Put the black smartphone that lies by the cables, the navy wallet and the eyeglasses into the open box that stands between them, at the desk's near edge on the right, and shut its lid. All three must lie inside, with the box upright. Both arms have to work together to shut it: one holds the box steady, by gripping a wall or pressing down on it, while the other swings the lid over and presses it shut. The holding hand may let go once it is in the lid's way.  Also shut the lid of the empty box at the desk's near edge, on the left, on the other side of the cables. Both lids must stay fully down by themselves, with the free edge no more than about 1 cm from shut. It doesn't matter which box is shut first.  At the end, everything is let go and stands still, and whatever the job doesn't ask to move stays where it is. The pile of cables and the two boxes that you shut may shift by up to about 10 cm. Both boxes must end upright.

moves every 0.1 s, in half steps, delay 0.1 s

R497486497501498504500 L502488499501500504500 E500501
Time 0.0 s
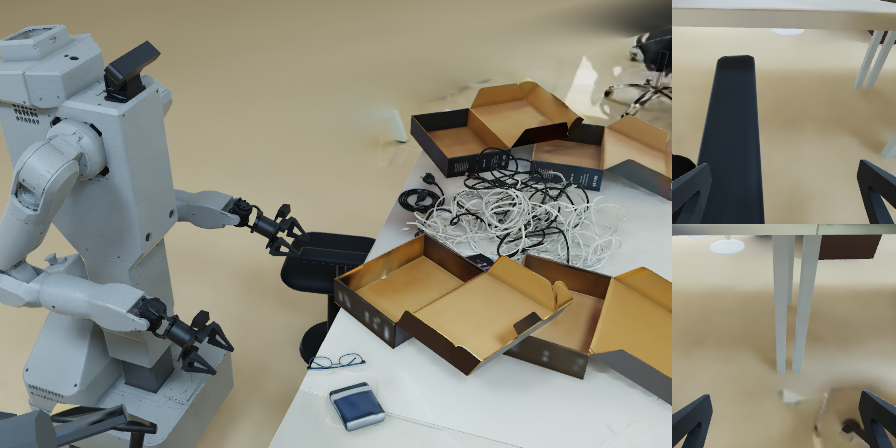C533 R431831592585540466463499407089e285815654 L476827710588536470468498405089e324816756 E500540

R494466489501496508500 L502476495503502509500
R494454485499494509500 L505462492503502509500
R495450481499494509500 L509456490503502507500
R497452486499492509500 L508462493503502509500e536512510
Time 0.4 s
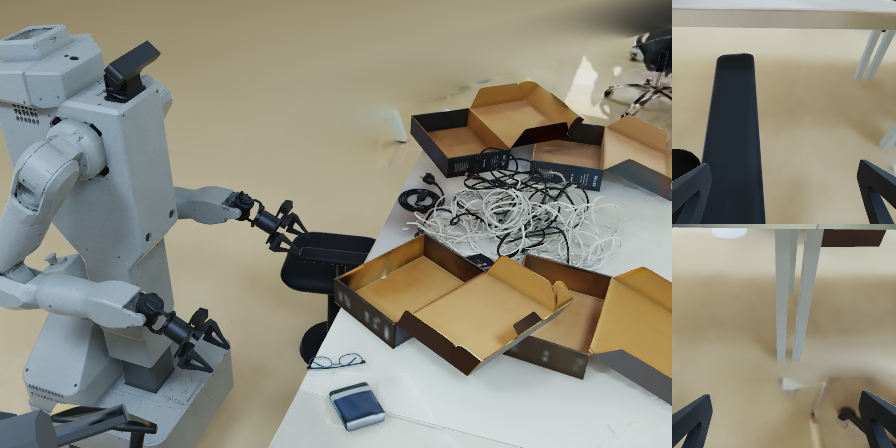C533 R428827591582548470467498406089e284816650 L477822709585543471468499405089e328817756 E500540

R497450486499492509500 L508466493503502509500e538512511
R494452485499494509500 L508464493505502509500
R496452484499494509500 L507464491503502509500
R497452486501494508500 L507462489502502510500
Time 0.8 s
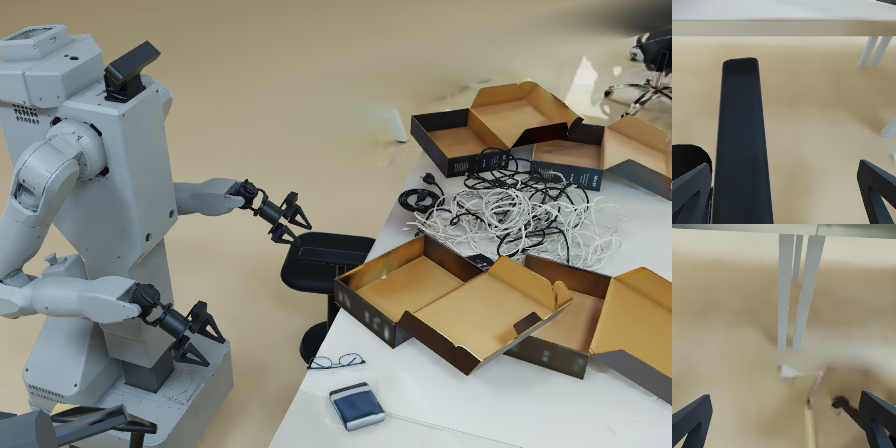C533 R427820589580554474471497404089e285817642 L478816710582550473468500405089e334819757 E500540

R497452486500494506500e509504437 L507462489502502510500
R496452484498494507500e467466325 L507462491503502507500e607488648
R494454485497492510500 L505464492506504511500e635472691
R489454483497490516500e454410233 L507462497509504514500e656460696
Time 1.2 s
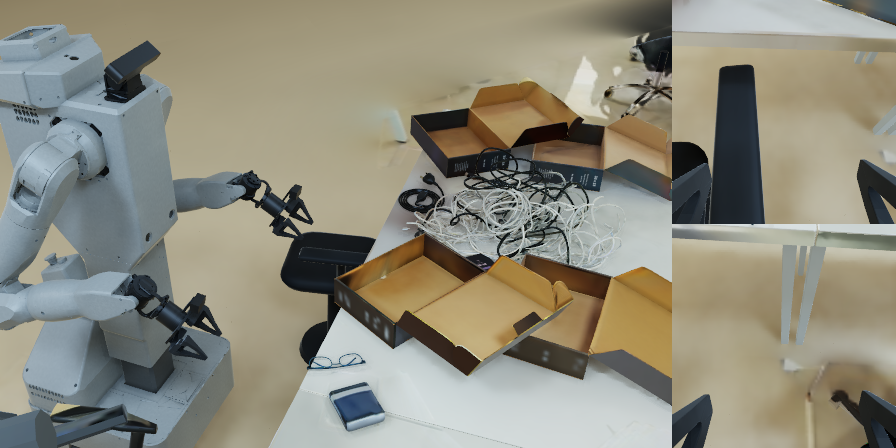C533 R426812587578558478474497403089e285815627 L479810708580554473469497405089e345820764 E500540

R488446485499488520500e463390219 L507454495511504517500e679446694
R483438483500486522500e474368207 L505448492511506519500e692436682
R480432482499484526500e483342197 L507446495514506520500e697428668
R480426482500484528500e495326201 L506444498515504522500e698424646
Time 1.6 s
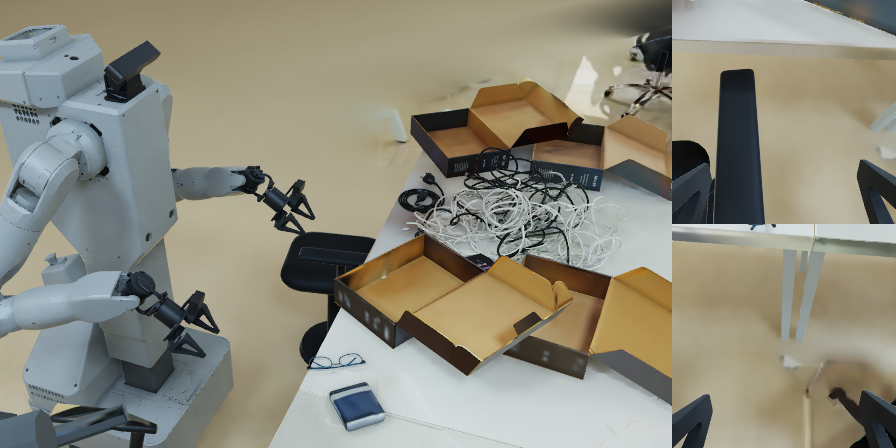C533 R425809586577560480477498403089e281809609 L481805707577557473469496405089e358817779 E500540

R478420481500484530500e498302221 L506440498515504524500e662418608
R475416479499482532500e501280241 L506438500517504523500e631406583
R474412476500482534500e505262261 L509438501513508517500e600398561
R477430479499484530500e504260287 L510454503513502512500e550414530
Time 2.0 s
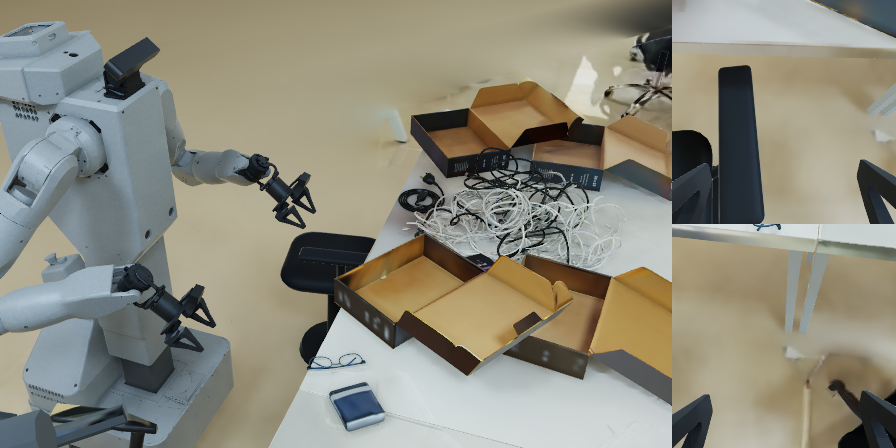C533 R424802585574565485482498402089e280796590 L481797706570566474467497406089e376808792 E500540

R477442479499484530500e507260307 L509462501507502506500
R480464482499488526500e508272333 L499482496504498509500
R480468480499488526500e512274348 L495478491505500513500
R478472476499488526500e517280363 L500468494502504510500
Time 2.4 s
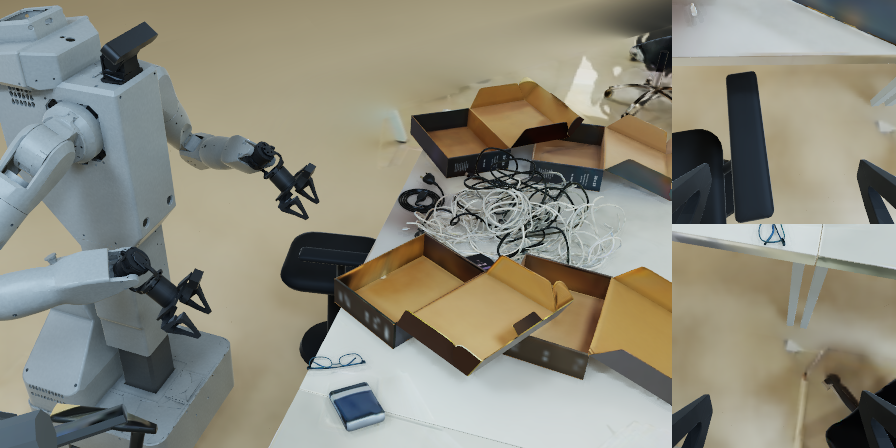C533 R423791583570570489487497401089e280773572 L483791706567570476467500406089e383795796 E500540

R482484479500492522500e519296384 L500472496504500509500
R482482481500492522500e524302397 L504468499503500507500
R487492483497494516500e526324416 L500476496505498509500
R489482481497494516500e528330427 L500472494503502507500
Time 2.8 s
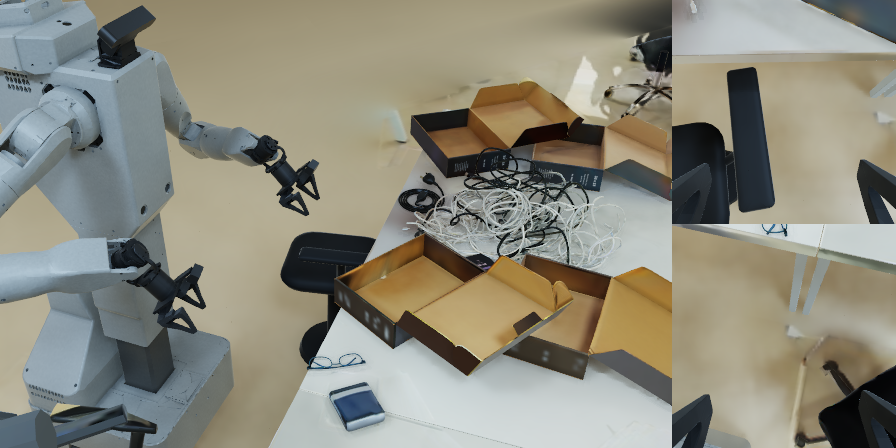C533 R421786582564576493492497400089e281747558 L484788706563574477466500406089e383785796 E500540

R492486484498496511500e527356445 L500478496503498507500
R494470483497494510500e526368456 L503468497505498509500
R492456484500492511500 L502466495501504508500
R501456485498496505500 L500470494504500509500
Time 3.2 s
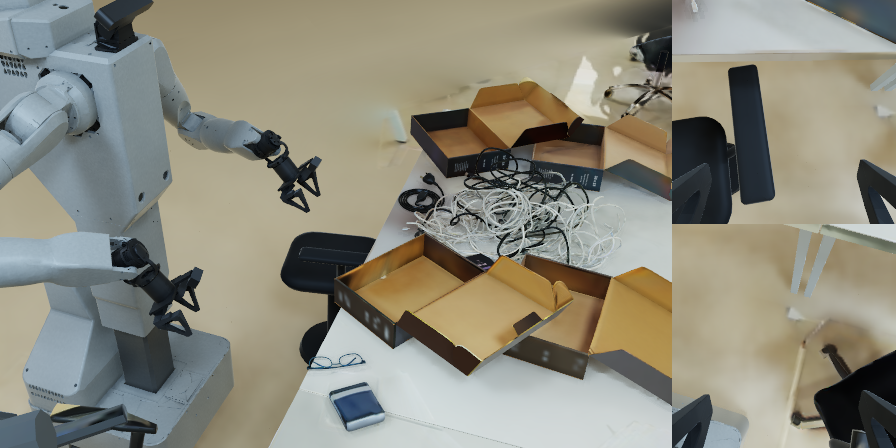C533 R418785580557582495496497400089e286723549 L484784705559577478466499406089e384776795 E500540

R498466488498496505500e522400479 L506472500505500507500e507432497
R491484504502498506500e517412489 L500480496508496510500e494432485
R499458485498496505500 L500472494507498512500e502424489
R506442481498494507500 L502462495504500509500e511416496
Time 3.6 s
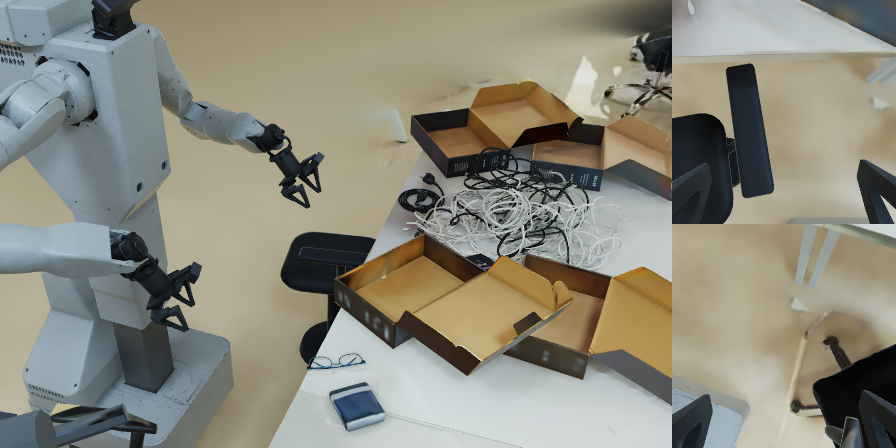C533 R416782579553585498499498400089e289707545 L485780705556580479465499406089e387766796 E500540

R507452485 L502466495506498511500e502424489
R505454485499498503500e512428498 L503466497505500509500e507420491
R502468495e508440505 L499478496506496511500e496428482
R502454489500496504500 L501470497506496511500e504424488
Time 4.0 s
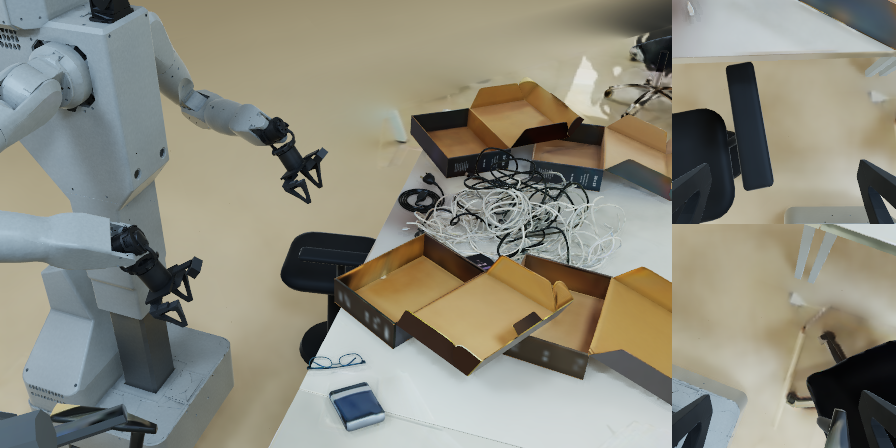C533 R415777578549587499502498400089e291698544 L486776704552583479464499407089e389757795 E500540

R504444483500494506500 L500466496504500511500e513416495
R508452486 L500468494506498511500e506422487
R503456486497498503500 L506464498505500509500e511420489
R499472496e509446507 L501476497507498508500e500426483
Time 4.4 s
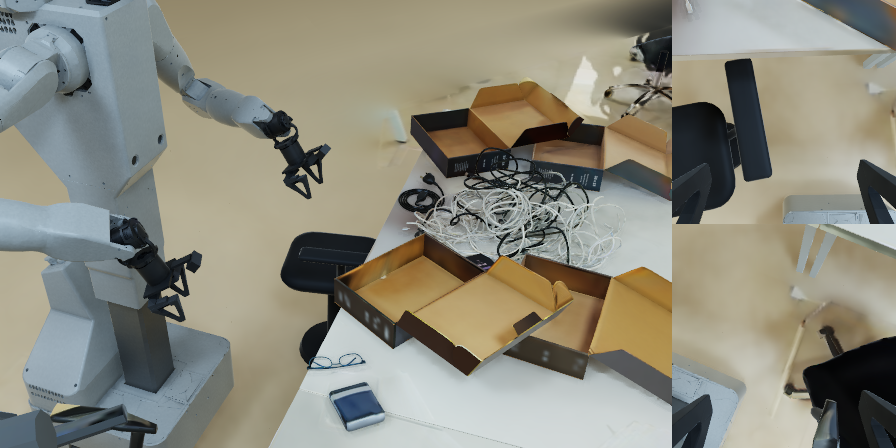C533 R415771575545589501505498400089e292688544 L486772704548586481465499407089e391745795 E500540

R500460496502496506500e515432501 L502468495508498510500e507424485
R503448486501494508500 L502464495504500509500e514418493
R516444475 L500468496506498511500e504426482
R514466486e507458506 L502478499507496506500e496448482
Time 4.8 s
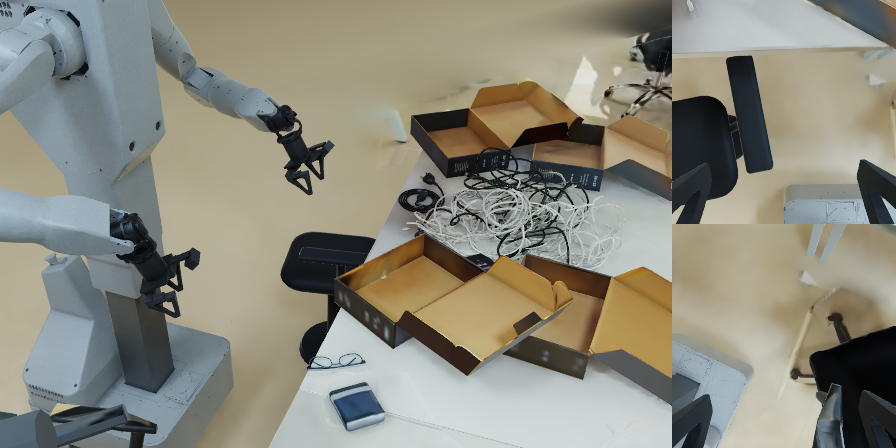C533 R413767575539592504508501400089e293682544 L487768703544588482464499407089e393737794 E500540

R503486503e504474505 L497490499506496504500e490468485
R504486505 L492494495
R512478498 L488496492e496498500
R507488497 L495500498e500508504
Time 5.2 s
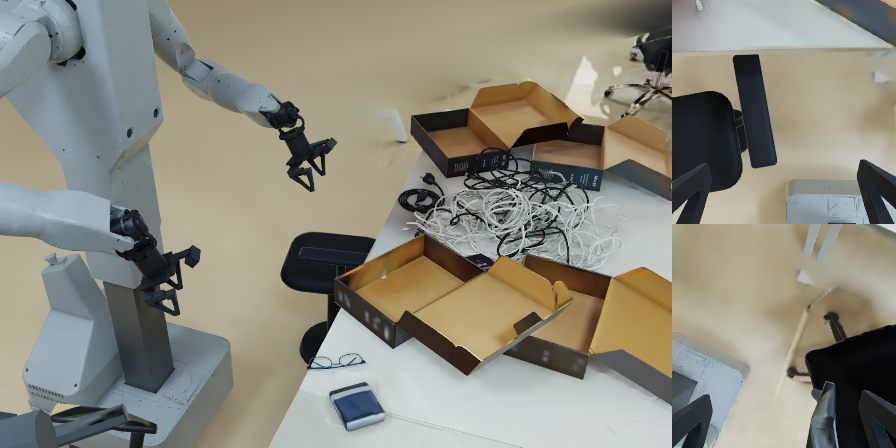C533 R413766575539592504508501400089e294677545 L488766703542589485466501406089e393730791 E500540

R501500497 L495502498e500510506
L495502498e500512506
Le500512506
R504498499 Le502512506
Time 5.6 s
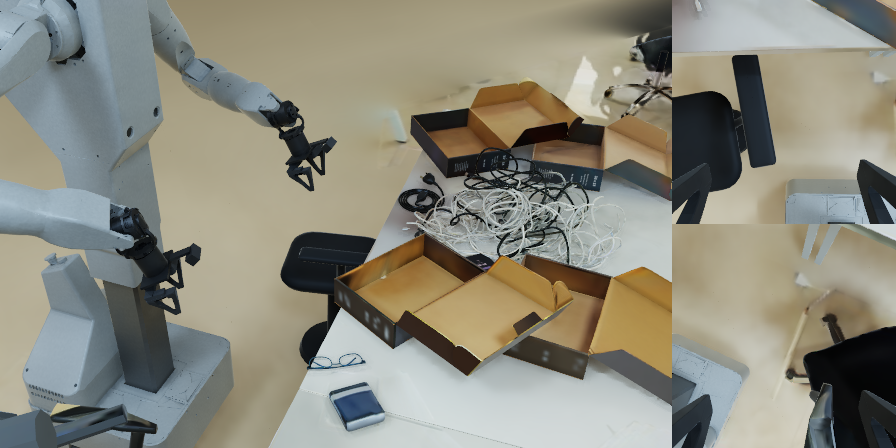C533 R413765574539592504508500400089e294677545 L487765703542589485466501406089e393729791 E500540

Le502512506
Le502512506
Le502512506
B505502499
B509504498
B514506498
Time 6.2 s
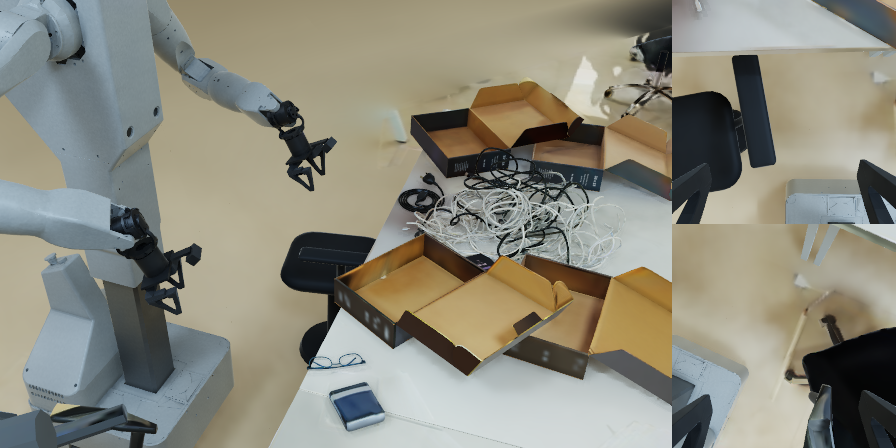C533 R414765574539592503508500400089e295677545 L488766703542589485466501406089e394729791 E500540

B517507497
B519507497
B519507497
B519507497
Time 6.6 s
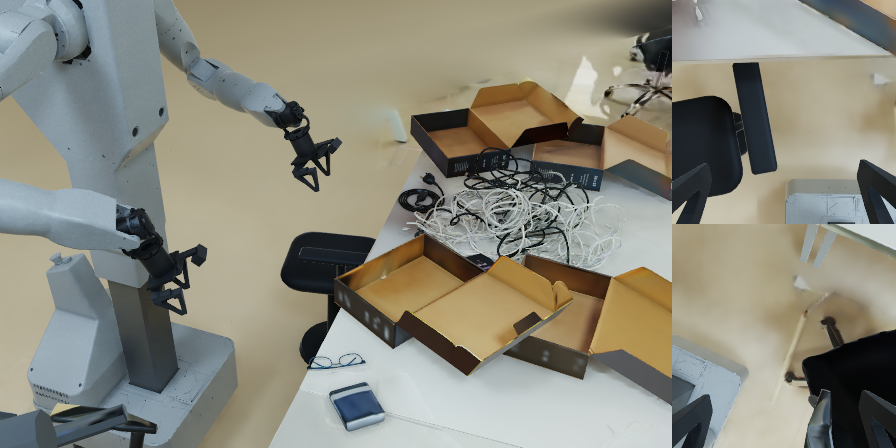C533 R417765574539592503507500400089e298677546 L492766702542589485465501406089e397729791 E500540

B519508497
B519508497
B519508497
B519508497
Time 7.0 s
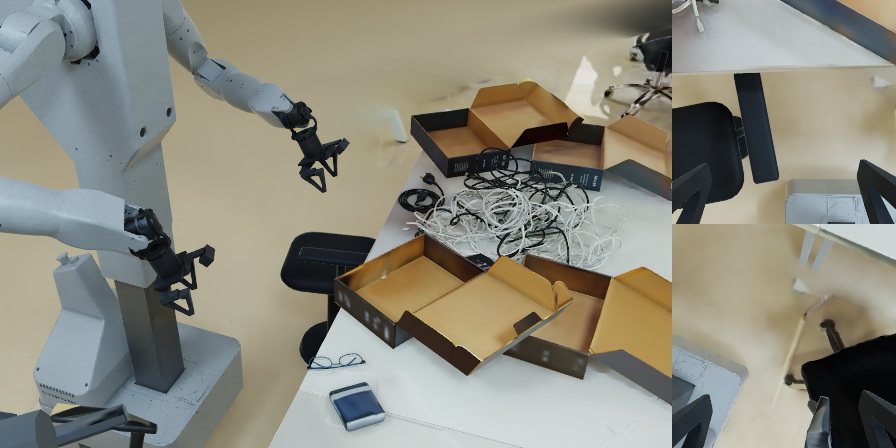C533 R421765573539592503507500400089e302677546 L497766701542589485464501407089e403729791 E500540

B518508497
B518508496
B518508496
B518507497
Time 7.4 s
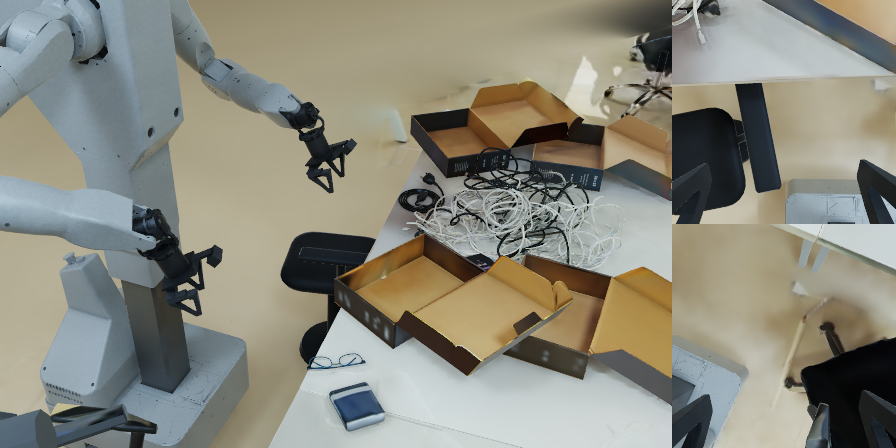C533 R426765573539592503506500400089e306677546 L502766701542589484464501407089e409729790 E500540

B519507497
B519507497
B519508497
B519508496
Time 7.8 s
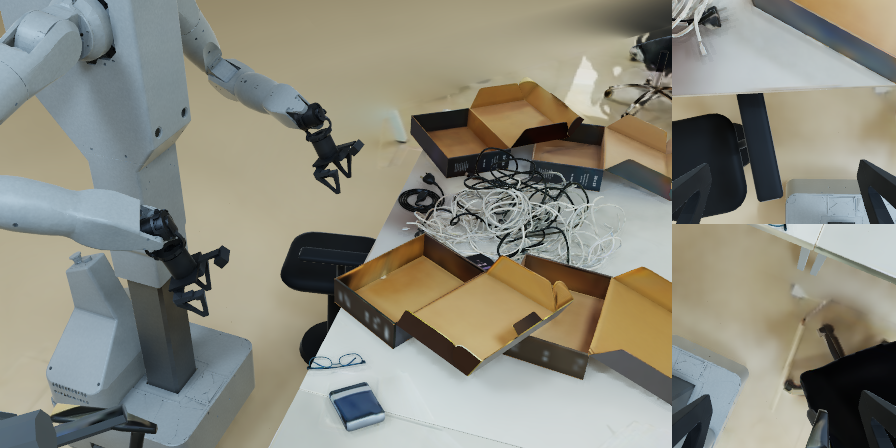C533 R430765572539592502505500400089e309677547 L507766700542589484463501407089e414729790 E500540

B519508496
B519508497
B519508497
B518508497
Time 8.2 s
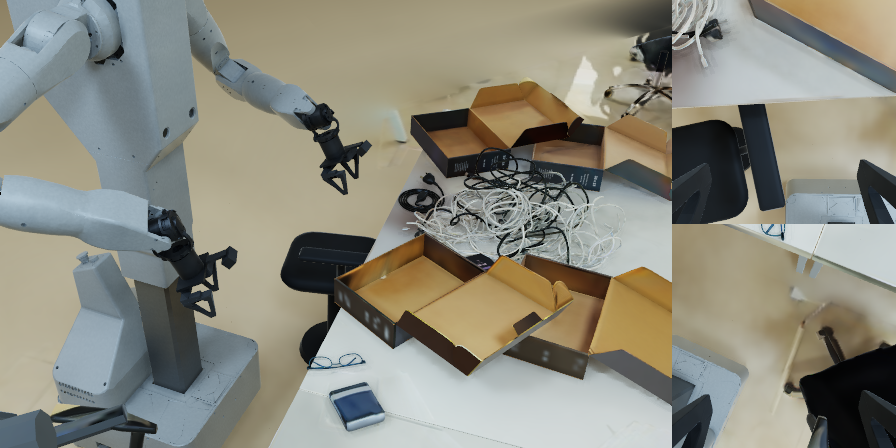C533 R434765572539592502505500400089e313677547 L512766698542589484463501407089e420729790 E500540

B518508497
B518507496
B519507496
B519507497
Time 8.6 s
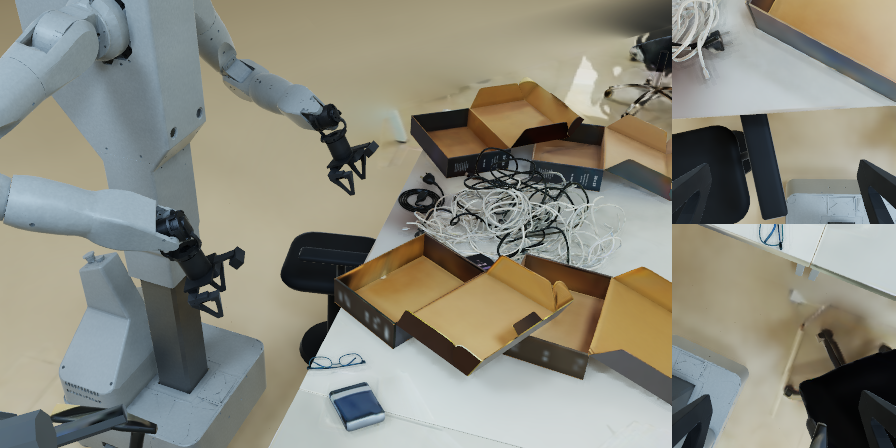C533 R438765572539592502504500400089e317677547 L516766698542589484462501408089e425729789 E500540

B519508497
B519508497
B518508497
B518508497
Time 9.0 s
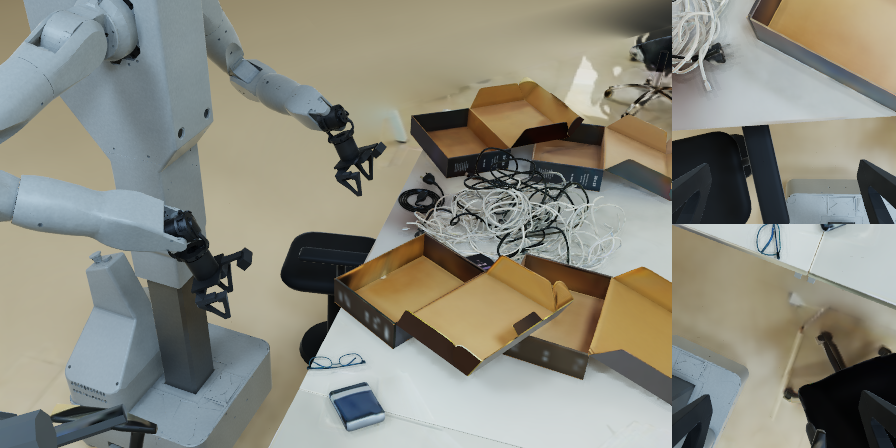C533 R442765571539592501503500400089e321677548 L521766696542589483461501408089e431729789 E500540

B518508497
B519508496
B519508496
B519507497
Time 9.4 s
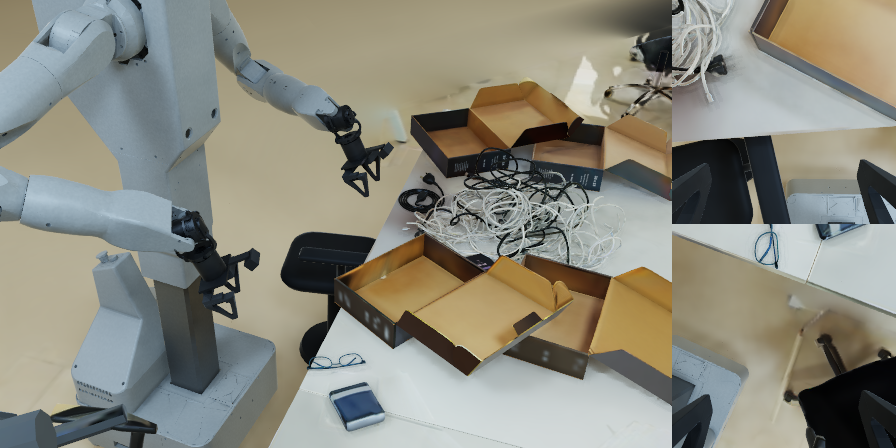C533 R446765570540592501503500400089e326677548 L527766695542589483461501408089e437729788 E500540

B519507497
B519507497
B519508497
B518508497
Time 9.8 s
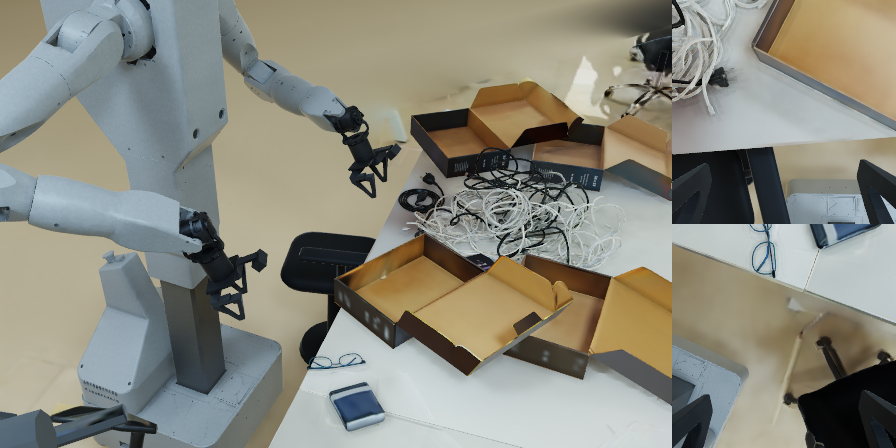C533 R450765570540592501502500400089e329677548 L531766694541589483460501408089e442729788 E500540

B518508496
B518508496
B519508497
B519508497
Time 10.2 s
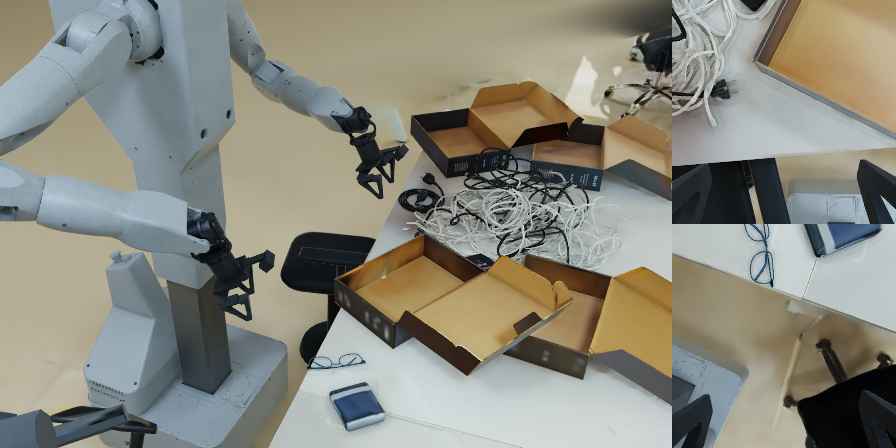C533 R454765569540592501501500400089e333677548 L537766693541589482459501409089e448729787 E500540

B519508497
B519508497
B519508496
B518507496
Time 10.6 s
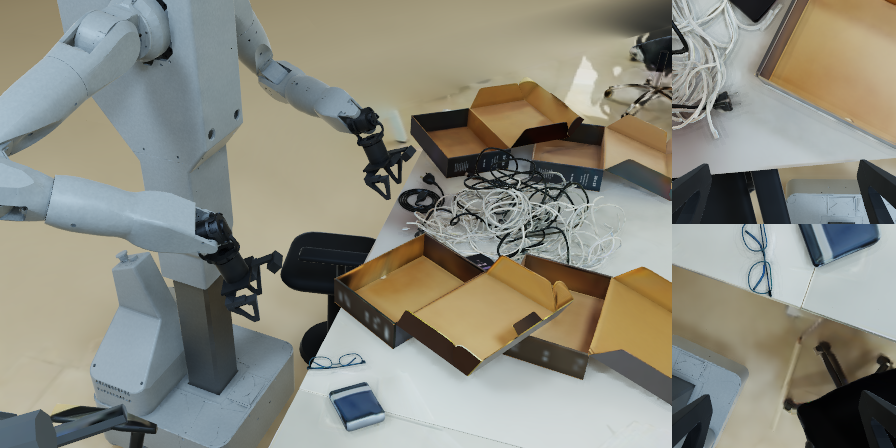C533 R459765569540592500501500400089e337677548 L542766692541589482459501409089e454729787 E500540

B518507497
B518507497
B519508497
B519508497
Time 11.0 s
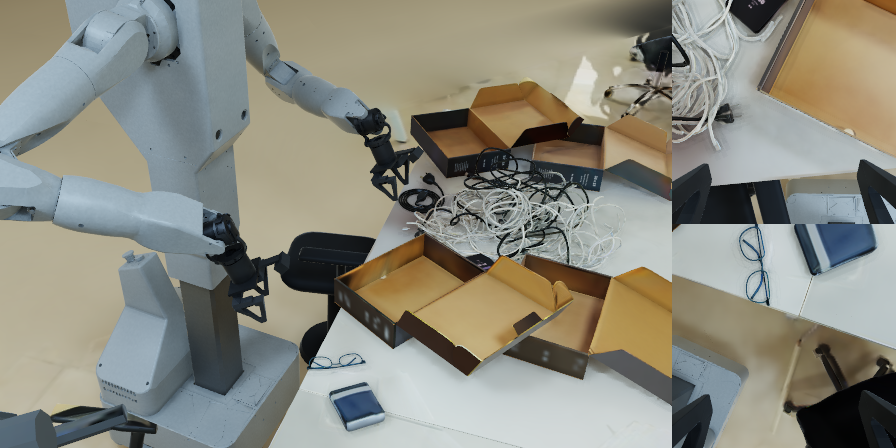C533 R463765568540592500500500400089e341677548 L546766690541589482458501409089e459729786 E500540

B519508497
B519508497
B519508496
B518508496
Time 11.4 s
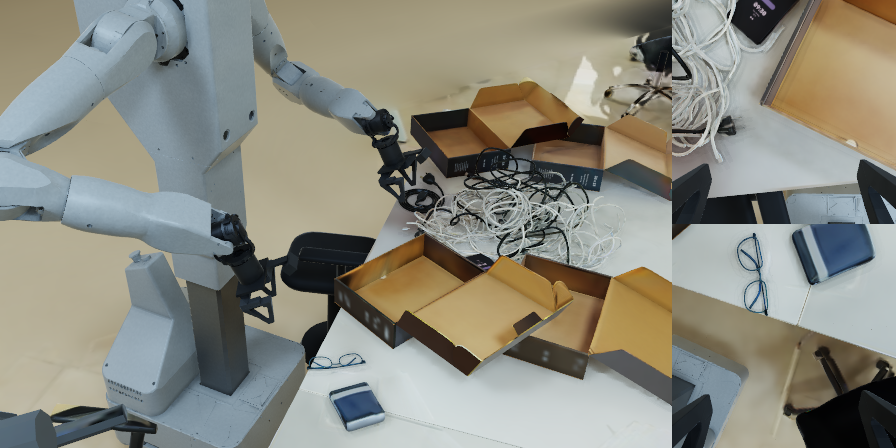C533 R466765567540592500499500400089e345677549 L551766689541589482458501409089e464729785 E500540

B518508496
B518508497
B519508497
B519508497
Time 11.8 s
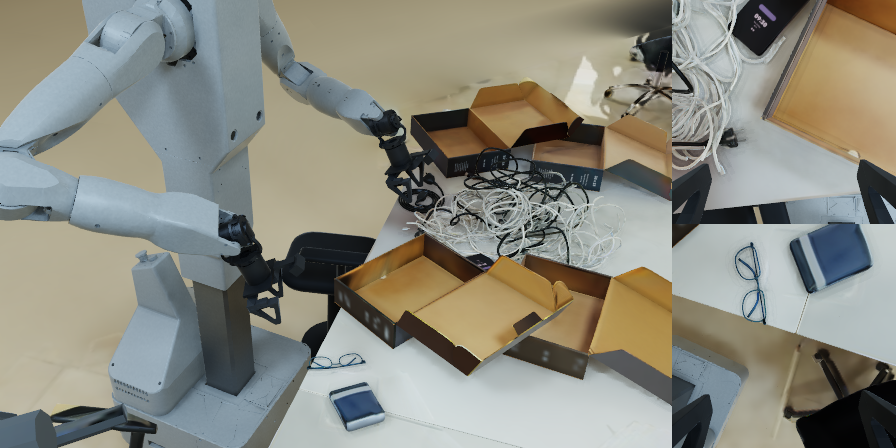C533 R470765566540592500499500400089e349677549 L556766688541589481457501410089e469729785 E500540

B519508497
B519507497
B518507497
B518507497
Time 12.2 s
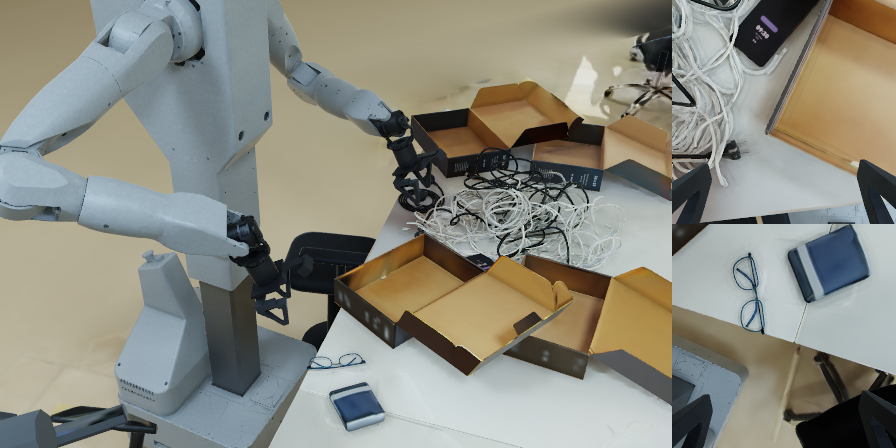C533 R475765566540592499498500400089e353677549 L561766686541589481456501410089e476729784 E500540

B518508496
B519508496
B519508497
B519508497
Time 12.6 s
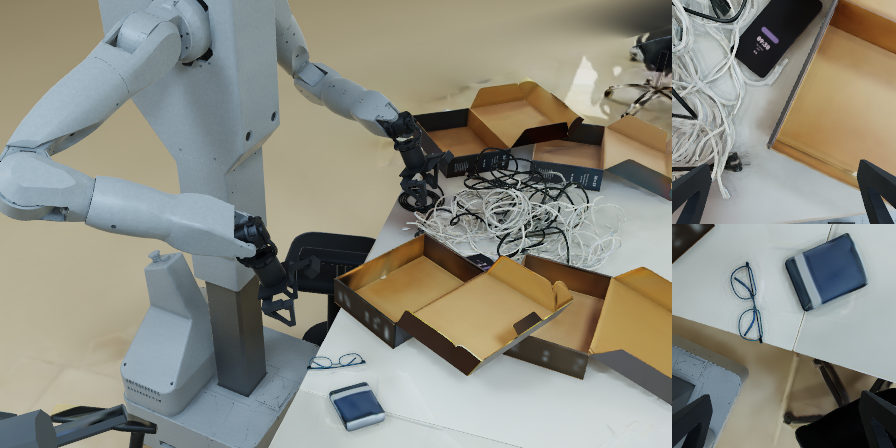C533 R478765565540592499497500400089e356677549 L565766685541589481456501410089e480729783 E500540

B519508497
B518508497
B518508496
B518508496
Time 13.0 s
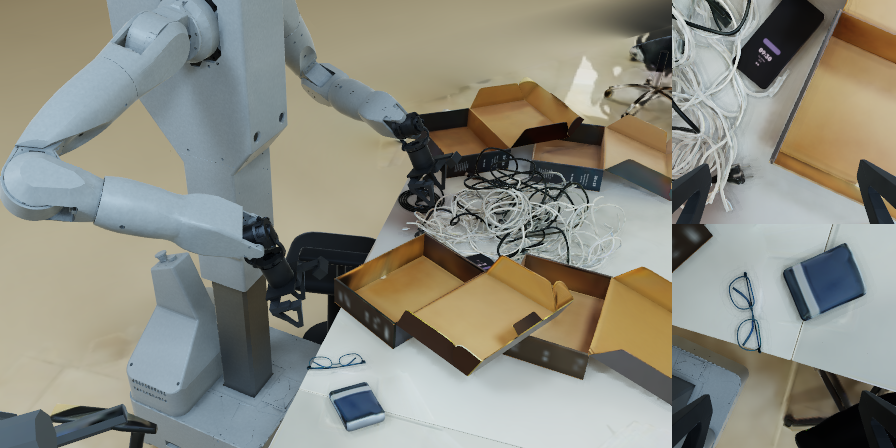C533 R482765564540592499497500400089e361677549 L570766684540589481455501411089e486729782 E500540

B519508497
B519508497
B519508497
B519508497
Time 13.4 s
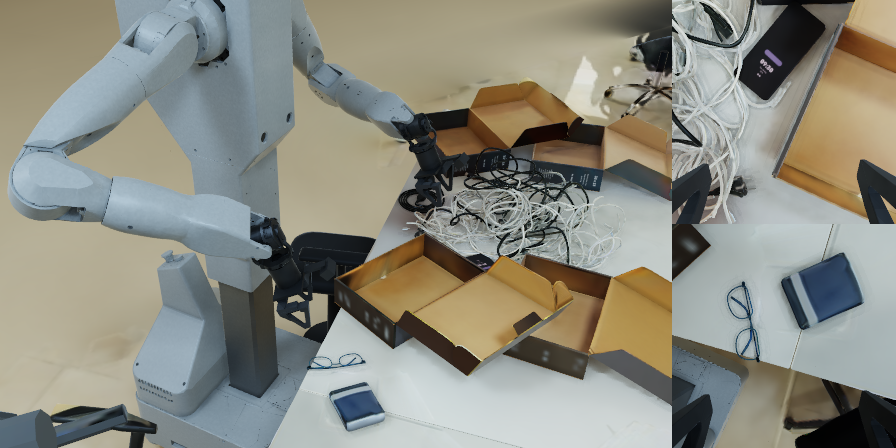C533 R487765563539592499496500400089e365677549 L576766682540589480455501411089e492729781 E500540

B519507496
B518507496
B518507497
B518508497
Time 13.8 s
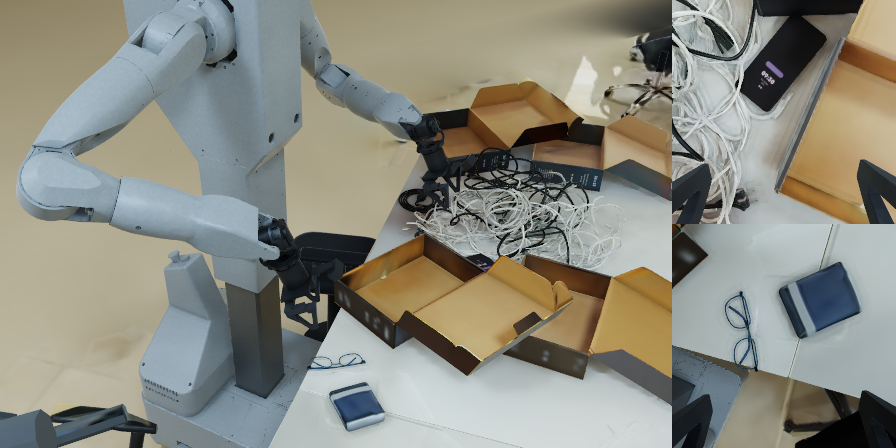C533 R491765562539592498495500400089e369677549 L580766681540589480454501411089e498729780 E500540

B518508497
B519508497
B519508497
B519508497
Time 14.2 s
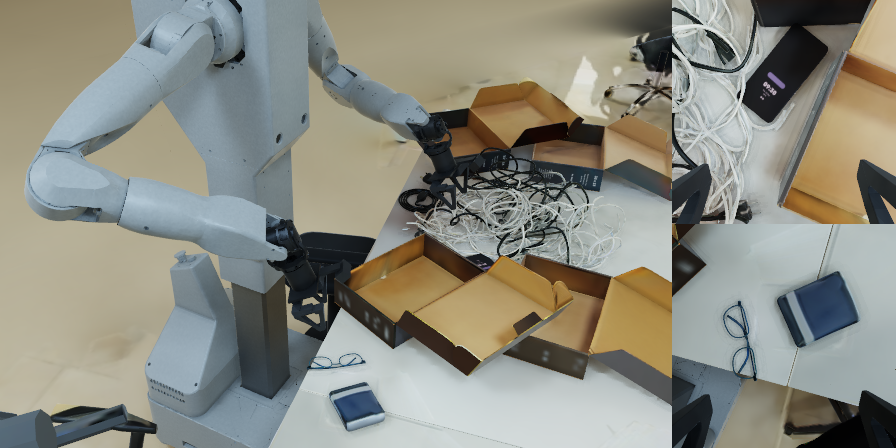C533 R494765561539592498495500400089e372677549 L585766679540589480453501411089e502729779 E500540

B519508496
B519508496
B518508497
B518508497
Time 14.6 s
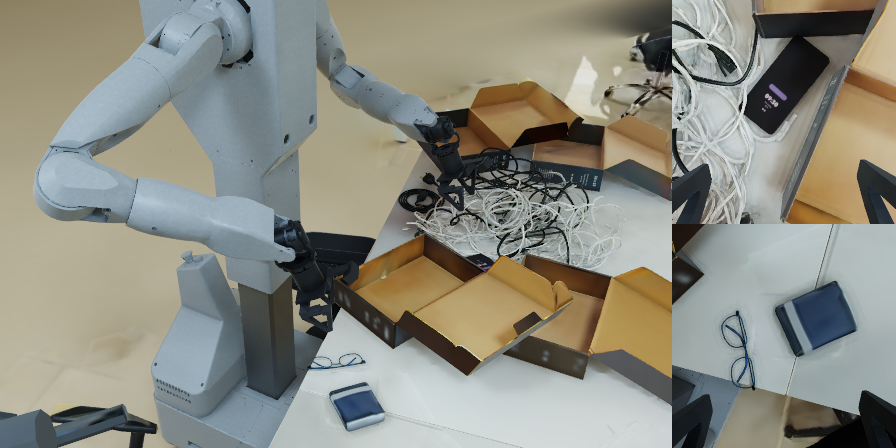C533 R499765560539592498494500400089e377677548 L590766678540589479453501412089e509729778 E500540

B518508497
B518508497
B519508496
B519508496
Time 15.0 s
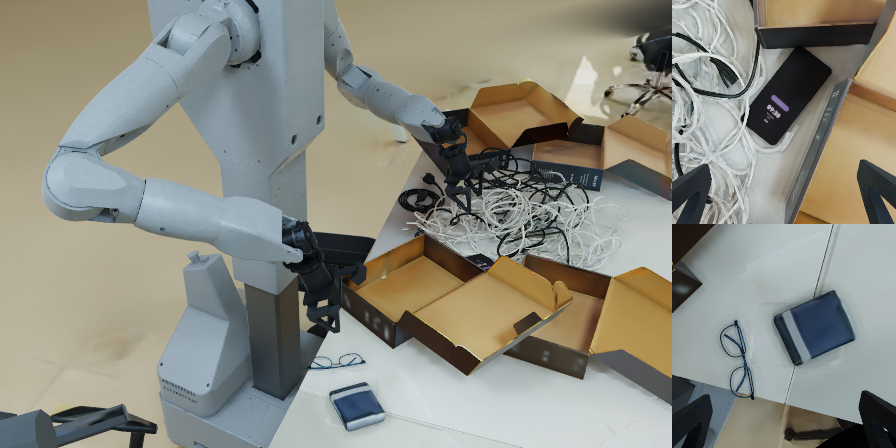C533 R502765560539592498493500400089e380677548 L594766676540589479452501412089e513729777 E500540

B519508497
B519508497
B519507497
B514506498
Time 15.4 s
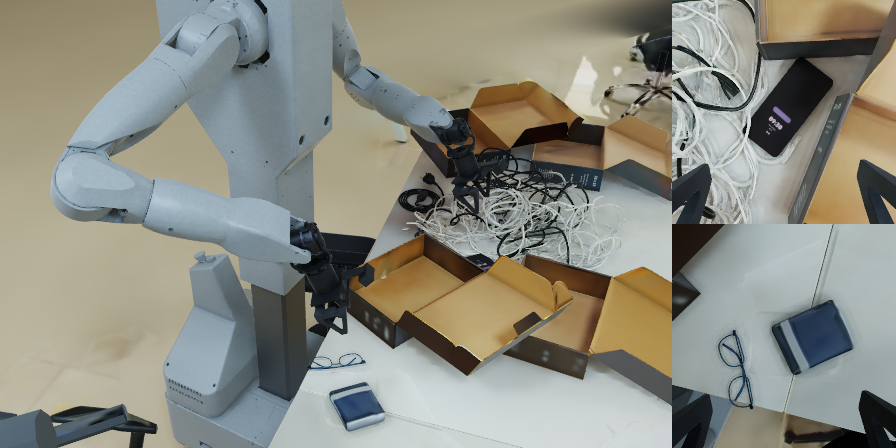C533 R507765558539592497493500400089e384677548 L600766675540589479452501412089e519729776 E500540

B509504499
B505502499
hold
hold
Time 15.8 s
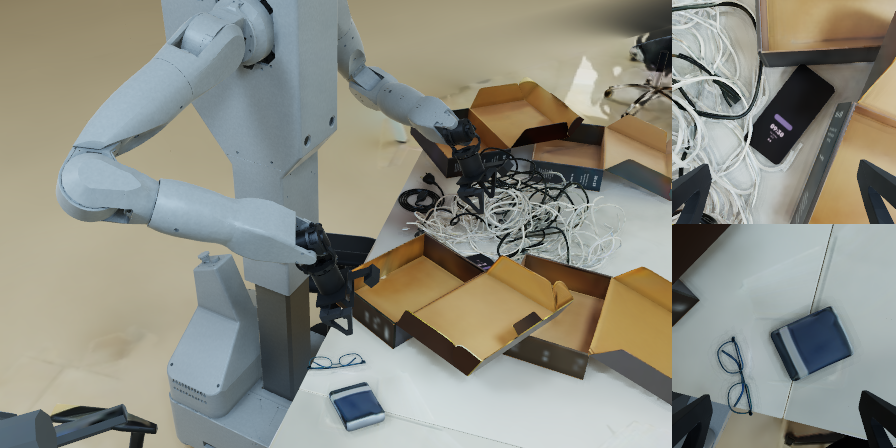C533 R509765558539592497492500400089e386677548 L602766674540589479451501413089e522729776 E501542

hold
E548588
E548588
E525542
hold
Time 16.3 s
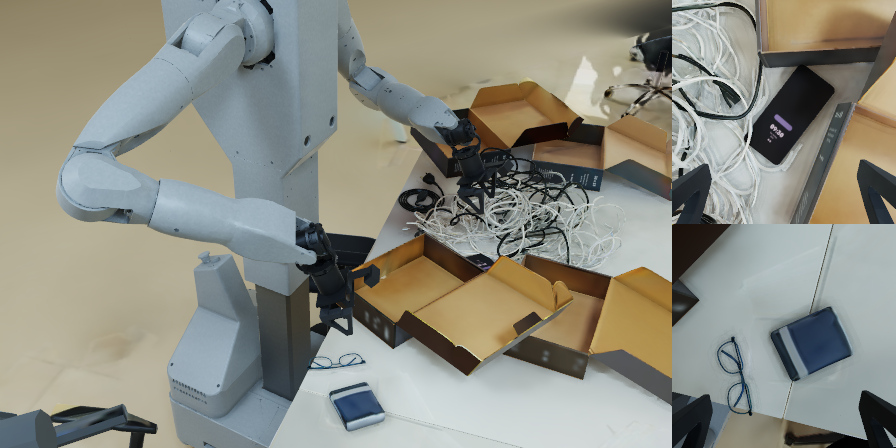C533 R509765558539592497492500400089e386677548 L602766674540589479451501413089e522729776 E510557

hold
hold
R487518517501496496483 L506518494501512502500
R474538535501492491483 L511538490503526503500
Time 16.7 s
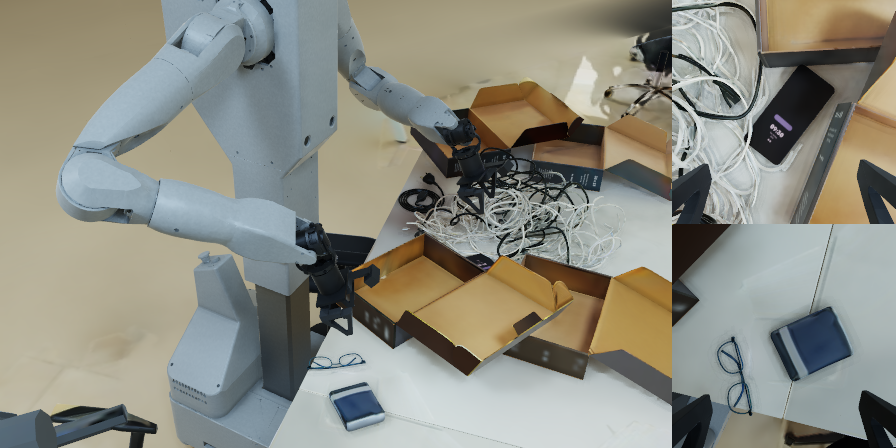C533 R510765558541591497493500400084e386677548 L601767673538590478450500413089e523728776 E510557

R466546542502490495492 L520538501507526502500e581438537
R457554545502490499500 L541522508508522497500e585436529
R468548541501490496500 L545522501505524496500
R473542537501490496500 L538518495503522497500
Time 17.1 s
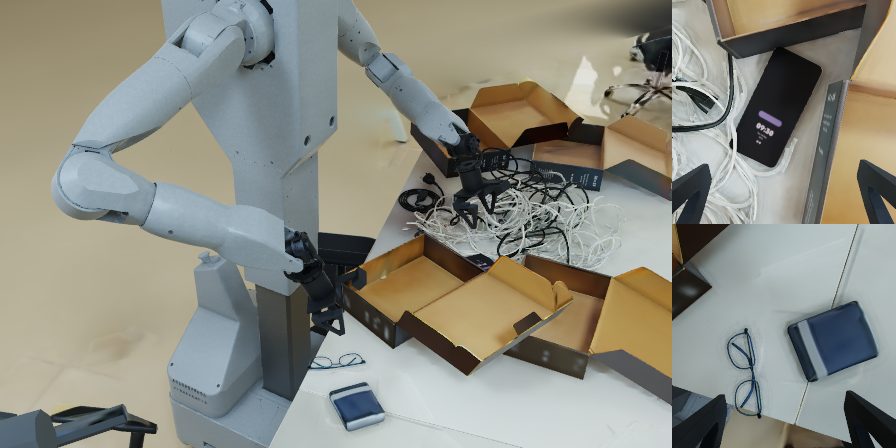C533 R504775566546589500501500400071e383677550 L602777671530592473432501427089e536719781 E510557

R471544538502492493500 L527528492504524501500e566452500
R466552542502490493500 L520536491503528503500e573446497
R465550538501492497500 L523536494505528502500e570446494
R472554534501494497500 L547530496506526498500e570450483
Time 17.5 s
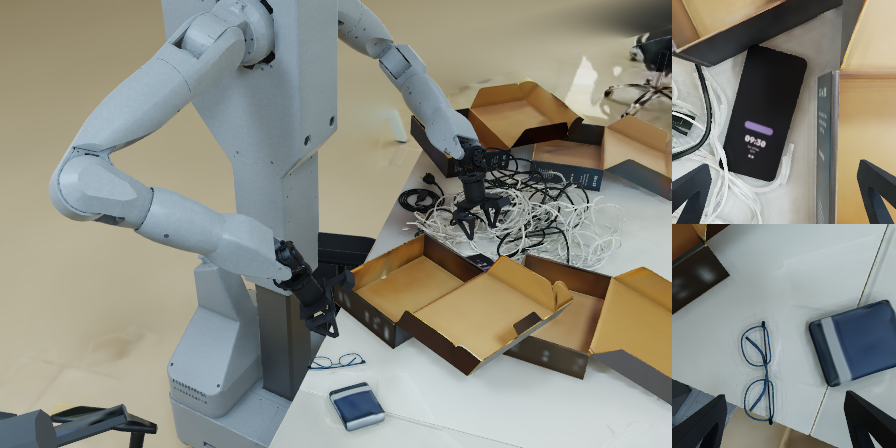C533 R499783573550586503507500400071e381679552 L600786668521593471421498439089e545713781 E510557

R479558531502494495500 L552534490503528497500e566456472
R484554525501494496500 L542534487502528499500e557464471
R486556520 L530548489502522499500e543480465
R492558513 L529554487501516497500
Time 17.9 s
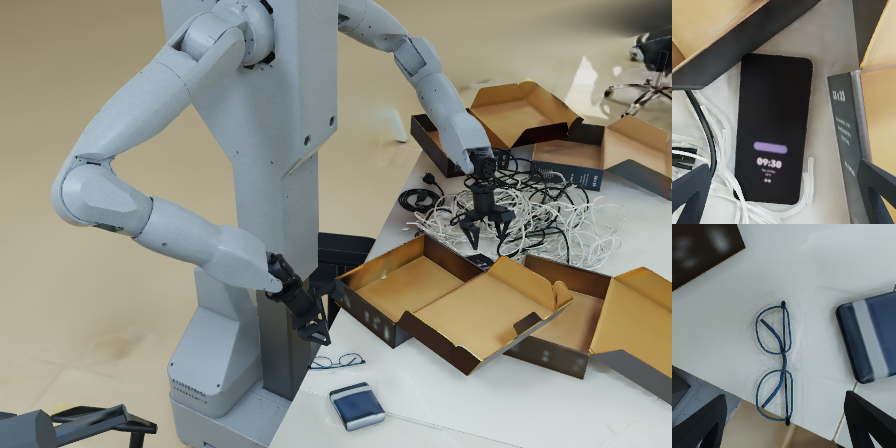C533 R495796578552585506512500401071e380686557 L606796668514594470410499455089e556707776 E510557

R496558508502500499500 L520552484501514497500
R499536509 L506532481500508500500
R504526501 L502526487
R505526496 L498528490e510498481
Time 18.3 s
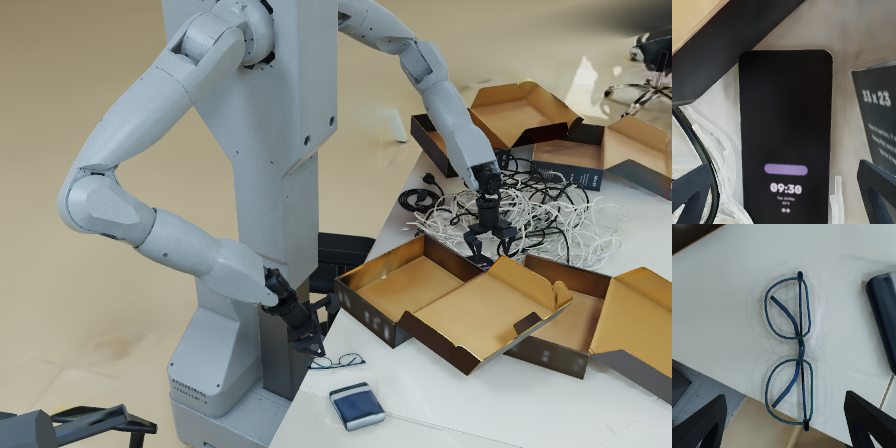C533 R492805580552585507512501401071e380693561 L608806666513595471408501461089e559707771 E510557

R506526498 L497530492e510498481
R501524504 L502520495
R499518504 L510508488
R502512499 L505510490
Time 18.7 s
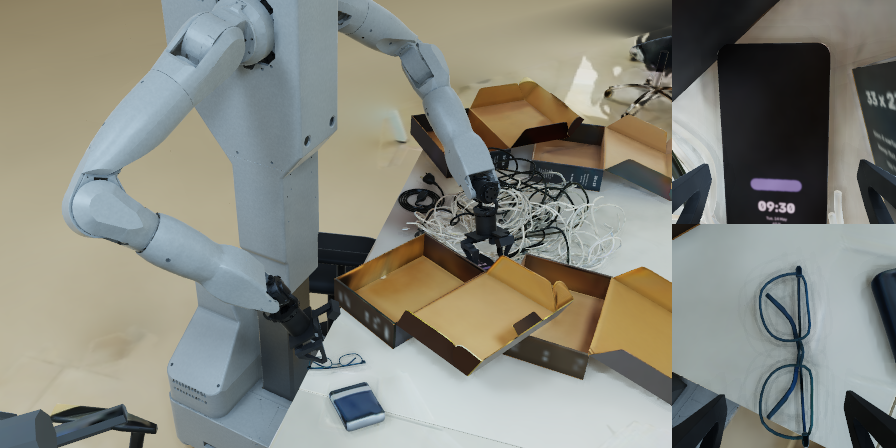C533 R493810580552585506511501401071e381696563 L607812666513595471408501461089e559708768 E510557

R502510499 L501510491
R502512499 L500510494
R501512502 L498512494e509494490
R501510502 L498512494e511492490
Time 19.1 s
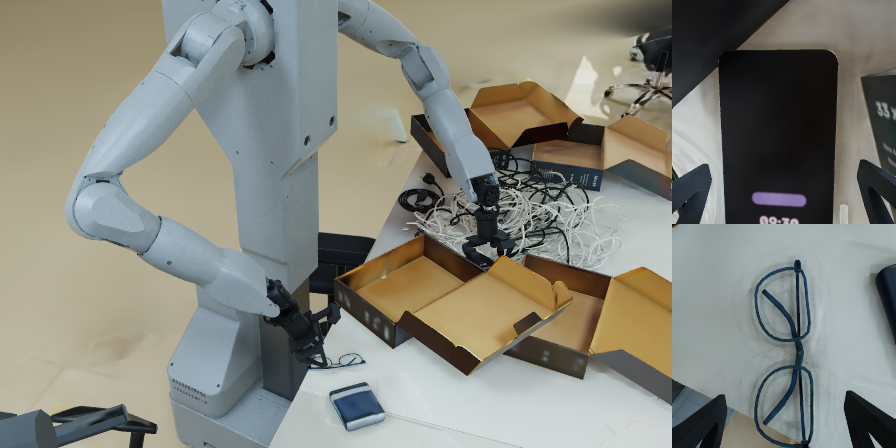C533 R493813579552585506511500401071e381698564 L608815666513595471408501461089e560709766 E510557

R501504502 L504500492
L505492490
L502494493
L502494495
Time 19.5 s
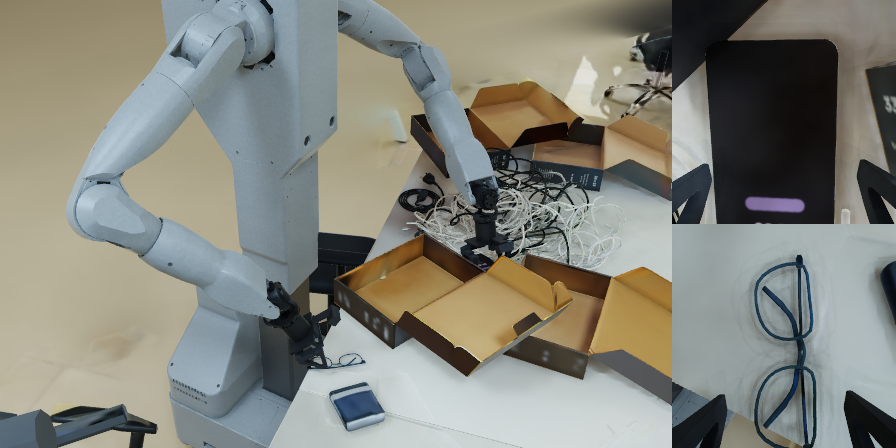C533 R493814580552585506511501401071e381699564 L607816666513595471408501461089e561708766 E510557

L502494495
L501494496
L501496497
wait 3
R497500499 L507500495
R494502500 L512502493499500503500
R494508500 L511508494
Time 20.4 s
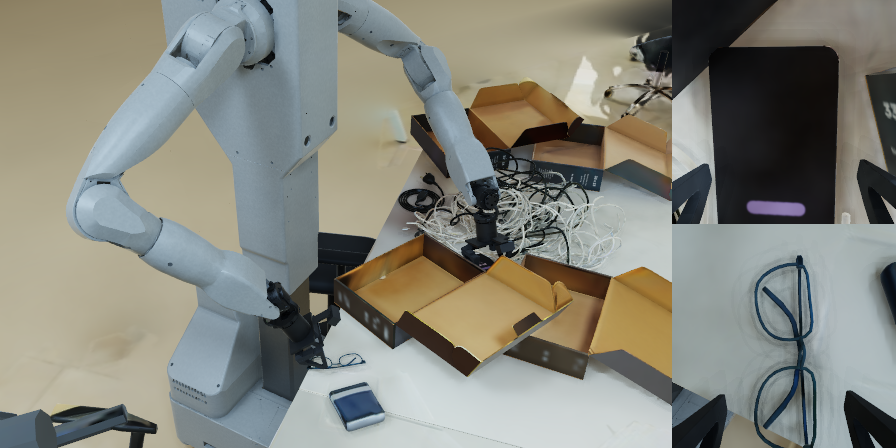C533 R493814579552585506511500401071e381699564 L609816665513595470408500461089e561708765 E510557

R496514501 L506510498
R496516501 L499514503
R501514504 L494514502
R503512501 L497512503
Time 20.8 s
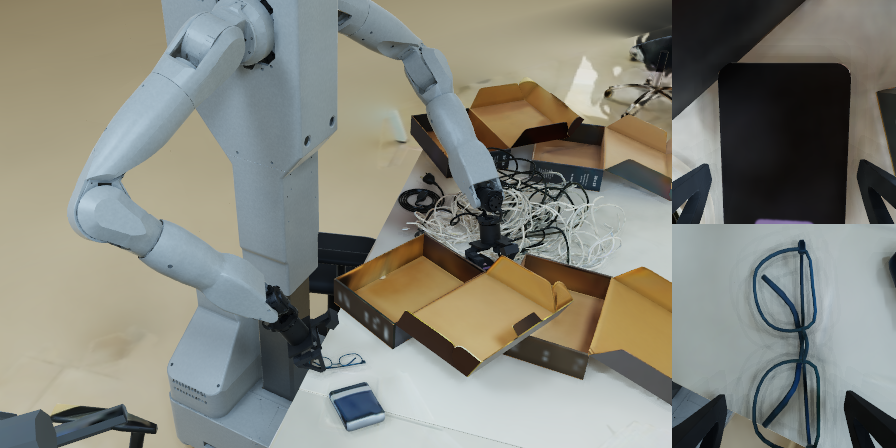C533 R492817580552585507512501401071e382700565 L610817664513594469408500460089e561709763 E510557

R504512499 L497512503
R502506499 L497508503e507494495
L495504504e508492497
R500496500499498498460 L499500504502500499475
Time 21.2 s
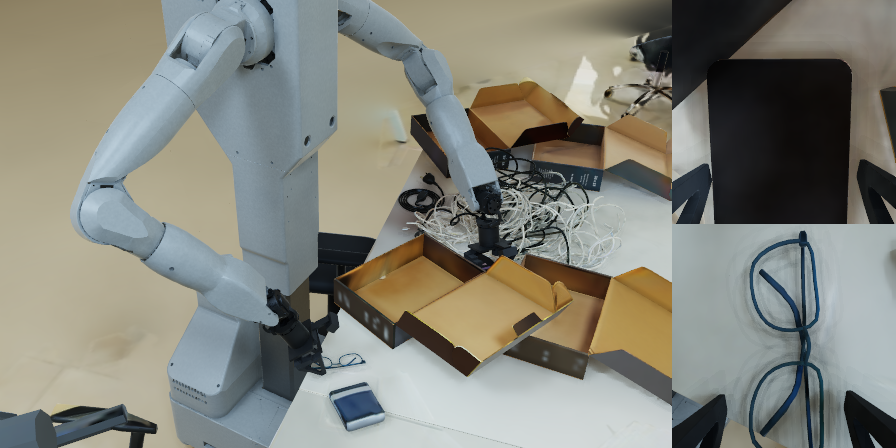C533 R492819580552585507511501401071e382702566 L609820663512594469408499461089e561709762 E510557

R500498500499498498460 L502500506502500499475
R498498501500500500474 L499500504503500501487
R497498499501500502491 L499500504502500499487
R499498498500500500491 L499498504502500499487
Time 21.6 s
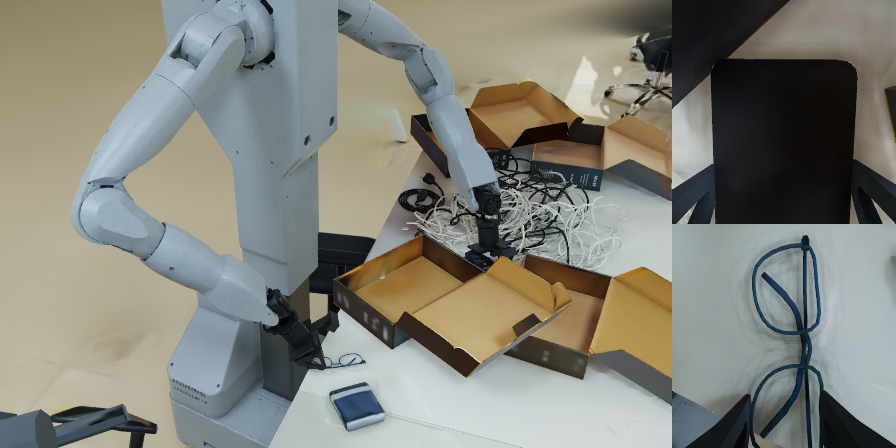C533 R493819580553585507512500401040e382701566 L610819664513594469408500461078e562709762 E510557

R500498500500500500491 L499500504
L499500504
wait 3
R500486500 L501488497
R500476500 L502478493
R497458499 L506454494
R501444497 L509428490
R497424497 L520396491
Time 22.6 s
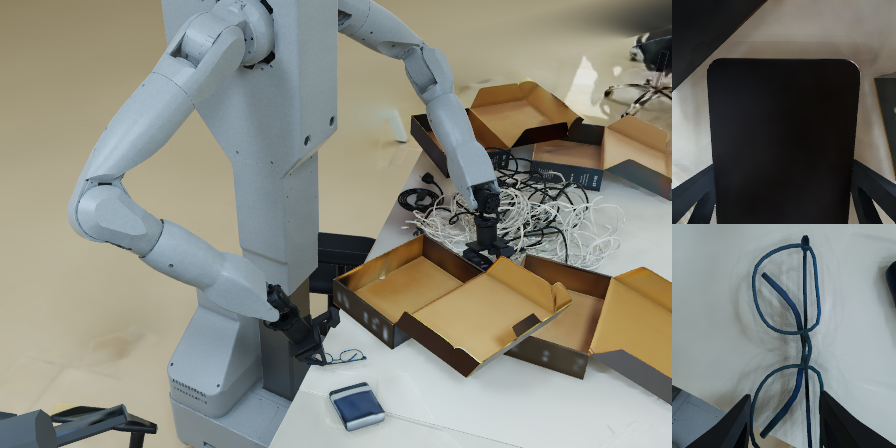C533 R494812580553585507512501401040e381696563 L607816665511596472408499461079e563706764 E510557

R495408498 L531374491494498496490
R496394499 L535364496495498493490
R497390497 L533370503495498493490
R496432499e490448478 L514426503e518456525
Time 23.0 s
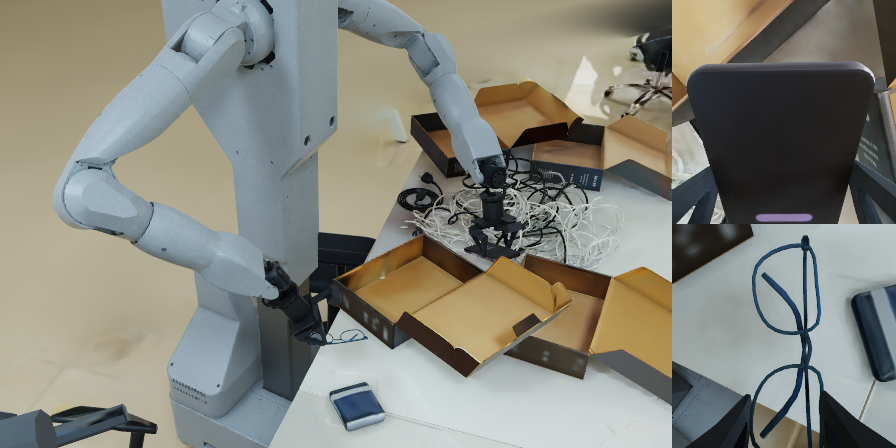C533 R494796579553584507511501401040e379687557 L611795664513595471408500460078e565700770 E510557

R494476500e492482496 L504474499e512476509
R490506508 L505492496
R488508513 L505490490
R498500505 L503494490
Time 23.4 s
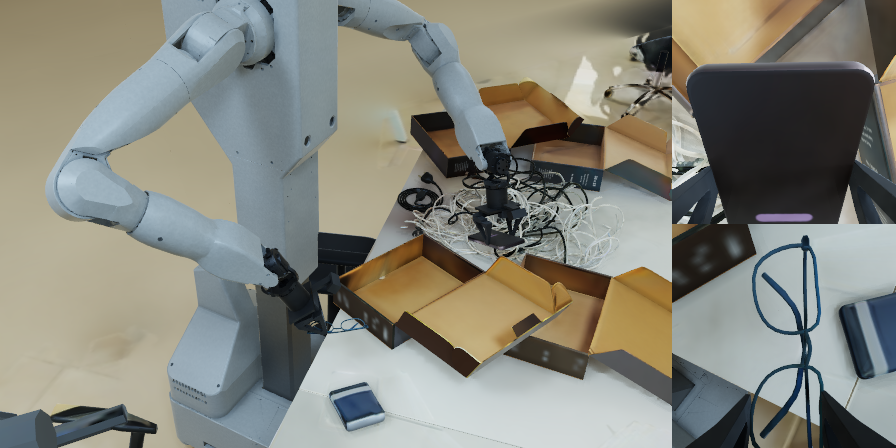C533 R493790579553585507512500401040e378681555 L612789666513595472408501460078e567695774 E510557

L503494490
R504496499 L502494493
L501496496
L499496498
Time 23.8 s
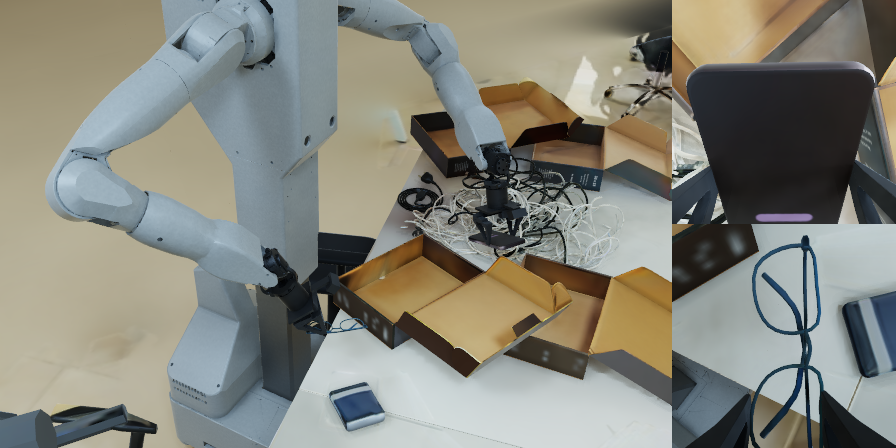C533 R493790579553585507512500401040e378681555 L612789665513595471408501460078e567695774 E510557

L499496498
hold
hold
hold
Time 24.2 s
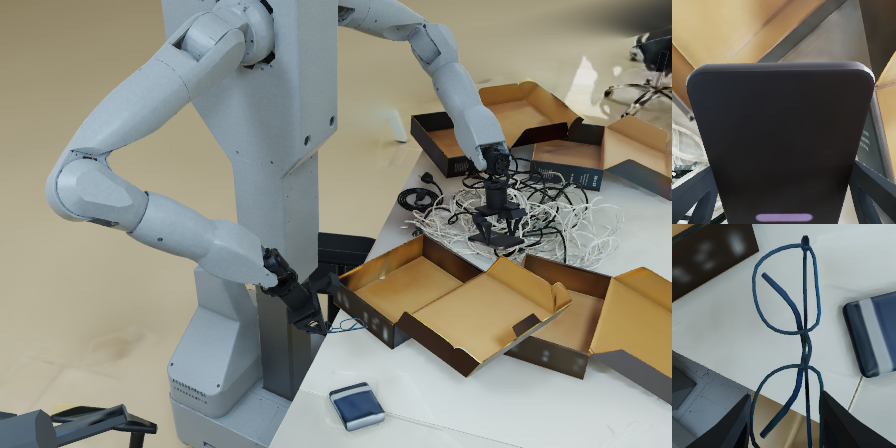C533 R493790580553585507512500401040e378682555 L612789665513595471408500460078e567695774 E510557

hold
R522498520500496500490 L474490492506494504490
R544498539500490500490 L445482484511488507490
R554496549501490497490 L430480477512488509490
R563490545501492496490 L418488472510490511490e502508482
R562492548499490498490 L412498481513490512490e506504481
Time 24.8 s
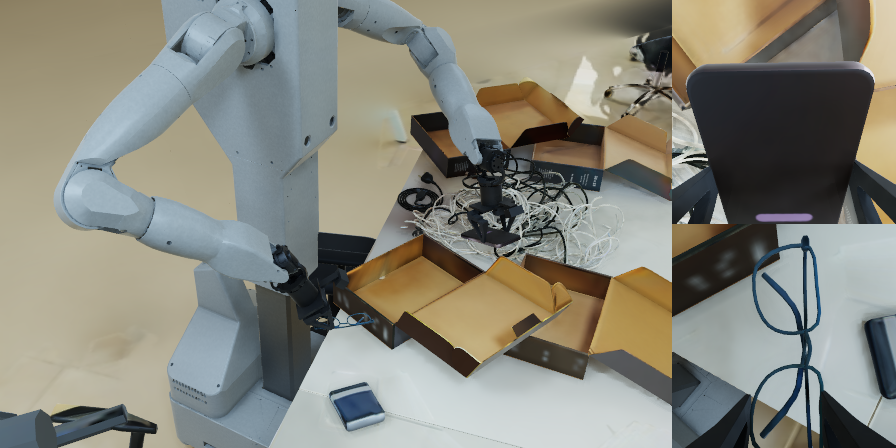C533 R499791586551586509518500402040e380690559 L605784662514596477413501451078e565698772 E510557

R558492547501490497490 L429490479510492509490
R560490548501490497490 L449480470507490502490
R559492547499490498490 L435492473508490504490
R558490543501492497490 L422506477507494508490e512498474
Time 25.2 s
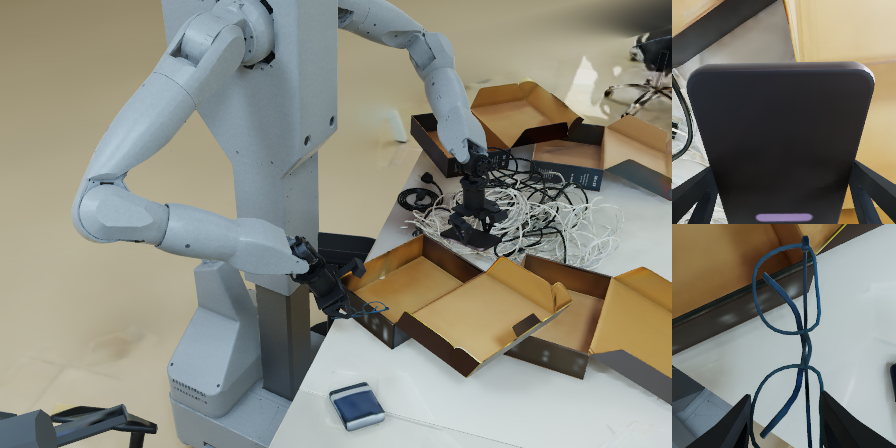C533 R510791597550586513526500404040e387701563 L592782658512598487418503443078e565701768 E510557

R559492547501490497490 L414516480506496511490e518492472
R559496545500490500490 L426510482509494507490
R557494541501490497490 L457488469504492499490
R562490543501490496490 L459510468502494499490e514500463
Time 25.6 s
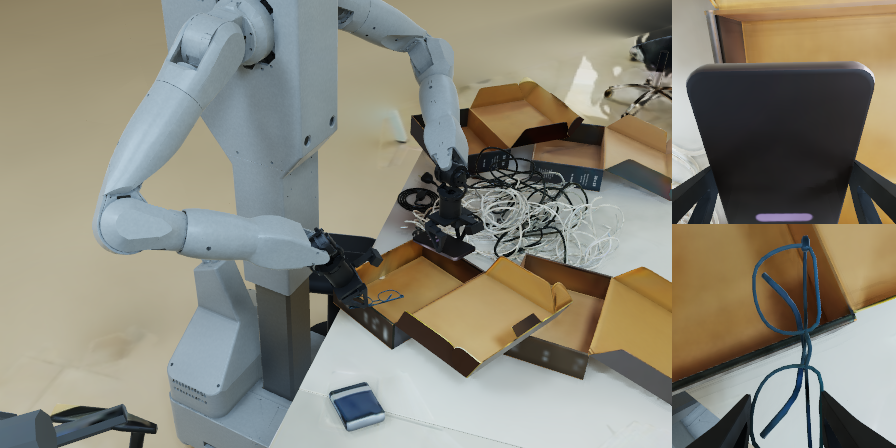C533 R519791605549586517532501405040e394709566 L576787657506600493420501440078e566703764 E510557

R561494544499490498490 L446540481504496505490e514498463
R556494543500492500490 L459542487504498505490
R559498545501490497490 L492542484
R559508545499490498490 L495562493e506502470
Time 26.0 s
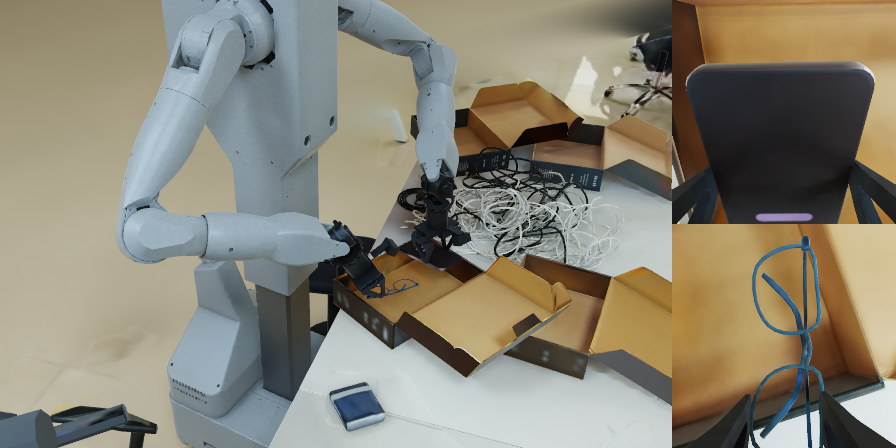C533 R530791616548585521540501408040e404718570 L567794652504600494422499437078e567704757 E510557

R552512538500492500490 L496568501e509498471
R545528530e554520508 L499562503
R537550521499496498490e548516508 L510550492
R527554509 L508546493
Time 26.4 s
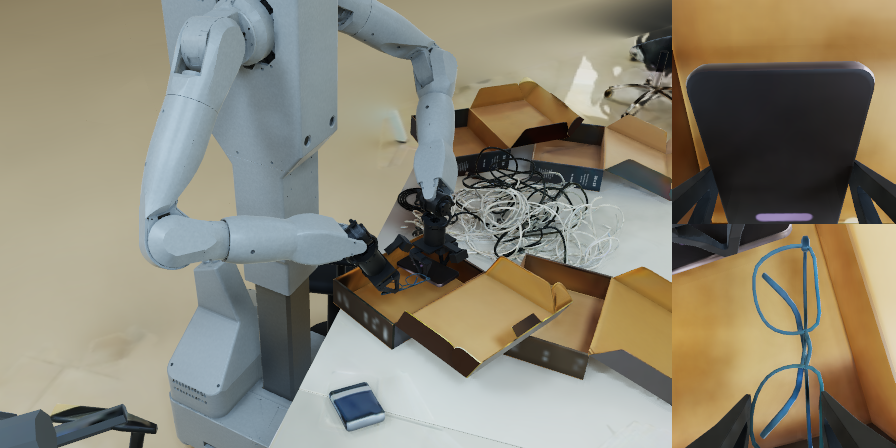C533 R537798623546586524545501410040e414723573 L568808652505600494423500437078e567706753 E510557

R525552506 L496540501
R521562511 L493532505
R516560515 L493526505
R514546503 L497522503
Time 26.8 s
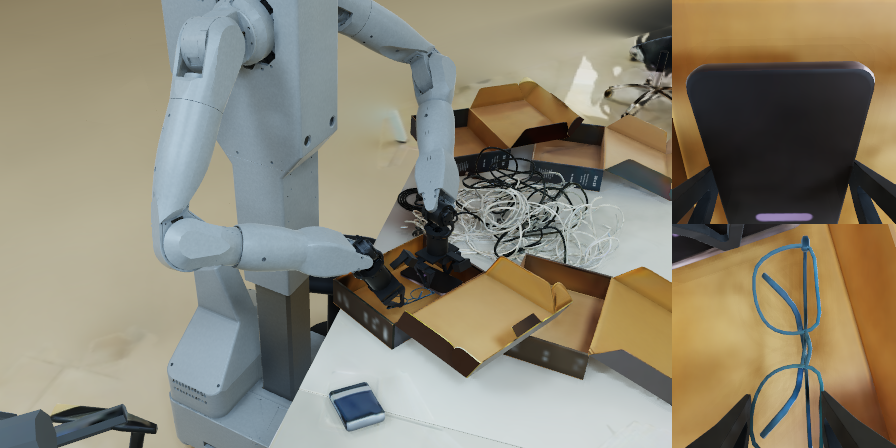C533 R541811624546586523544500410040e419727576 L569815653505600495423500437078e566708751 E510557

R515534495 L499522503
R515526488 L496520501
R514524486 L496518501
R508512493 L496512501
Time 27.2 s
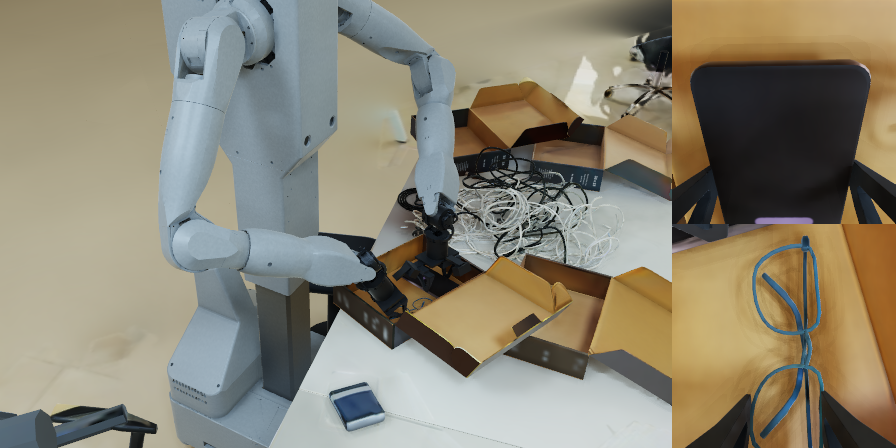C533 R543817622547585523544500410040e422729578 L569817652504600494423499437078e566709750 E510557

R504502499 L497508503
R501498502500500500521 L497506503502500499514
R501498502500500500521 L497506503502500499513
R501498502500500500515 L494504502500500500510
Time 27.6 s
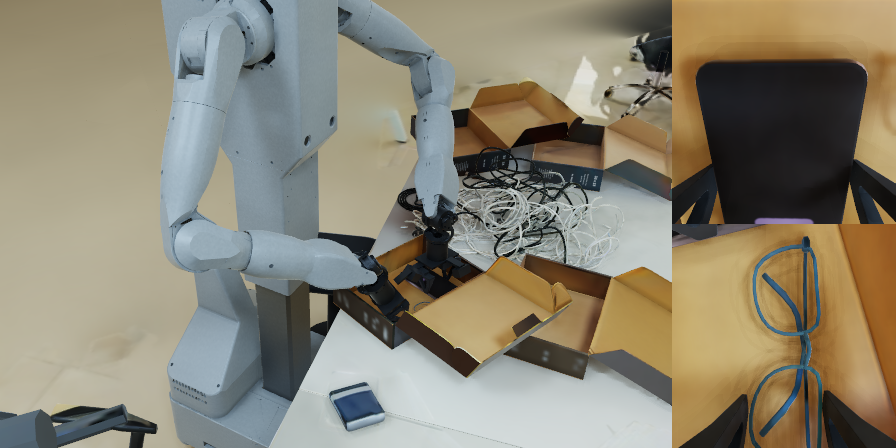C533 R543818622547585523544500410051e423729579 L569818652504600494423500437084e565709749 E510557

hold
hold
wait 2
R489472500 L500454500
R478446499 L497412499
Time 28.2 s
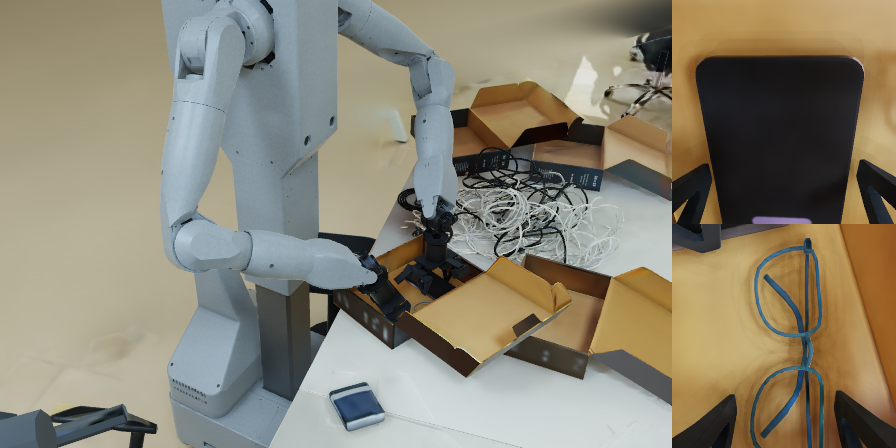C533 R543817623546585523544500410059e422728578 L568818652505600495423501437089e565709750 E510557

R467424491 L497388497
R461420474 L513382495
R454430466 L512414517490500491461
R455440463499500503500 L510448539484502485461
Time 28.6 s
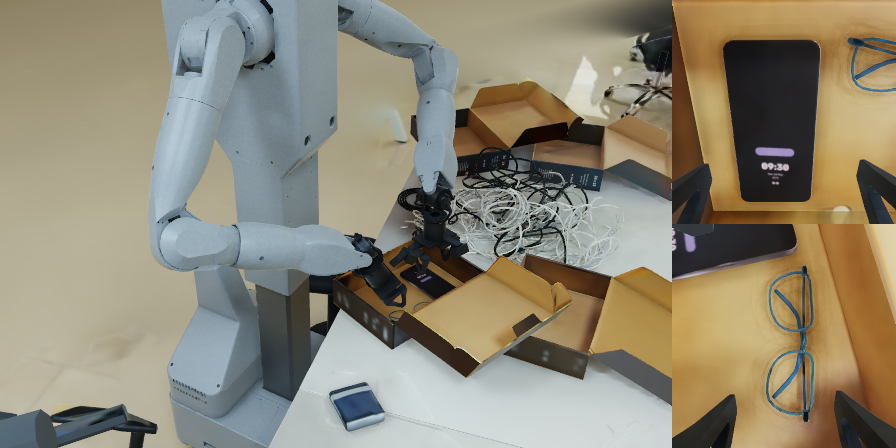C533 R538800620547585524545500410059e415723572 L568795651507599491422500437075e568703758 E510557

R457448464498502505500 L506472557484500485475
R454462455496502508500e469450456 L496492570485498488500
R447472449495504510500e470446453 L500496566482498485500
R445480441493504511500 L504498564481498483500
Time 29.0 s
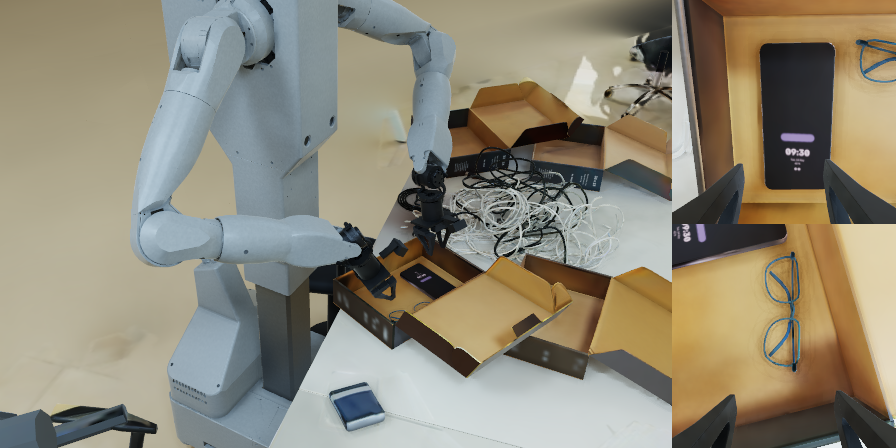C533 R531793615544587523543502410059e409716565 L568792660517597480422500437049e567698770 E510557

R453484434491504512500 L502498563482498485500
R453488434494504513500 L502498563482498485500e454482583
R452492439494504513500 L502498563482500485500e450484580
R458496432494504513500 L497502567479500484500e450478580
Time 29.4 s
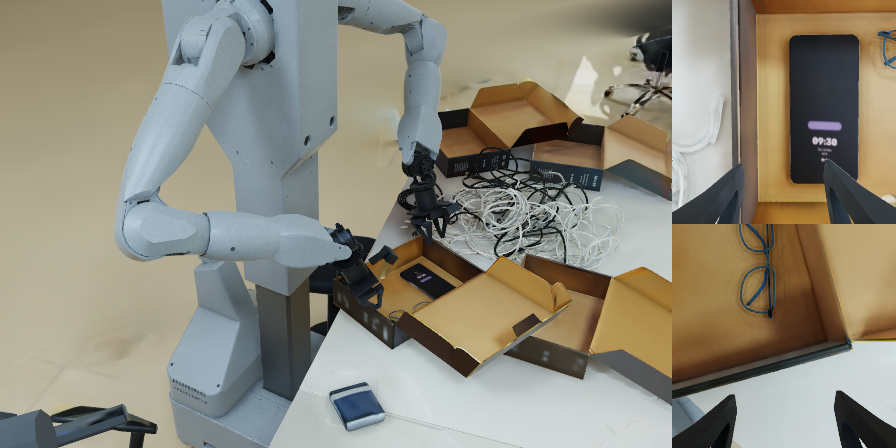C533 R522790603538591517541500409059e404707559 L570791670528590467422501437049e561693785 E510557

R465500428494504513500e493448464 L492506577481498483500
R473500425495504510500e500450464 L493506575484498485500
R488500415493504509513 L500500540491500493500
R502500406492504507513 L501498515
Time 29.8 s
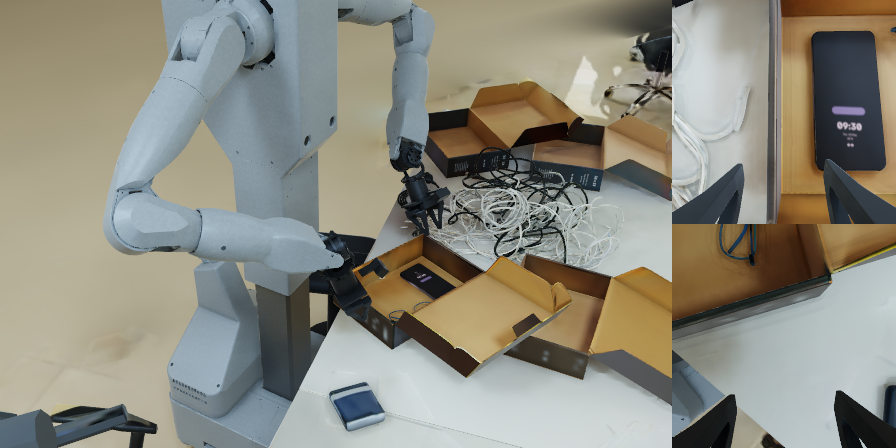C533 R514791590529594515539502408064e403699553 L568793684537582456422501437049e553689797 E510557

R502504416494504506508 L505492496
R503506420494504506500 L504492492e492504503
R502510418495504508500 L502494495e492504503
R504510418495504508500e520476480
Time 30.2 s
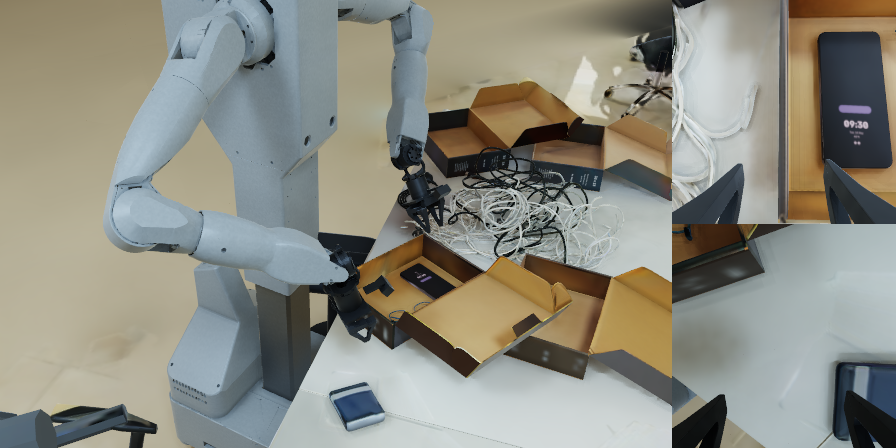C533 R515792577526596512537502407071e404696550 L571791683539580455423501436049e552688799 E510557

R506508417494502506500e522476479 L487506505
R508502416496502506500
R512500417495504504500 L507494495
R507500444494504502500 L504496499
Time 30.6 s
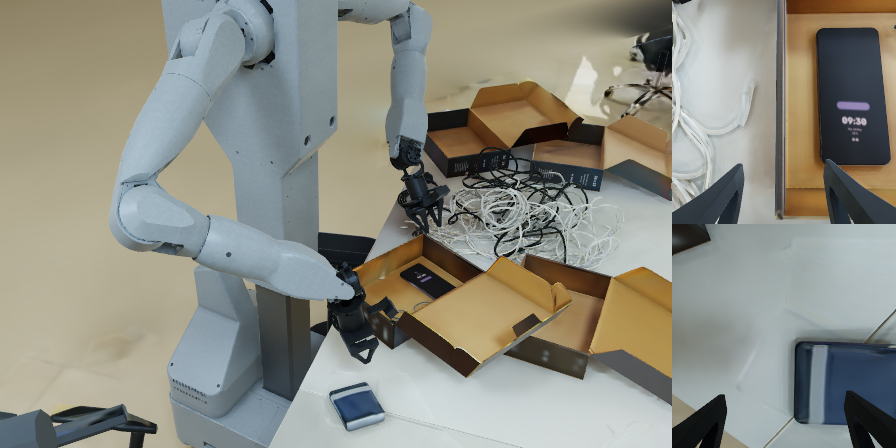C533 R515795563520597510535502406071e408693547 L569792683538581455423501437049e552688799 E510557

R503502461497502503500
R500504466
R498506467499500504500
R500504466
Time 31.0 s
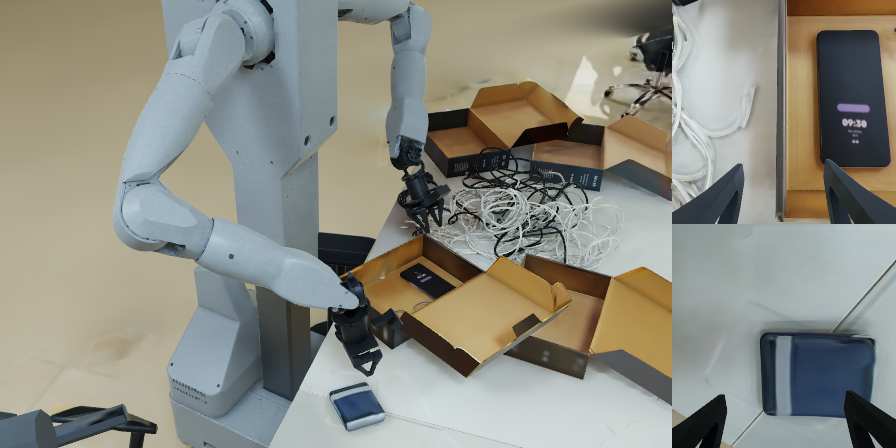C533 R515797554517598508534501406071e411692546 L569792683538581455423501437049e552689799 E510557

R508498474496502501500e515486488
R506498481e513486489
R505494479
R511490471
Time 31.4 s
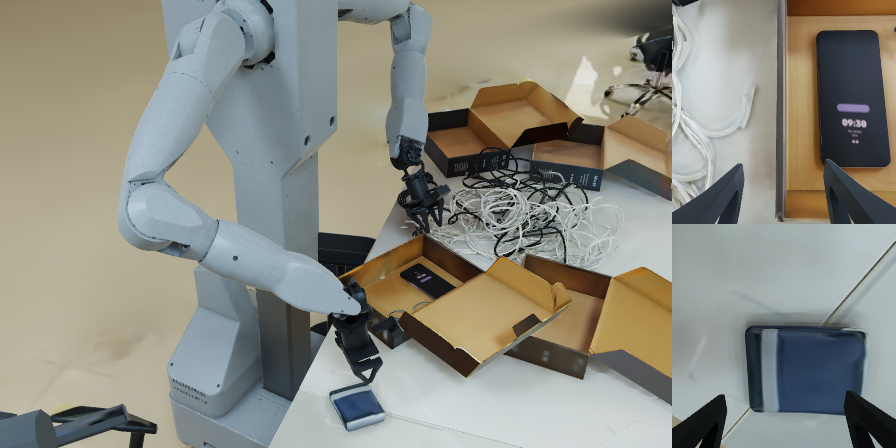C533 R516798551516598507534501406071e413691545 L569792683538581455423501437049e552689799 E510557

R500498477499502503500
R499498479
R502498487
R498500494
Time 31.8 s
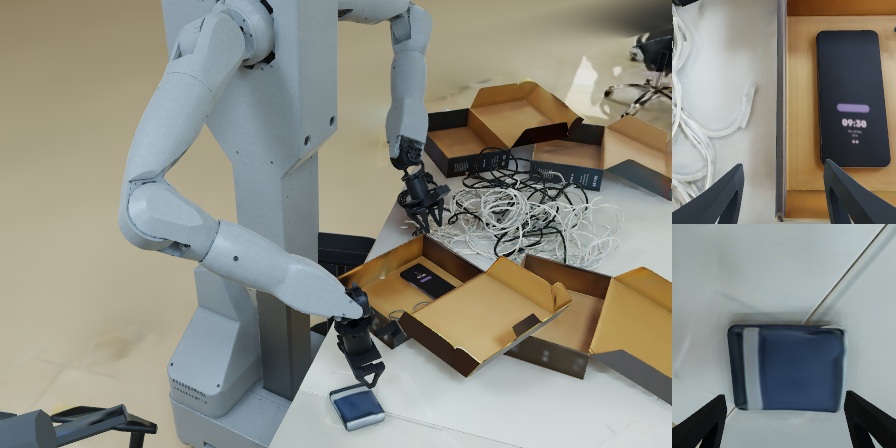C533 R517797547516598506533500406071e413690544 L569792683538581455423501437049e552689799 E510557

hold
hold
hold
R522516507498498505491
R544530516495498510491
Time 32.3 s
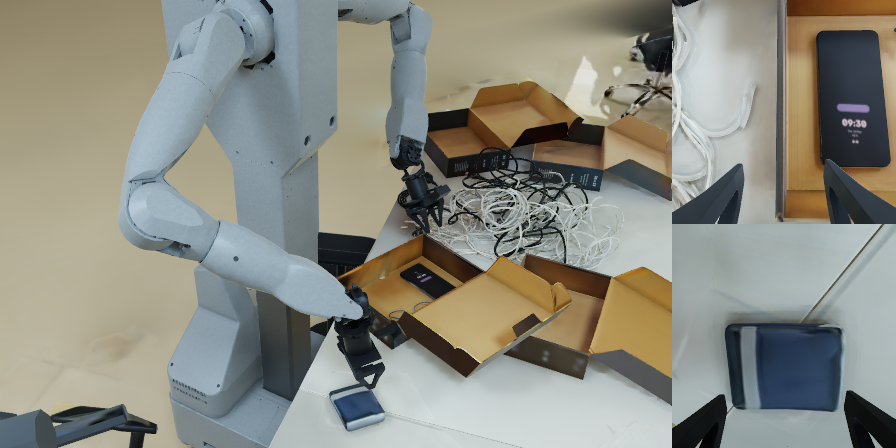C533 R517798547515599505533500406069e415691545 L569792683538581455423501437049e552689799 E510557

R565534527497498510495
R569538532500496506500
R562544524498498507500
R542538510496500506500
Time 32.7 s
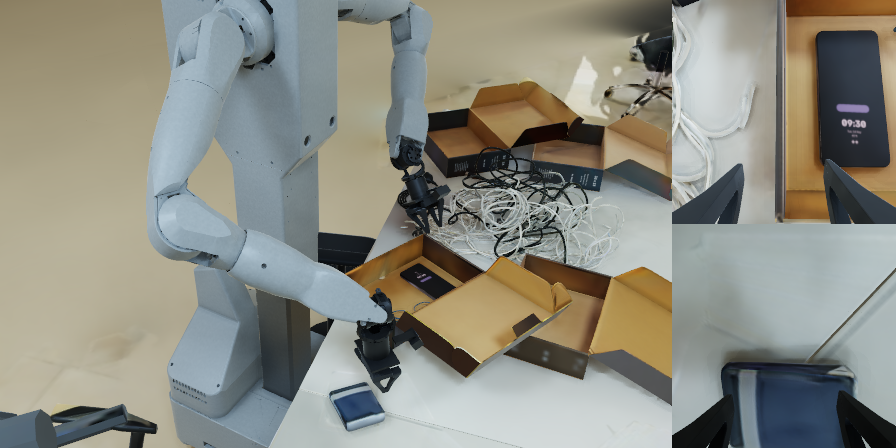C533 R526806551508600504535501406062e426699548 L569792683538581455423501437049e552689799 E510557

R522544507
R505556502e532514512
R497552497e526508507
R499530498
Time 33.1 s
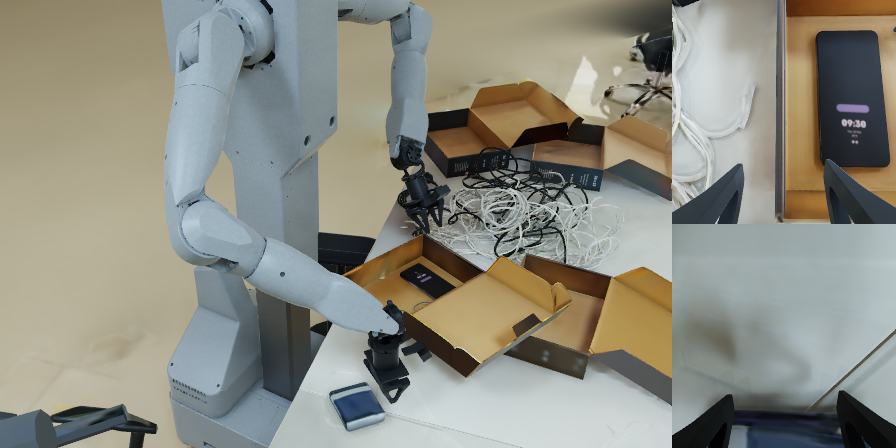C533 R529817552505600502535500406062e434704551 L569792683538581455423501437049e552689799 E510557

R514504497
R512496498
R495494493
R483496487
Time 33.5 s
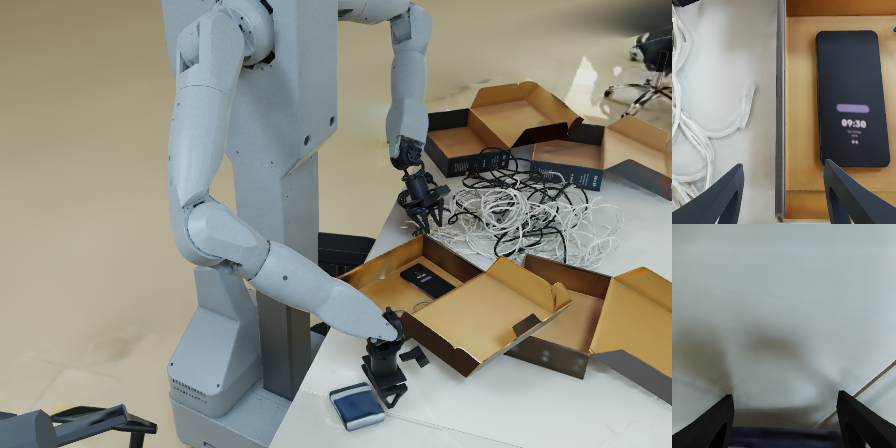C533 R529820553505600503536501407062e436705552 L569792683538581455423501437049e552689799 E510557

R473496484
R468494482
R467496486
R468500488501498502500e484478487
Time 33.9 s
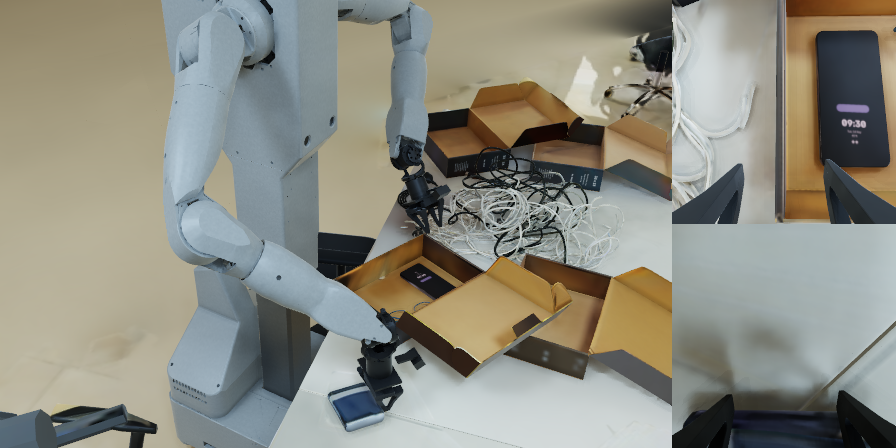C533 R526819550506600502535500406062e433703550 L569792683538581455423501437049e552689799 E510557

R467500486e486476486
R465498485
R466498483
R465500485
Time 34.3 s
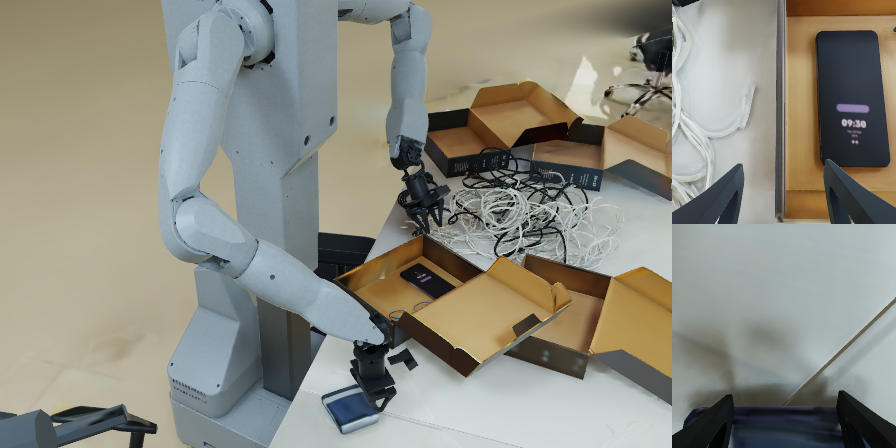C533 R521818547507600502536500407062e430700548 L569792683538581455423501437049e552689799 E510557

R464500488
R462502488
R461502487
R461502487
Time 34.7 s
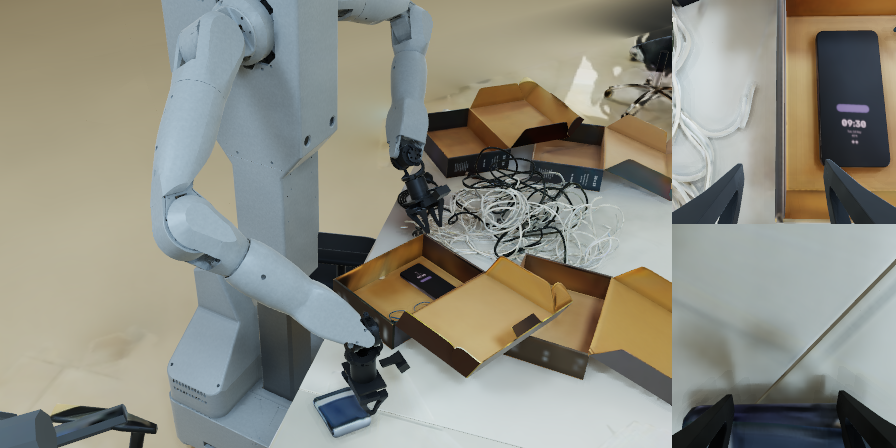C533 R517818546507600503537500407062e427698547 L569792683538581455423501437049e552689799 E510557

R462502488
R462502488
R460502489e483476489
R459502487e483476489
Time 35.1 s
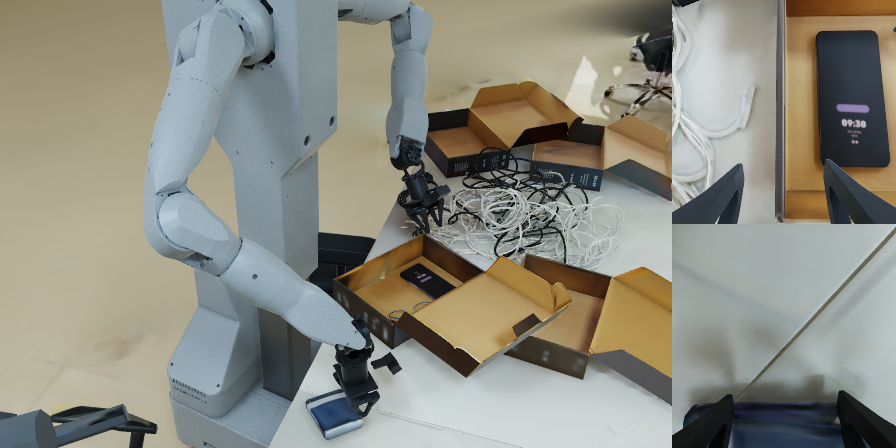C533 R512818544508600503537500407062e423696546 L569792683538581455423501437049e552689799 E510557

R460500483
R458500483
R459502487
R459502487
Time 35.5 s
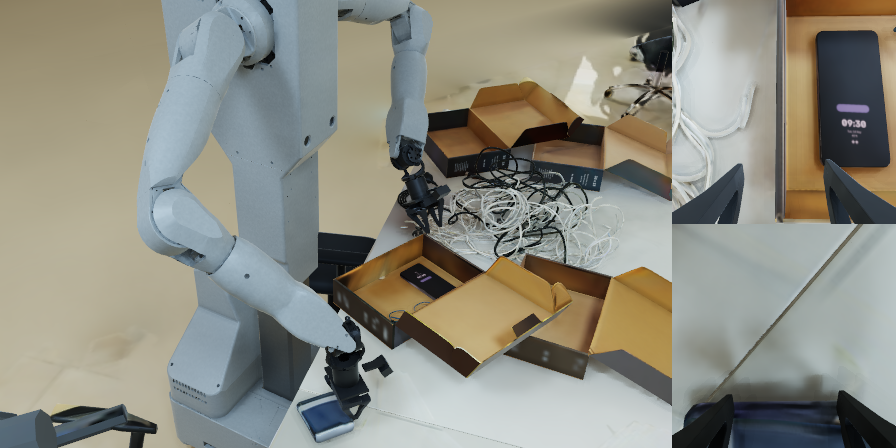C533 R508818542507600503537500407062e421693545 L569792683538581455423501437049e552689799 E510557

R460502489
R460502489
R459502487
R457502488
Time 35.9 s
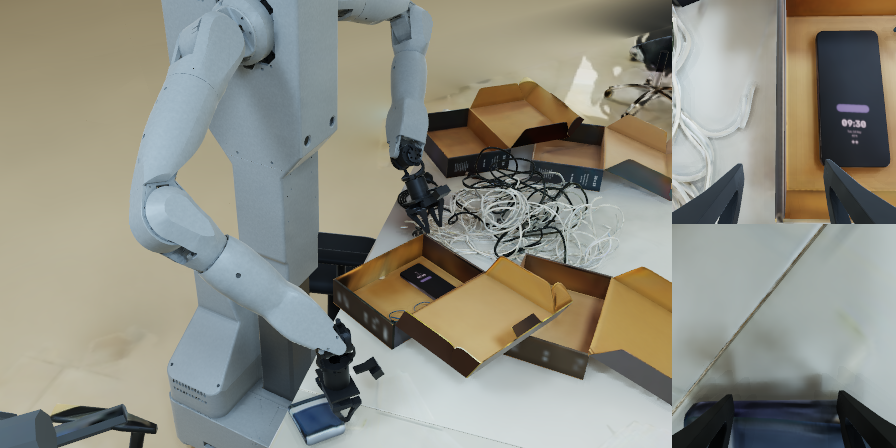C533 R503817540507600503537500407062e417691544 L569792683538581455423501437049e552689799 E510557

R457502488
R458502490
R460502489
R460502489
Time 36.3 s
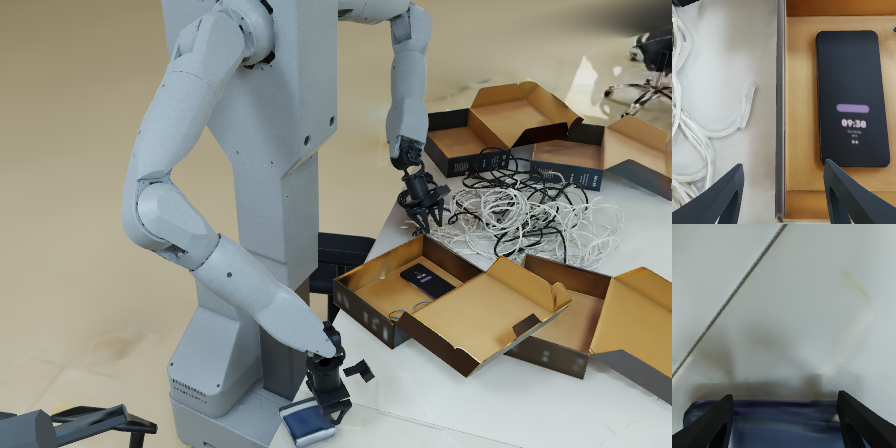C533 R498817538507600503537500407062e414689543 L569792683538581455423501437049e552689799 E510557

R460502489
R460502489
R469502492
R478502497
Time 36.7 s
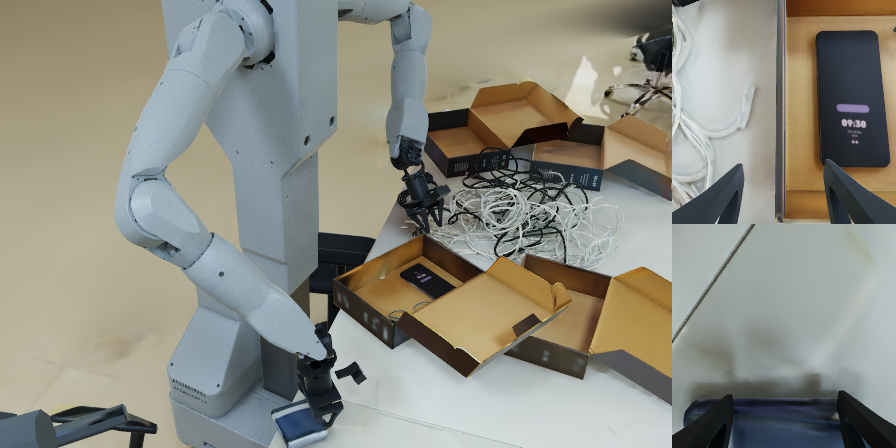C533 R493817536508600503537500407062e412687543 L569792683538581455423501437049e552689799 E510557

R492494503
R500488506
R506484504
R515482505
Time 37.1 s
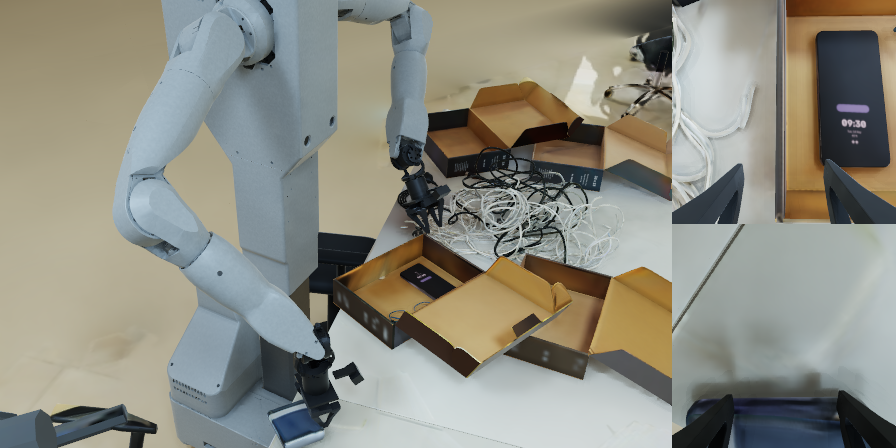C533 R492817537506600502536500407062e411687543 L569792683538581455423501437049e552689799 E510557

R511486502
R506490500
R501494497
R499496498
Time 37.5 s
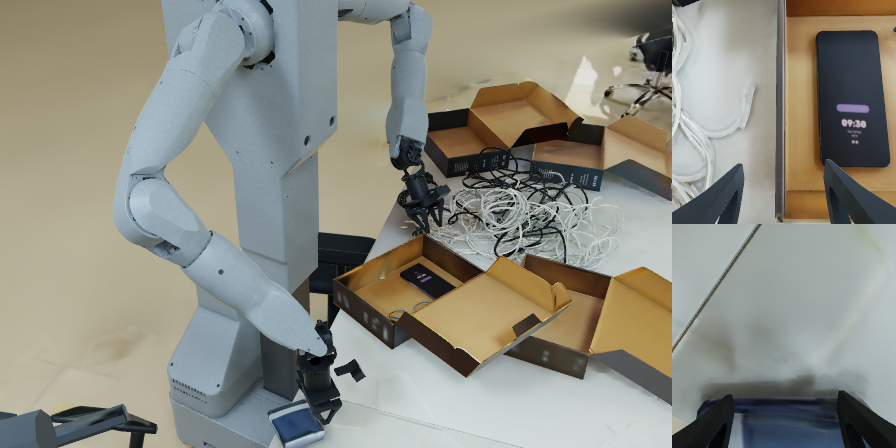C533 R492816538505600503536501407062e410686543 L569792683538581455423501437049e552689799 E510557

R501494497
R501494497
R499496498
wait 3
R500484500504516492500
R502472499506532487500
R494466494506536487500
R478476499507534489500
R475480507509534488500
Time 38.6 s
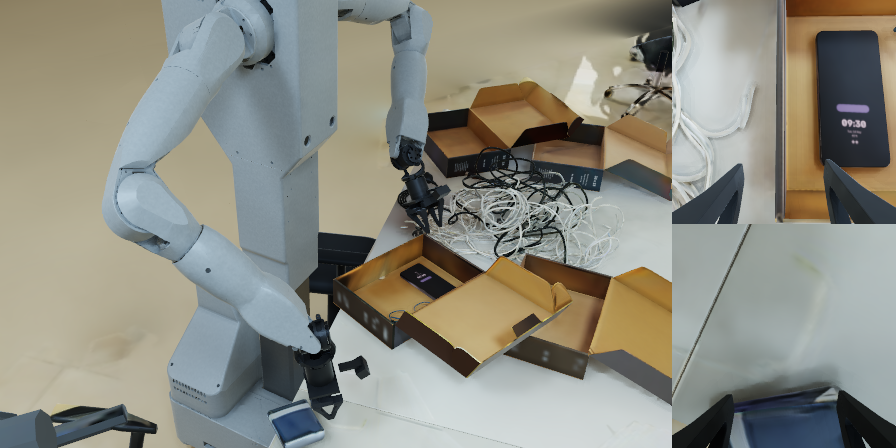C533 R495808536517598504512502401062e405683543 L569792683538581455423501437049e552689799 E510557

R477478508510534488500
R479478501510534486500
R475480494508534486500
R466486495510534488494
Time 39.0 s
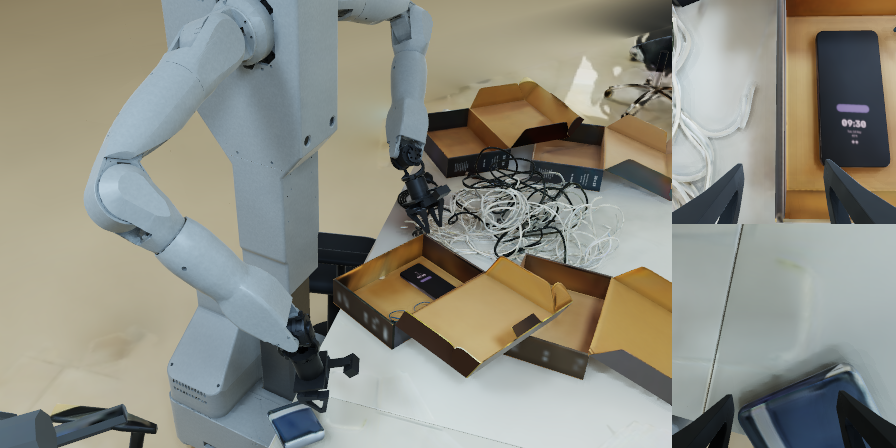C533 R493803536529595505487509401062e398677543 L569792683538581455423501437049e552689799 E510557

R461488497512532487494
R457492494512532485500
R454494491512532485500
R450496493513532484500
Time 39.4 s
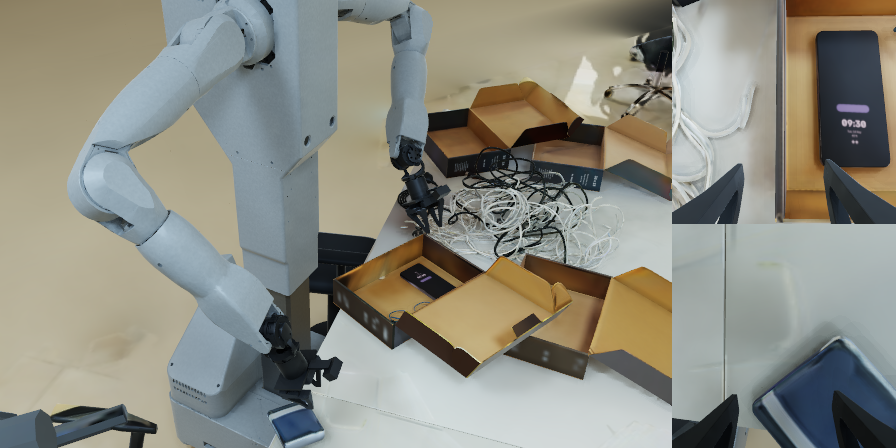C533 R487801535542591505466521408056e392671543 L569792683538581455423501437049e552689799 E510557

R450494493513532484500
R451496494513532484500
R451496494515530484500
R451500499517528483500
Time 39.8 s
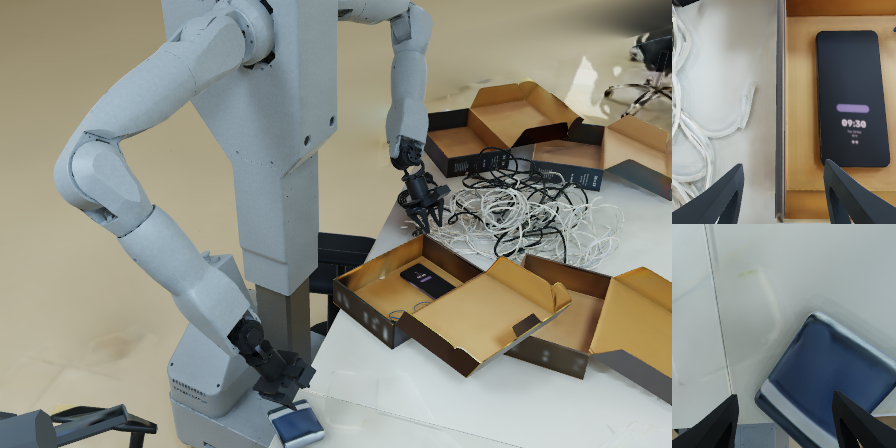C533 R482799533554584503451534419056e388666544 L569792683538581455423501437049e552689799 E510557

R444504499517528483500
R444506499519524482500
R442508500521522482500
R444510497522520479500
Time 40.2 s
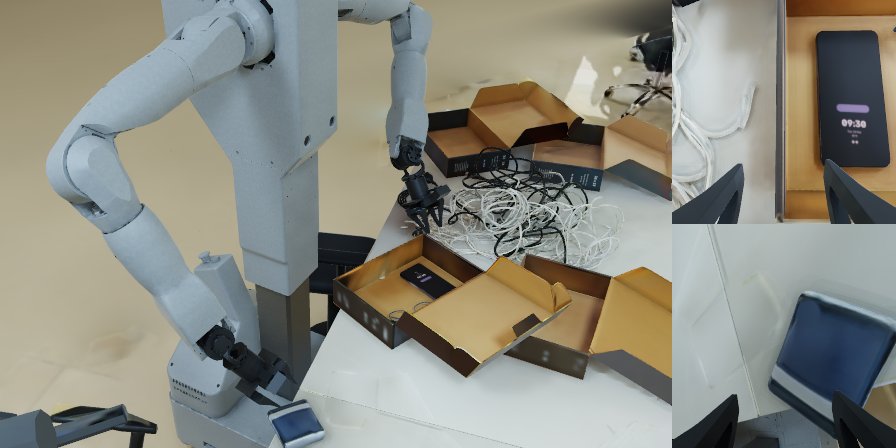C533 R474798534567574504445553436056e385664544 L569792683538581455423501437049e552689799 E510557

R445512501523518477500
R444518505523514477500
R447522513523512477500
R449526517525512476500
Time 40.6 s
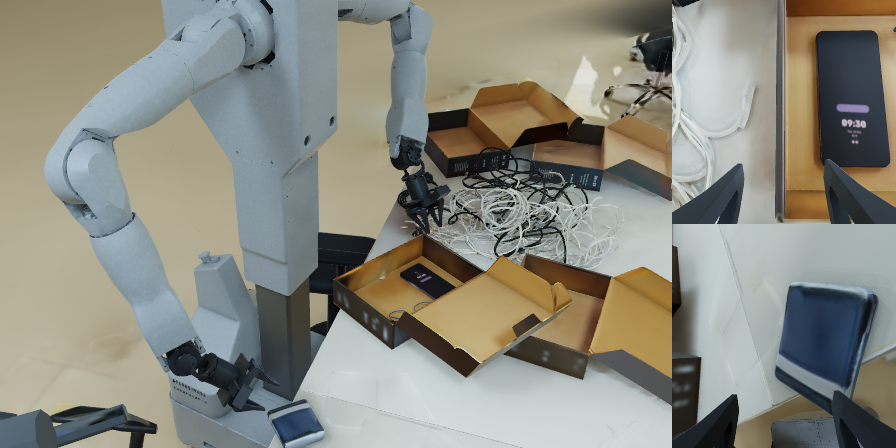C533 R464798533582557507452575455056e383667546 L569792683538581455423501437049e552689799 E510557

R450526516527510475500e485554529
R455530516528510477500e483566536
R455532516532512471500e482580545
R453552522536514470500e490606559
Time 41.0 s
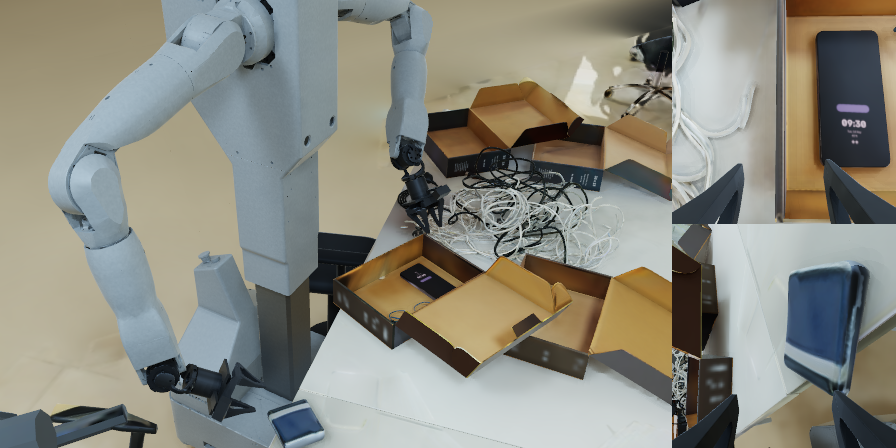C533 R460800534590542510463587468056e382675550 L569792683538581455423501437049e552689799 E510557

R456570527533512475500e497620569
R474556529522508485500e498588554
R495542517515506488500e503574548
R503534509512502491500
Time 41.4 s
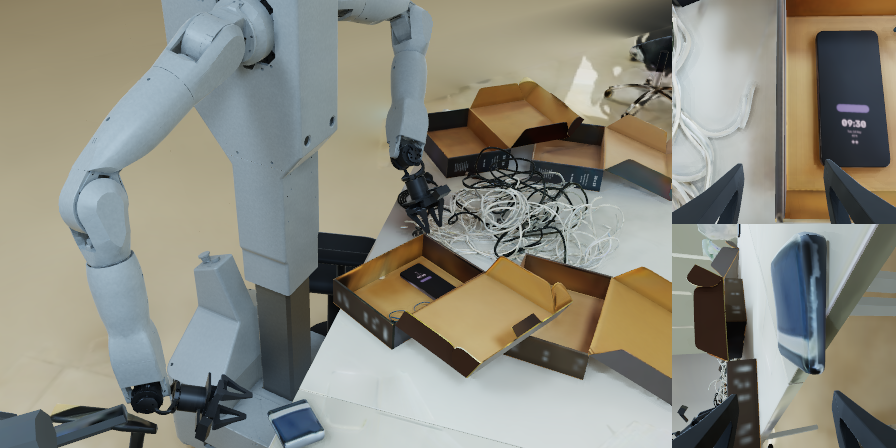C533 R454809537596527510474596487056e381691559 L569792683538581455423501437049e552689799 E510557

R503530503510502492500
R505526507509502495500
R507522508507502495500e504542535
R505518509505500496500e500540536
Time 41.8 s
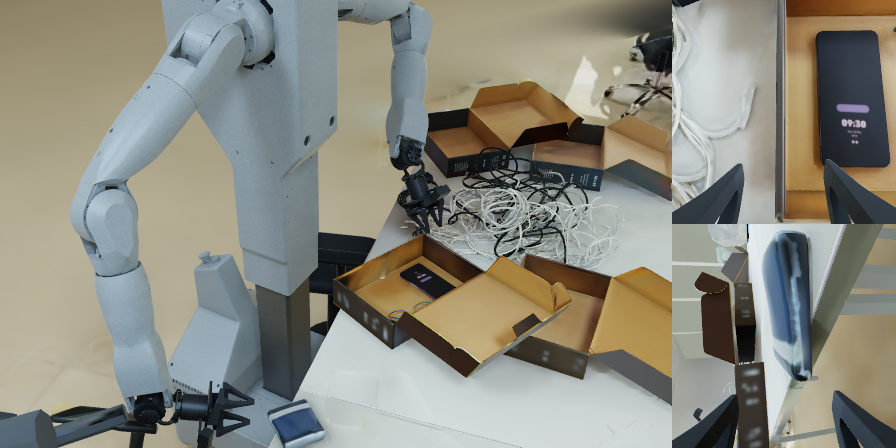C533 R456814536597521511480598494056e383701566 L569792683538581455423501437049e552689799 E510557

R501518508507502495500
R488530519508500499500
R494524513506502498500
R502512510
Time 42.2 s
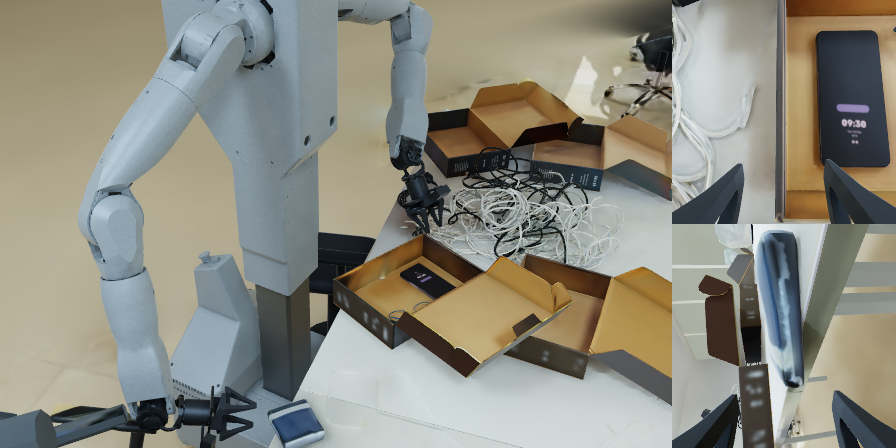C533 R455816536598518510482598497056e384707570 L569792683538581455423501437049e552689799 E510557

R504502505
hold
hold
hold
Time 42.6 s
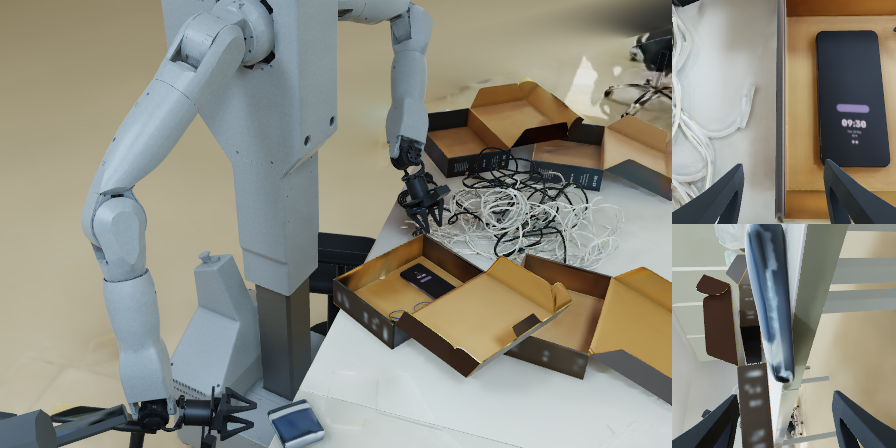C533 R456818538598517510483599499056e385709571 L569792683538581455423501437049e552689799 E510557

R525500506
R550500509501496502500
R564498506
R568494505e510514511
R547496506e504516516
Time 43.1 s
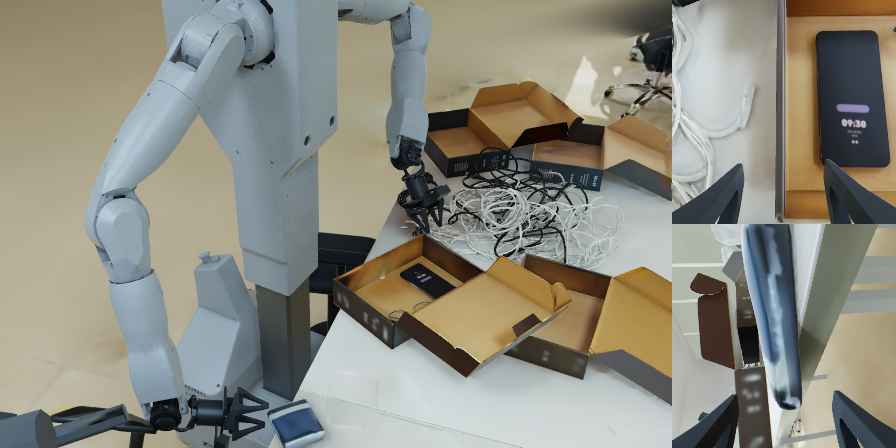C533 R467817537598518512482598497056e387709571 L569792683538581455423501437049e552689799 E510557

R529500515
R502512523503500501460
R503506514502500499460
R500504506501500502467
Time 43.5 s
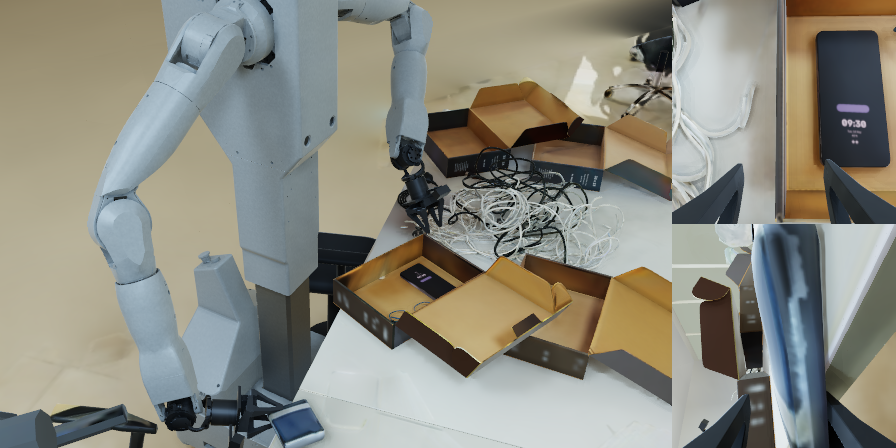C533 R471817538598517511483599498022e388711572 L569792683538581455423501437049e552689799 E510557

R499500504501500502487
R497502503501500502492
R499502503501500502492
R498502501500500500492
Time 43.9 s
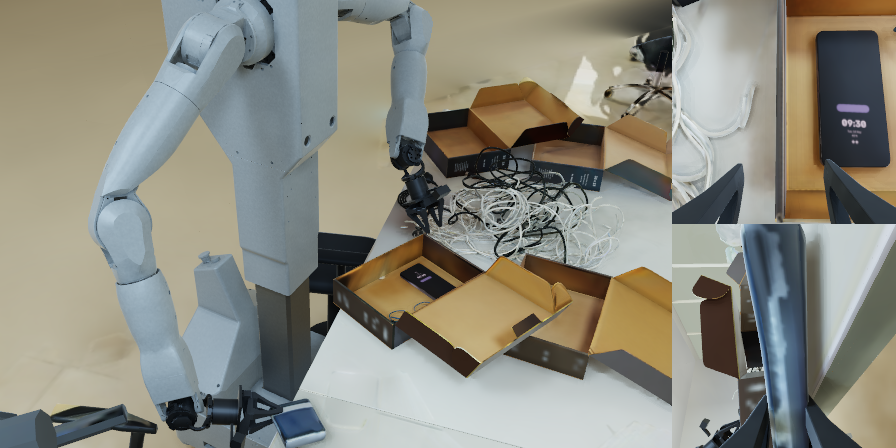C533 R471817538598517511484599498018e387711572 L569792683538581455423501437049e552689799 E510557

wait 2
R499486503
R499474503
R520448508
R541424508
R558406509e458444479
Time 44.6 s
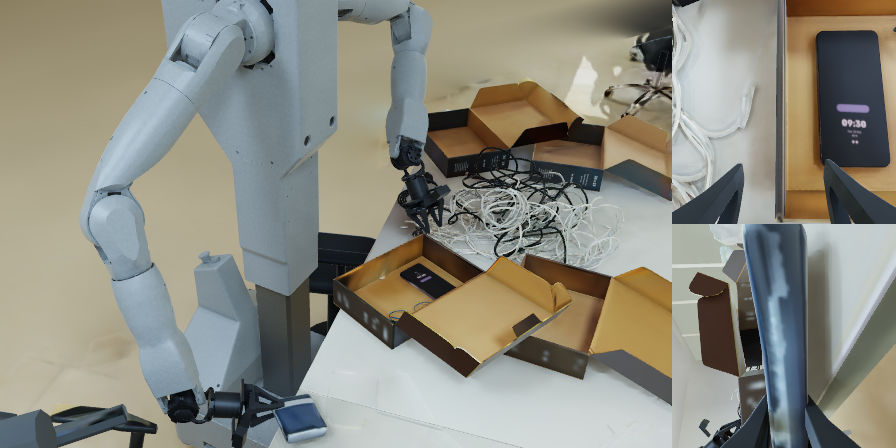C533 R473813541597519511480598499017e384707570 L569792683538581455423501437049e552689799 E510557

R560406508e461450487
R535440509
R505478515
R489504506
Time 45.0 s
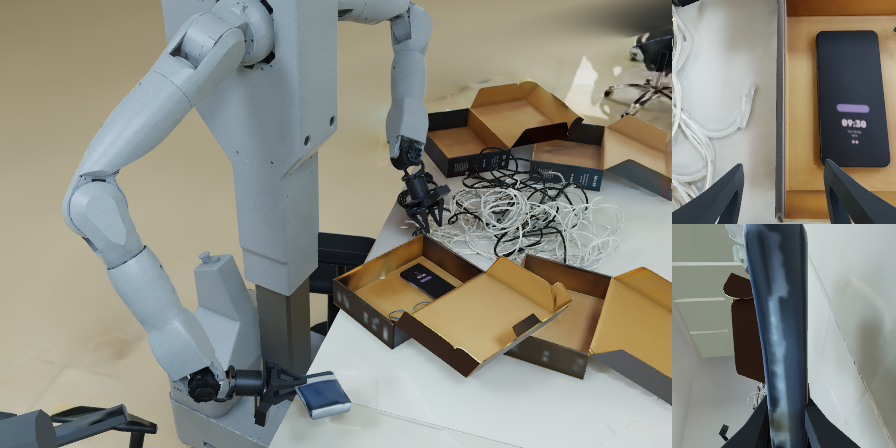C533 R484798542598516512484599498017e379699566 L569792683538581455423501437049e552689799 E510557

R492500503
R501492497
R504492494
R504494494
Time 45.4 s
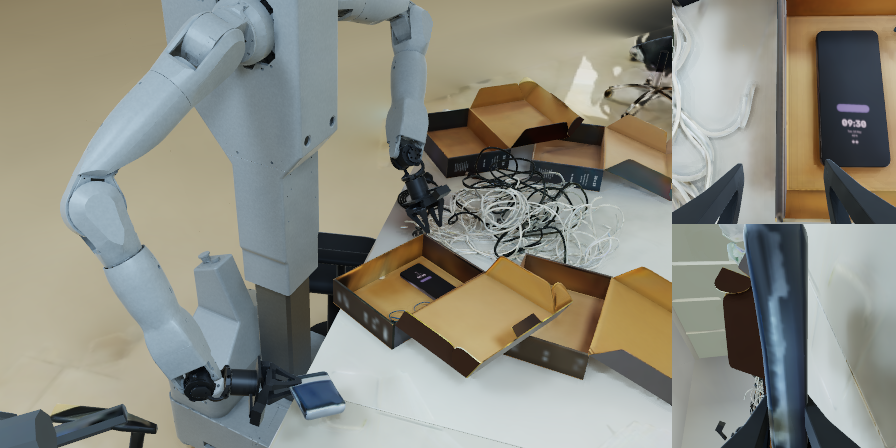C533 R481800544598518512482598499017e378698567 L569792683538581455423501437049e552689799 E510557

R503494497
R504496499
R502496499
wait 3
R505472530497492510490
R510444562497486520490
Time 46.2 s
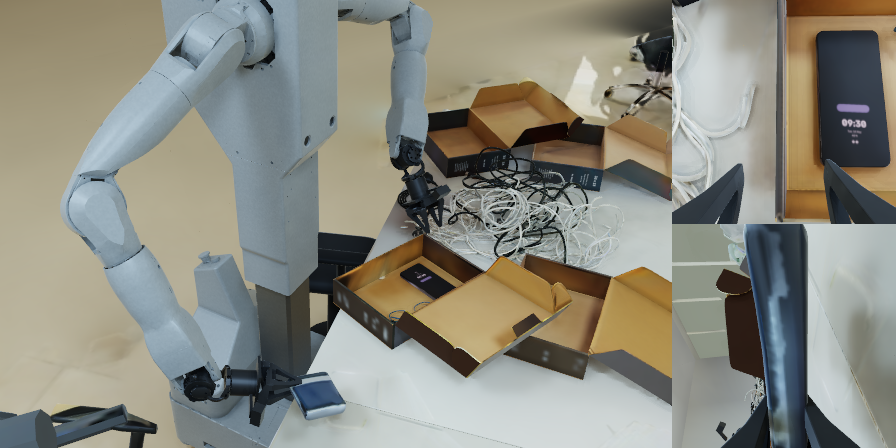C533 R483799544597520512480598497017e377695565 L569792683538581455423501437049e552689799 E510557

R515422582496478523490
R508426586494478525490e476398458
R512444587495480521490e480428475
R515460593496482518490e486452486
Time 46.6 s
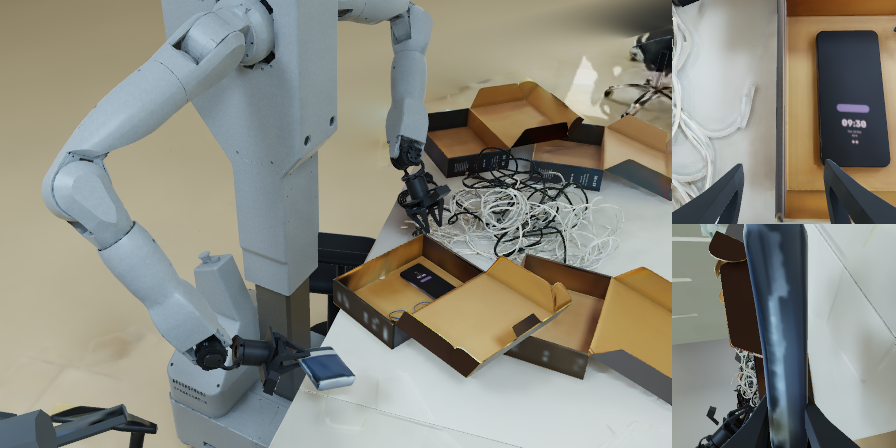C533 R487787554593532520469595491017e374682558 L569792683538581455423501437049e552689799 E510557

R509474595501484515490
R514488578498488513490
R523490568496490512490
R525488563497490510490
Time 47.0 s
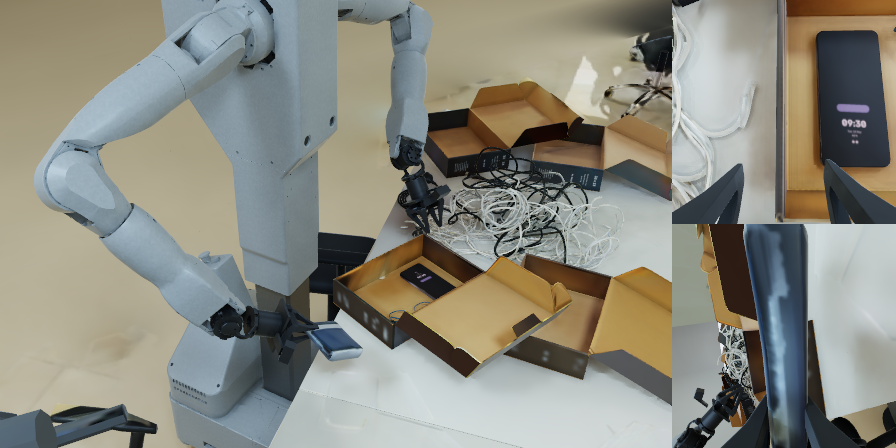C533 R490784572585544528458590486017e373678557 L569792683538581455423501437049e552689799 E510557

R535486566498488505490e492526520
R537492565496490506490e491538529
R534494571498492505490
R527498580499490509490
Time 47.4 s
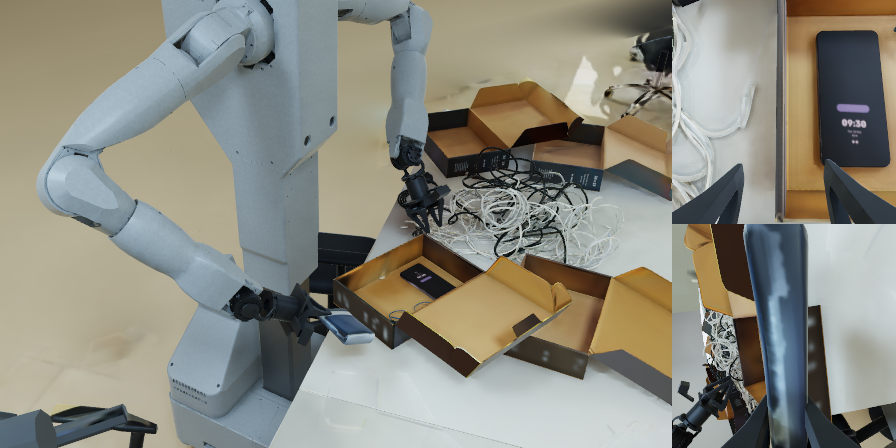C533 R498781584582548532456588480017e373682560 L569792683538581455423501437049e552689799 E510557

R533498573499490509490
R540490564497490503490
R544486563497490503490
R540490569498490505490e509550531
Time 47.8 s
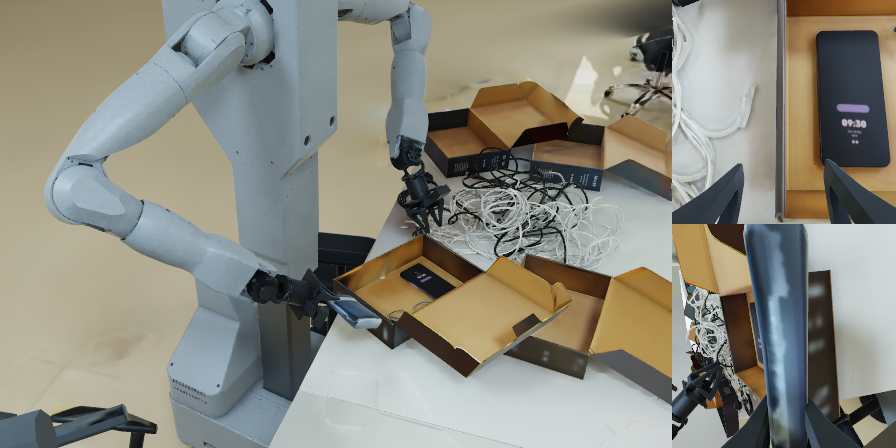C533 R503782596576554536452584475017e374690564 L569792683538581455423501437049e552689799 E510557

R536490570498490505490e508552533
R537492574498492505490
R539492571498492507490
R541488566498492505490
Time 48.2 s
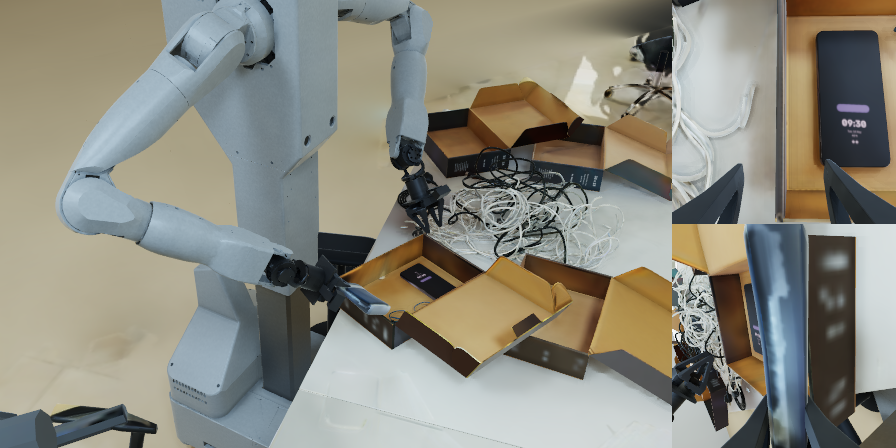C533 R509783609570560538448580470017e377700569 L569792683538581455423501437049e552689799 E510557

R541486566497490503490
R540488569498490505490
R539490567498490505490
R542486568498490505490
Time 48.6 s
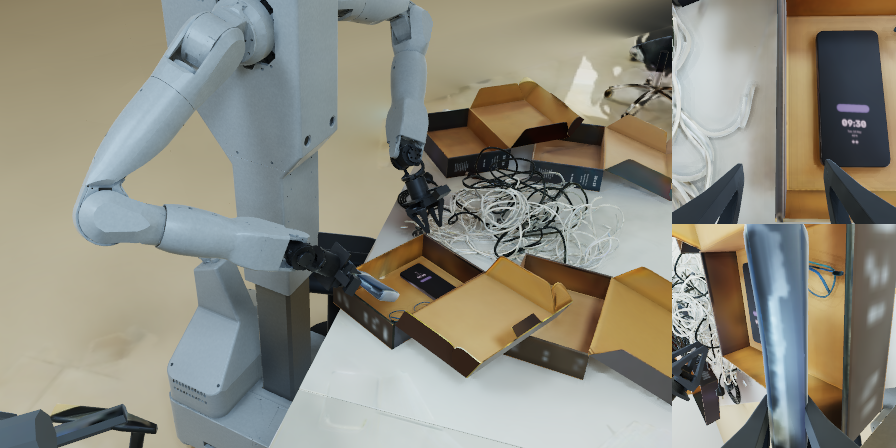C533 R516782622564565541446576465017e383709574 L569792683538581455423501437049e552689799 E510557

R542488568496490506490
R541488566497490503490
R542496568499490503490e541554547
R541506566498492505490e544556552
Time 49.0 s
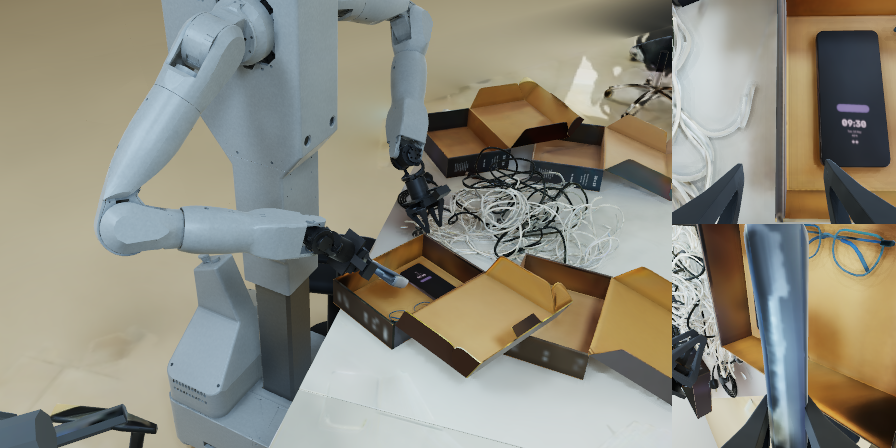C533 R522781632559568543445573460017e389718579 L569792683538581455423501437049e552689799 E510557

R538510565498494505490
R531532550499494503490
R529550534
R523560522499498503490
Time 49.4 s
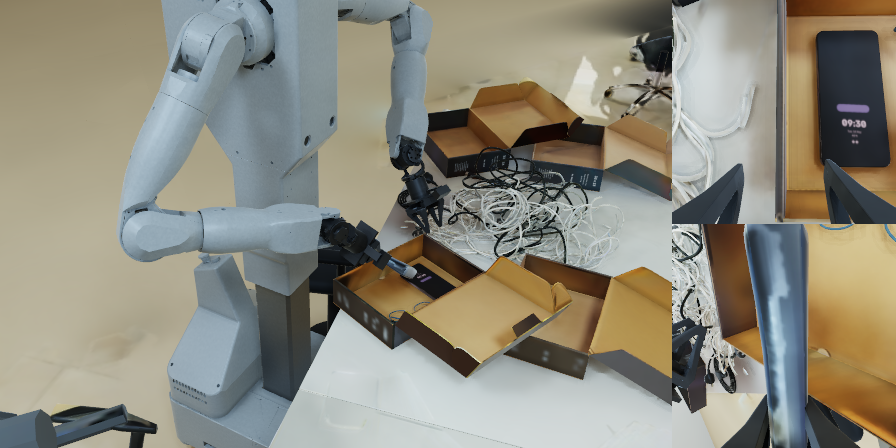C533 R529786644555570545445571457017e397727588 L569792683538581455423501437049e552689799 E510557

R518560521
R518562521
R512550515e514518533
R503534509e507512525
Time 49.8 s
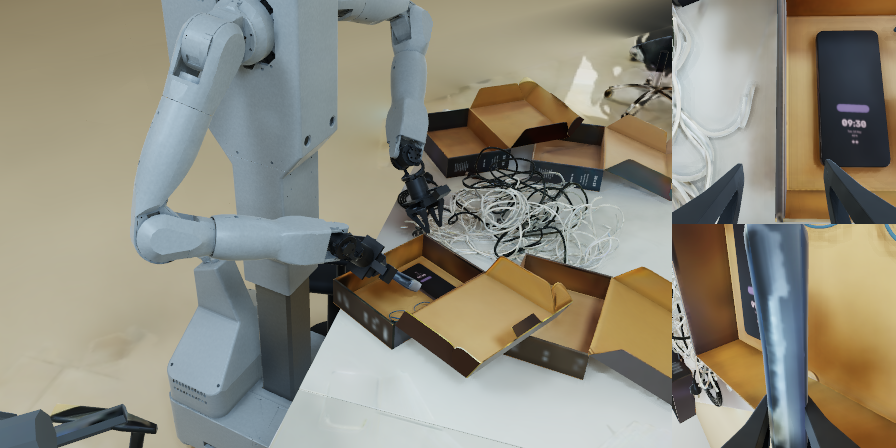C533 R533800646554571545445570456017e402732593 L569792683538581455423501437049e552689799 E510557

R498520505500500500540
R498512505500500500540
R495512504499500503540
R496512506499498503524
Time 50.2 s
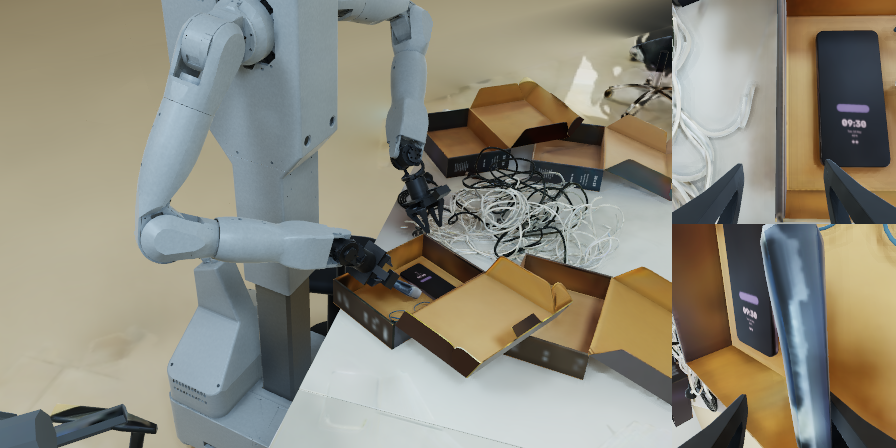C533 R534802646555570545445571456052e403733595 L569792683538581455423501437049e552689799 E510557

R495512504498498501512
R495512504
R482508498
R473504491
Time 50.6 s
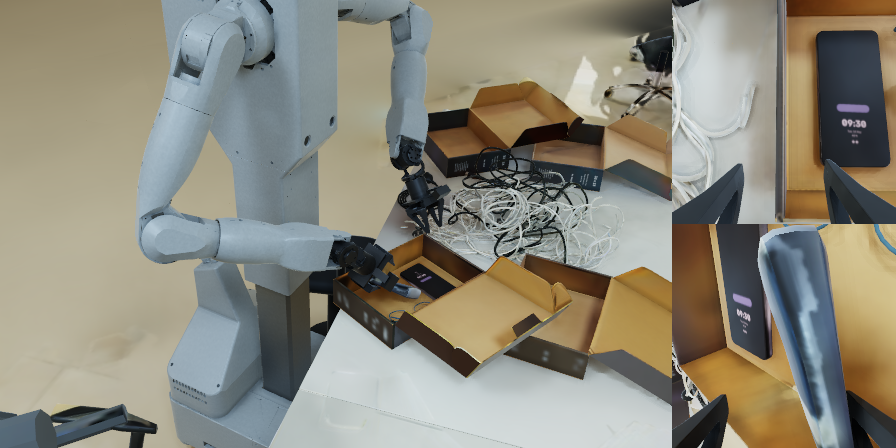C533 R534804646555570545445571456069e403733595 L569792683538581455423501437049e552689799 E510557

R469492484
R463484481
R469458479502498499500
R473440478
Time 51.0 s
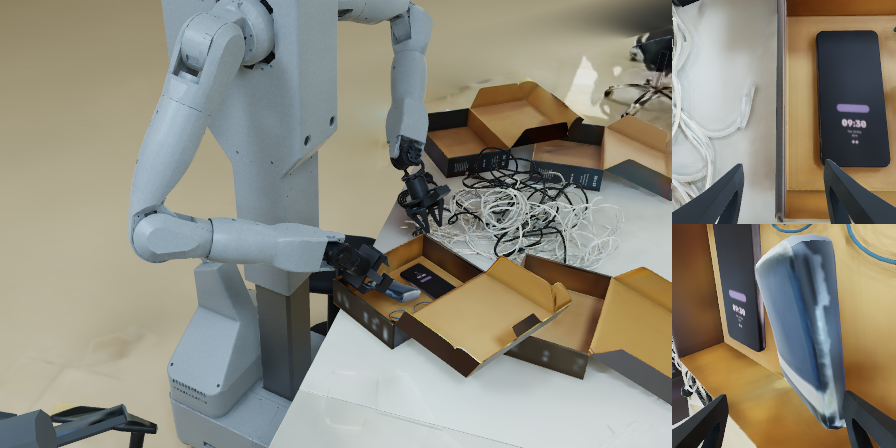C533 R530801643556570545446572456069e399730592 L569792683538581455423501437049e552689799 E510557

R472436453507498491500e454460466
R469436433513498484500e446448458
R466468423510500488460
R468496429506498494460
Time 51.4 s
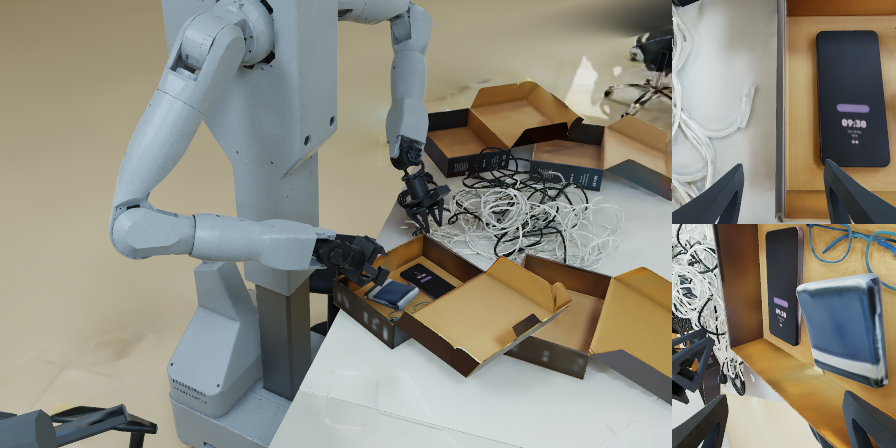C533 R527786629563559550454581462056e392723584 L569792683538581455423501437049e552689799 E510557

R478500440505498496460
R486506437504498499465
R491512429504500499481
R493518428502500499500
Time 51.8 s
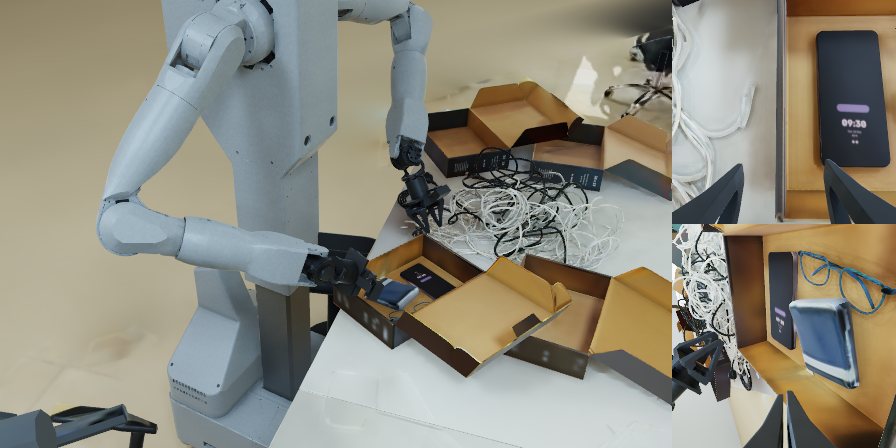C533 R525785620565554553458584466001e389717579 L569792683538581455423501437049e552689799 E510557

R494516430501500497500
R497512427503500497500e504490488
R495514427501500497500e506492487
R496518429501498497500
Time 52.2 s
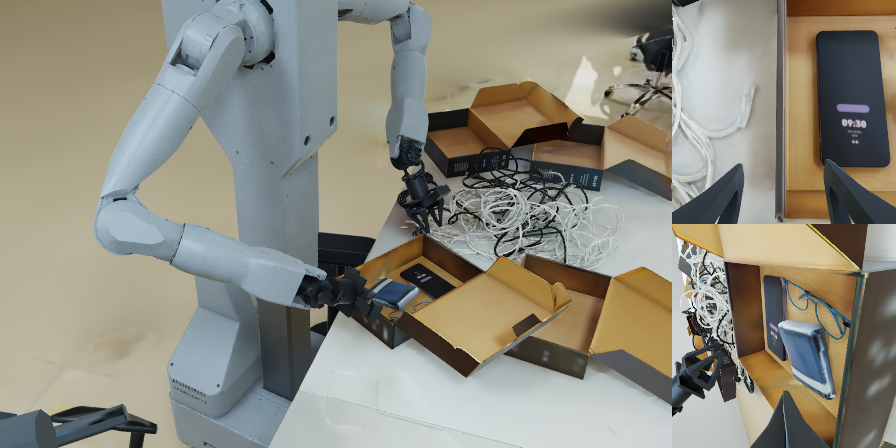C533 R525787605567550554460587469000e390715575 L569792683538581455423501437049e552689799 E510557

R496518431502498499500
R500518430500500500500
R508520433501500497500
R516524433501498497500
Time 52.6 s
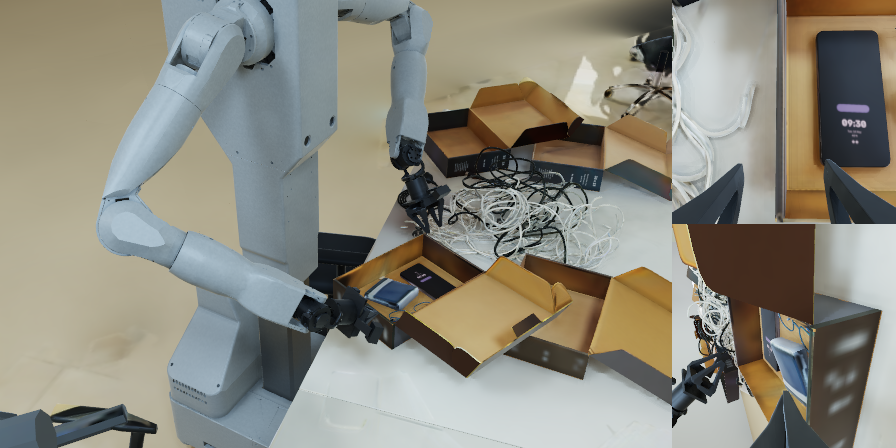C533 R525790592569547556463589472000e393714572 L569792683538581455423501437049e552689799 E510557

R521526435501500497500e543502478
R531528444503500497500e553506481
R536534447501498497500
R540534445
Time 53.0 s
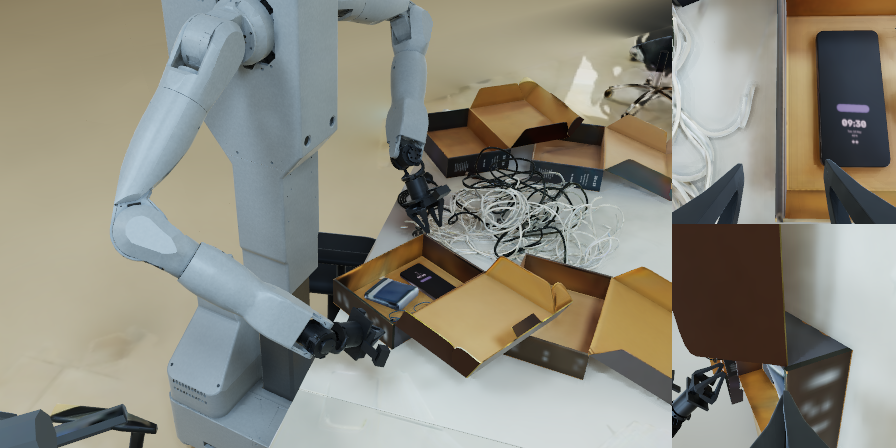C533 R530797578570543558466590474000e403716569 L569792683538581455423501437049e552689799 E510557

R547532453501500497500
R544536463503500497500e572514493
R542536470e571510491
R529520475500500500500
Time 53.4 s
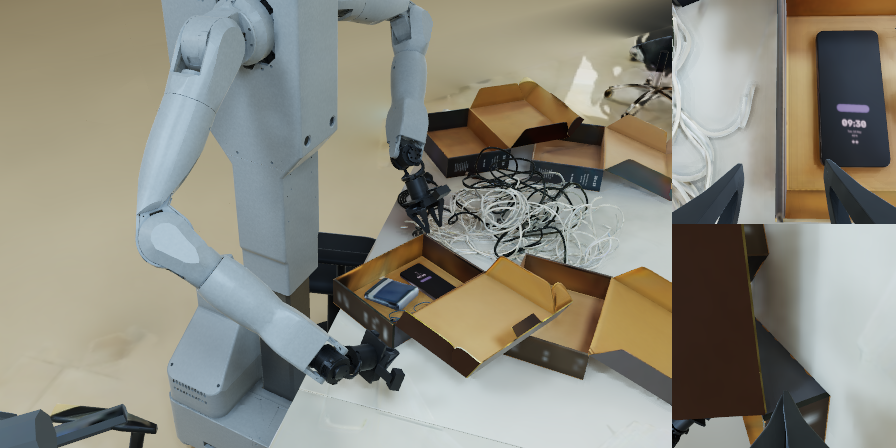C533 R537802571571540558468592476000e413720569 L569792683538581455423501437049e552689799 E510557

R528510473
R520516480499498498500
R519524487e544498492
R517520494503498501500e539494490
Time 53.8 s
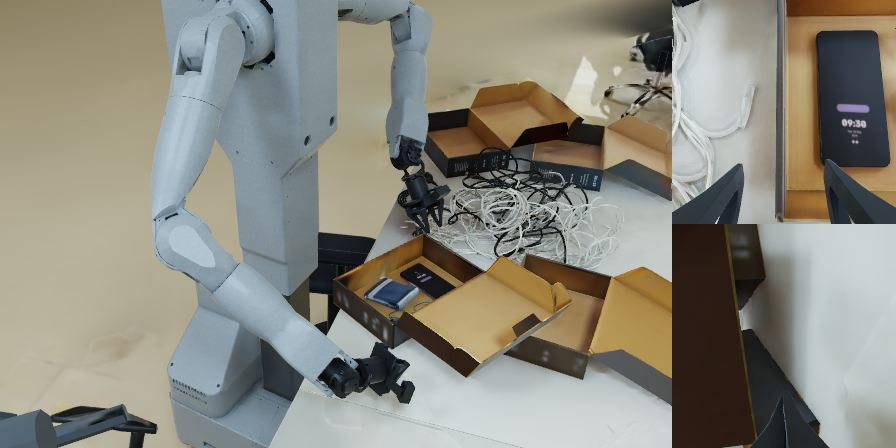C533 R543806566571539558470592476000e423721568 L569792683538581455423501437049e552689799 E510557

R515512488
R517504481
R511506490
R507512495
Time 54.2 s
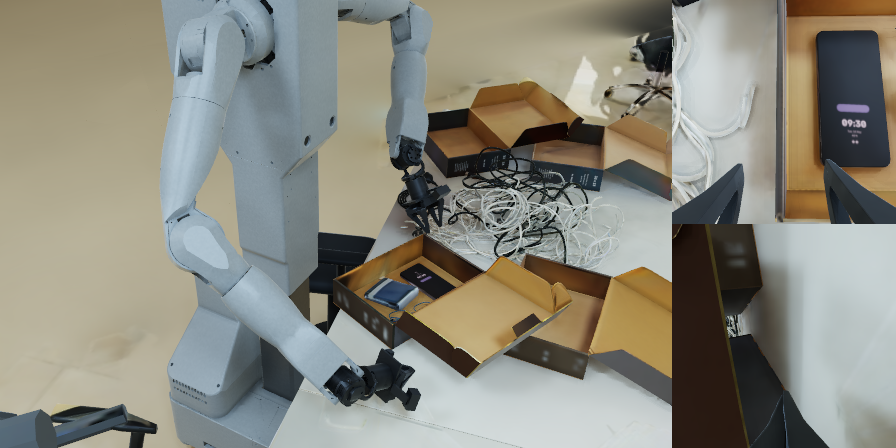C533 R546807562572537558471593477000e428721567 L569792683538581455423501437049e552689799 E510557

R504514501500498500500e523492492
R504514501e521490488
R504504494
R506496487
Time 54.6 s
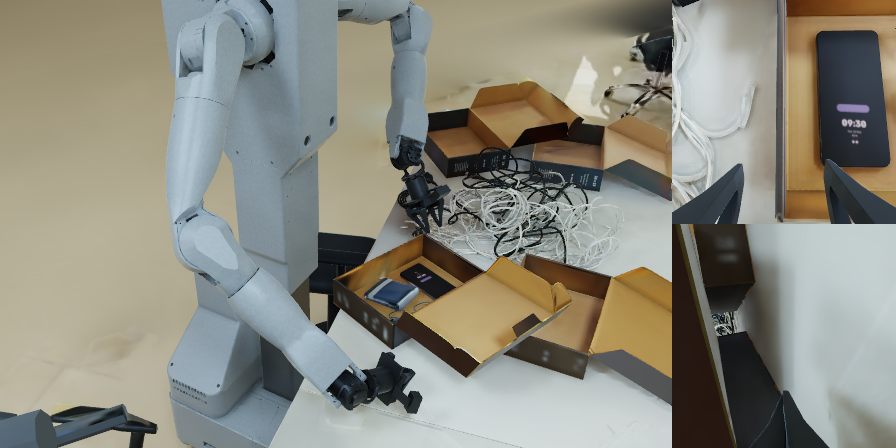C533 R546810564571537560471593477000e431720566 L569792683538581455423501437049e552689799 E510557

R501498496
R494504500
R492506503
R494506502
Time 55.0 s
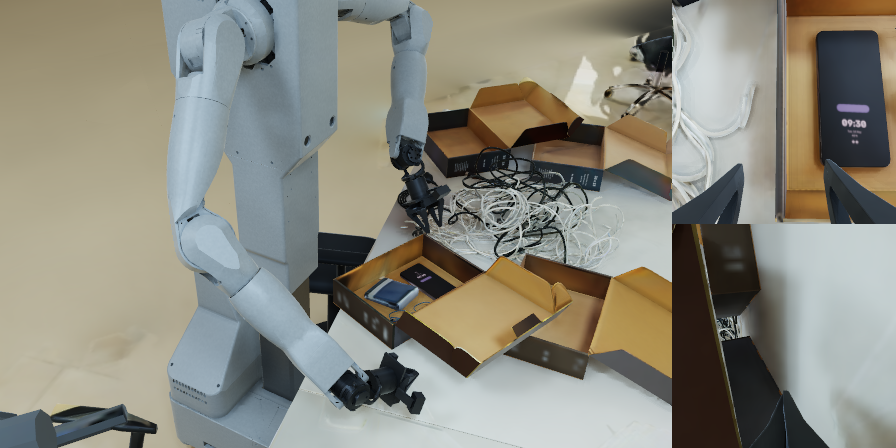C533 R548809562572537559471593477000e433720566 L569792683538581455423501437049e552689798 E510557

R496504499
hold
R520502520 L507522489499498498495
R544502539 L512548481499498498495
R554500549 L510556475
R563494556 L504546477
R566494553 L505542483
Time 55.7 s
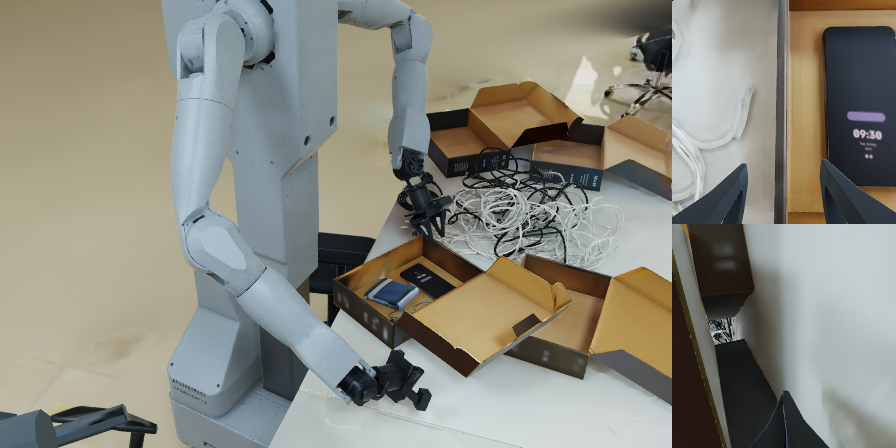C533 R553811568571539559469592476000e436722569 L572800680539581455423502436044e552694794 E510557

R557496545 L503536490
R536494528 L498522494500500500460
R514496510e509494497 L497506497498500501460
Re501492491 L499498498498500501472
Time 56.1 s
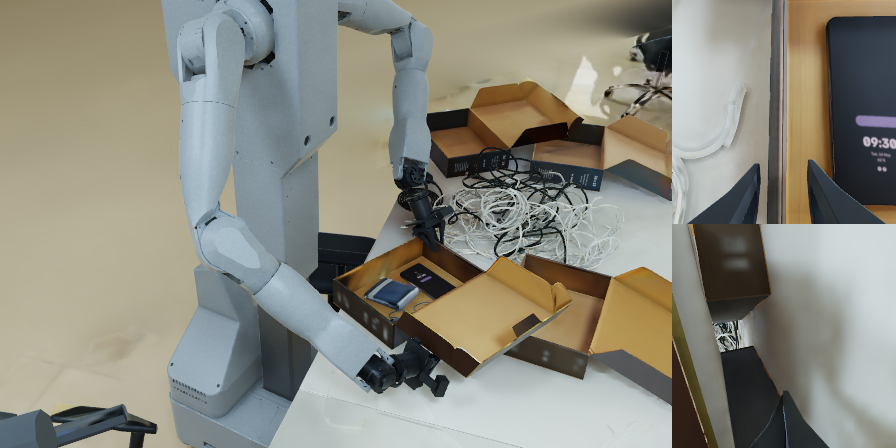C533 R562810576571537560471593477000e441725572 L573806679539581455423502436019e552698791 E510557

R499498492 L497498497498500501492
R502496493 L497498499500500500493
R501496497 L497498499500500500493
L497498497
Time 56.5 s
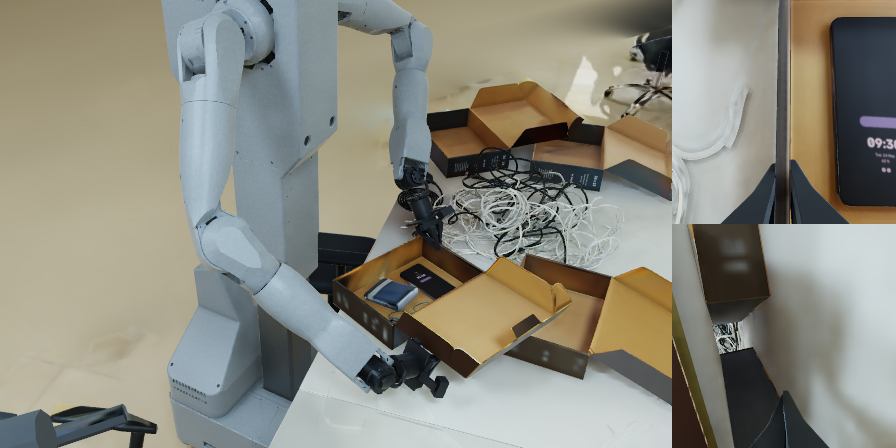C533 R562810575572537559471593477000e441724571 L573806679539580455423501436008e552698791 E510557

R501476497
R503452497
R499428498
R492424503
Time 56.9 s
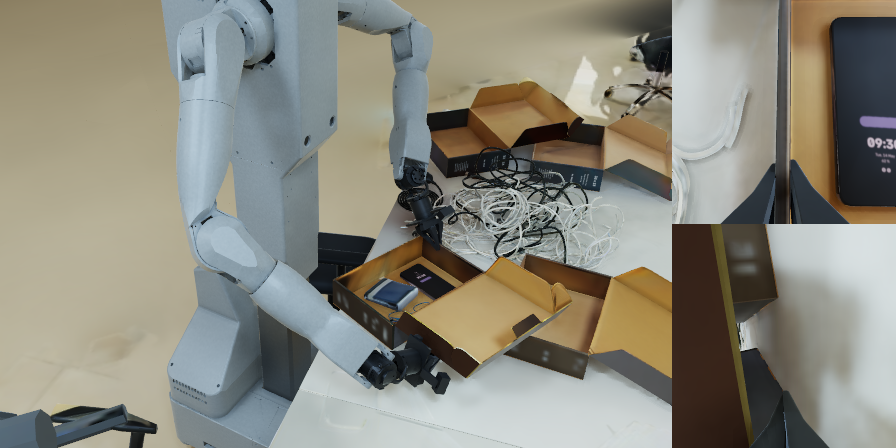C533 R562805574571540558469592475000e437722568 L573806678539580455423501436008e552698791 E510557

R494426506
R489430517
R485428524e454464466
R484422531e454460466
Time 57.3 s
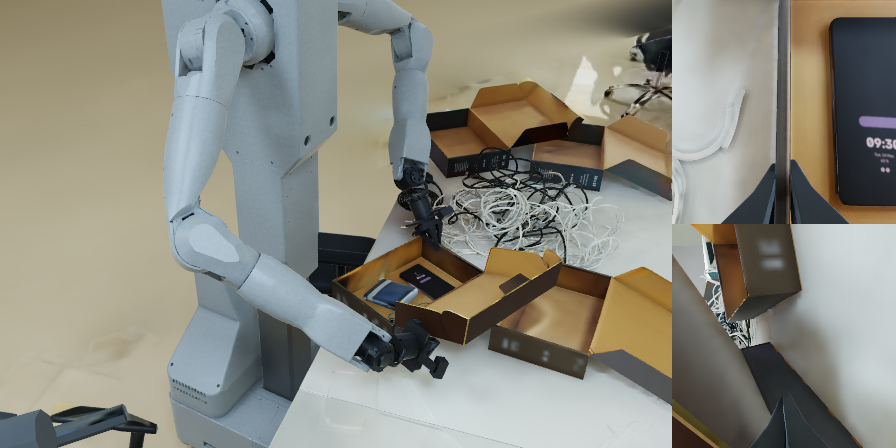C533 R559792576571540558468592476000e428717563 L573806678539580455424500435008e552698791 E510557

R480426533
R476430540
R472434546
R466444553
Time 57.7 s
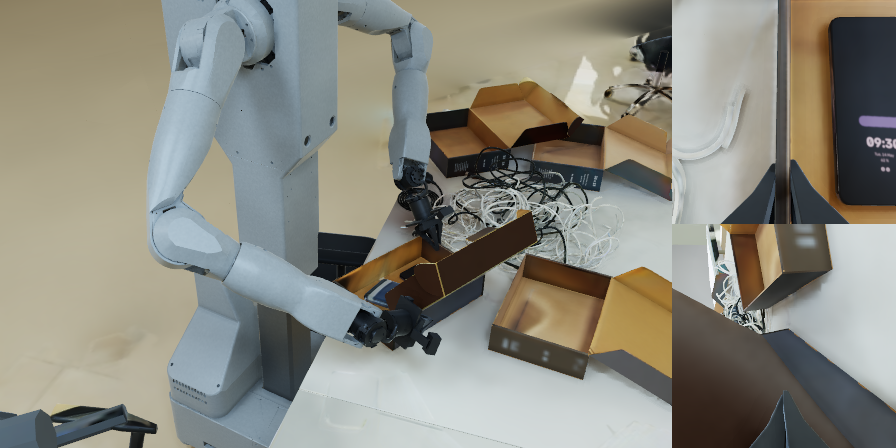C533 R555782581571540558469592475000e420712558 L573806678539580455424501435008e552698791 E510557

R462452559
R460458559
R457466563
R454476566e451492511
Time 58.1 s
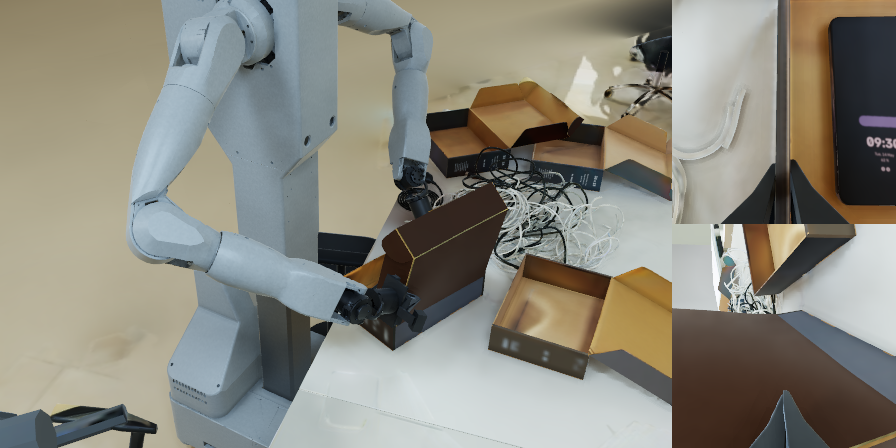C533 R547774592572539557470592475000e410707557 L573806678539580455424501436008e552698791 E510557

R467484548e463500516
R460498555
R450506563
R461502550 L501496502500500500540
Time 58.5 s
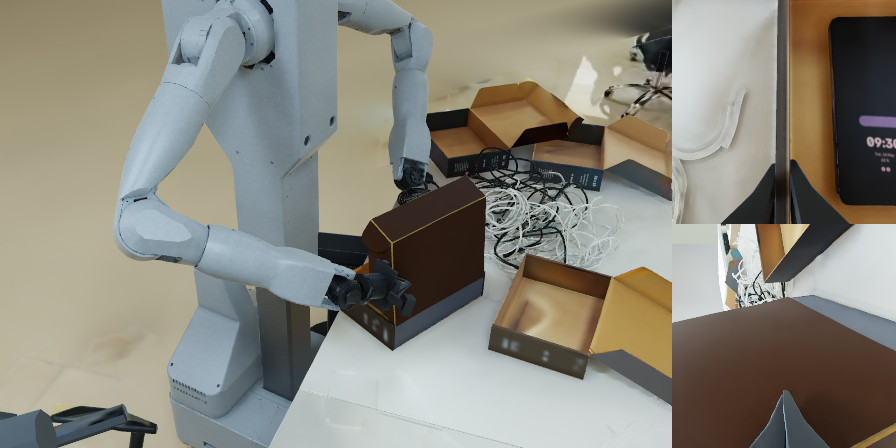C533 R542771600573538557471593476000e404706558 L573806678539580455423501436008e552698791 E510557

R472506534 L499496503500500500540
R485504518e486506514 L499496503498498501540
R487504517e486508514 L499498504501498502520
R488504519 L485480524501498502506
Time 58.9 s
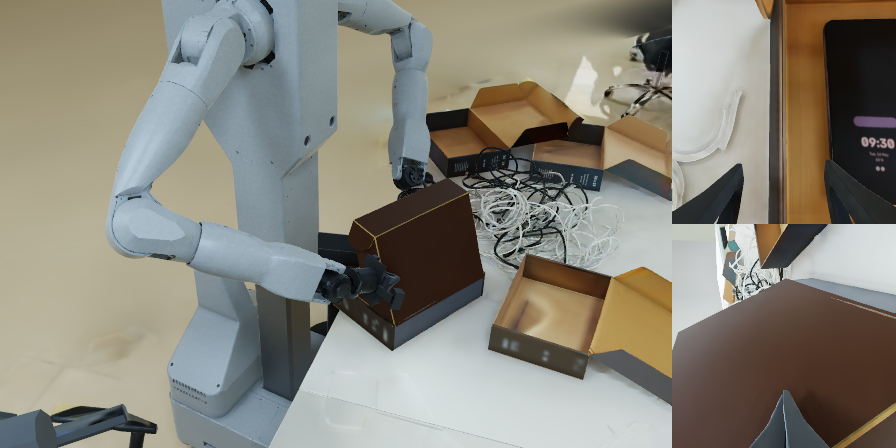C533 R538771603573537557471593476000e401706559 L572805678539580454423501437055e552697792 E510557

R485508524 L472462540
R489504521 L467458555e477460553
R487506522 L473468567e474456556
R482510528 L472476576
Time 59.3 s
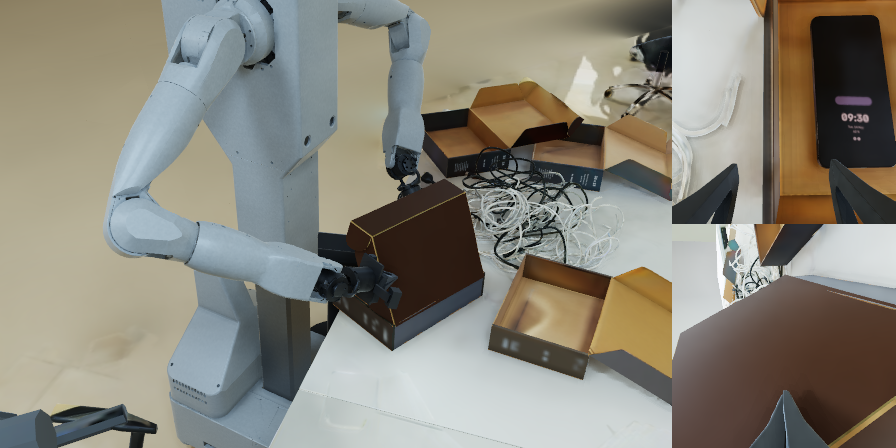C533 R536772606572538558471593476000e399706560 L566797684538580453422500437055e549691799 E510557

R477512532 L477480577
R476514534 L491478576
R478514533 L496478576
R481512530e485510518 L496480576
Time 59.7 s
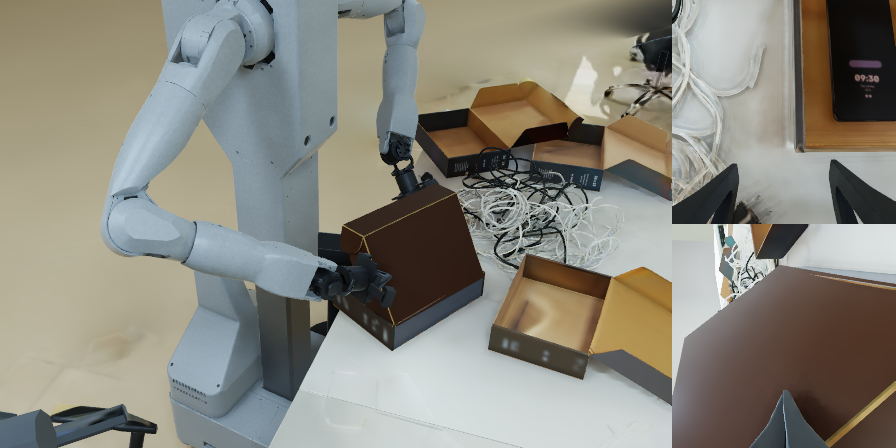C533 R533775610572538558471592476000e397707561 L563794696538580454422501437055e546683807 E510557

R478516538e485512523 L510482579503490501500
R474522546 L522482579503486501500
R475522548 L524484572503486501500
R474528556 L534484571504482501500
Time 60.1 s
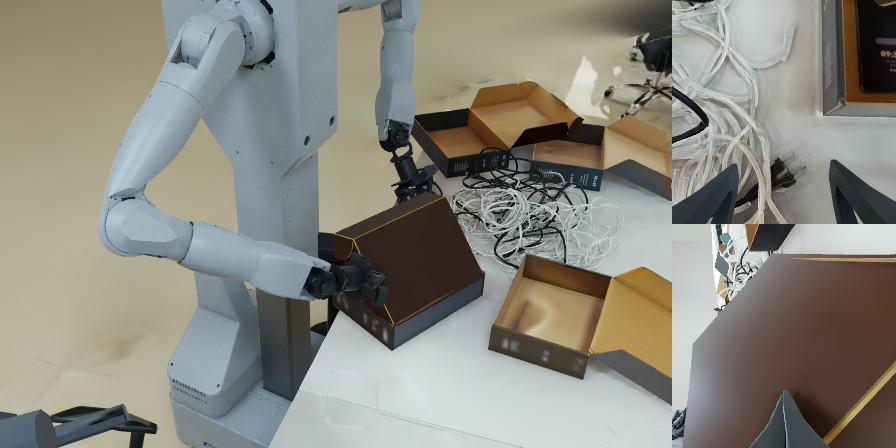C533 R529779615572539558470592475000e395709565 L564790710540581457425501434055e544673813 E510557

R476532562 L543484565503478503500
R474536563 L547482559503480503500
R478534557 L550482561504480501500
R482534545 L551482564504478501500
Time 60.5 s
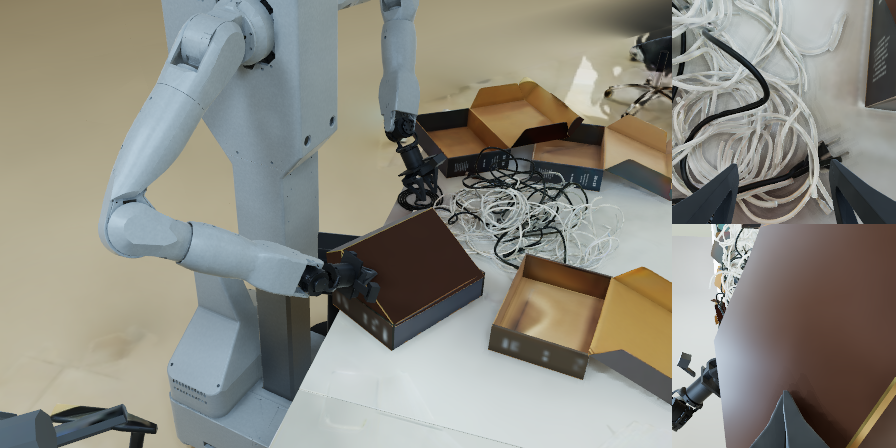C533 R524786627572538559471593476000e394713569 L571788723543583465435502424055e542664817 E510557

R486530537 L550482561503478501500
R487528535 L556480560502478499500
R486530533e492520531 L557480562504478499500
R487530528e494518530 L552482562504480501500
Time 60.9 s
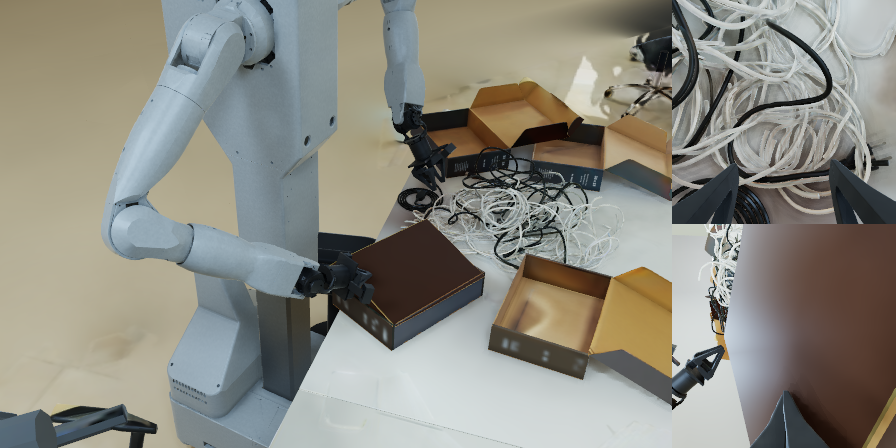C533 R522792632572538559471593475000e393716574 L580785734547584473446503416055e541658820 E510557

R487530524 L552482562504478501500
R491528516 L555480563503478501500
R492526513 L553480559502480499500
R495518510 L554480561504480499500
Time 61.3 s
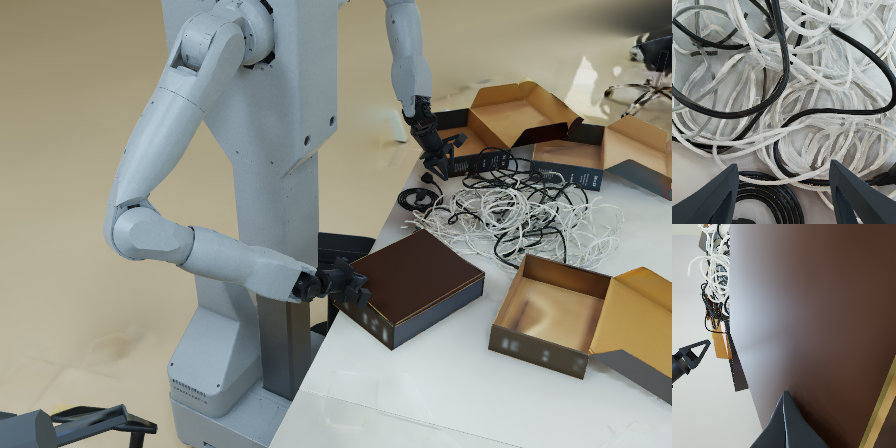C533 R520797635572538559471593476000e393718577 L587783744548585480456504410055e540653821 E510557

R497512510 L552480562504478501500
R500508506 L551480558504478501500
R500508506 L552478562504478501500
R498510507 L552480562503478501500
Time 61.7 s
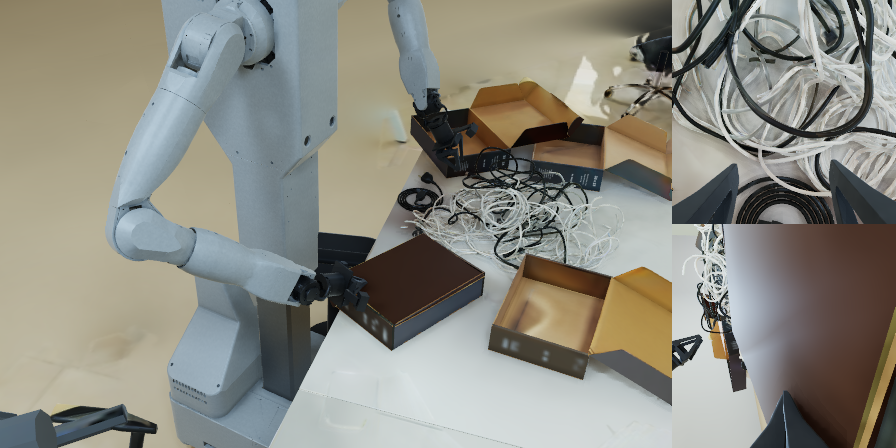C533 R520800635572538559471593476000e393720578 L597780755550586489468506405055e539648822 E510557

R498508507 L550480563502480499500
R498504507 L550480563504480499500
R498502507 L550480563504478501500
R498502507 L551478558503478501500
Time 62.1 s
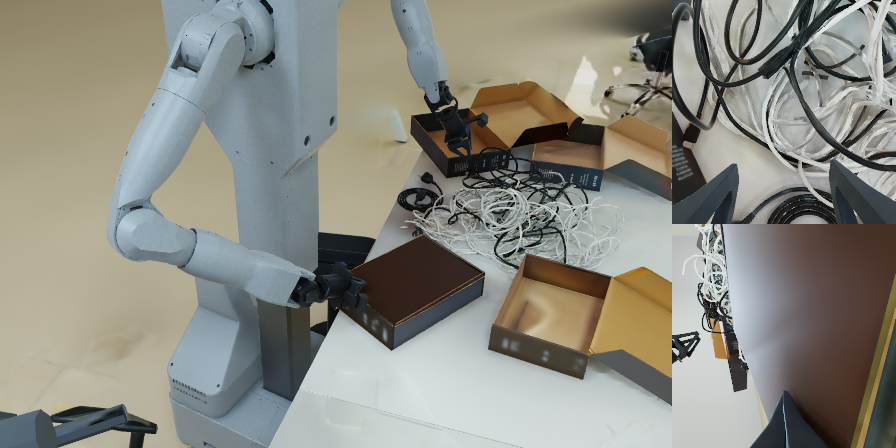C533 R520801636572537559471593477000e394720579 L605777766550587497480508402055e538645823 E510557

R496502508 L552478560504478499500
R498502505 L552478562504478501500
R498502505 L548480561503480501500e506484498
R494486500 L552478560502480499500e508484497
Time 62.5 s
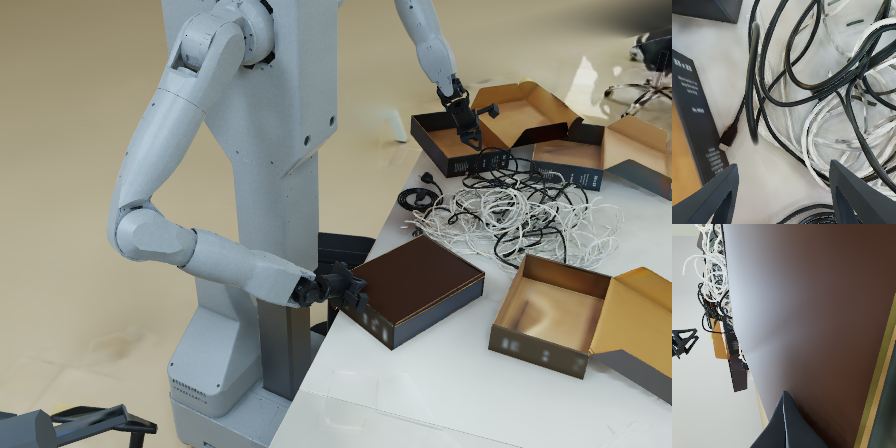C533 R520801636572537559471593477000e393720579 L615774776549587506493511401055e538644823 E510557

R488470496 L548482572504476501500
R486460490 L533494584506474504500
R467462478500502500540 L539488579506476504500
R450472467500502500540e456456480 L547480564503478501500
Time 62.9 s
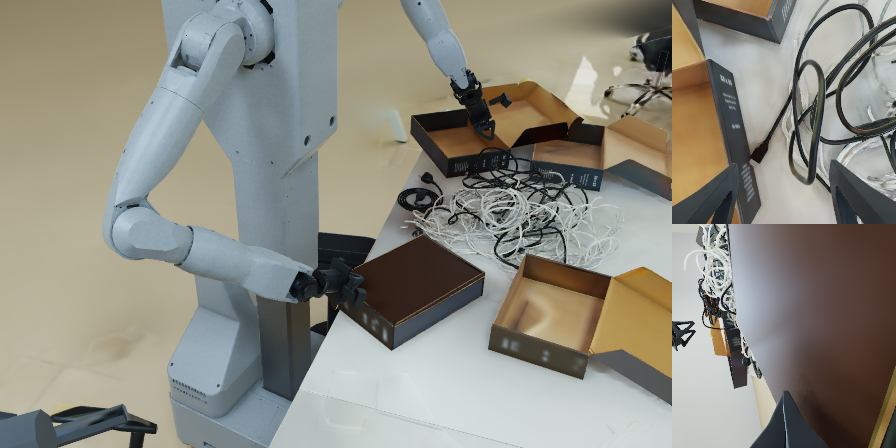C533 R517796636571538559471593476008e390716576 L624771791546587516509514401055e539643823 E510557

R441478466500500500537e455454480 L550478554502480499500
R433486469502500499517 L553482551502482499500
R427490469500500500506 L553486553503482501500
R428490467 L553490547502484499500
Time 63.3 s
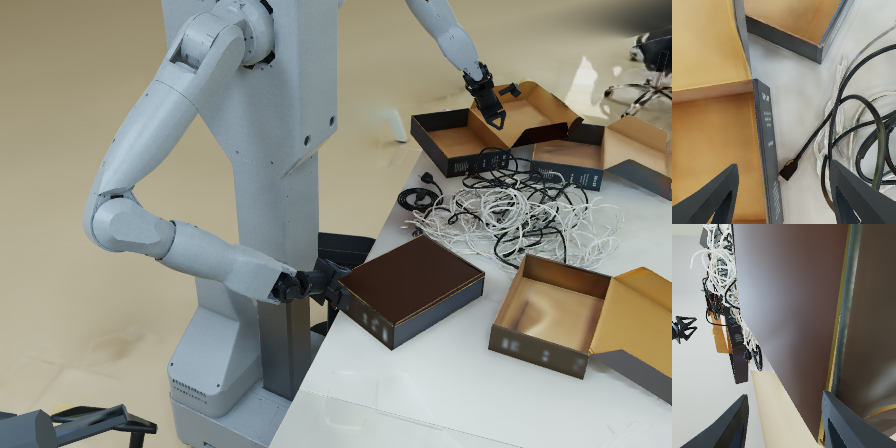C533 R506794630572538559470593476044e384709573 L632768800544587523519516403055e540644822 E510557

R429490464 L557494541500488500500
R433488463 L559498540500490500500
R432488465 L563498539499490498500
R458490477 L565504532497492499500
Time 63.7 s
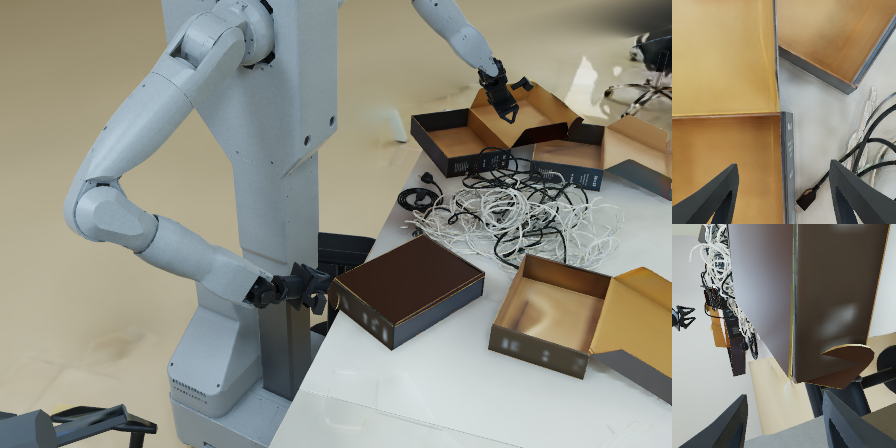C533 R493794624572538558470592476045e378700568 L643767810541587528526519405055e543649820 E510557

R485492488e489486500 L565506527
R505488496e494498506 L561508522
R508488499 L541504513
R504490501 L533502509
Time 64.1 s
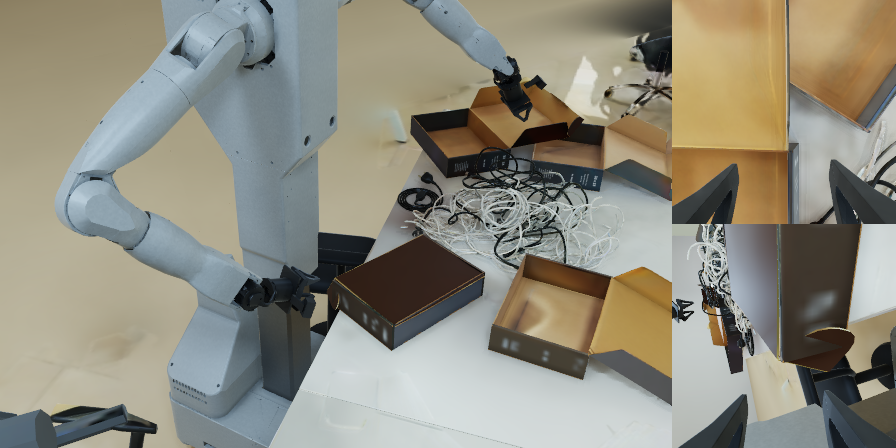C533 R488794622572539558469592476045e375696567 L655769816541587529528518406055e546657817 E510557

R506490498 L533502509
R506492498 L536500512
R502494499 L530500506
R502494499 L523500504
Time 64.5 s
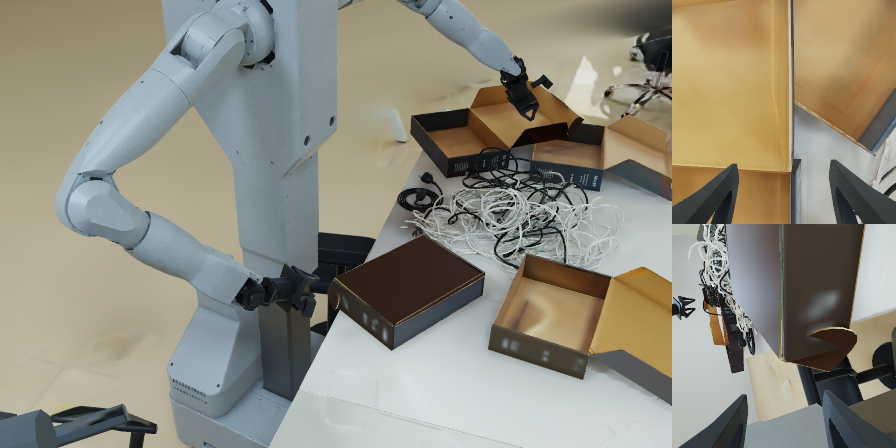C533 R488794622572539558470592476045e375696567 L660770819541587529528518406055e549661814 E510557

R501496497 L520500503
L518498504
L517498505
L518498504e502520493
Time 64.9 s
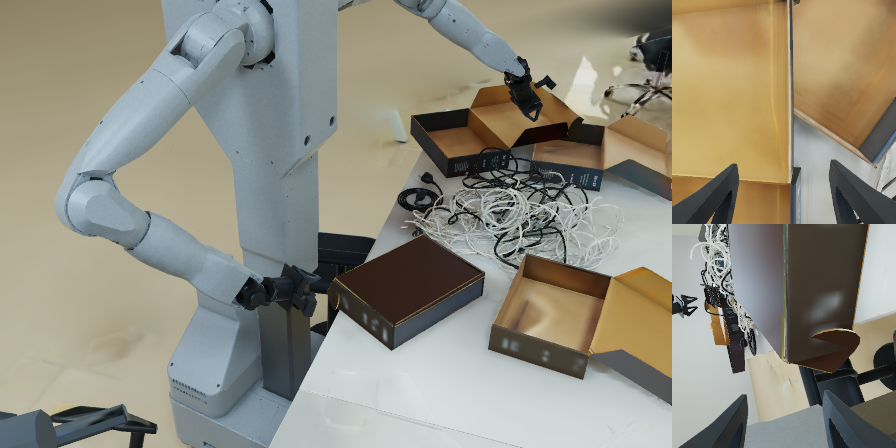C533 R489793622572538558470592476045e375696567 L663771820540587529528518406055e550665812 E510557

L517498505e502518493
L504504505
L485516512
L491508505
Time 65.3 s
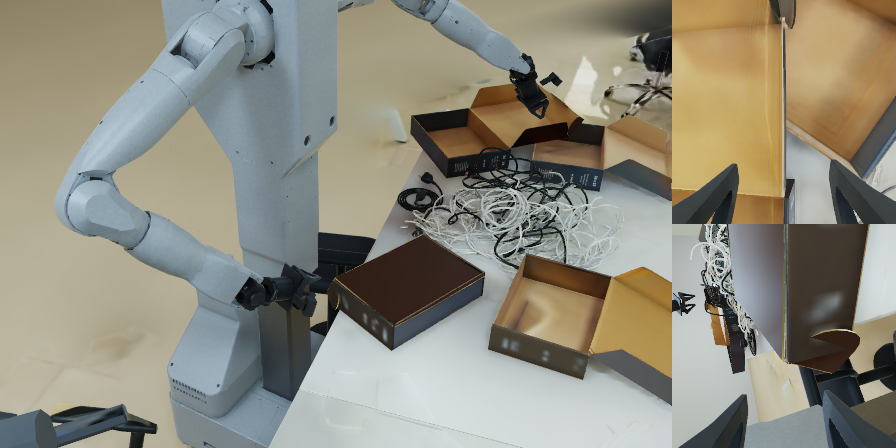C533 R489793622572538558470592476045e375696567 L667769819542586528528516405055e551667811 E510557

L500500500
L503496501
L503496501
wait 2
L515522507500500500495
L531548514500502500495
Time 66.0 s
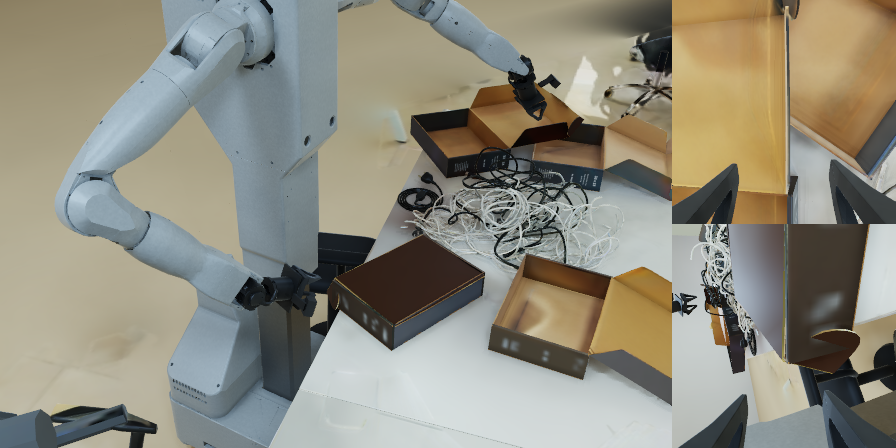C533 R489793622572538558470592476045e375696567 L667770820541587528528517406054e551668810 E510557

L534564511500502500490
L529562498498500501490
L527554499498500501490
L527546503500500500495
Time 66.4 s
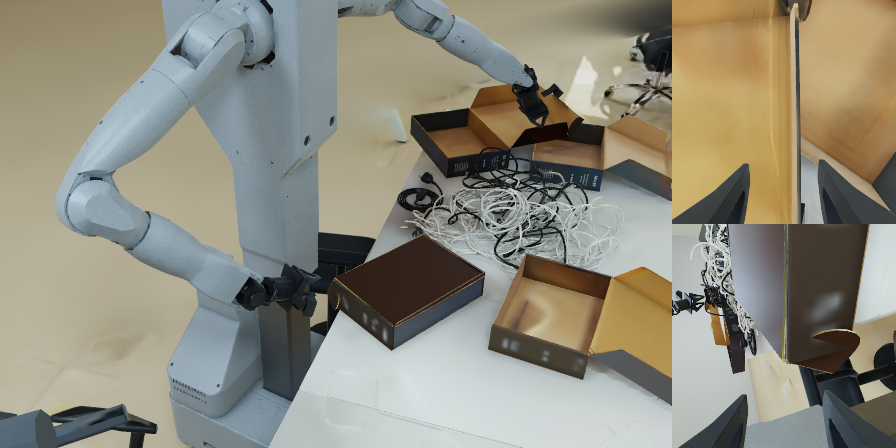C533 R489793622572538558470592476045e375696567 L672781824541587528528517405040e556680800 E510557

L525544510
L516526503500498500490
L508508493500498500495
L504498488498502501490
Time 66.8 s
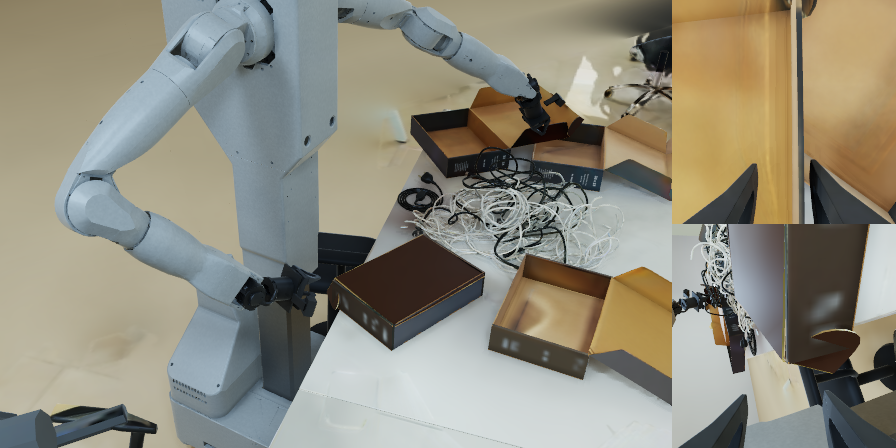C533 R489793622572538558470592476045e375696567 L675790826541587529528519406030e561689789 E510557

L503492503499500498490
L503492508499498498490
L500494506500500500490
L499496503500500500491
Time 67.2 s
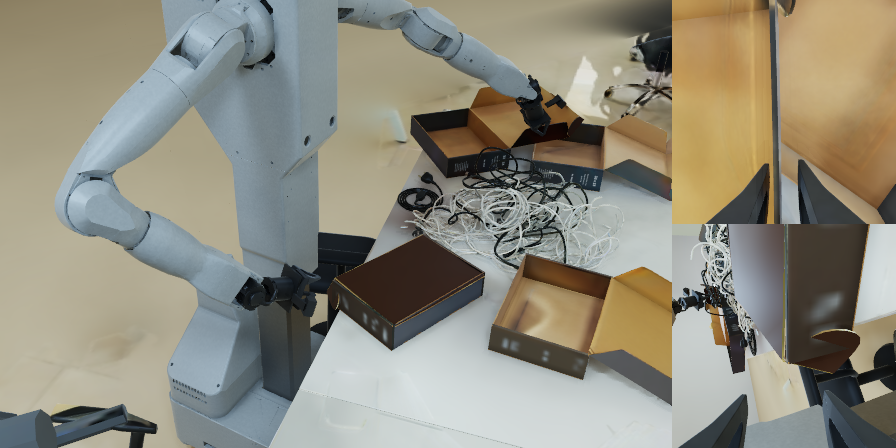C533 R489793622572538558470592476045e375696567 L676789825541587528527518405013e561689789 E510557

L502496499500500500494
L501496502500500500495
hold
hold
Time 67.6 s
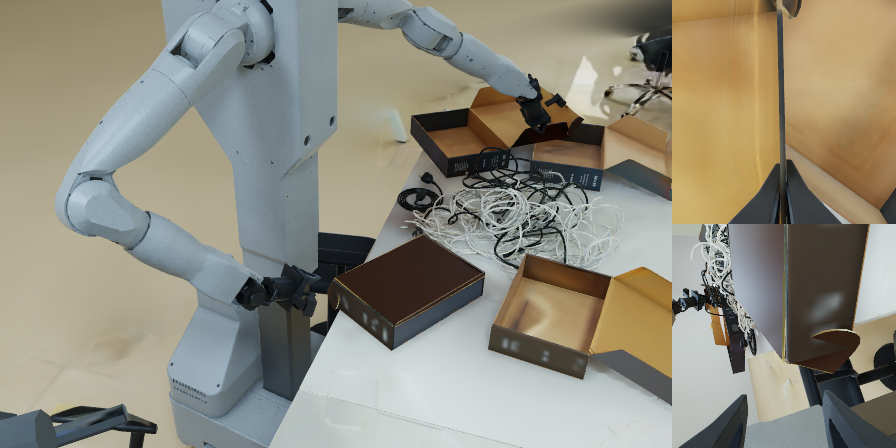C533 R489793622572538558470592476045e375696567 L676789825541587528528518406003e561689789 E510557

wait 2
L500498500500500500505
hold
L496490499503500490500
L492484496503500486500
L484478502505502479500
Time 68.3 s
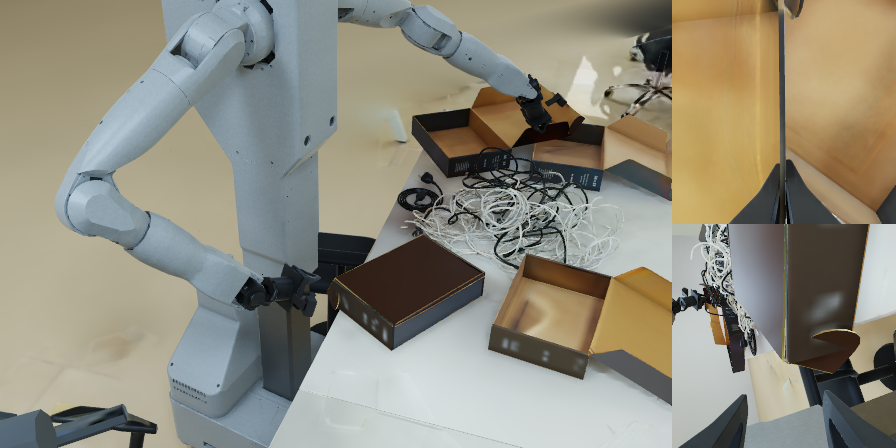C533 R489793622572538558470592476045e375696567 L676788823544585529528518406003e560687791 E510557

L483484511505500483500
L476480509507500478500
L475474507510498469500
L469472492509502465500
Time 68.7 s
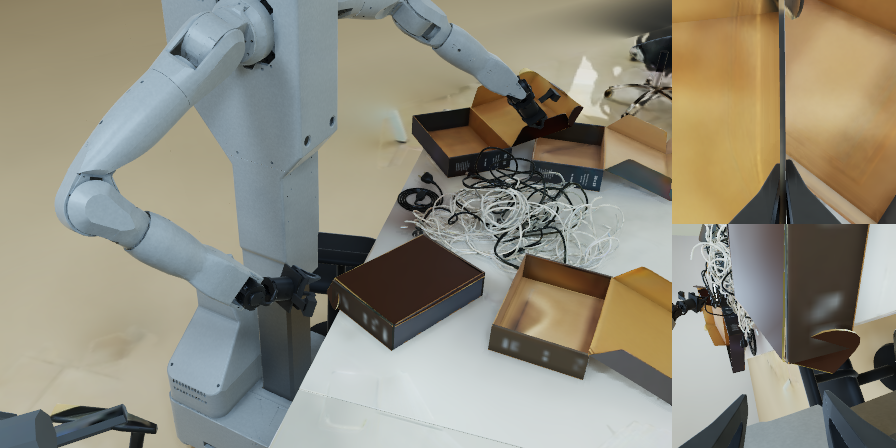C533 R489793622572538558470592476045e375696567 L674783824557575533532517407003e553681802 E510557

L463474499509502467500
L463476497510500469500
L461478499512500468500e470486528
L462480495511500466500e473494520
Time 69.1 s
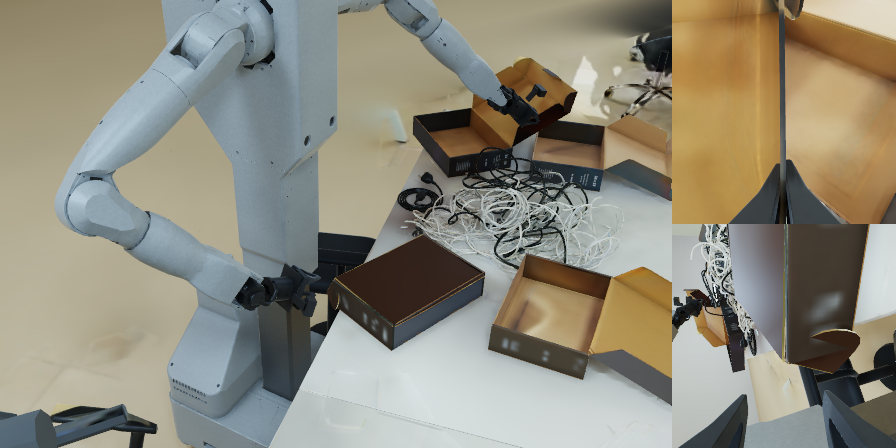C533 R489793622572538558470592476045e375696567 L669777822573557537535515408003e547675810 E510557

L454484496512500462500
L451492488510502464500
L454494491510502469500
L459492492511500466500
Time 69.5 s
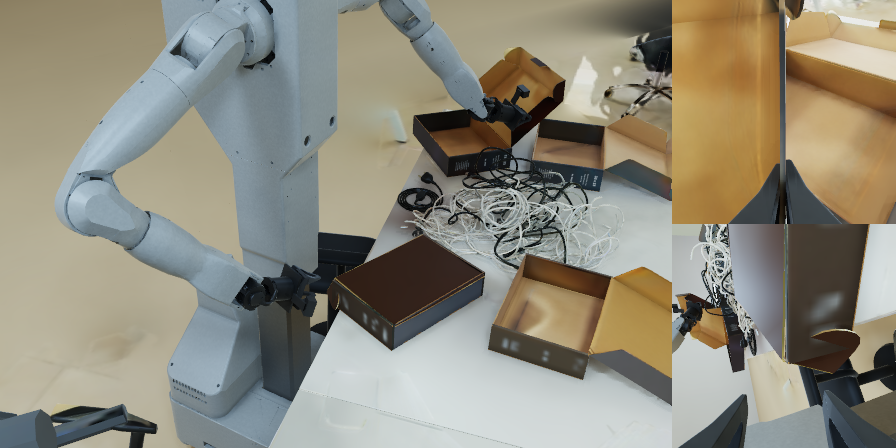C533 R489793622572538558470592476045e375696567 L662773820585533540539512409003e543676813 E510557

L457494492511500466500
L460500485508502469500
L465506487507502474500
L472504493507500478500e478540493
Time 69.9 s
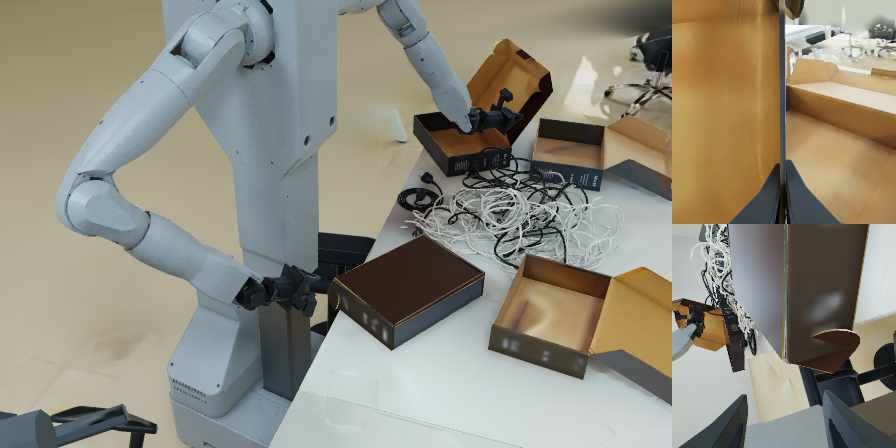C533 R489793622572538558470592476045e375696567 L655771818590509542541509409003e541680812 E510557

L482502498502498489500e478528497
L478506499503500490500
L474508503504500488500
L477506502504500488500
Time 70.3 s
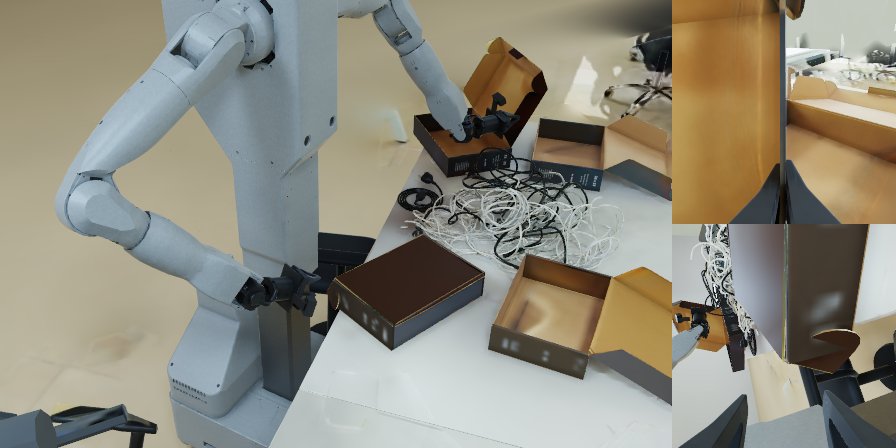C533 R489793622572538558470592476045e375696567 L652771817591499543542507410003e538686811 E510557

L479506495504500488500
L473510497504500488500
L469520503504500492500e449548495
L472524504
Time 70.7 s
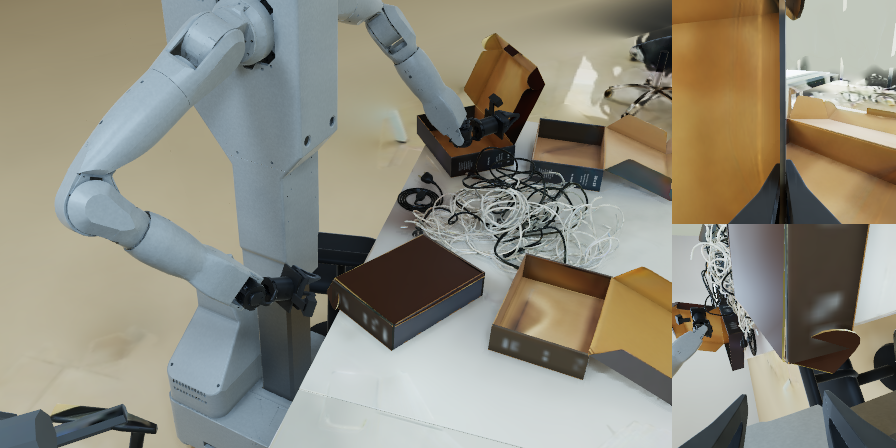C533 R489793622572538558470592476045e375696567 L651769816590487542543505410003e532694810 E510557

L481518505
L491506503
L499498503
L499498503
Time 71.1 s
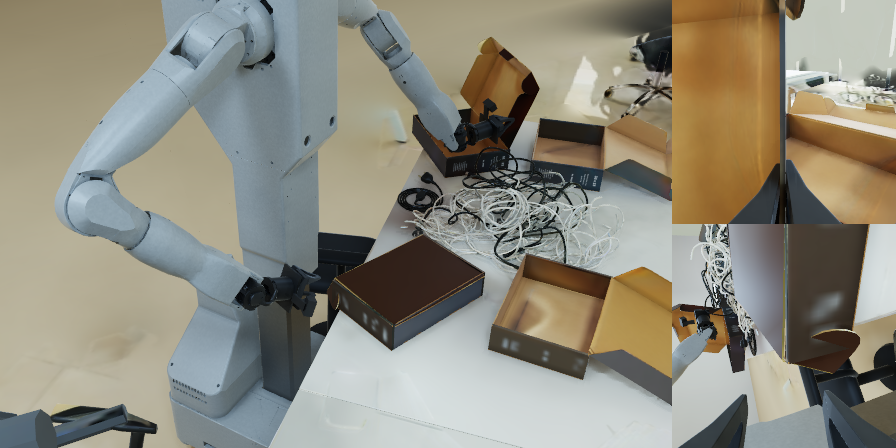C533 R489793622572538558470592476045e375696567 L648772816590488542543506410003e529697809 E510557

L499496503
L499498503
hold
hold
L500498500500500500531
L500498500500500500531
L500498500500500500521
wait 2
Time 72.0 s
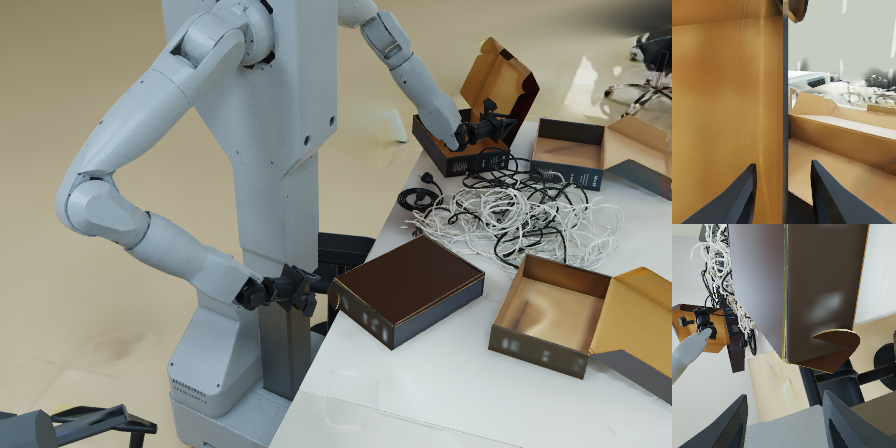C533 R489793622572538558470592476045e375696567 L648772816590488542543506410034e529696810 E510557

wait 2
L472490489499502503500
L448482479498502505500
L435482475499504509500
L454462497492506520500e487402558
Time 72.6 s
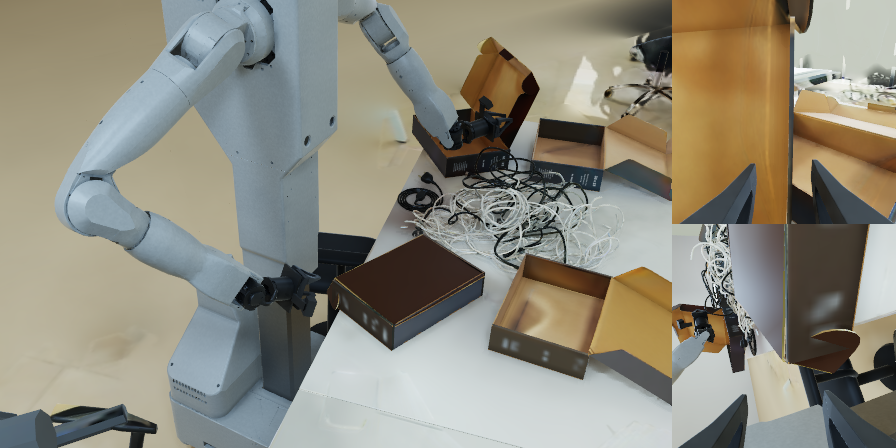C533 R489793622572538558470592476045e375696567 L640769814590491543544505410034e528689814 E510557

L474436516484508531500e516344562
L485412529479508542500e572268551
L487396535476512551500e626196520
L488382532473514561500e646154491
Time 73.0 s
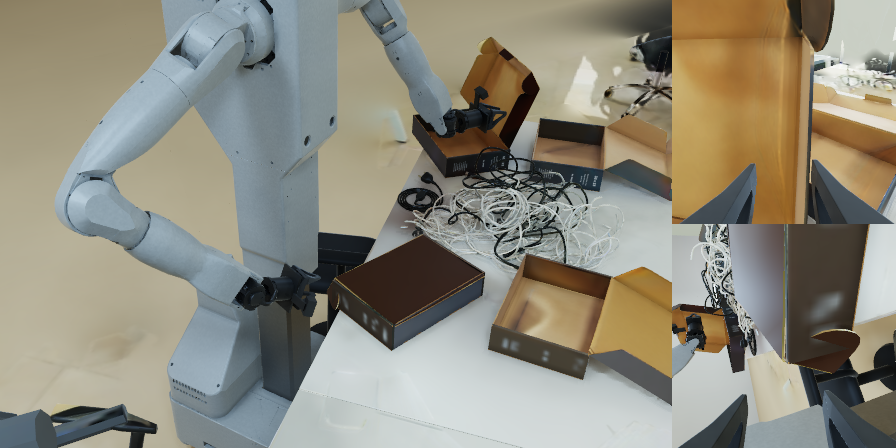C533 R489793622572538558470592476045e375696567 L637764818591503542542504409034e530675820 E510557

L493360532466514565500e638130471
L498360530470510558500e615170471
L494370536475506549500e592210471
L494354553474504556500e569196466
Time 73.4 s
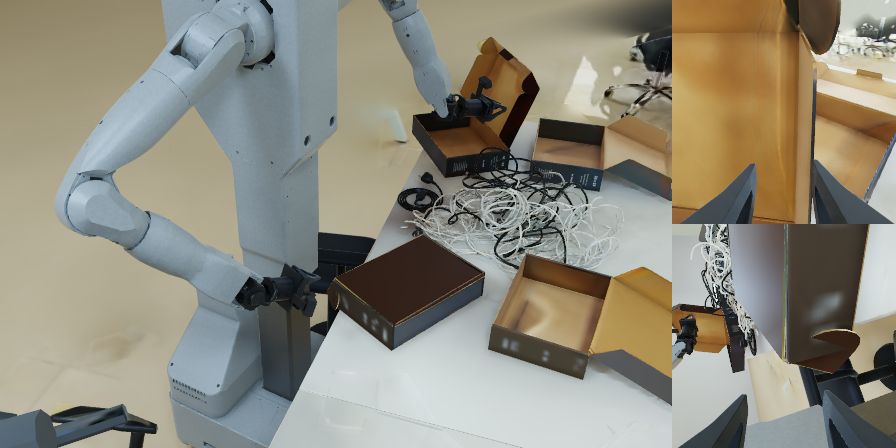C533 R489793622572538558470592476045e375696567 L638760816592517536536503407034e537658822 E510557

L489368553477500549500e544240473
L496352565472498553500e519236472
L497366561477496542467e499280481
L511356571475496548467e479290482
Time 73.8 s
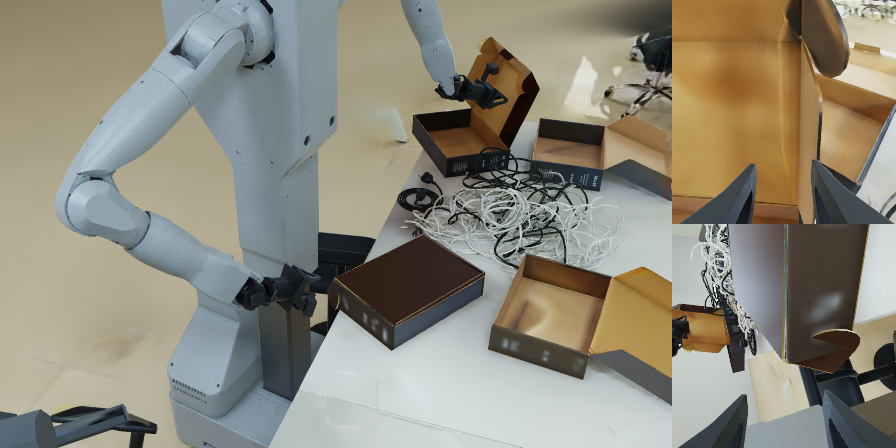C533 R489793622572538558470592476045e375696567 L639751819587538532532504406019e543635820 E510557

L511376560477494536481e468338493
L522374560476494539500e452358498
L539378565474494546500e440392509
L555378569472494553500e436424517
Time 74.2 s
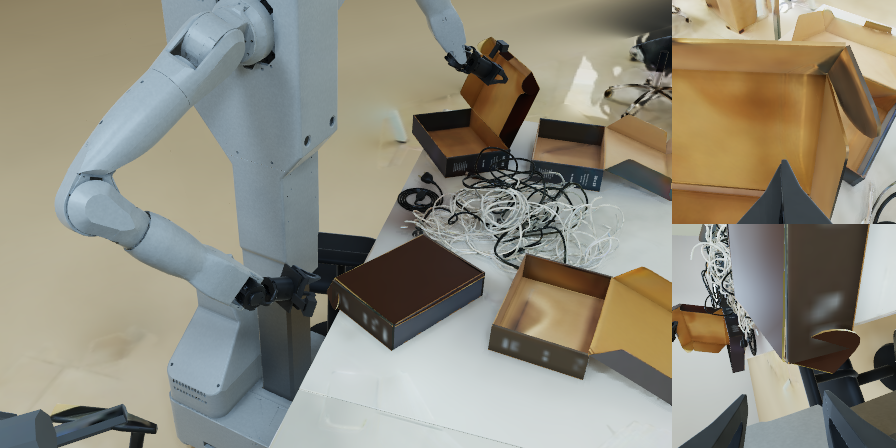C533 R489793622572538558470592476045e375696567 L641739826578556529533504406000e541618819 E510557

L571392568472494553500e448466521
L584402574474492550500e463502522
L584414567477494547500e478532521
L590440561480494539500e500570517
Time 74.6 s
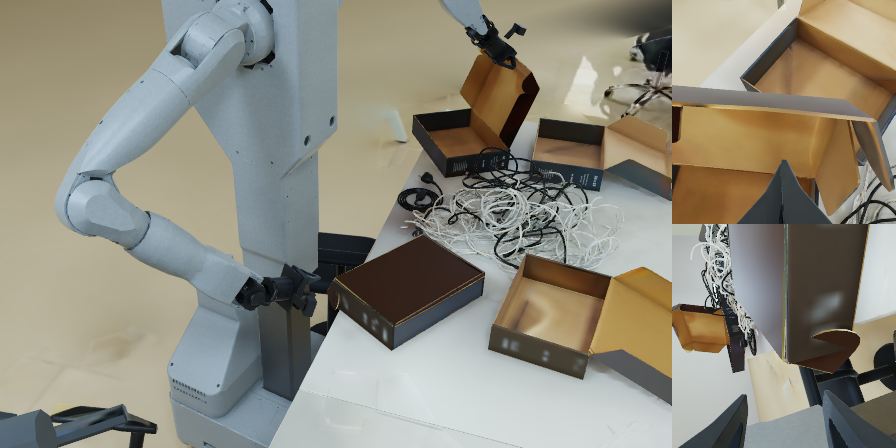C533 R489793622572538558470592476045e375696567 L648731833563573525534503406000e537616820 E510557

L596468546482496532500e521606510
L587504534484498527500e538632499
L566546523489498521500e543636491
L548576514491498516500e544636480
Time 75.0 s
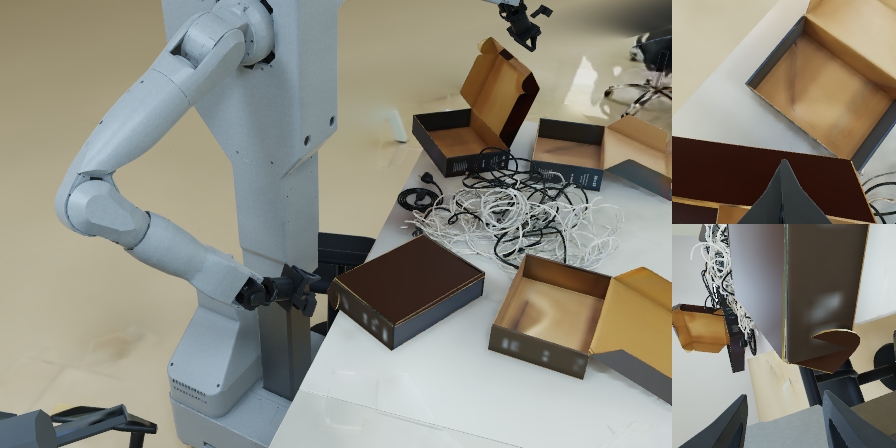C533 R489793622572538558470592476045e375696567 L666723843550585519536500407000e540631821 E510557

L525570506493500511500e530598483
L502576495496500508500e519566487
L495570485
L462536484
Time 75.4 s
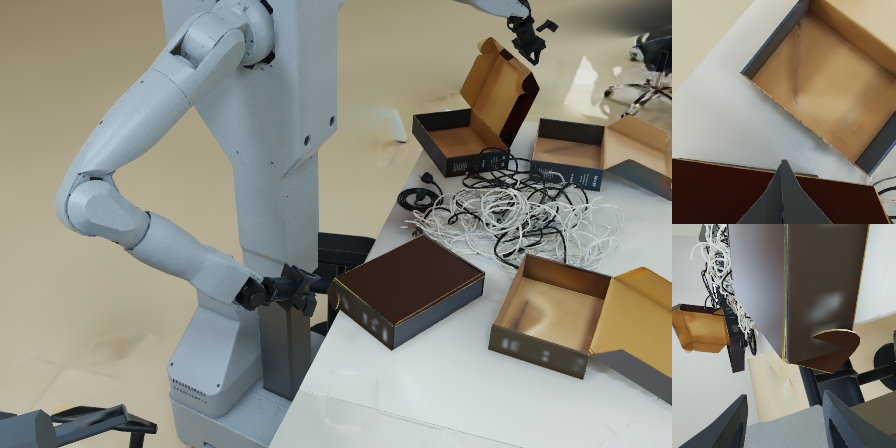C533 R489793622572538558470592476045e375696567 L667738842544588517536500407000e543643820 E510557

L438506482
L422488484
L423488488
L429488486
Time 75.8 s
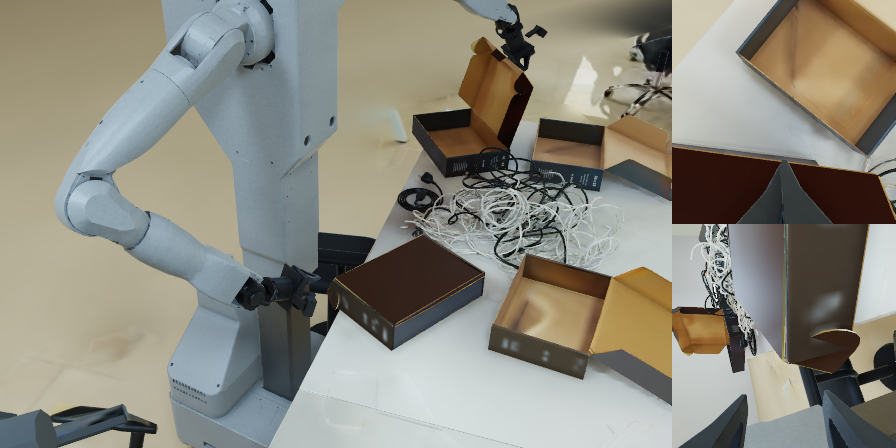C533 R489793622572538558470592476045e375696567 L657738839545588517536500407000e540634822 E510557

L427492482
L429496479
L429500479e458462513
L430502479e453472517
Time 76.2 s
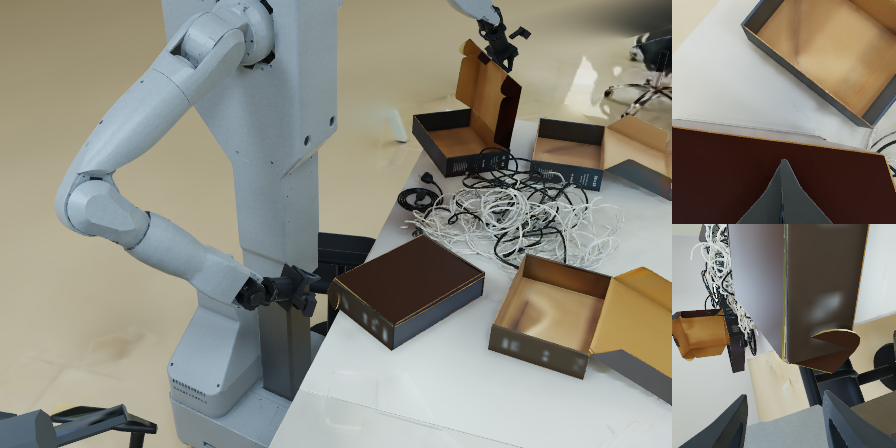C533 R489793622572538558470592476045e375696567 L642738836544588518536501407000e535621823 E510557

L429510475e453480517
L425518470e457482516
L428524467
L445528471
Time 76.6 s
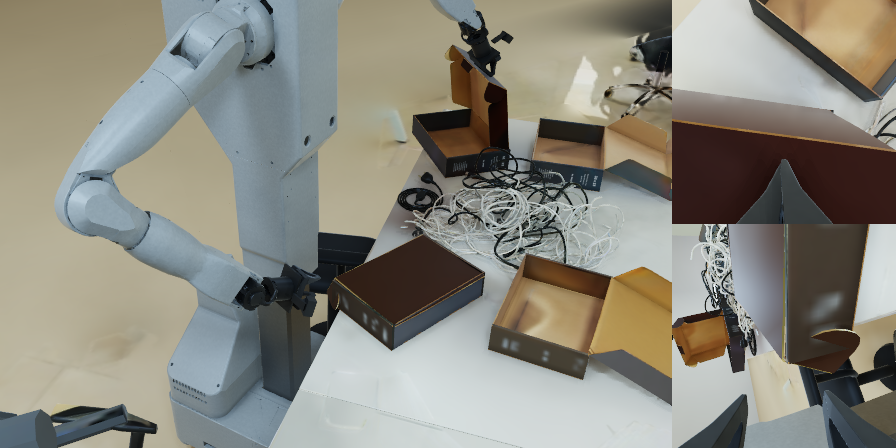C533 R489793622572538558470592476045e375696567 L628741833544588518537501407000e527617826 E510557

L442538474
L441544477e479514512
L442554481e480526514
L451558477e486534514
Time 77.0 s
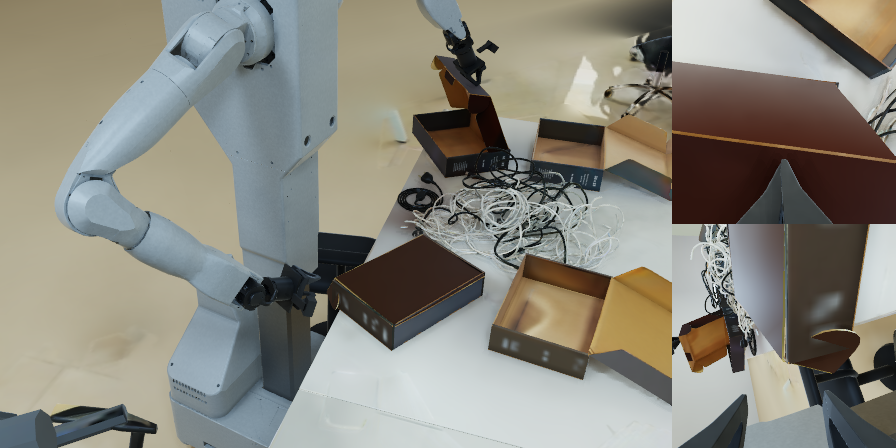C533 R489793622572538558470592476045e375696567 L616749830543588518537501407000e525616826 E510557

L467554469
L477558472
L475568477
L472572481
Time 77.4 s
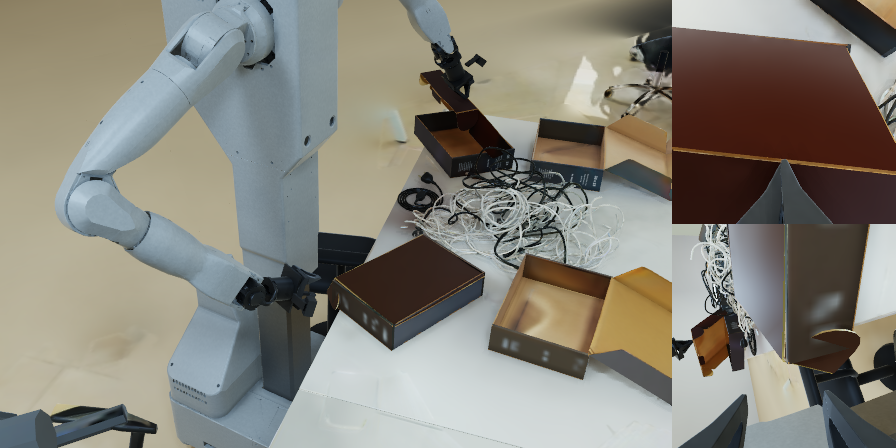C533 R489793622572538558470592476045e375696567 L608762826544588518537500407000e525624828 E510557

L475576484
L483574489
L486574492
L488574490
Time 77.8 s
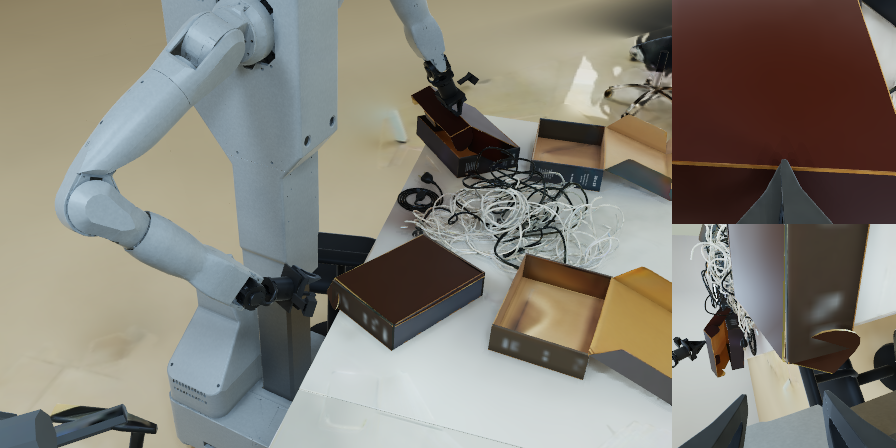C533 R489793622572538558470592476045e375696567 L604774825544588518537500407000e529631827 E510557

L488576491
L493570492
L495570493
L495572493
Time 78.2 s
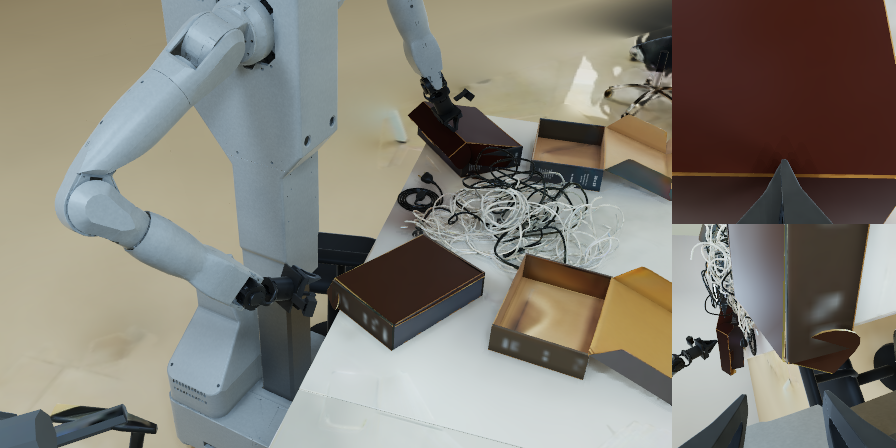C533 R489793622572538558470592476045e375696567 L602788824544588517536500407000e534641825 E510557

L496560495
L493550492
L496530495
L499520496
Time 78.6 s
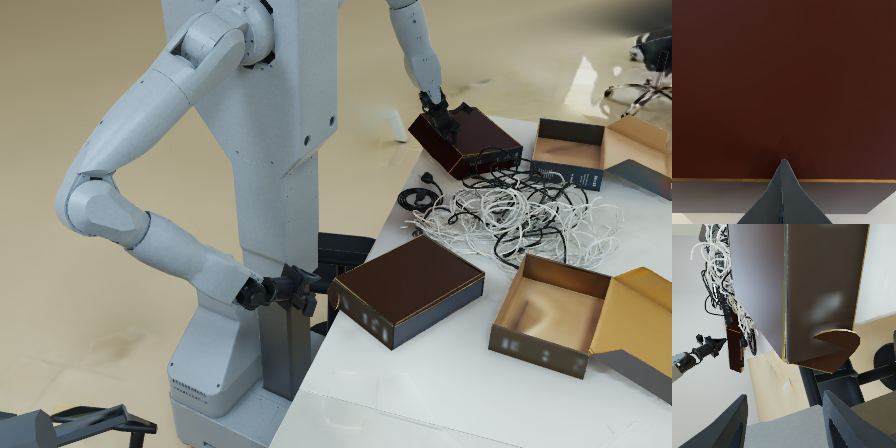C533 R489793622572538558470592476045e375696567 L602799823544588517536500407000e537650823 E510557

L498514501
L499512504
L495510498
L494508494
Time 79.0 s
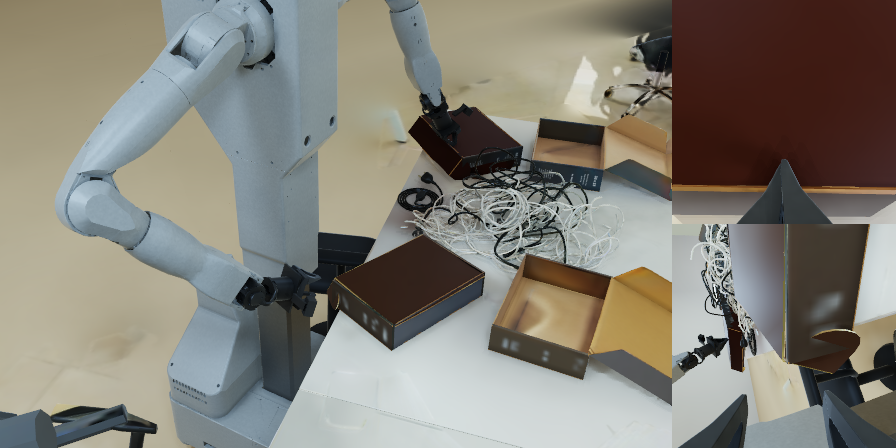C533 R489793622572538558470592476045e375696567 L602801824544588518536500407000e538652823 E510557

L494508494
L495508493
L495492493
L494478494
L490458495498500501540
L482448498500500500540
L475436501502500499536
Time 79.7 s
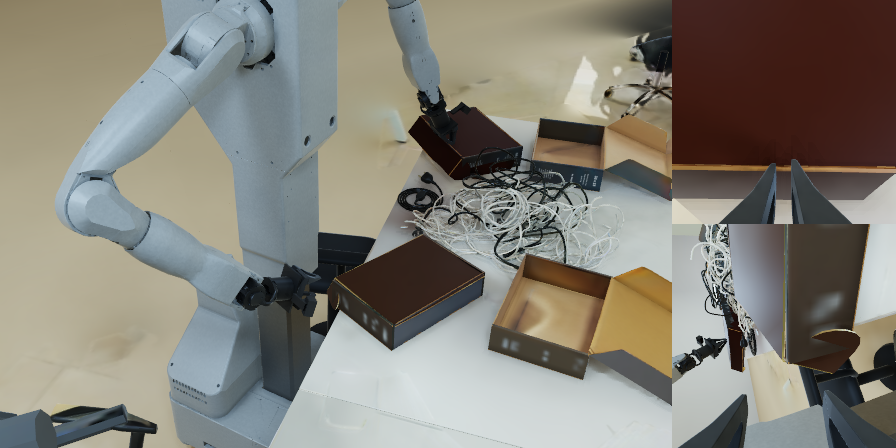C533 R489793622572538558470592476045e375696567 L599796823543588517537500407030e536646824 E510557

L468432495499502498516
L481456494499502498505e496450501
L496480501e509476495
L496500506e512494493
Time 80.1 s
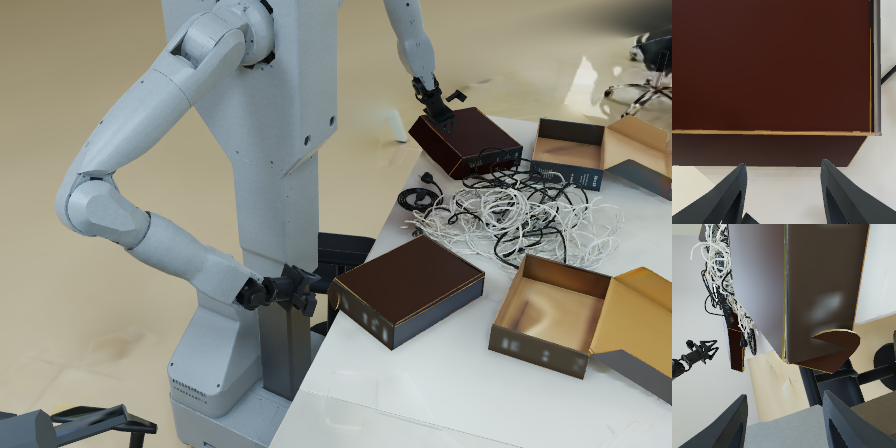C533 R489793622572538558470592476045e375696567 L597786821545588516536499407045e533638826 E510557

L479510506
L477510508
L490506502
L508498493
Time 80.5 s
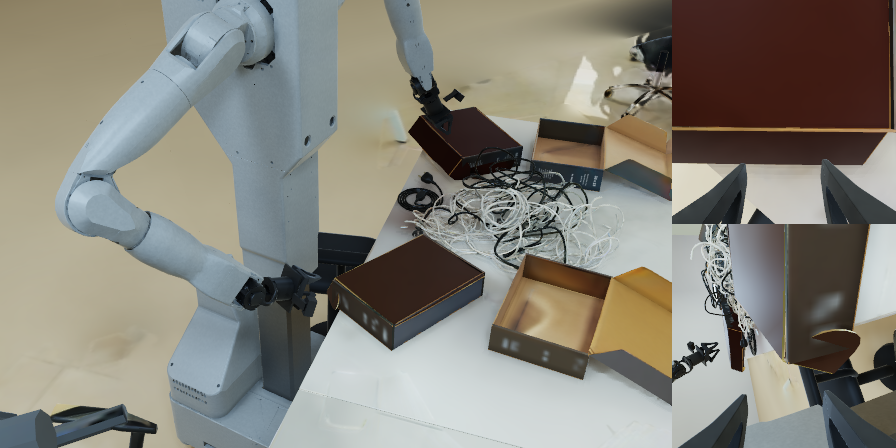C533 R489793622572538558470592476045e375696567 L593788824543588518536502407045e534637825 E510557

L512496491
hold
L495500504
hold
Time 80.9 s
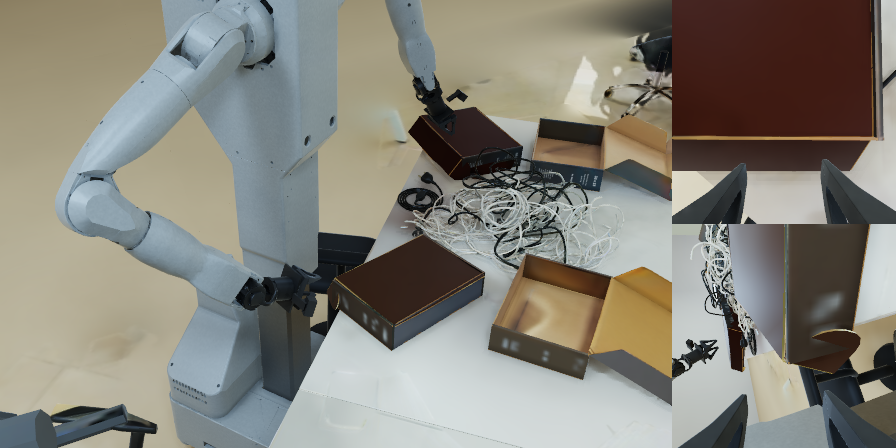C533 R489793622572538558470592476045e375696567 L596787822545588517536500407045e534637825 E510557

hold
hold
hold
hold
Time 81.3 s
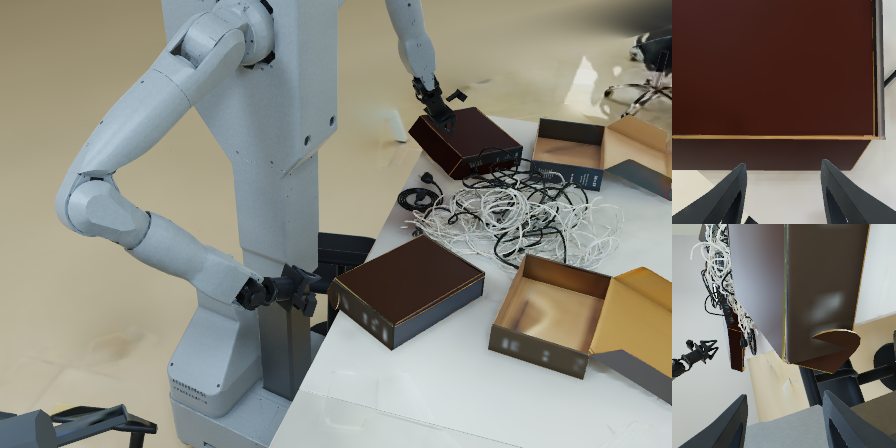C533 R489793622572538558470592476045e375696567 L596787822544588517536500407045e534637825 E510557

hold
hold
hold
hold
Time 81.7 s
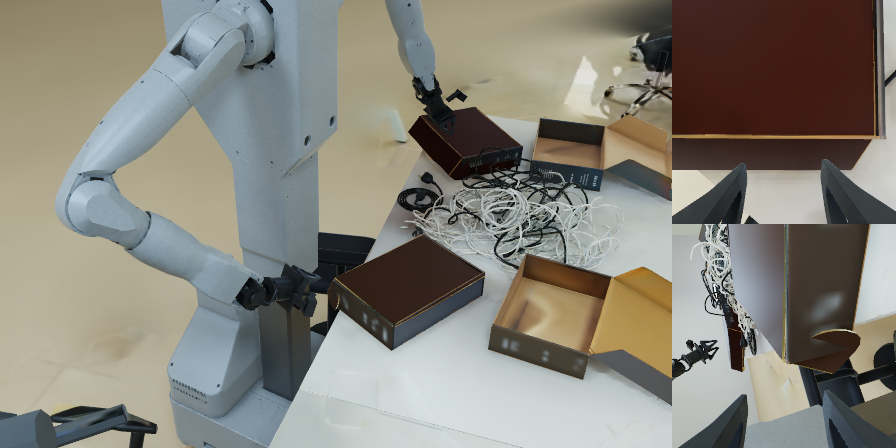C533 R489793622572538558470592476045e375696567 L596787822544588517536500407045e534637825 E510557

hold
hold
hold
hold
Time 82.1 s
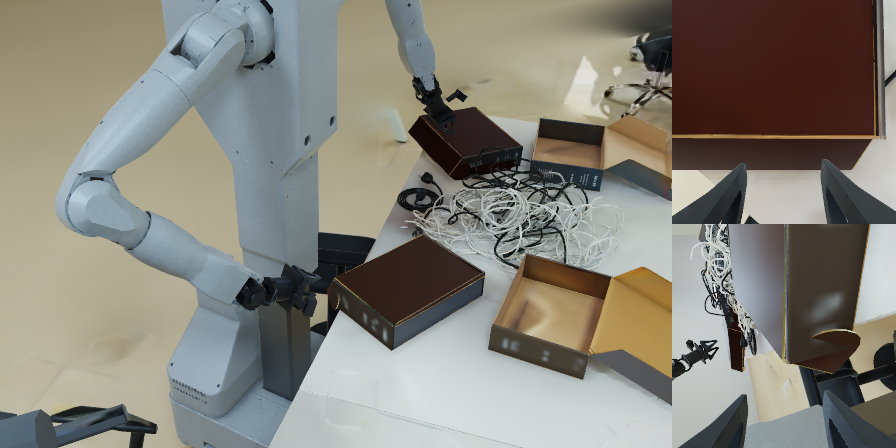C533 R489793622572538558470592476045e375696567 L596787822544588517536500407045e534637825 E510557

done
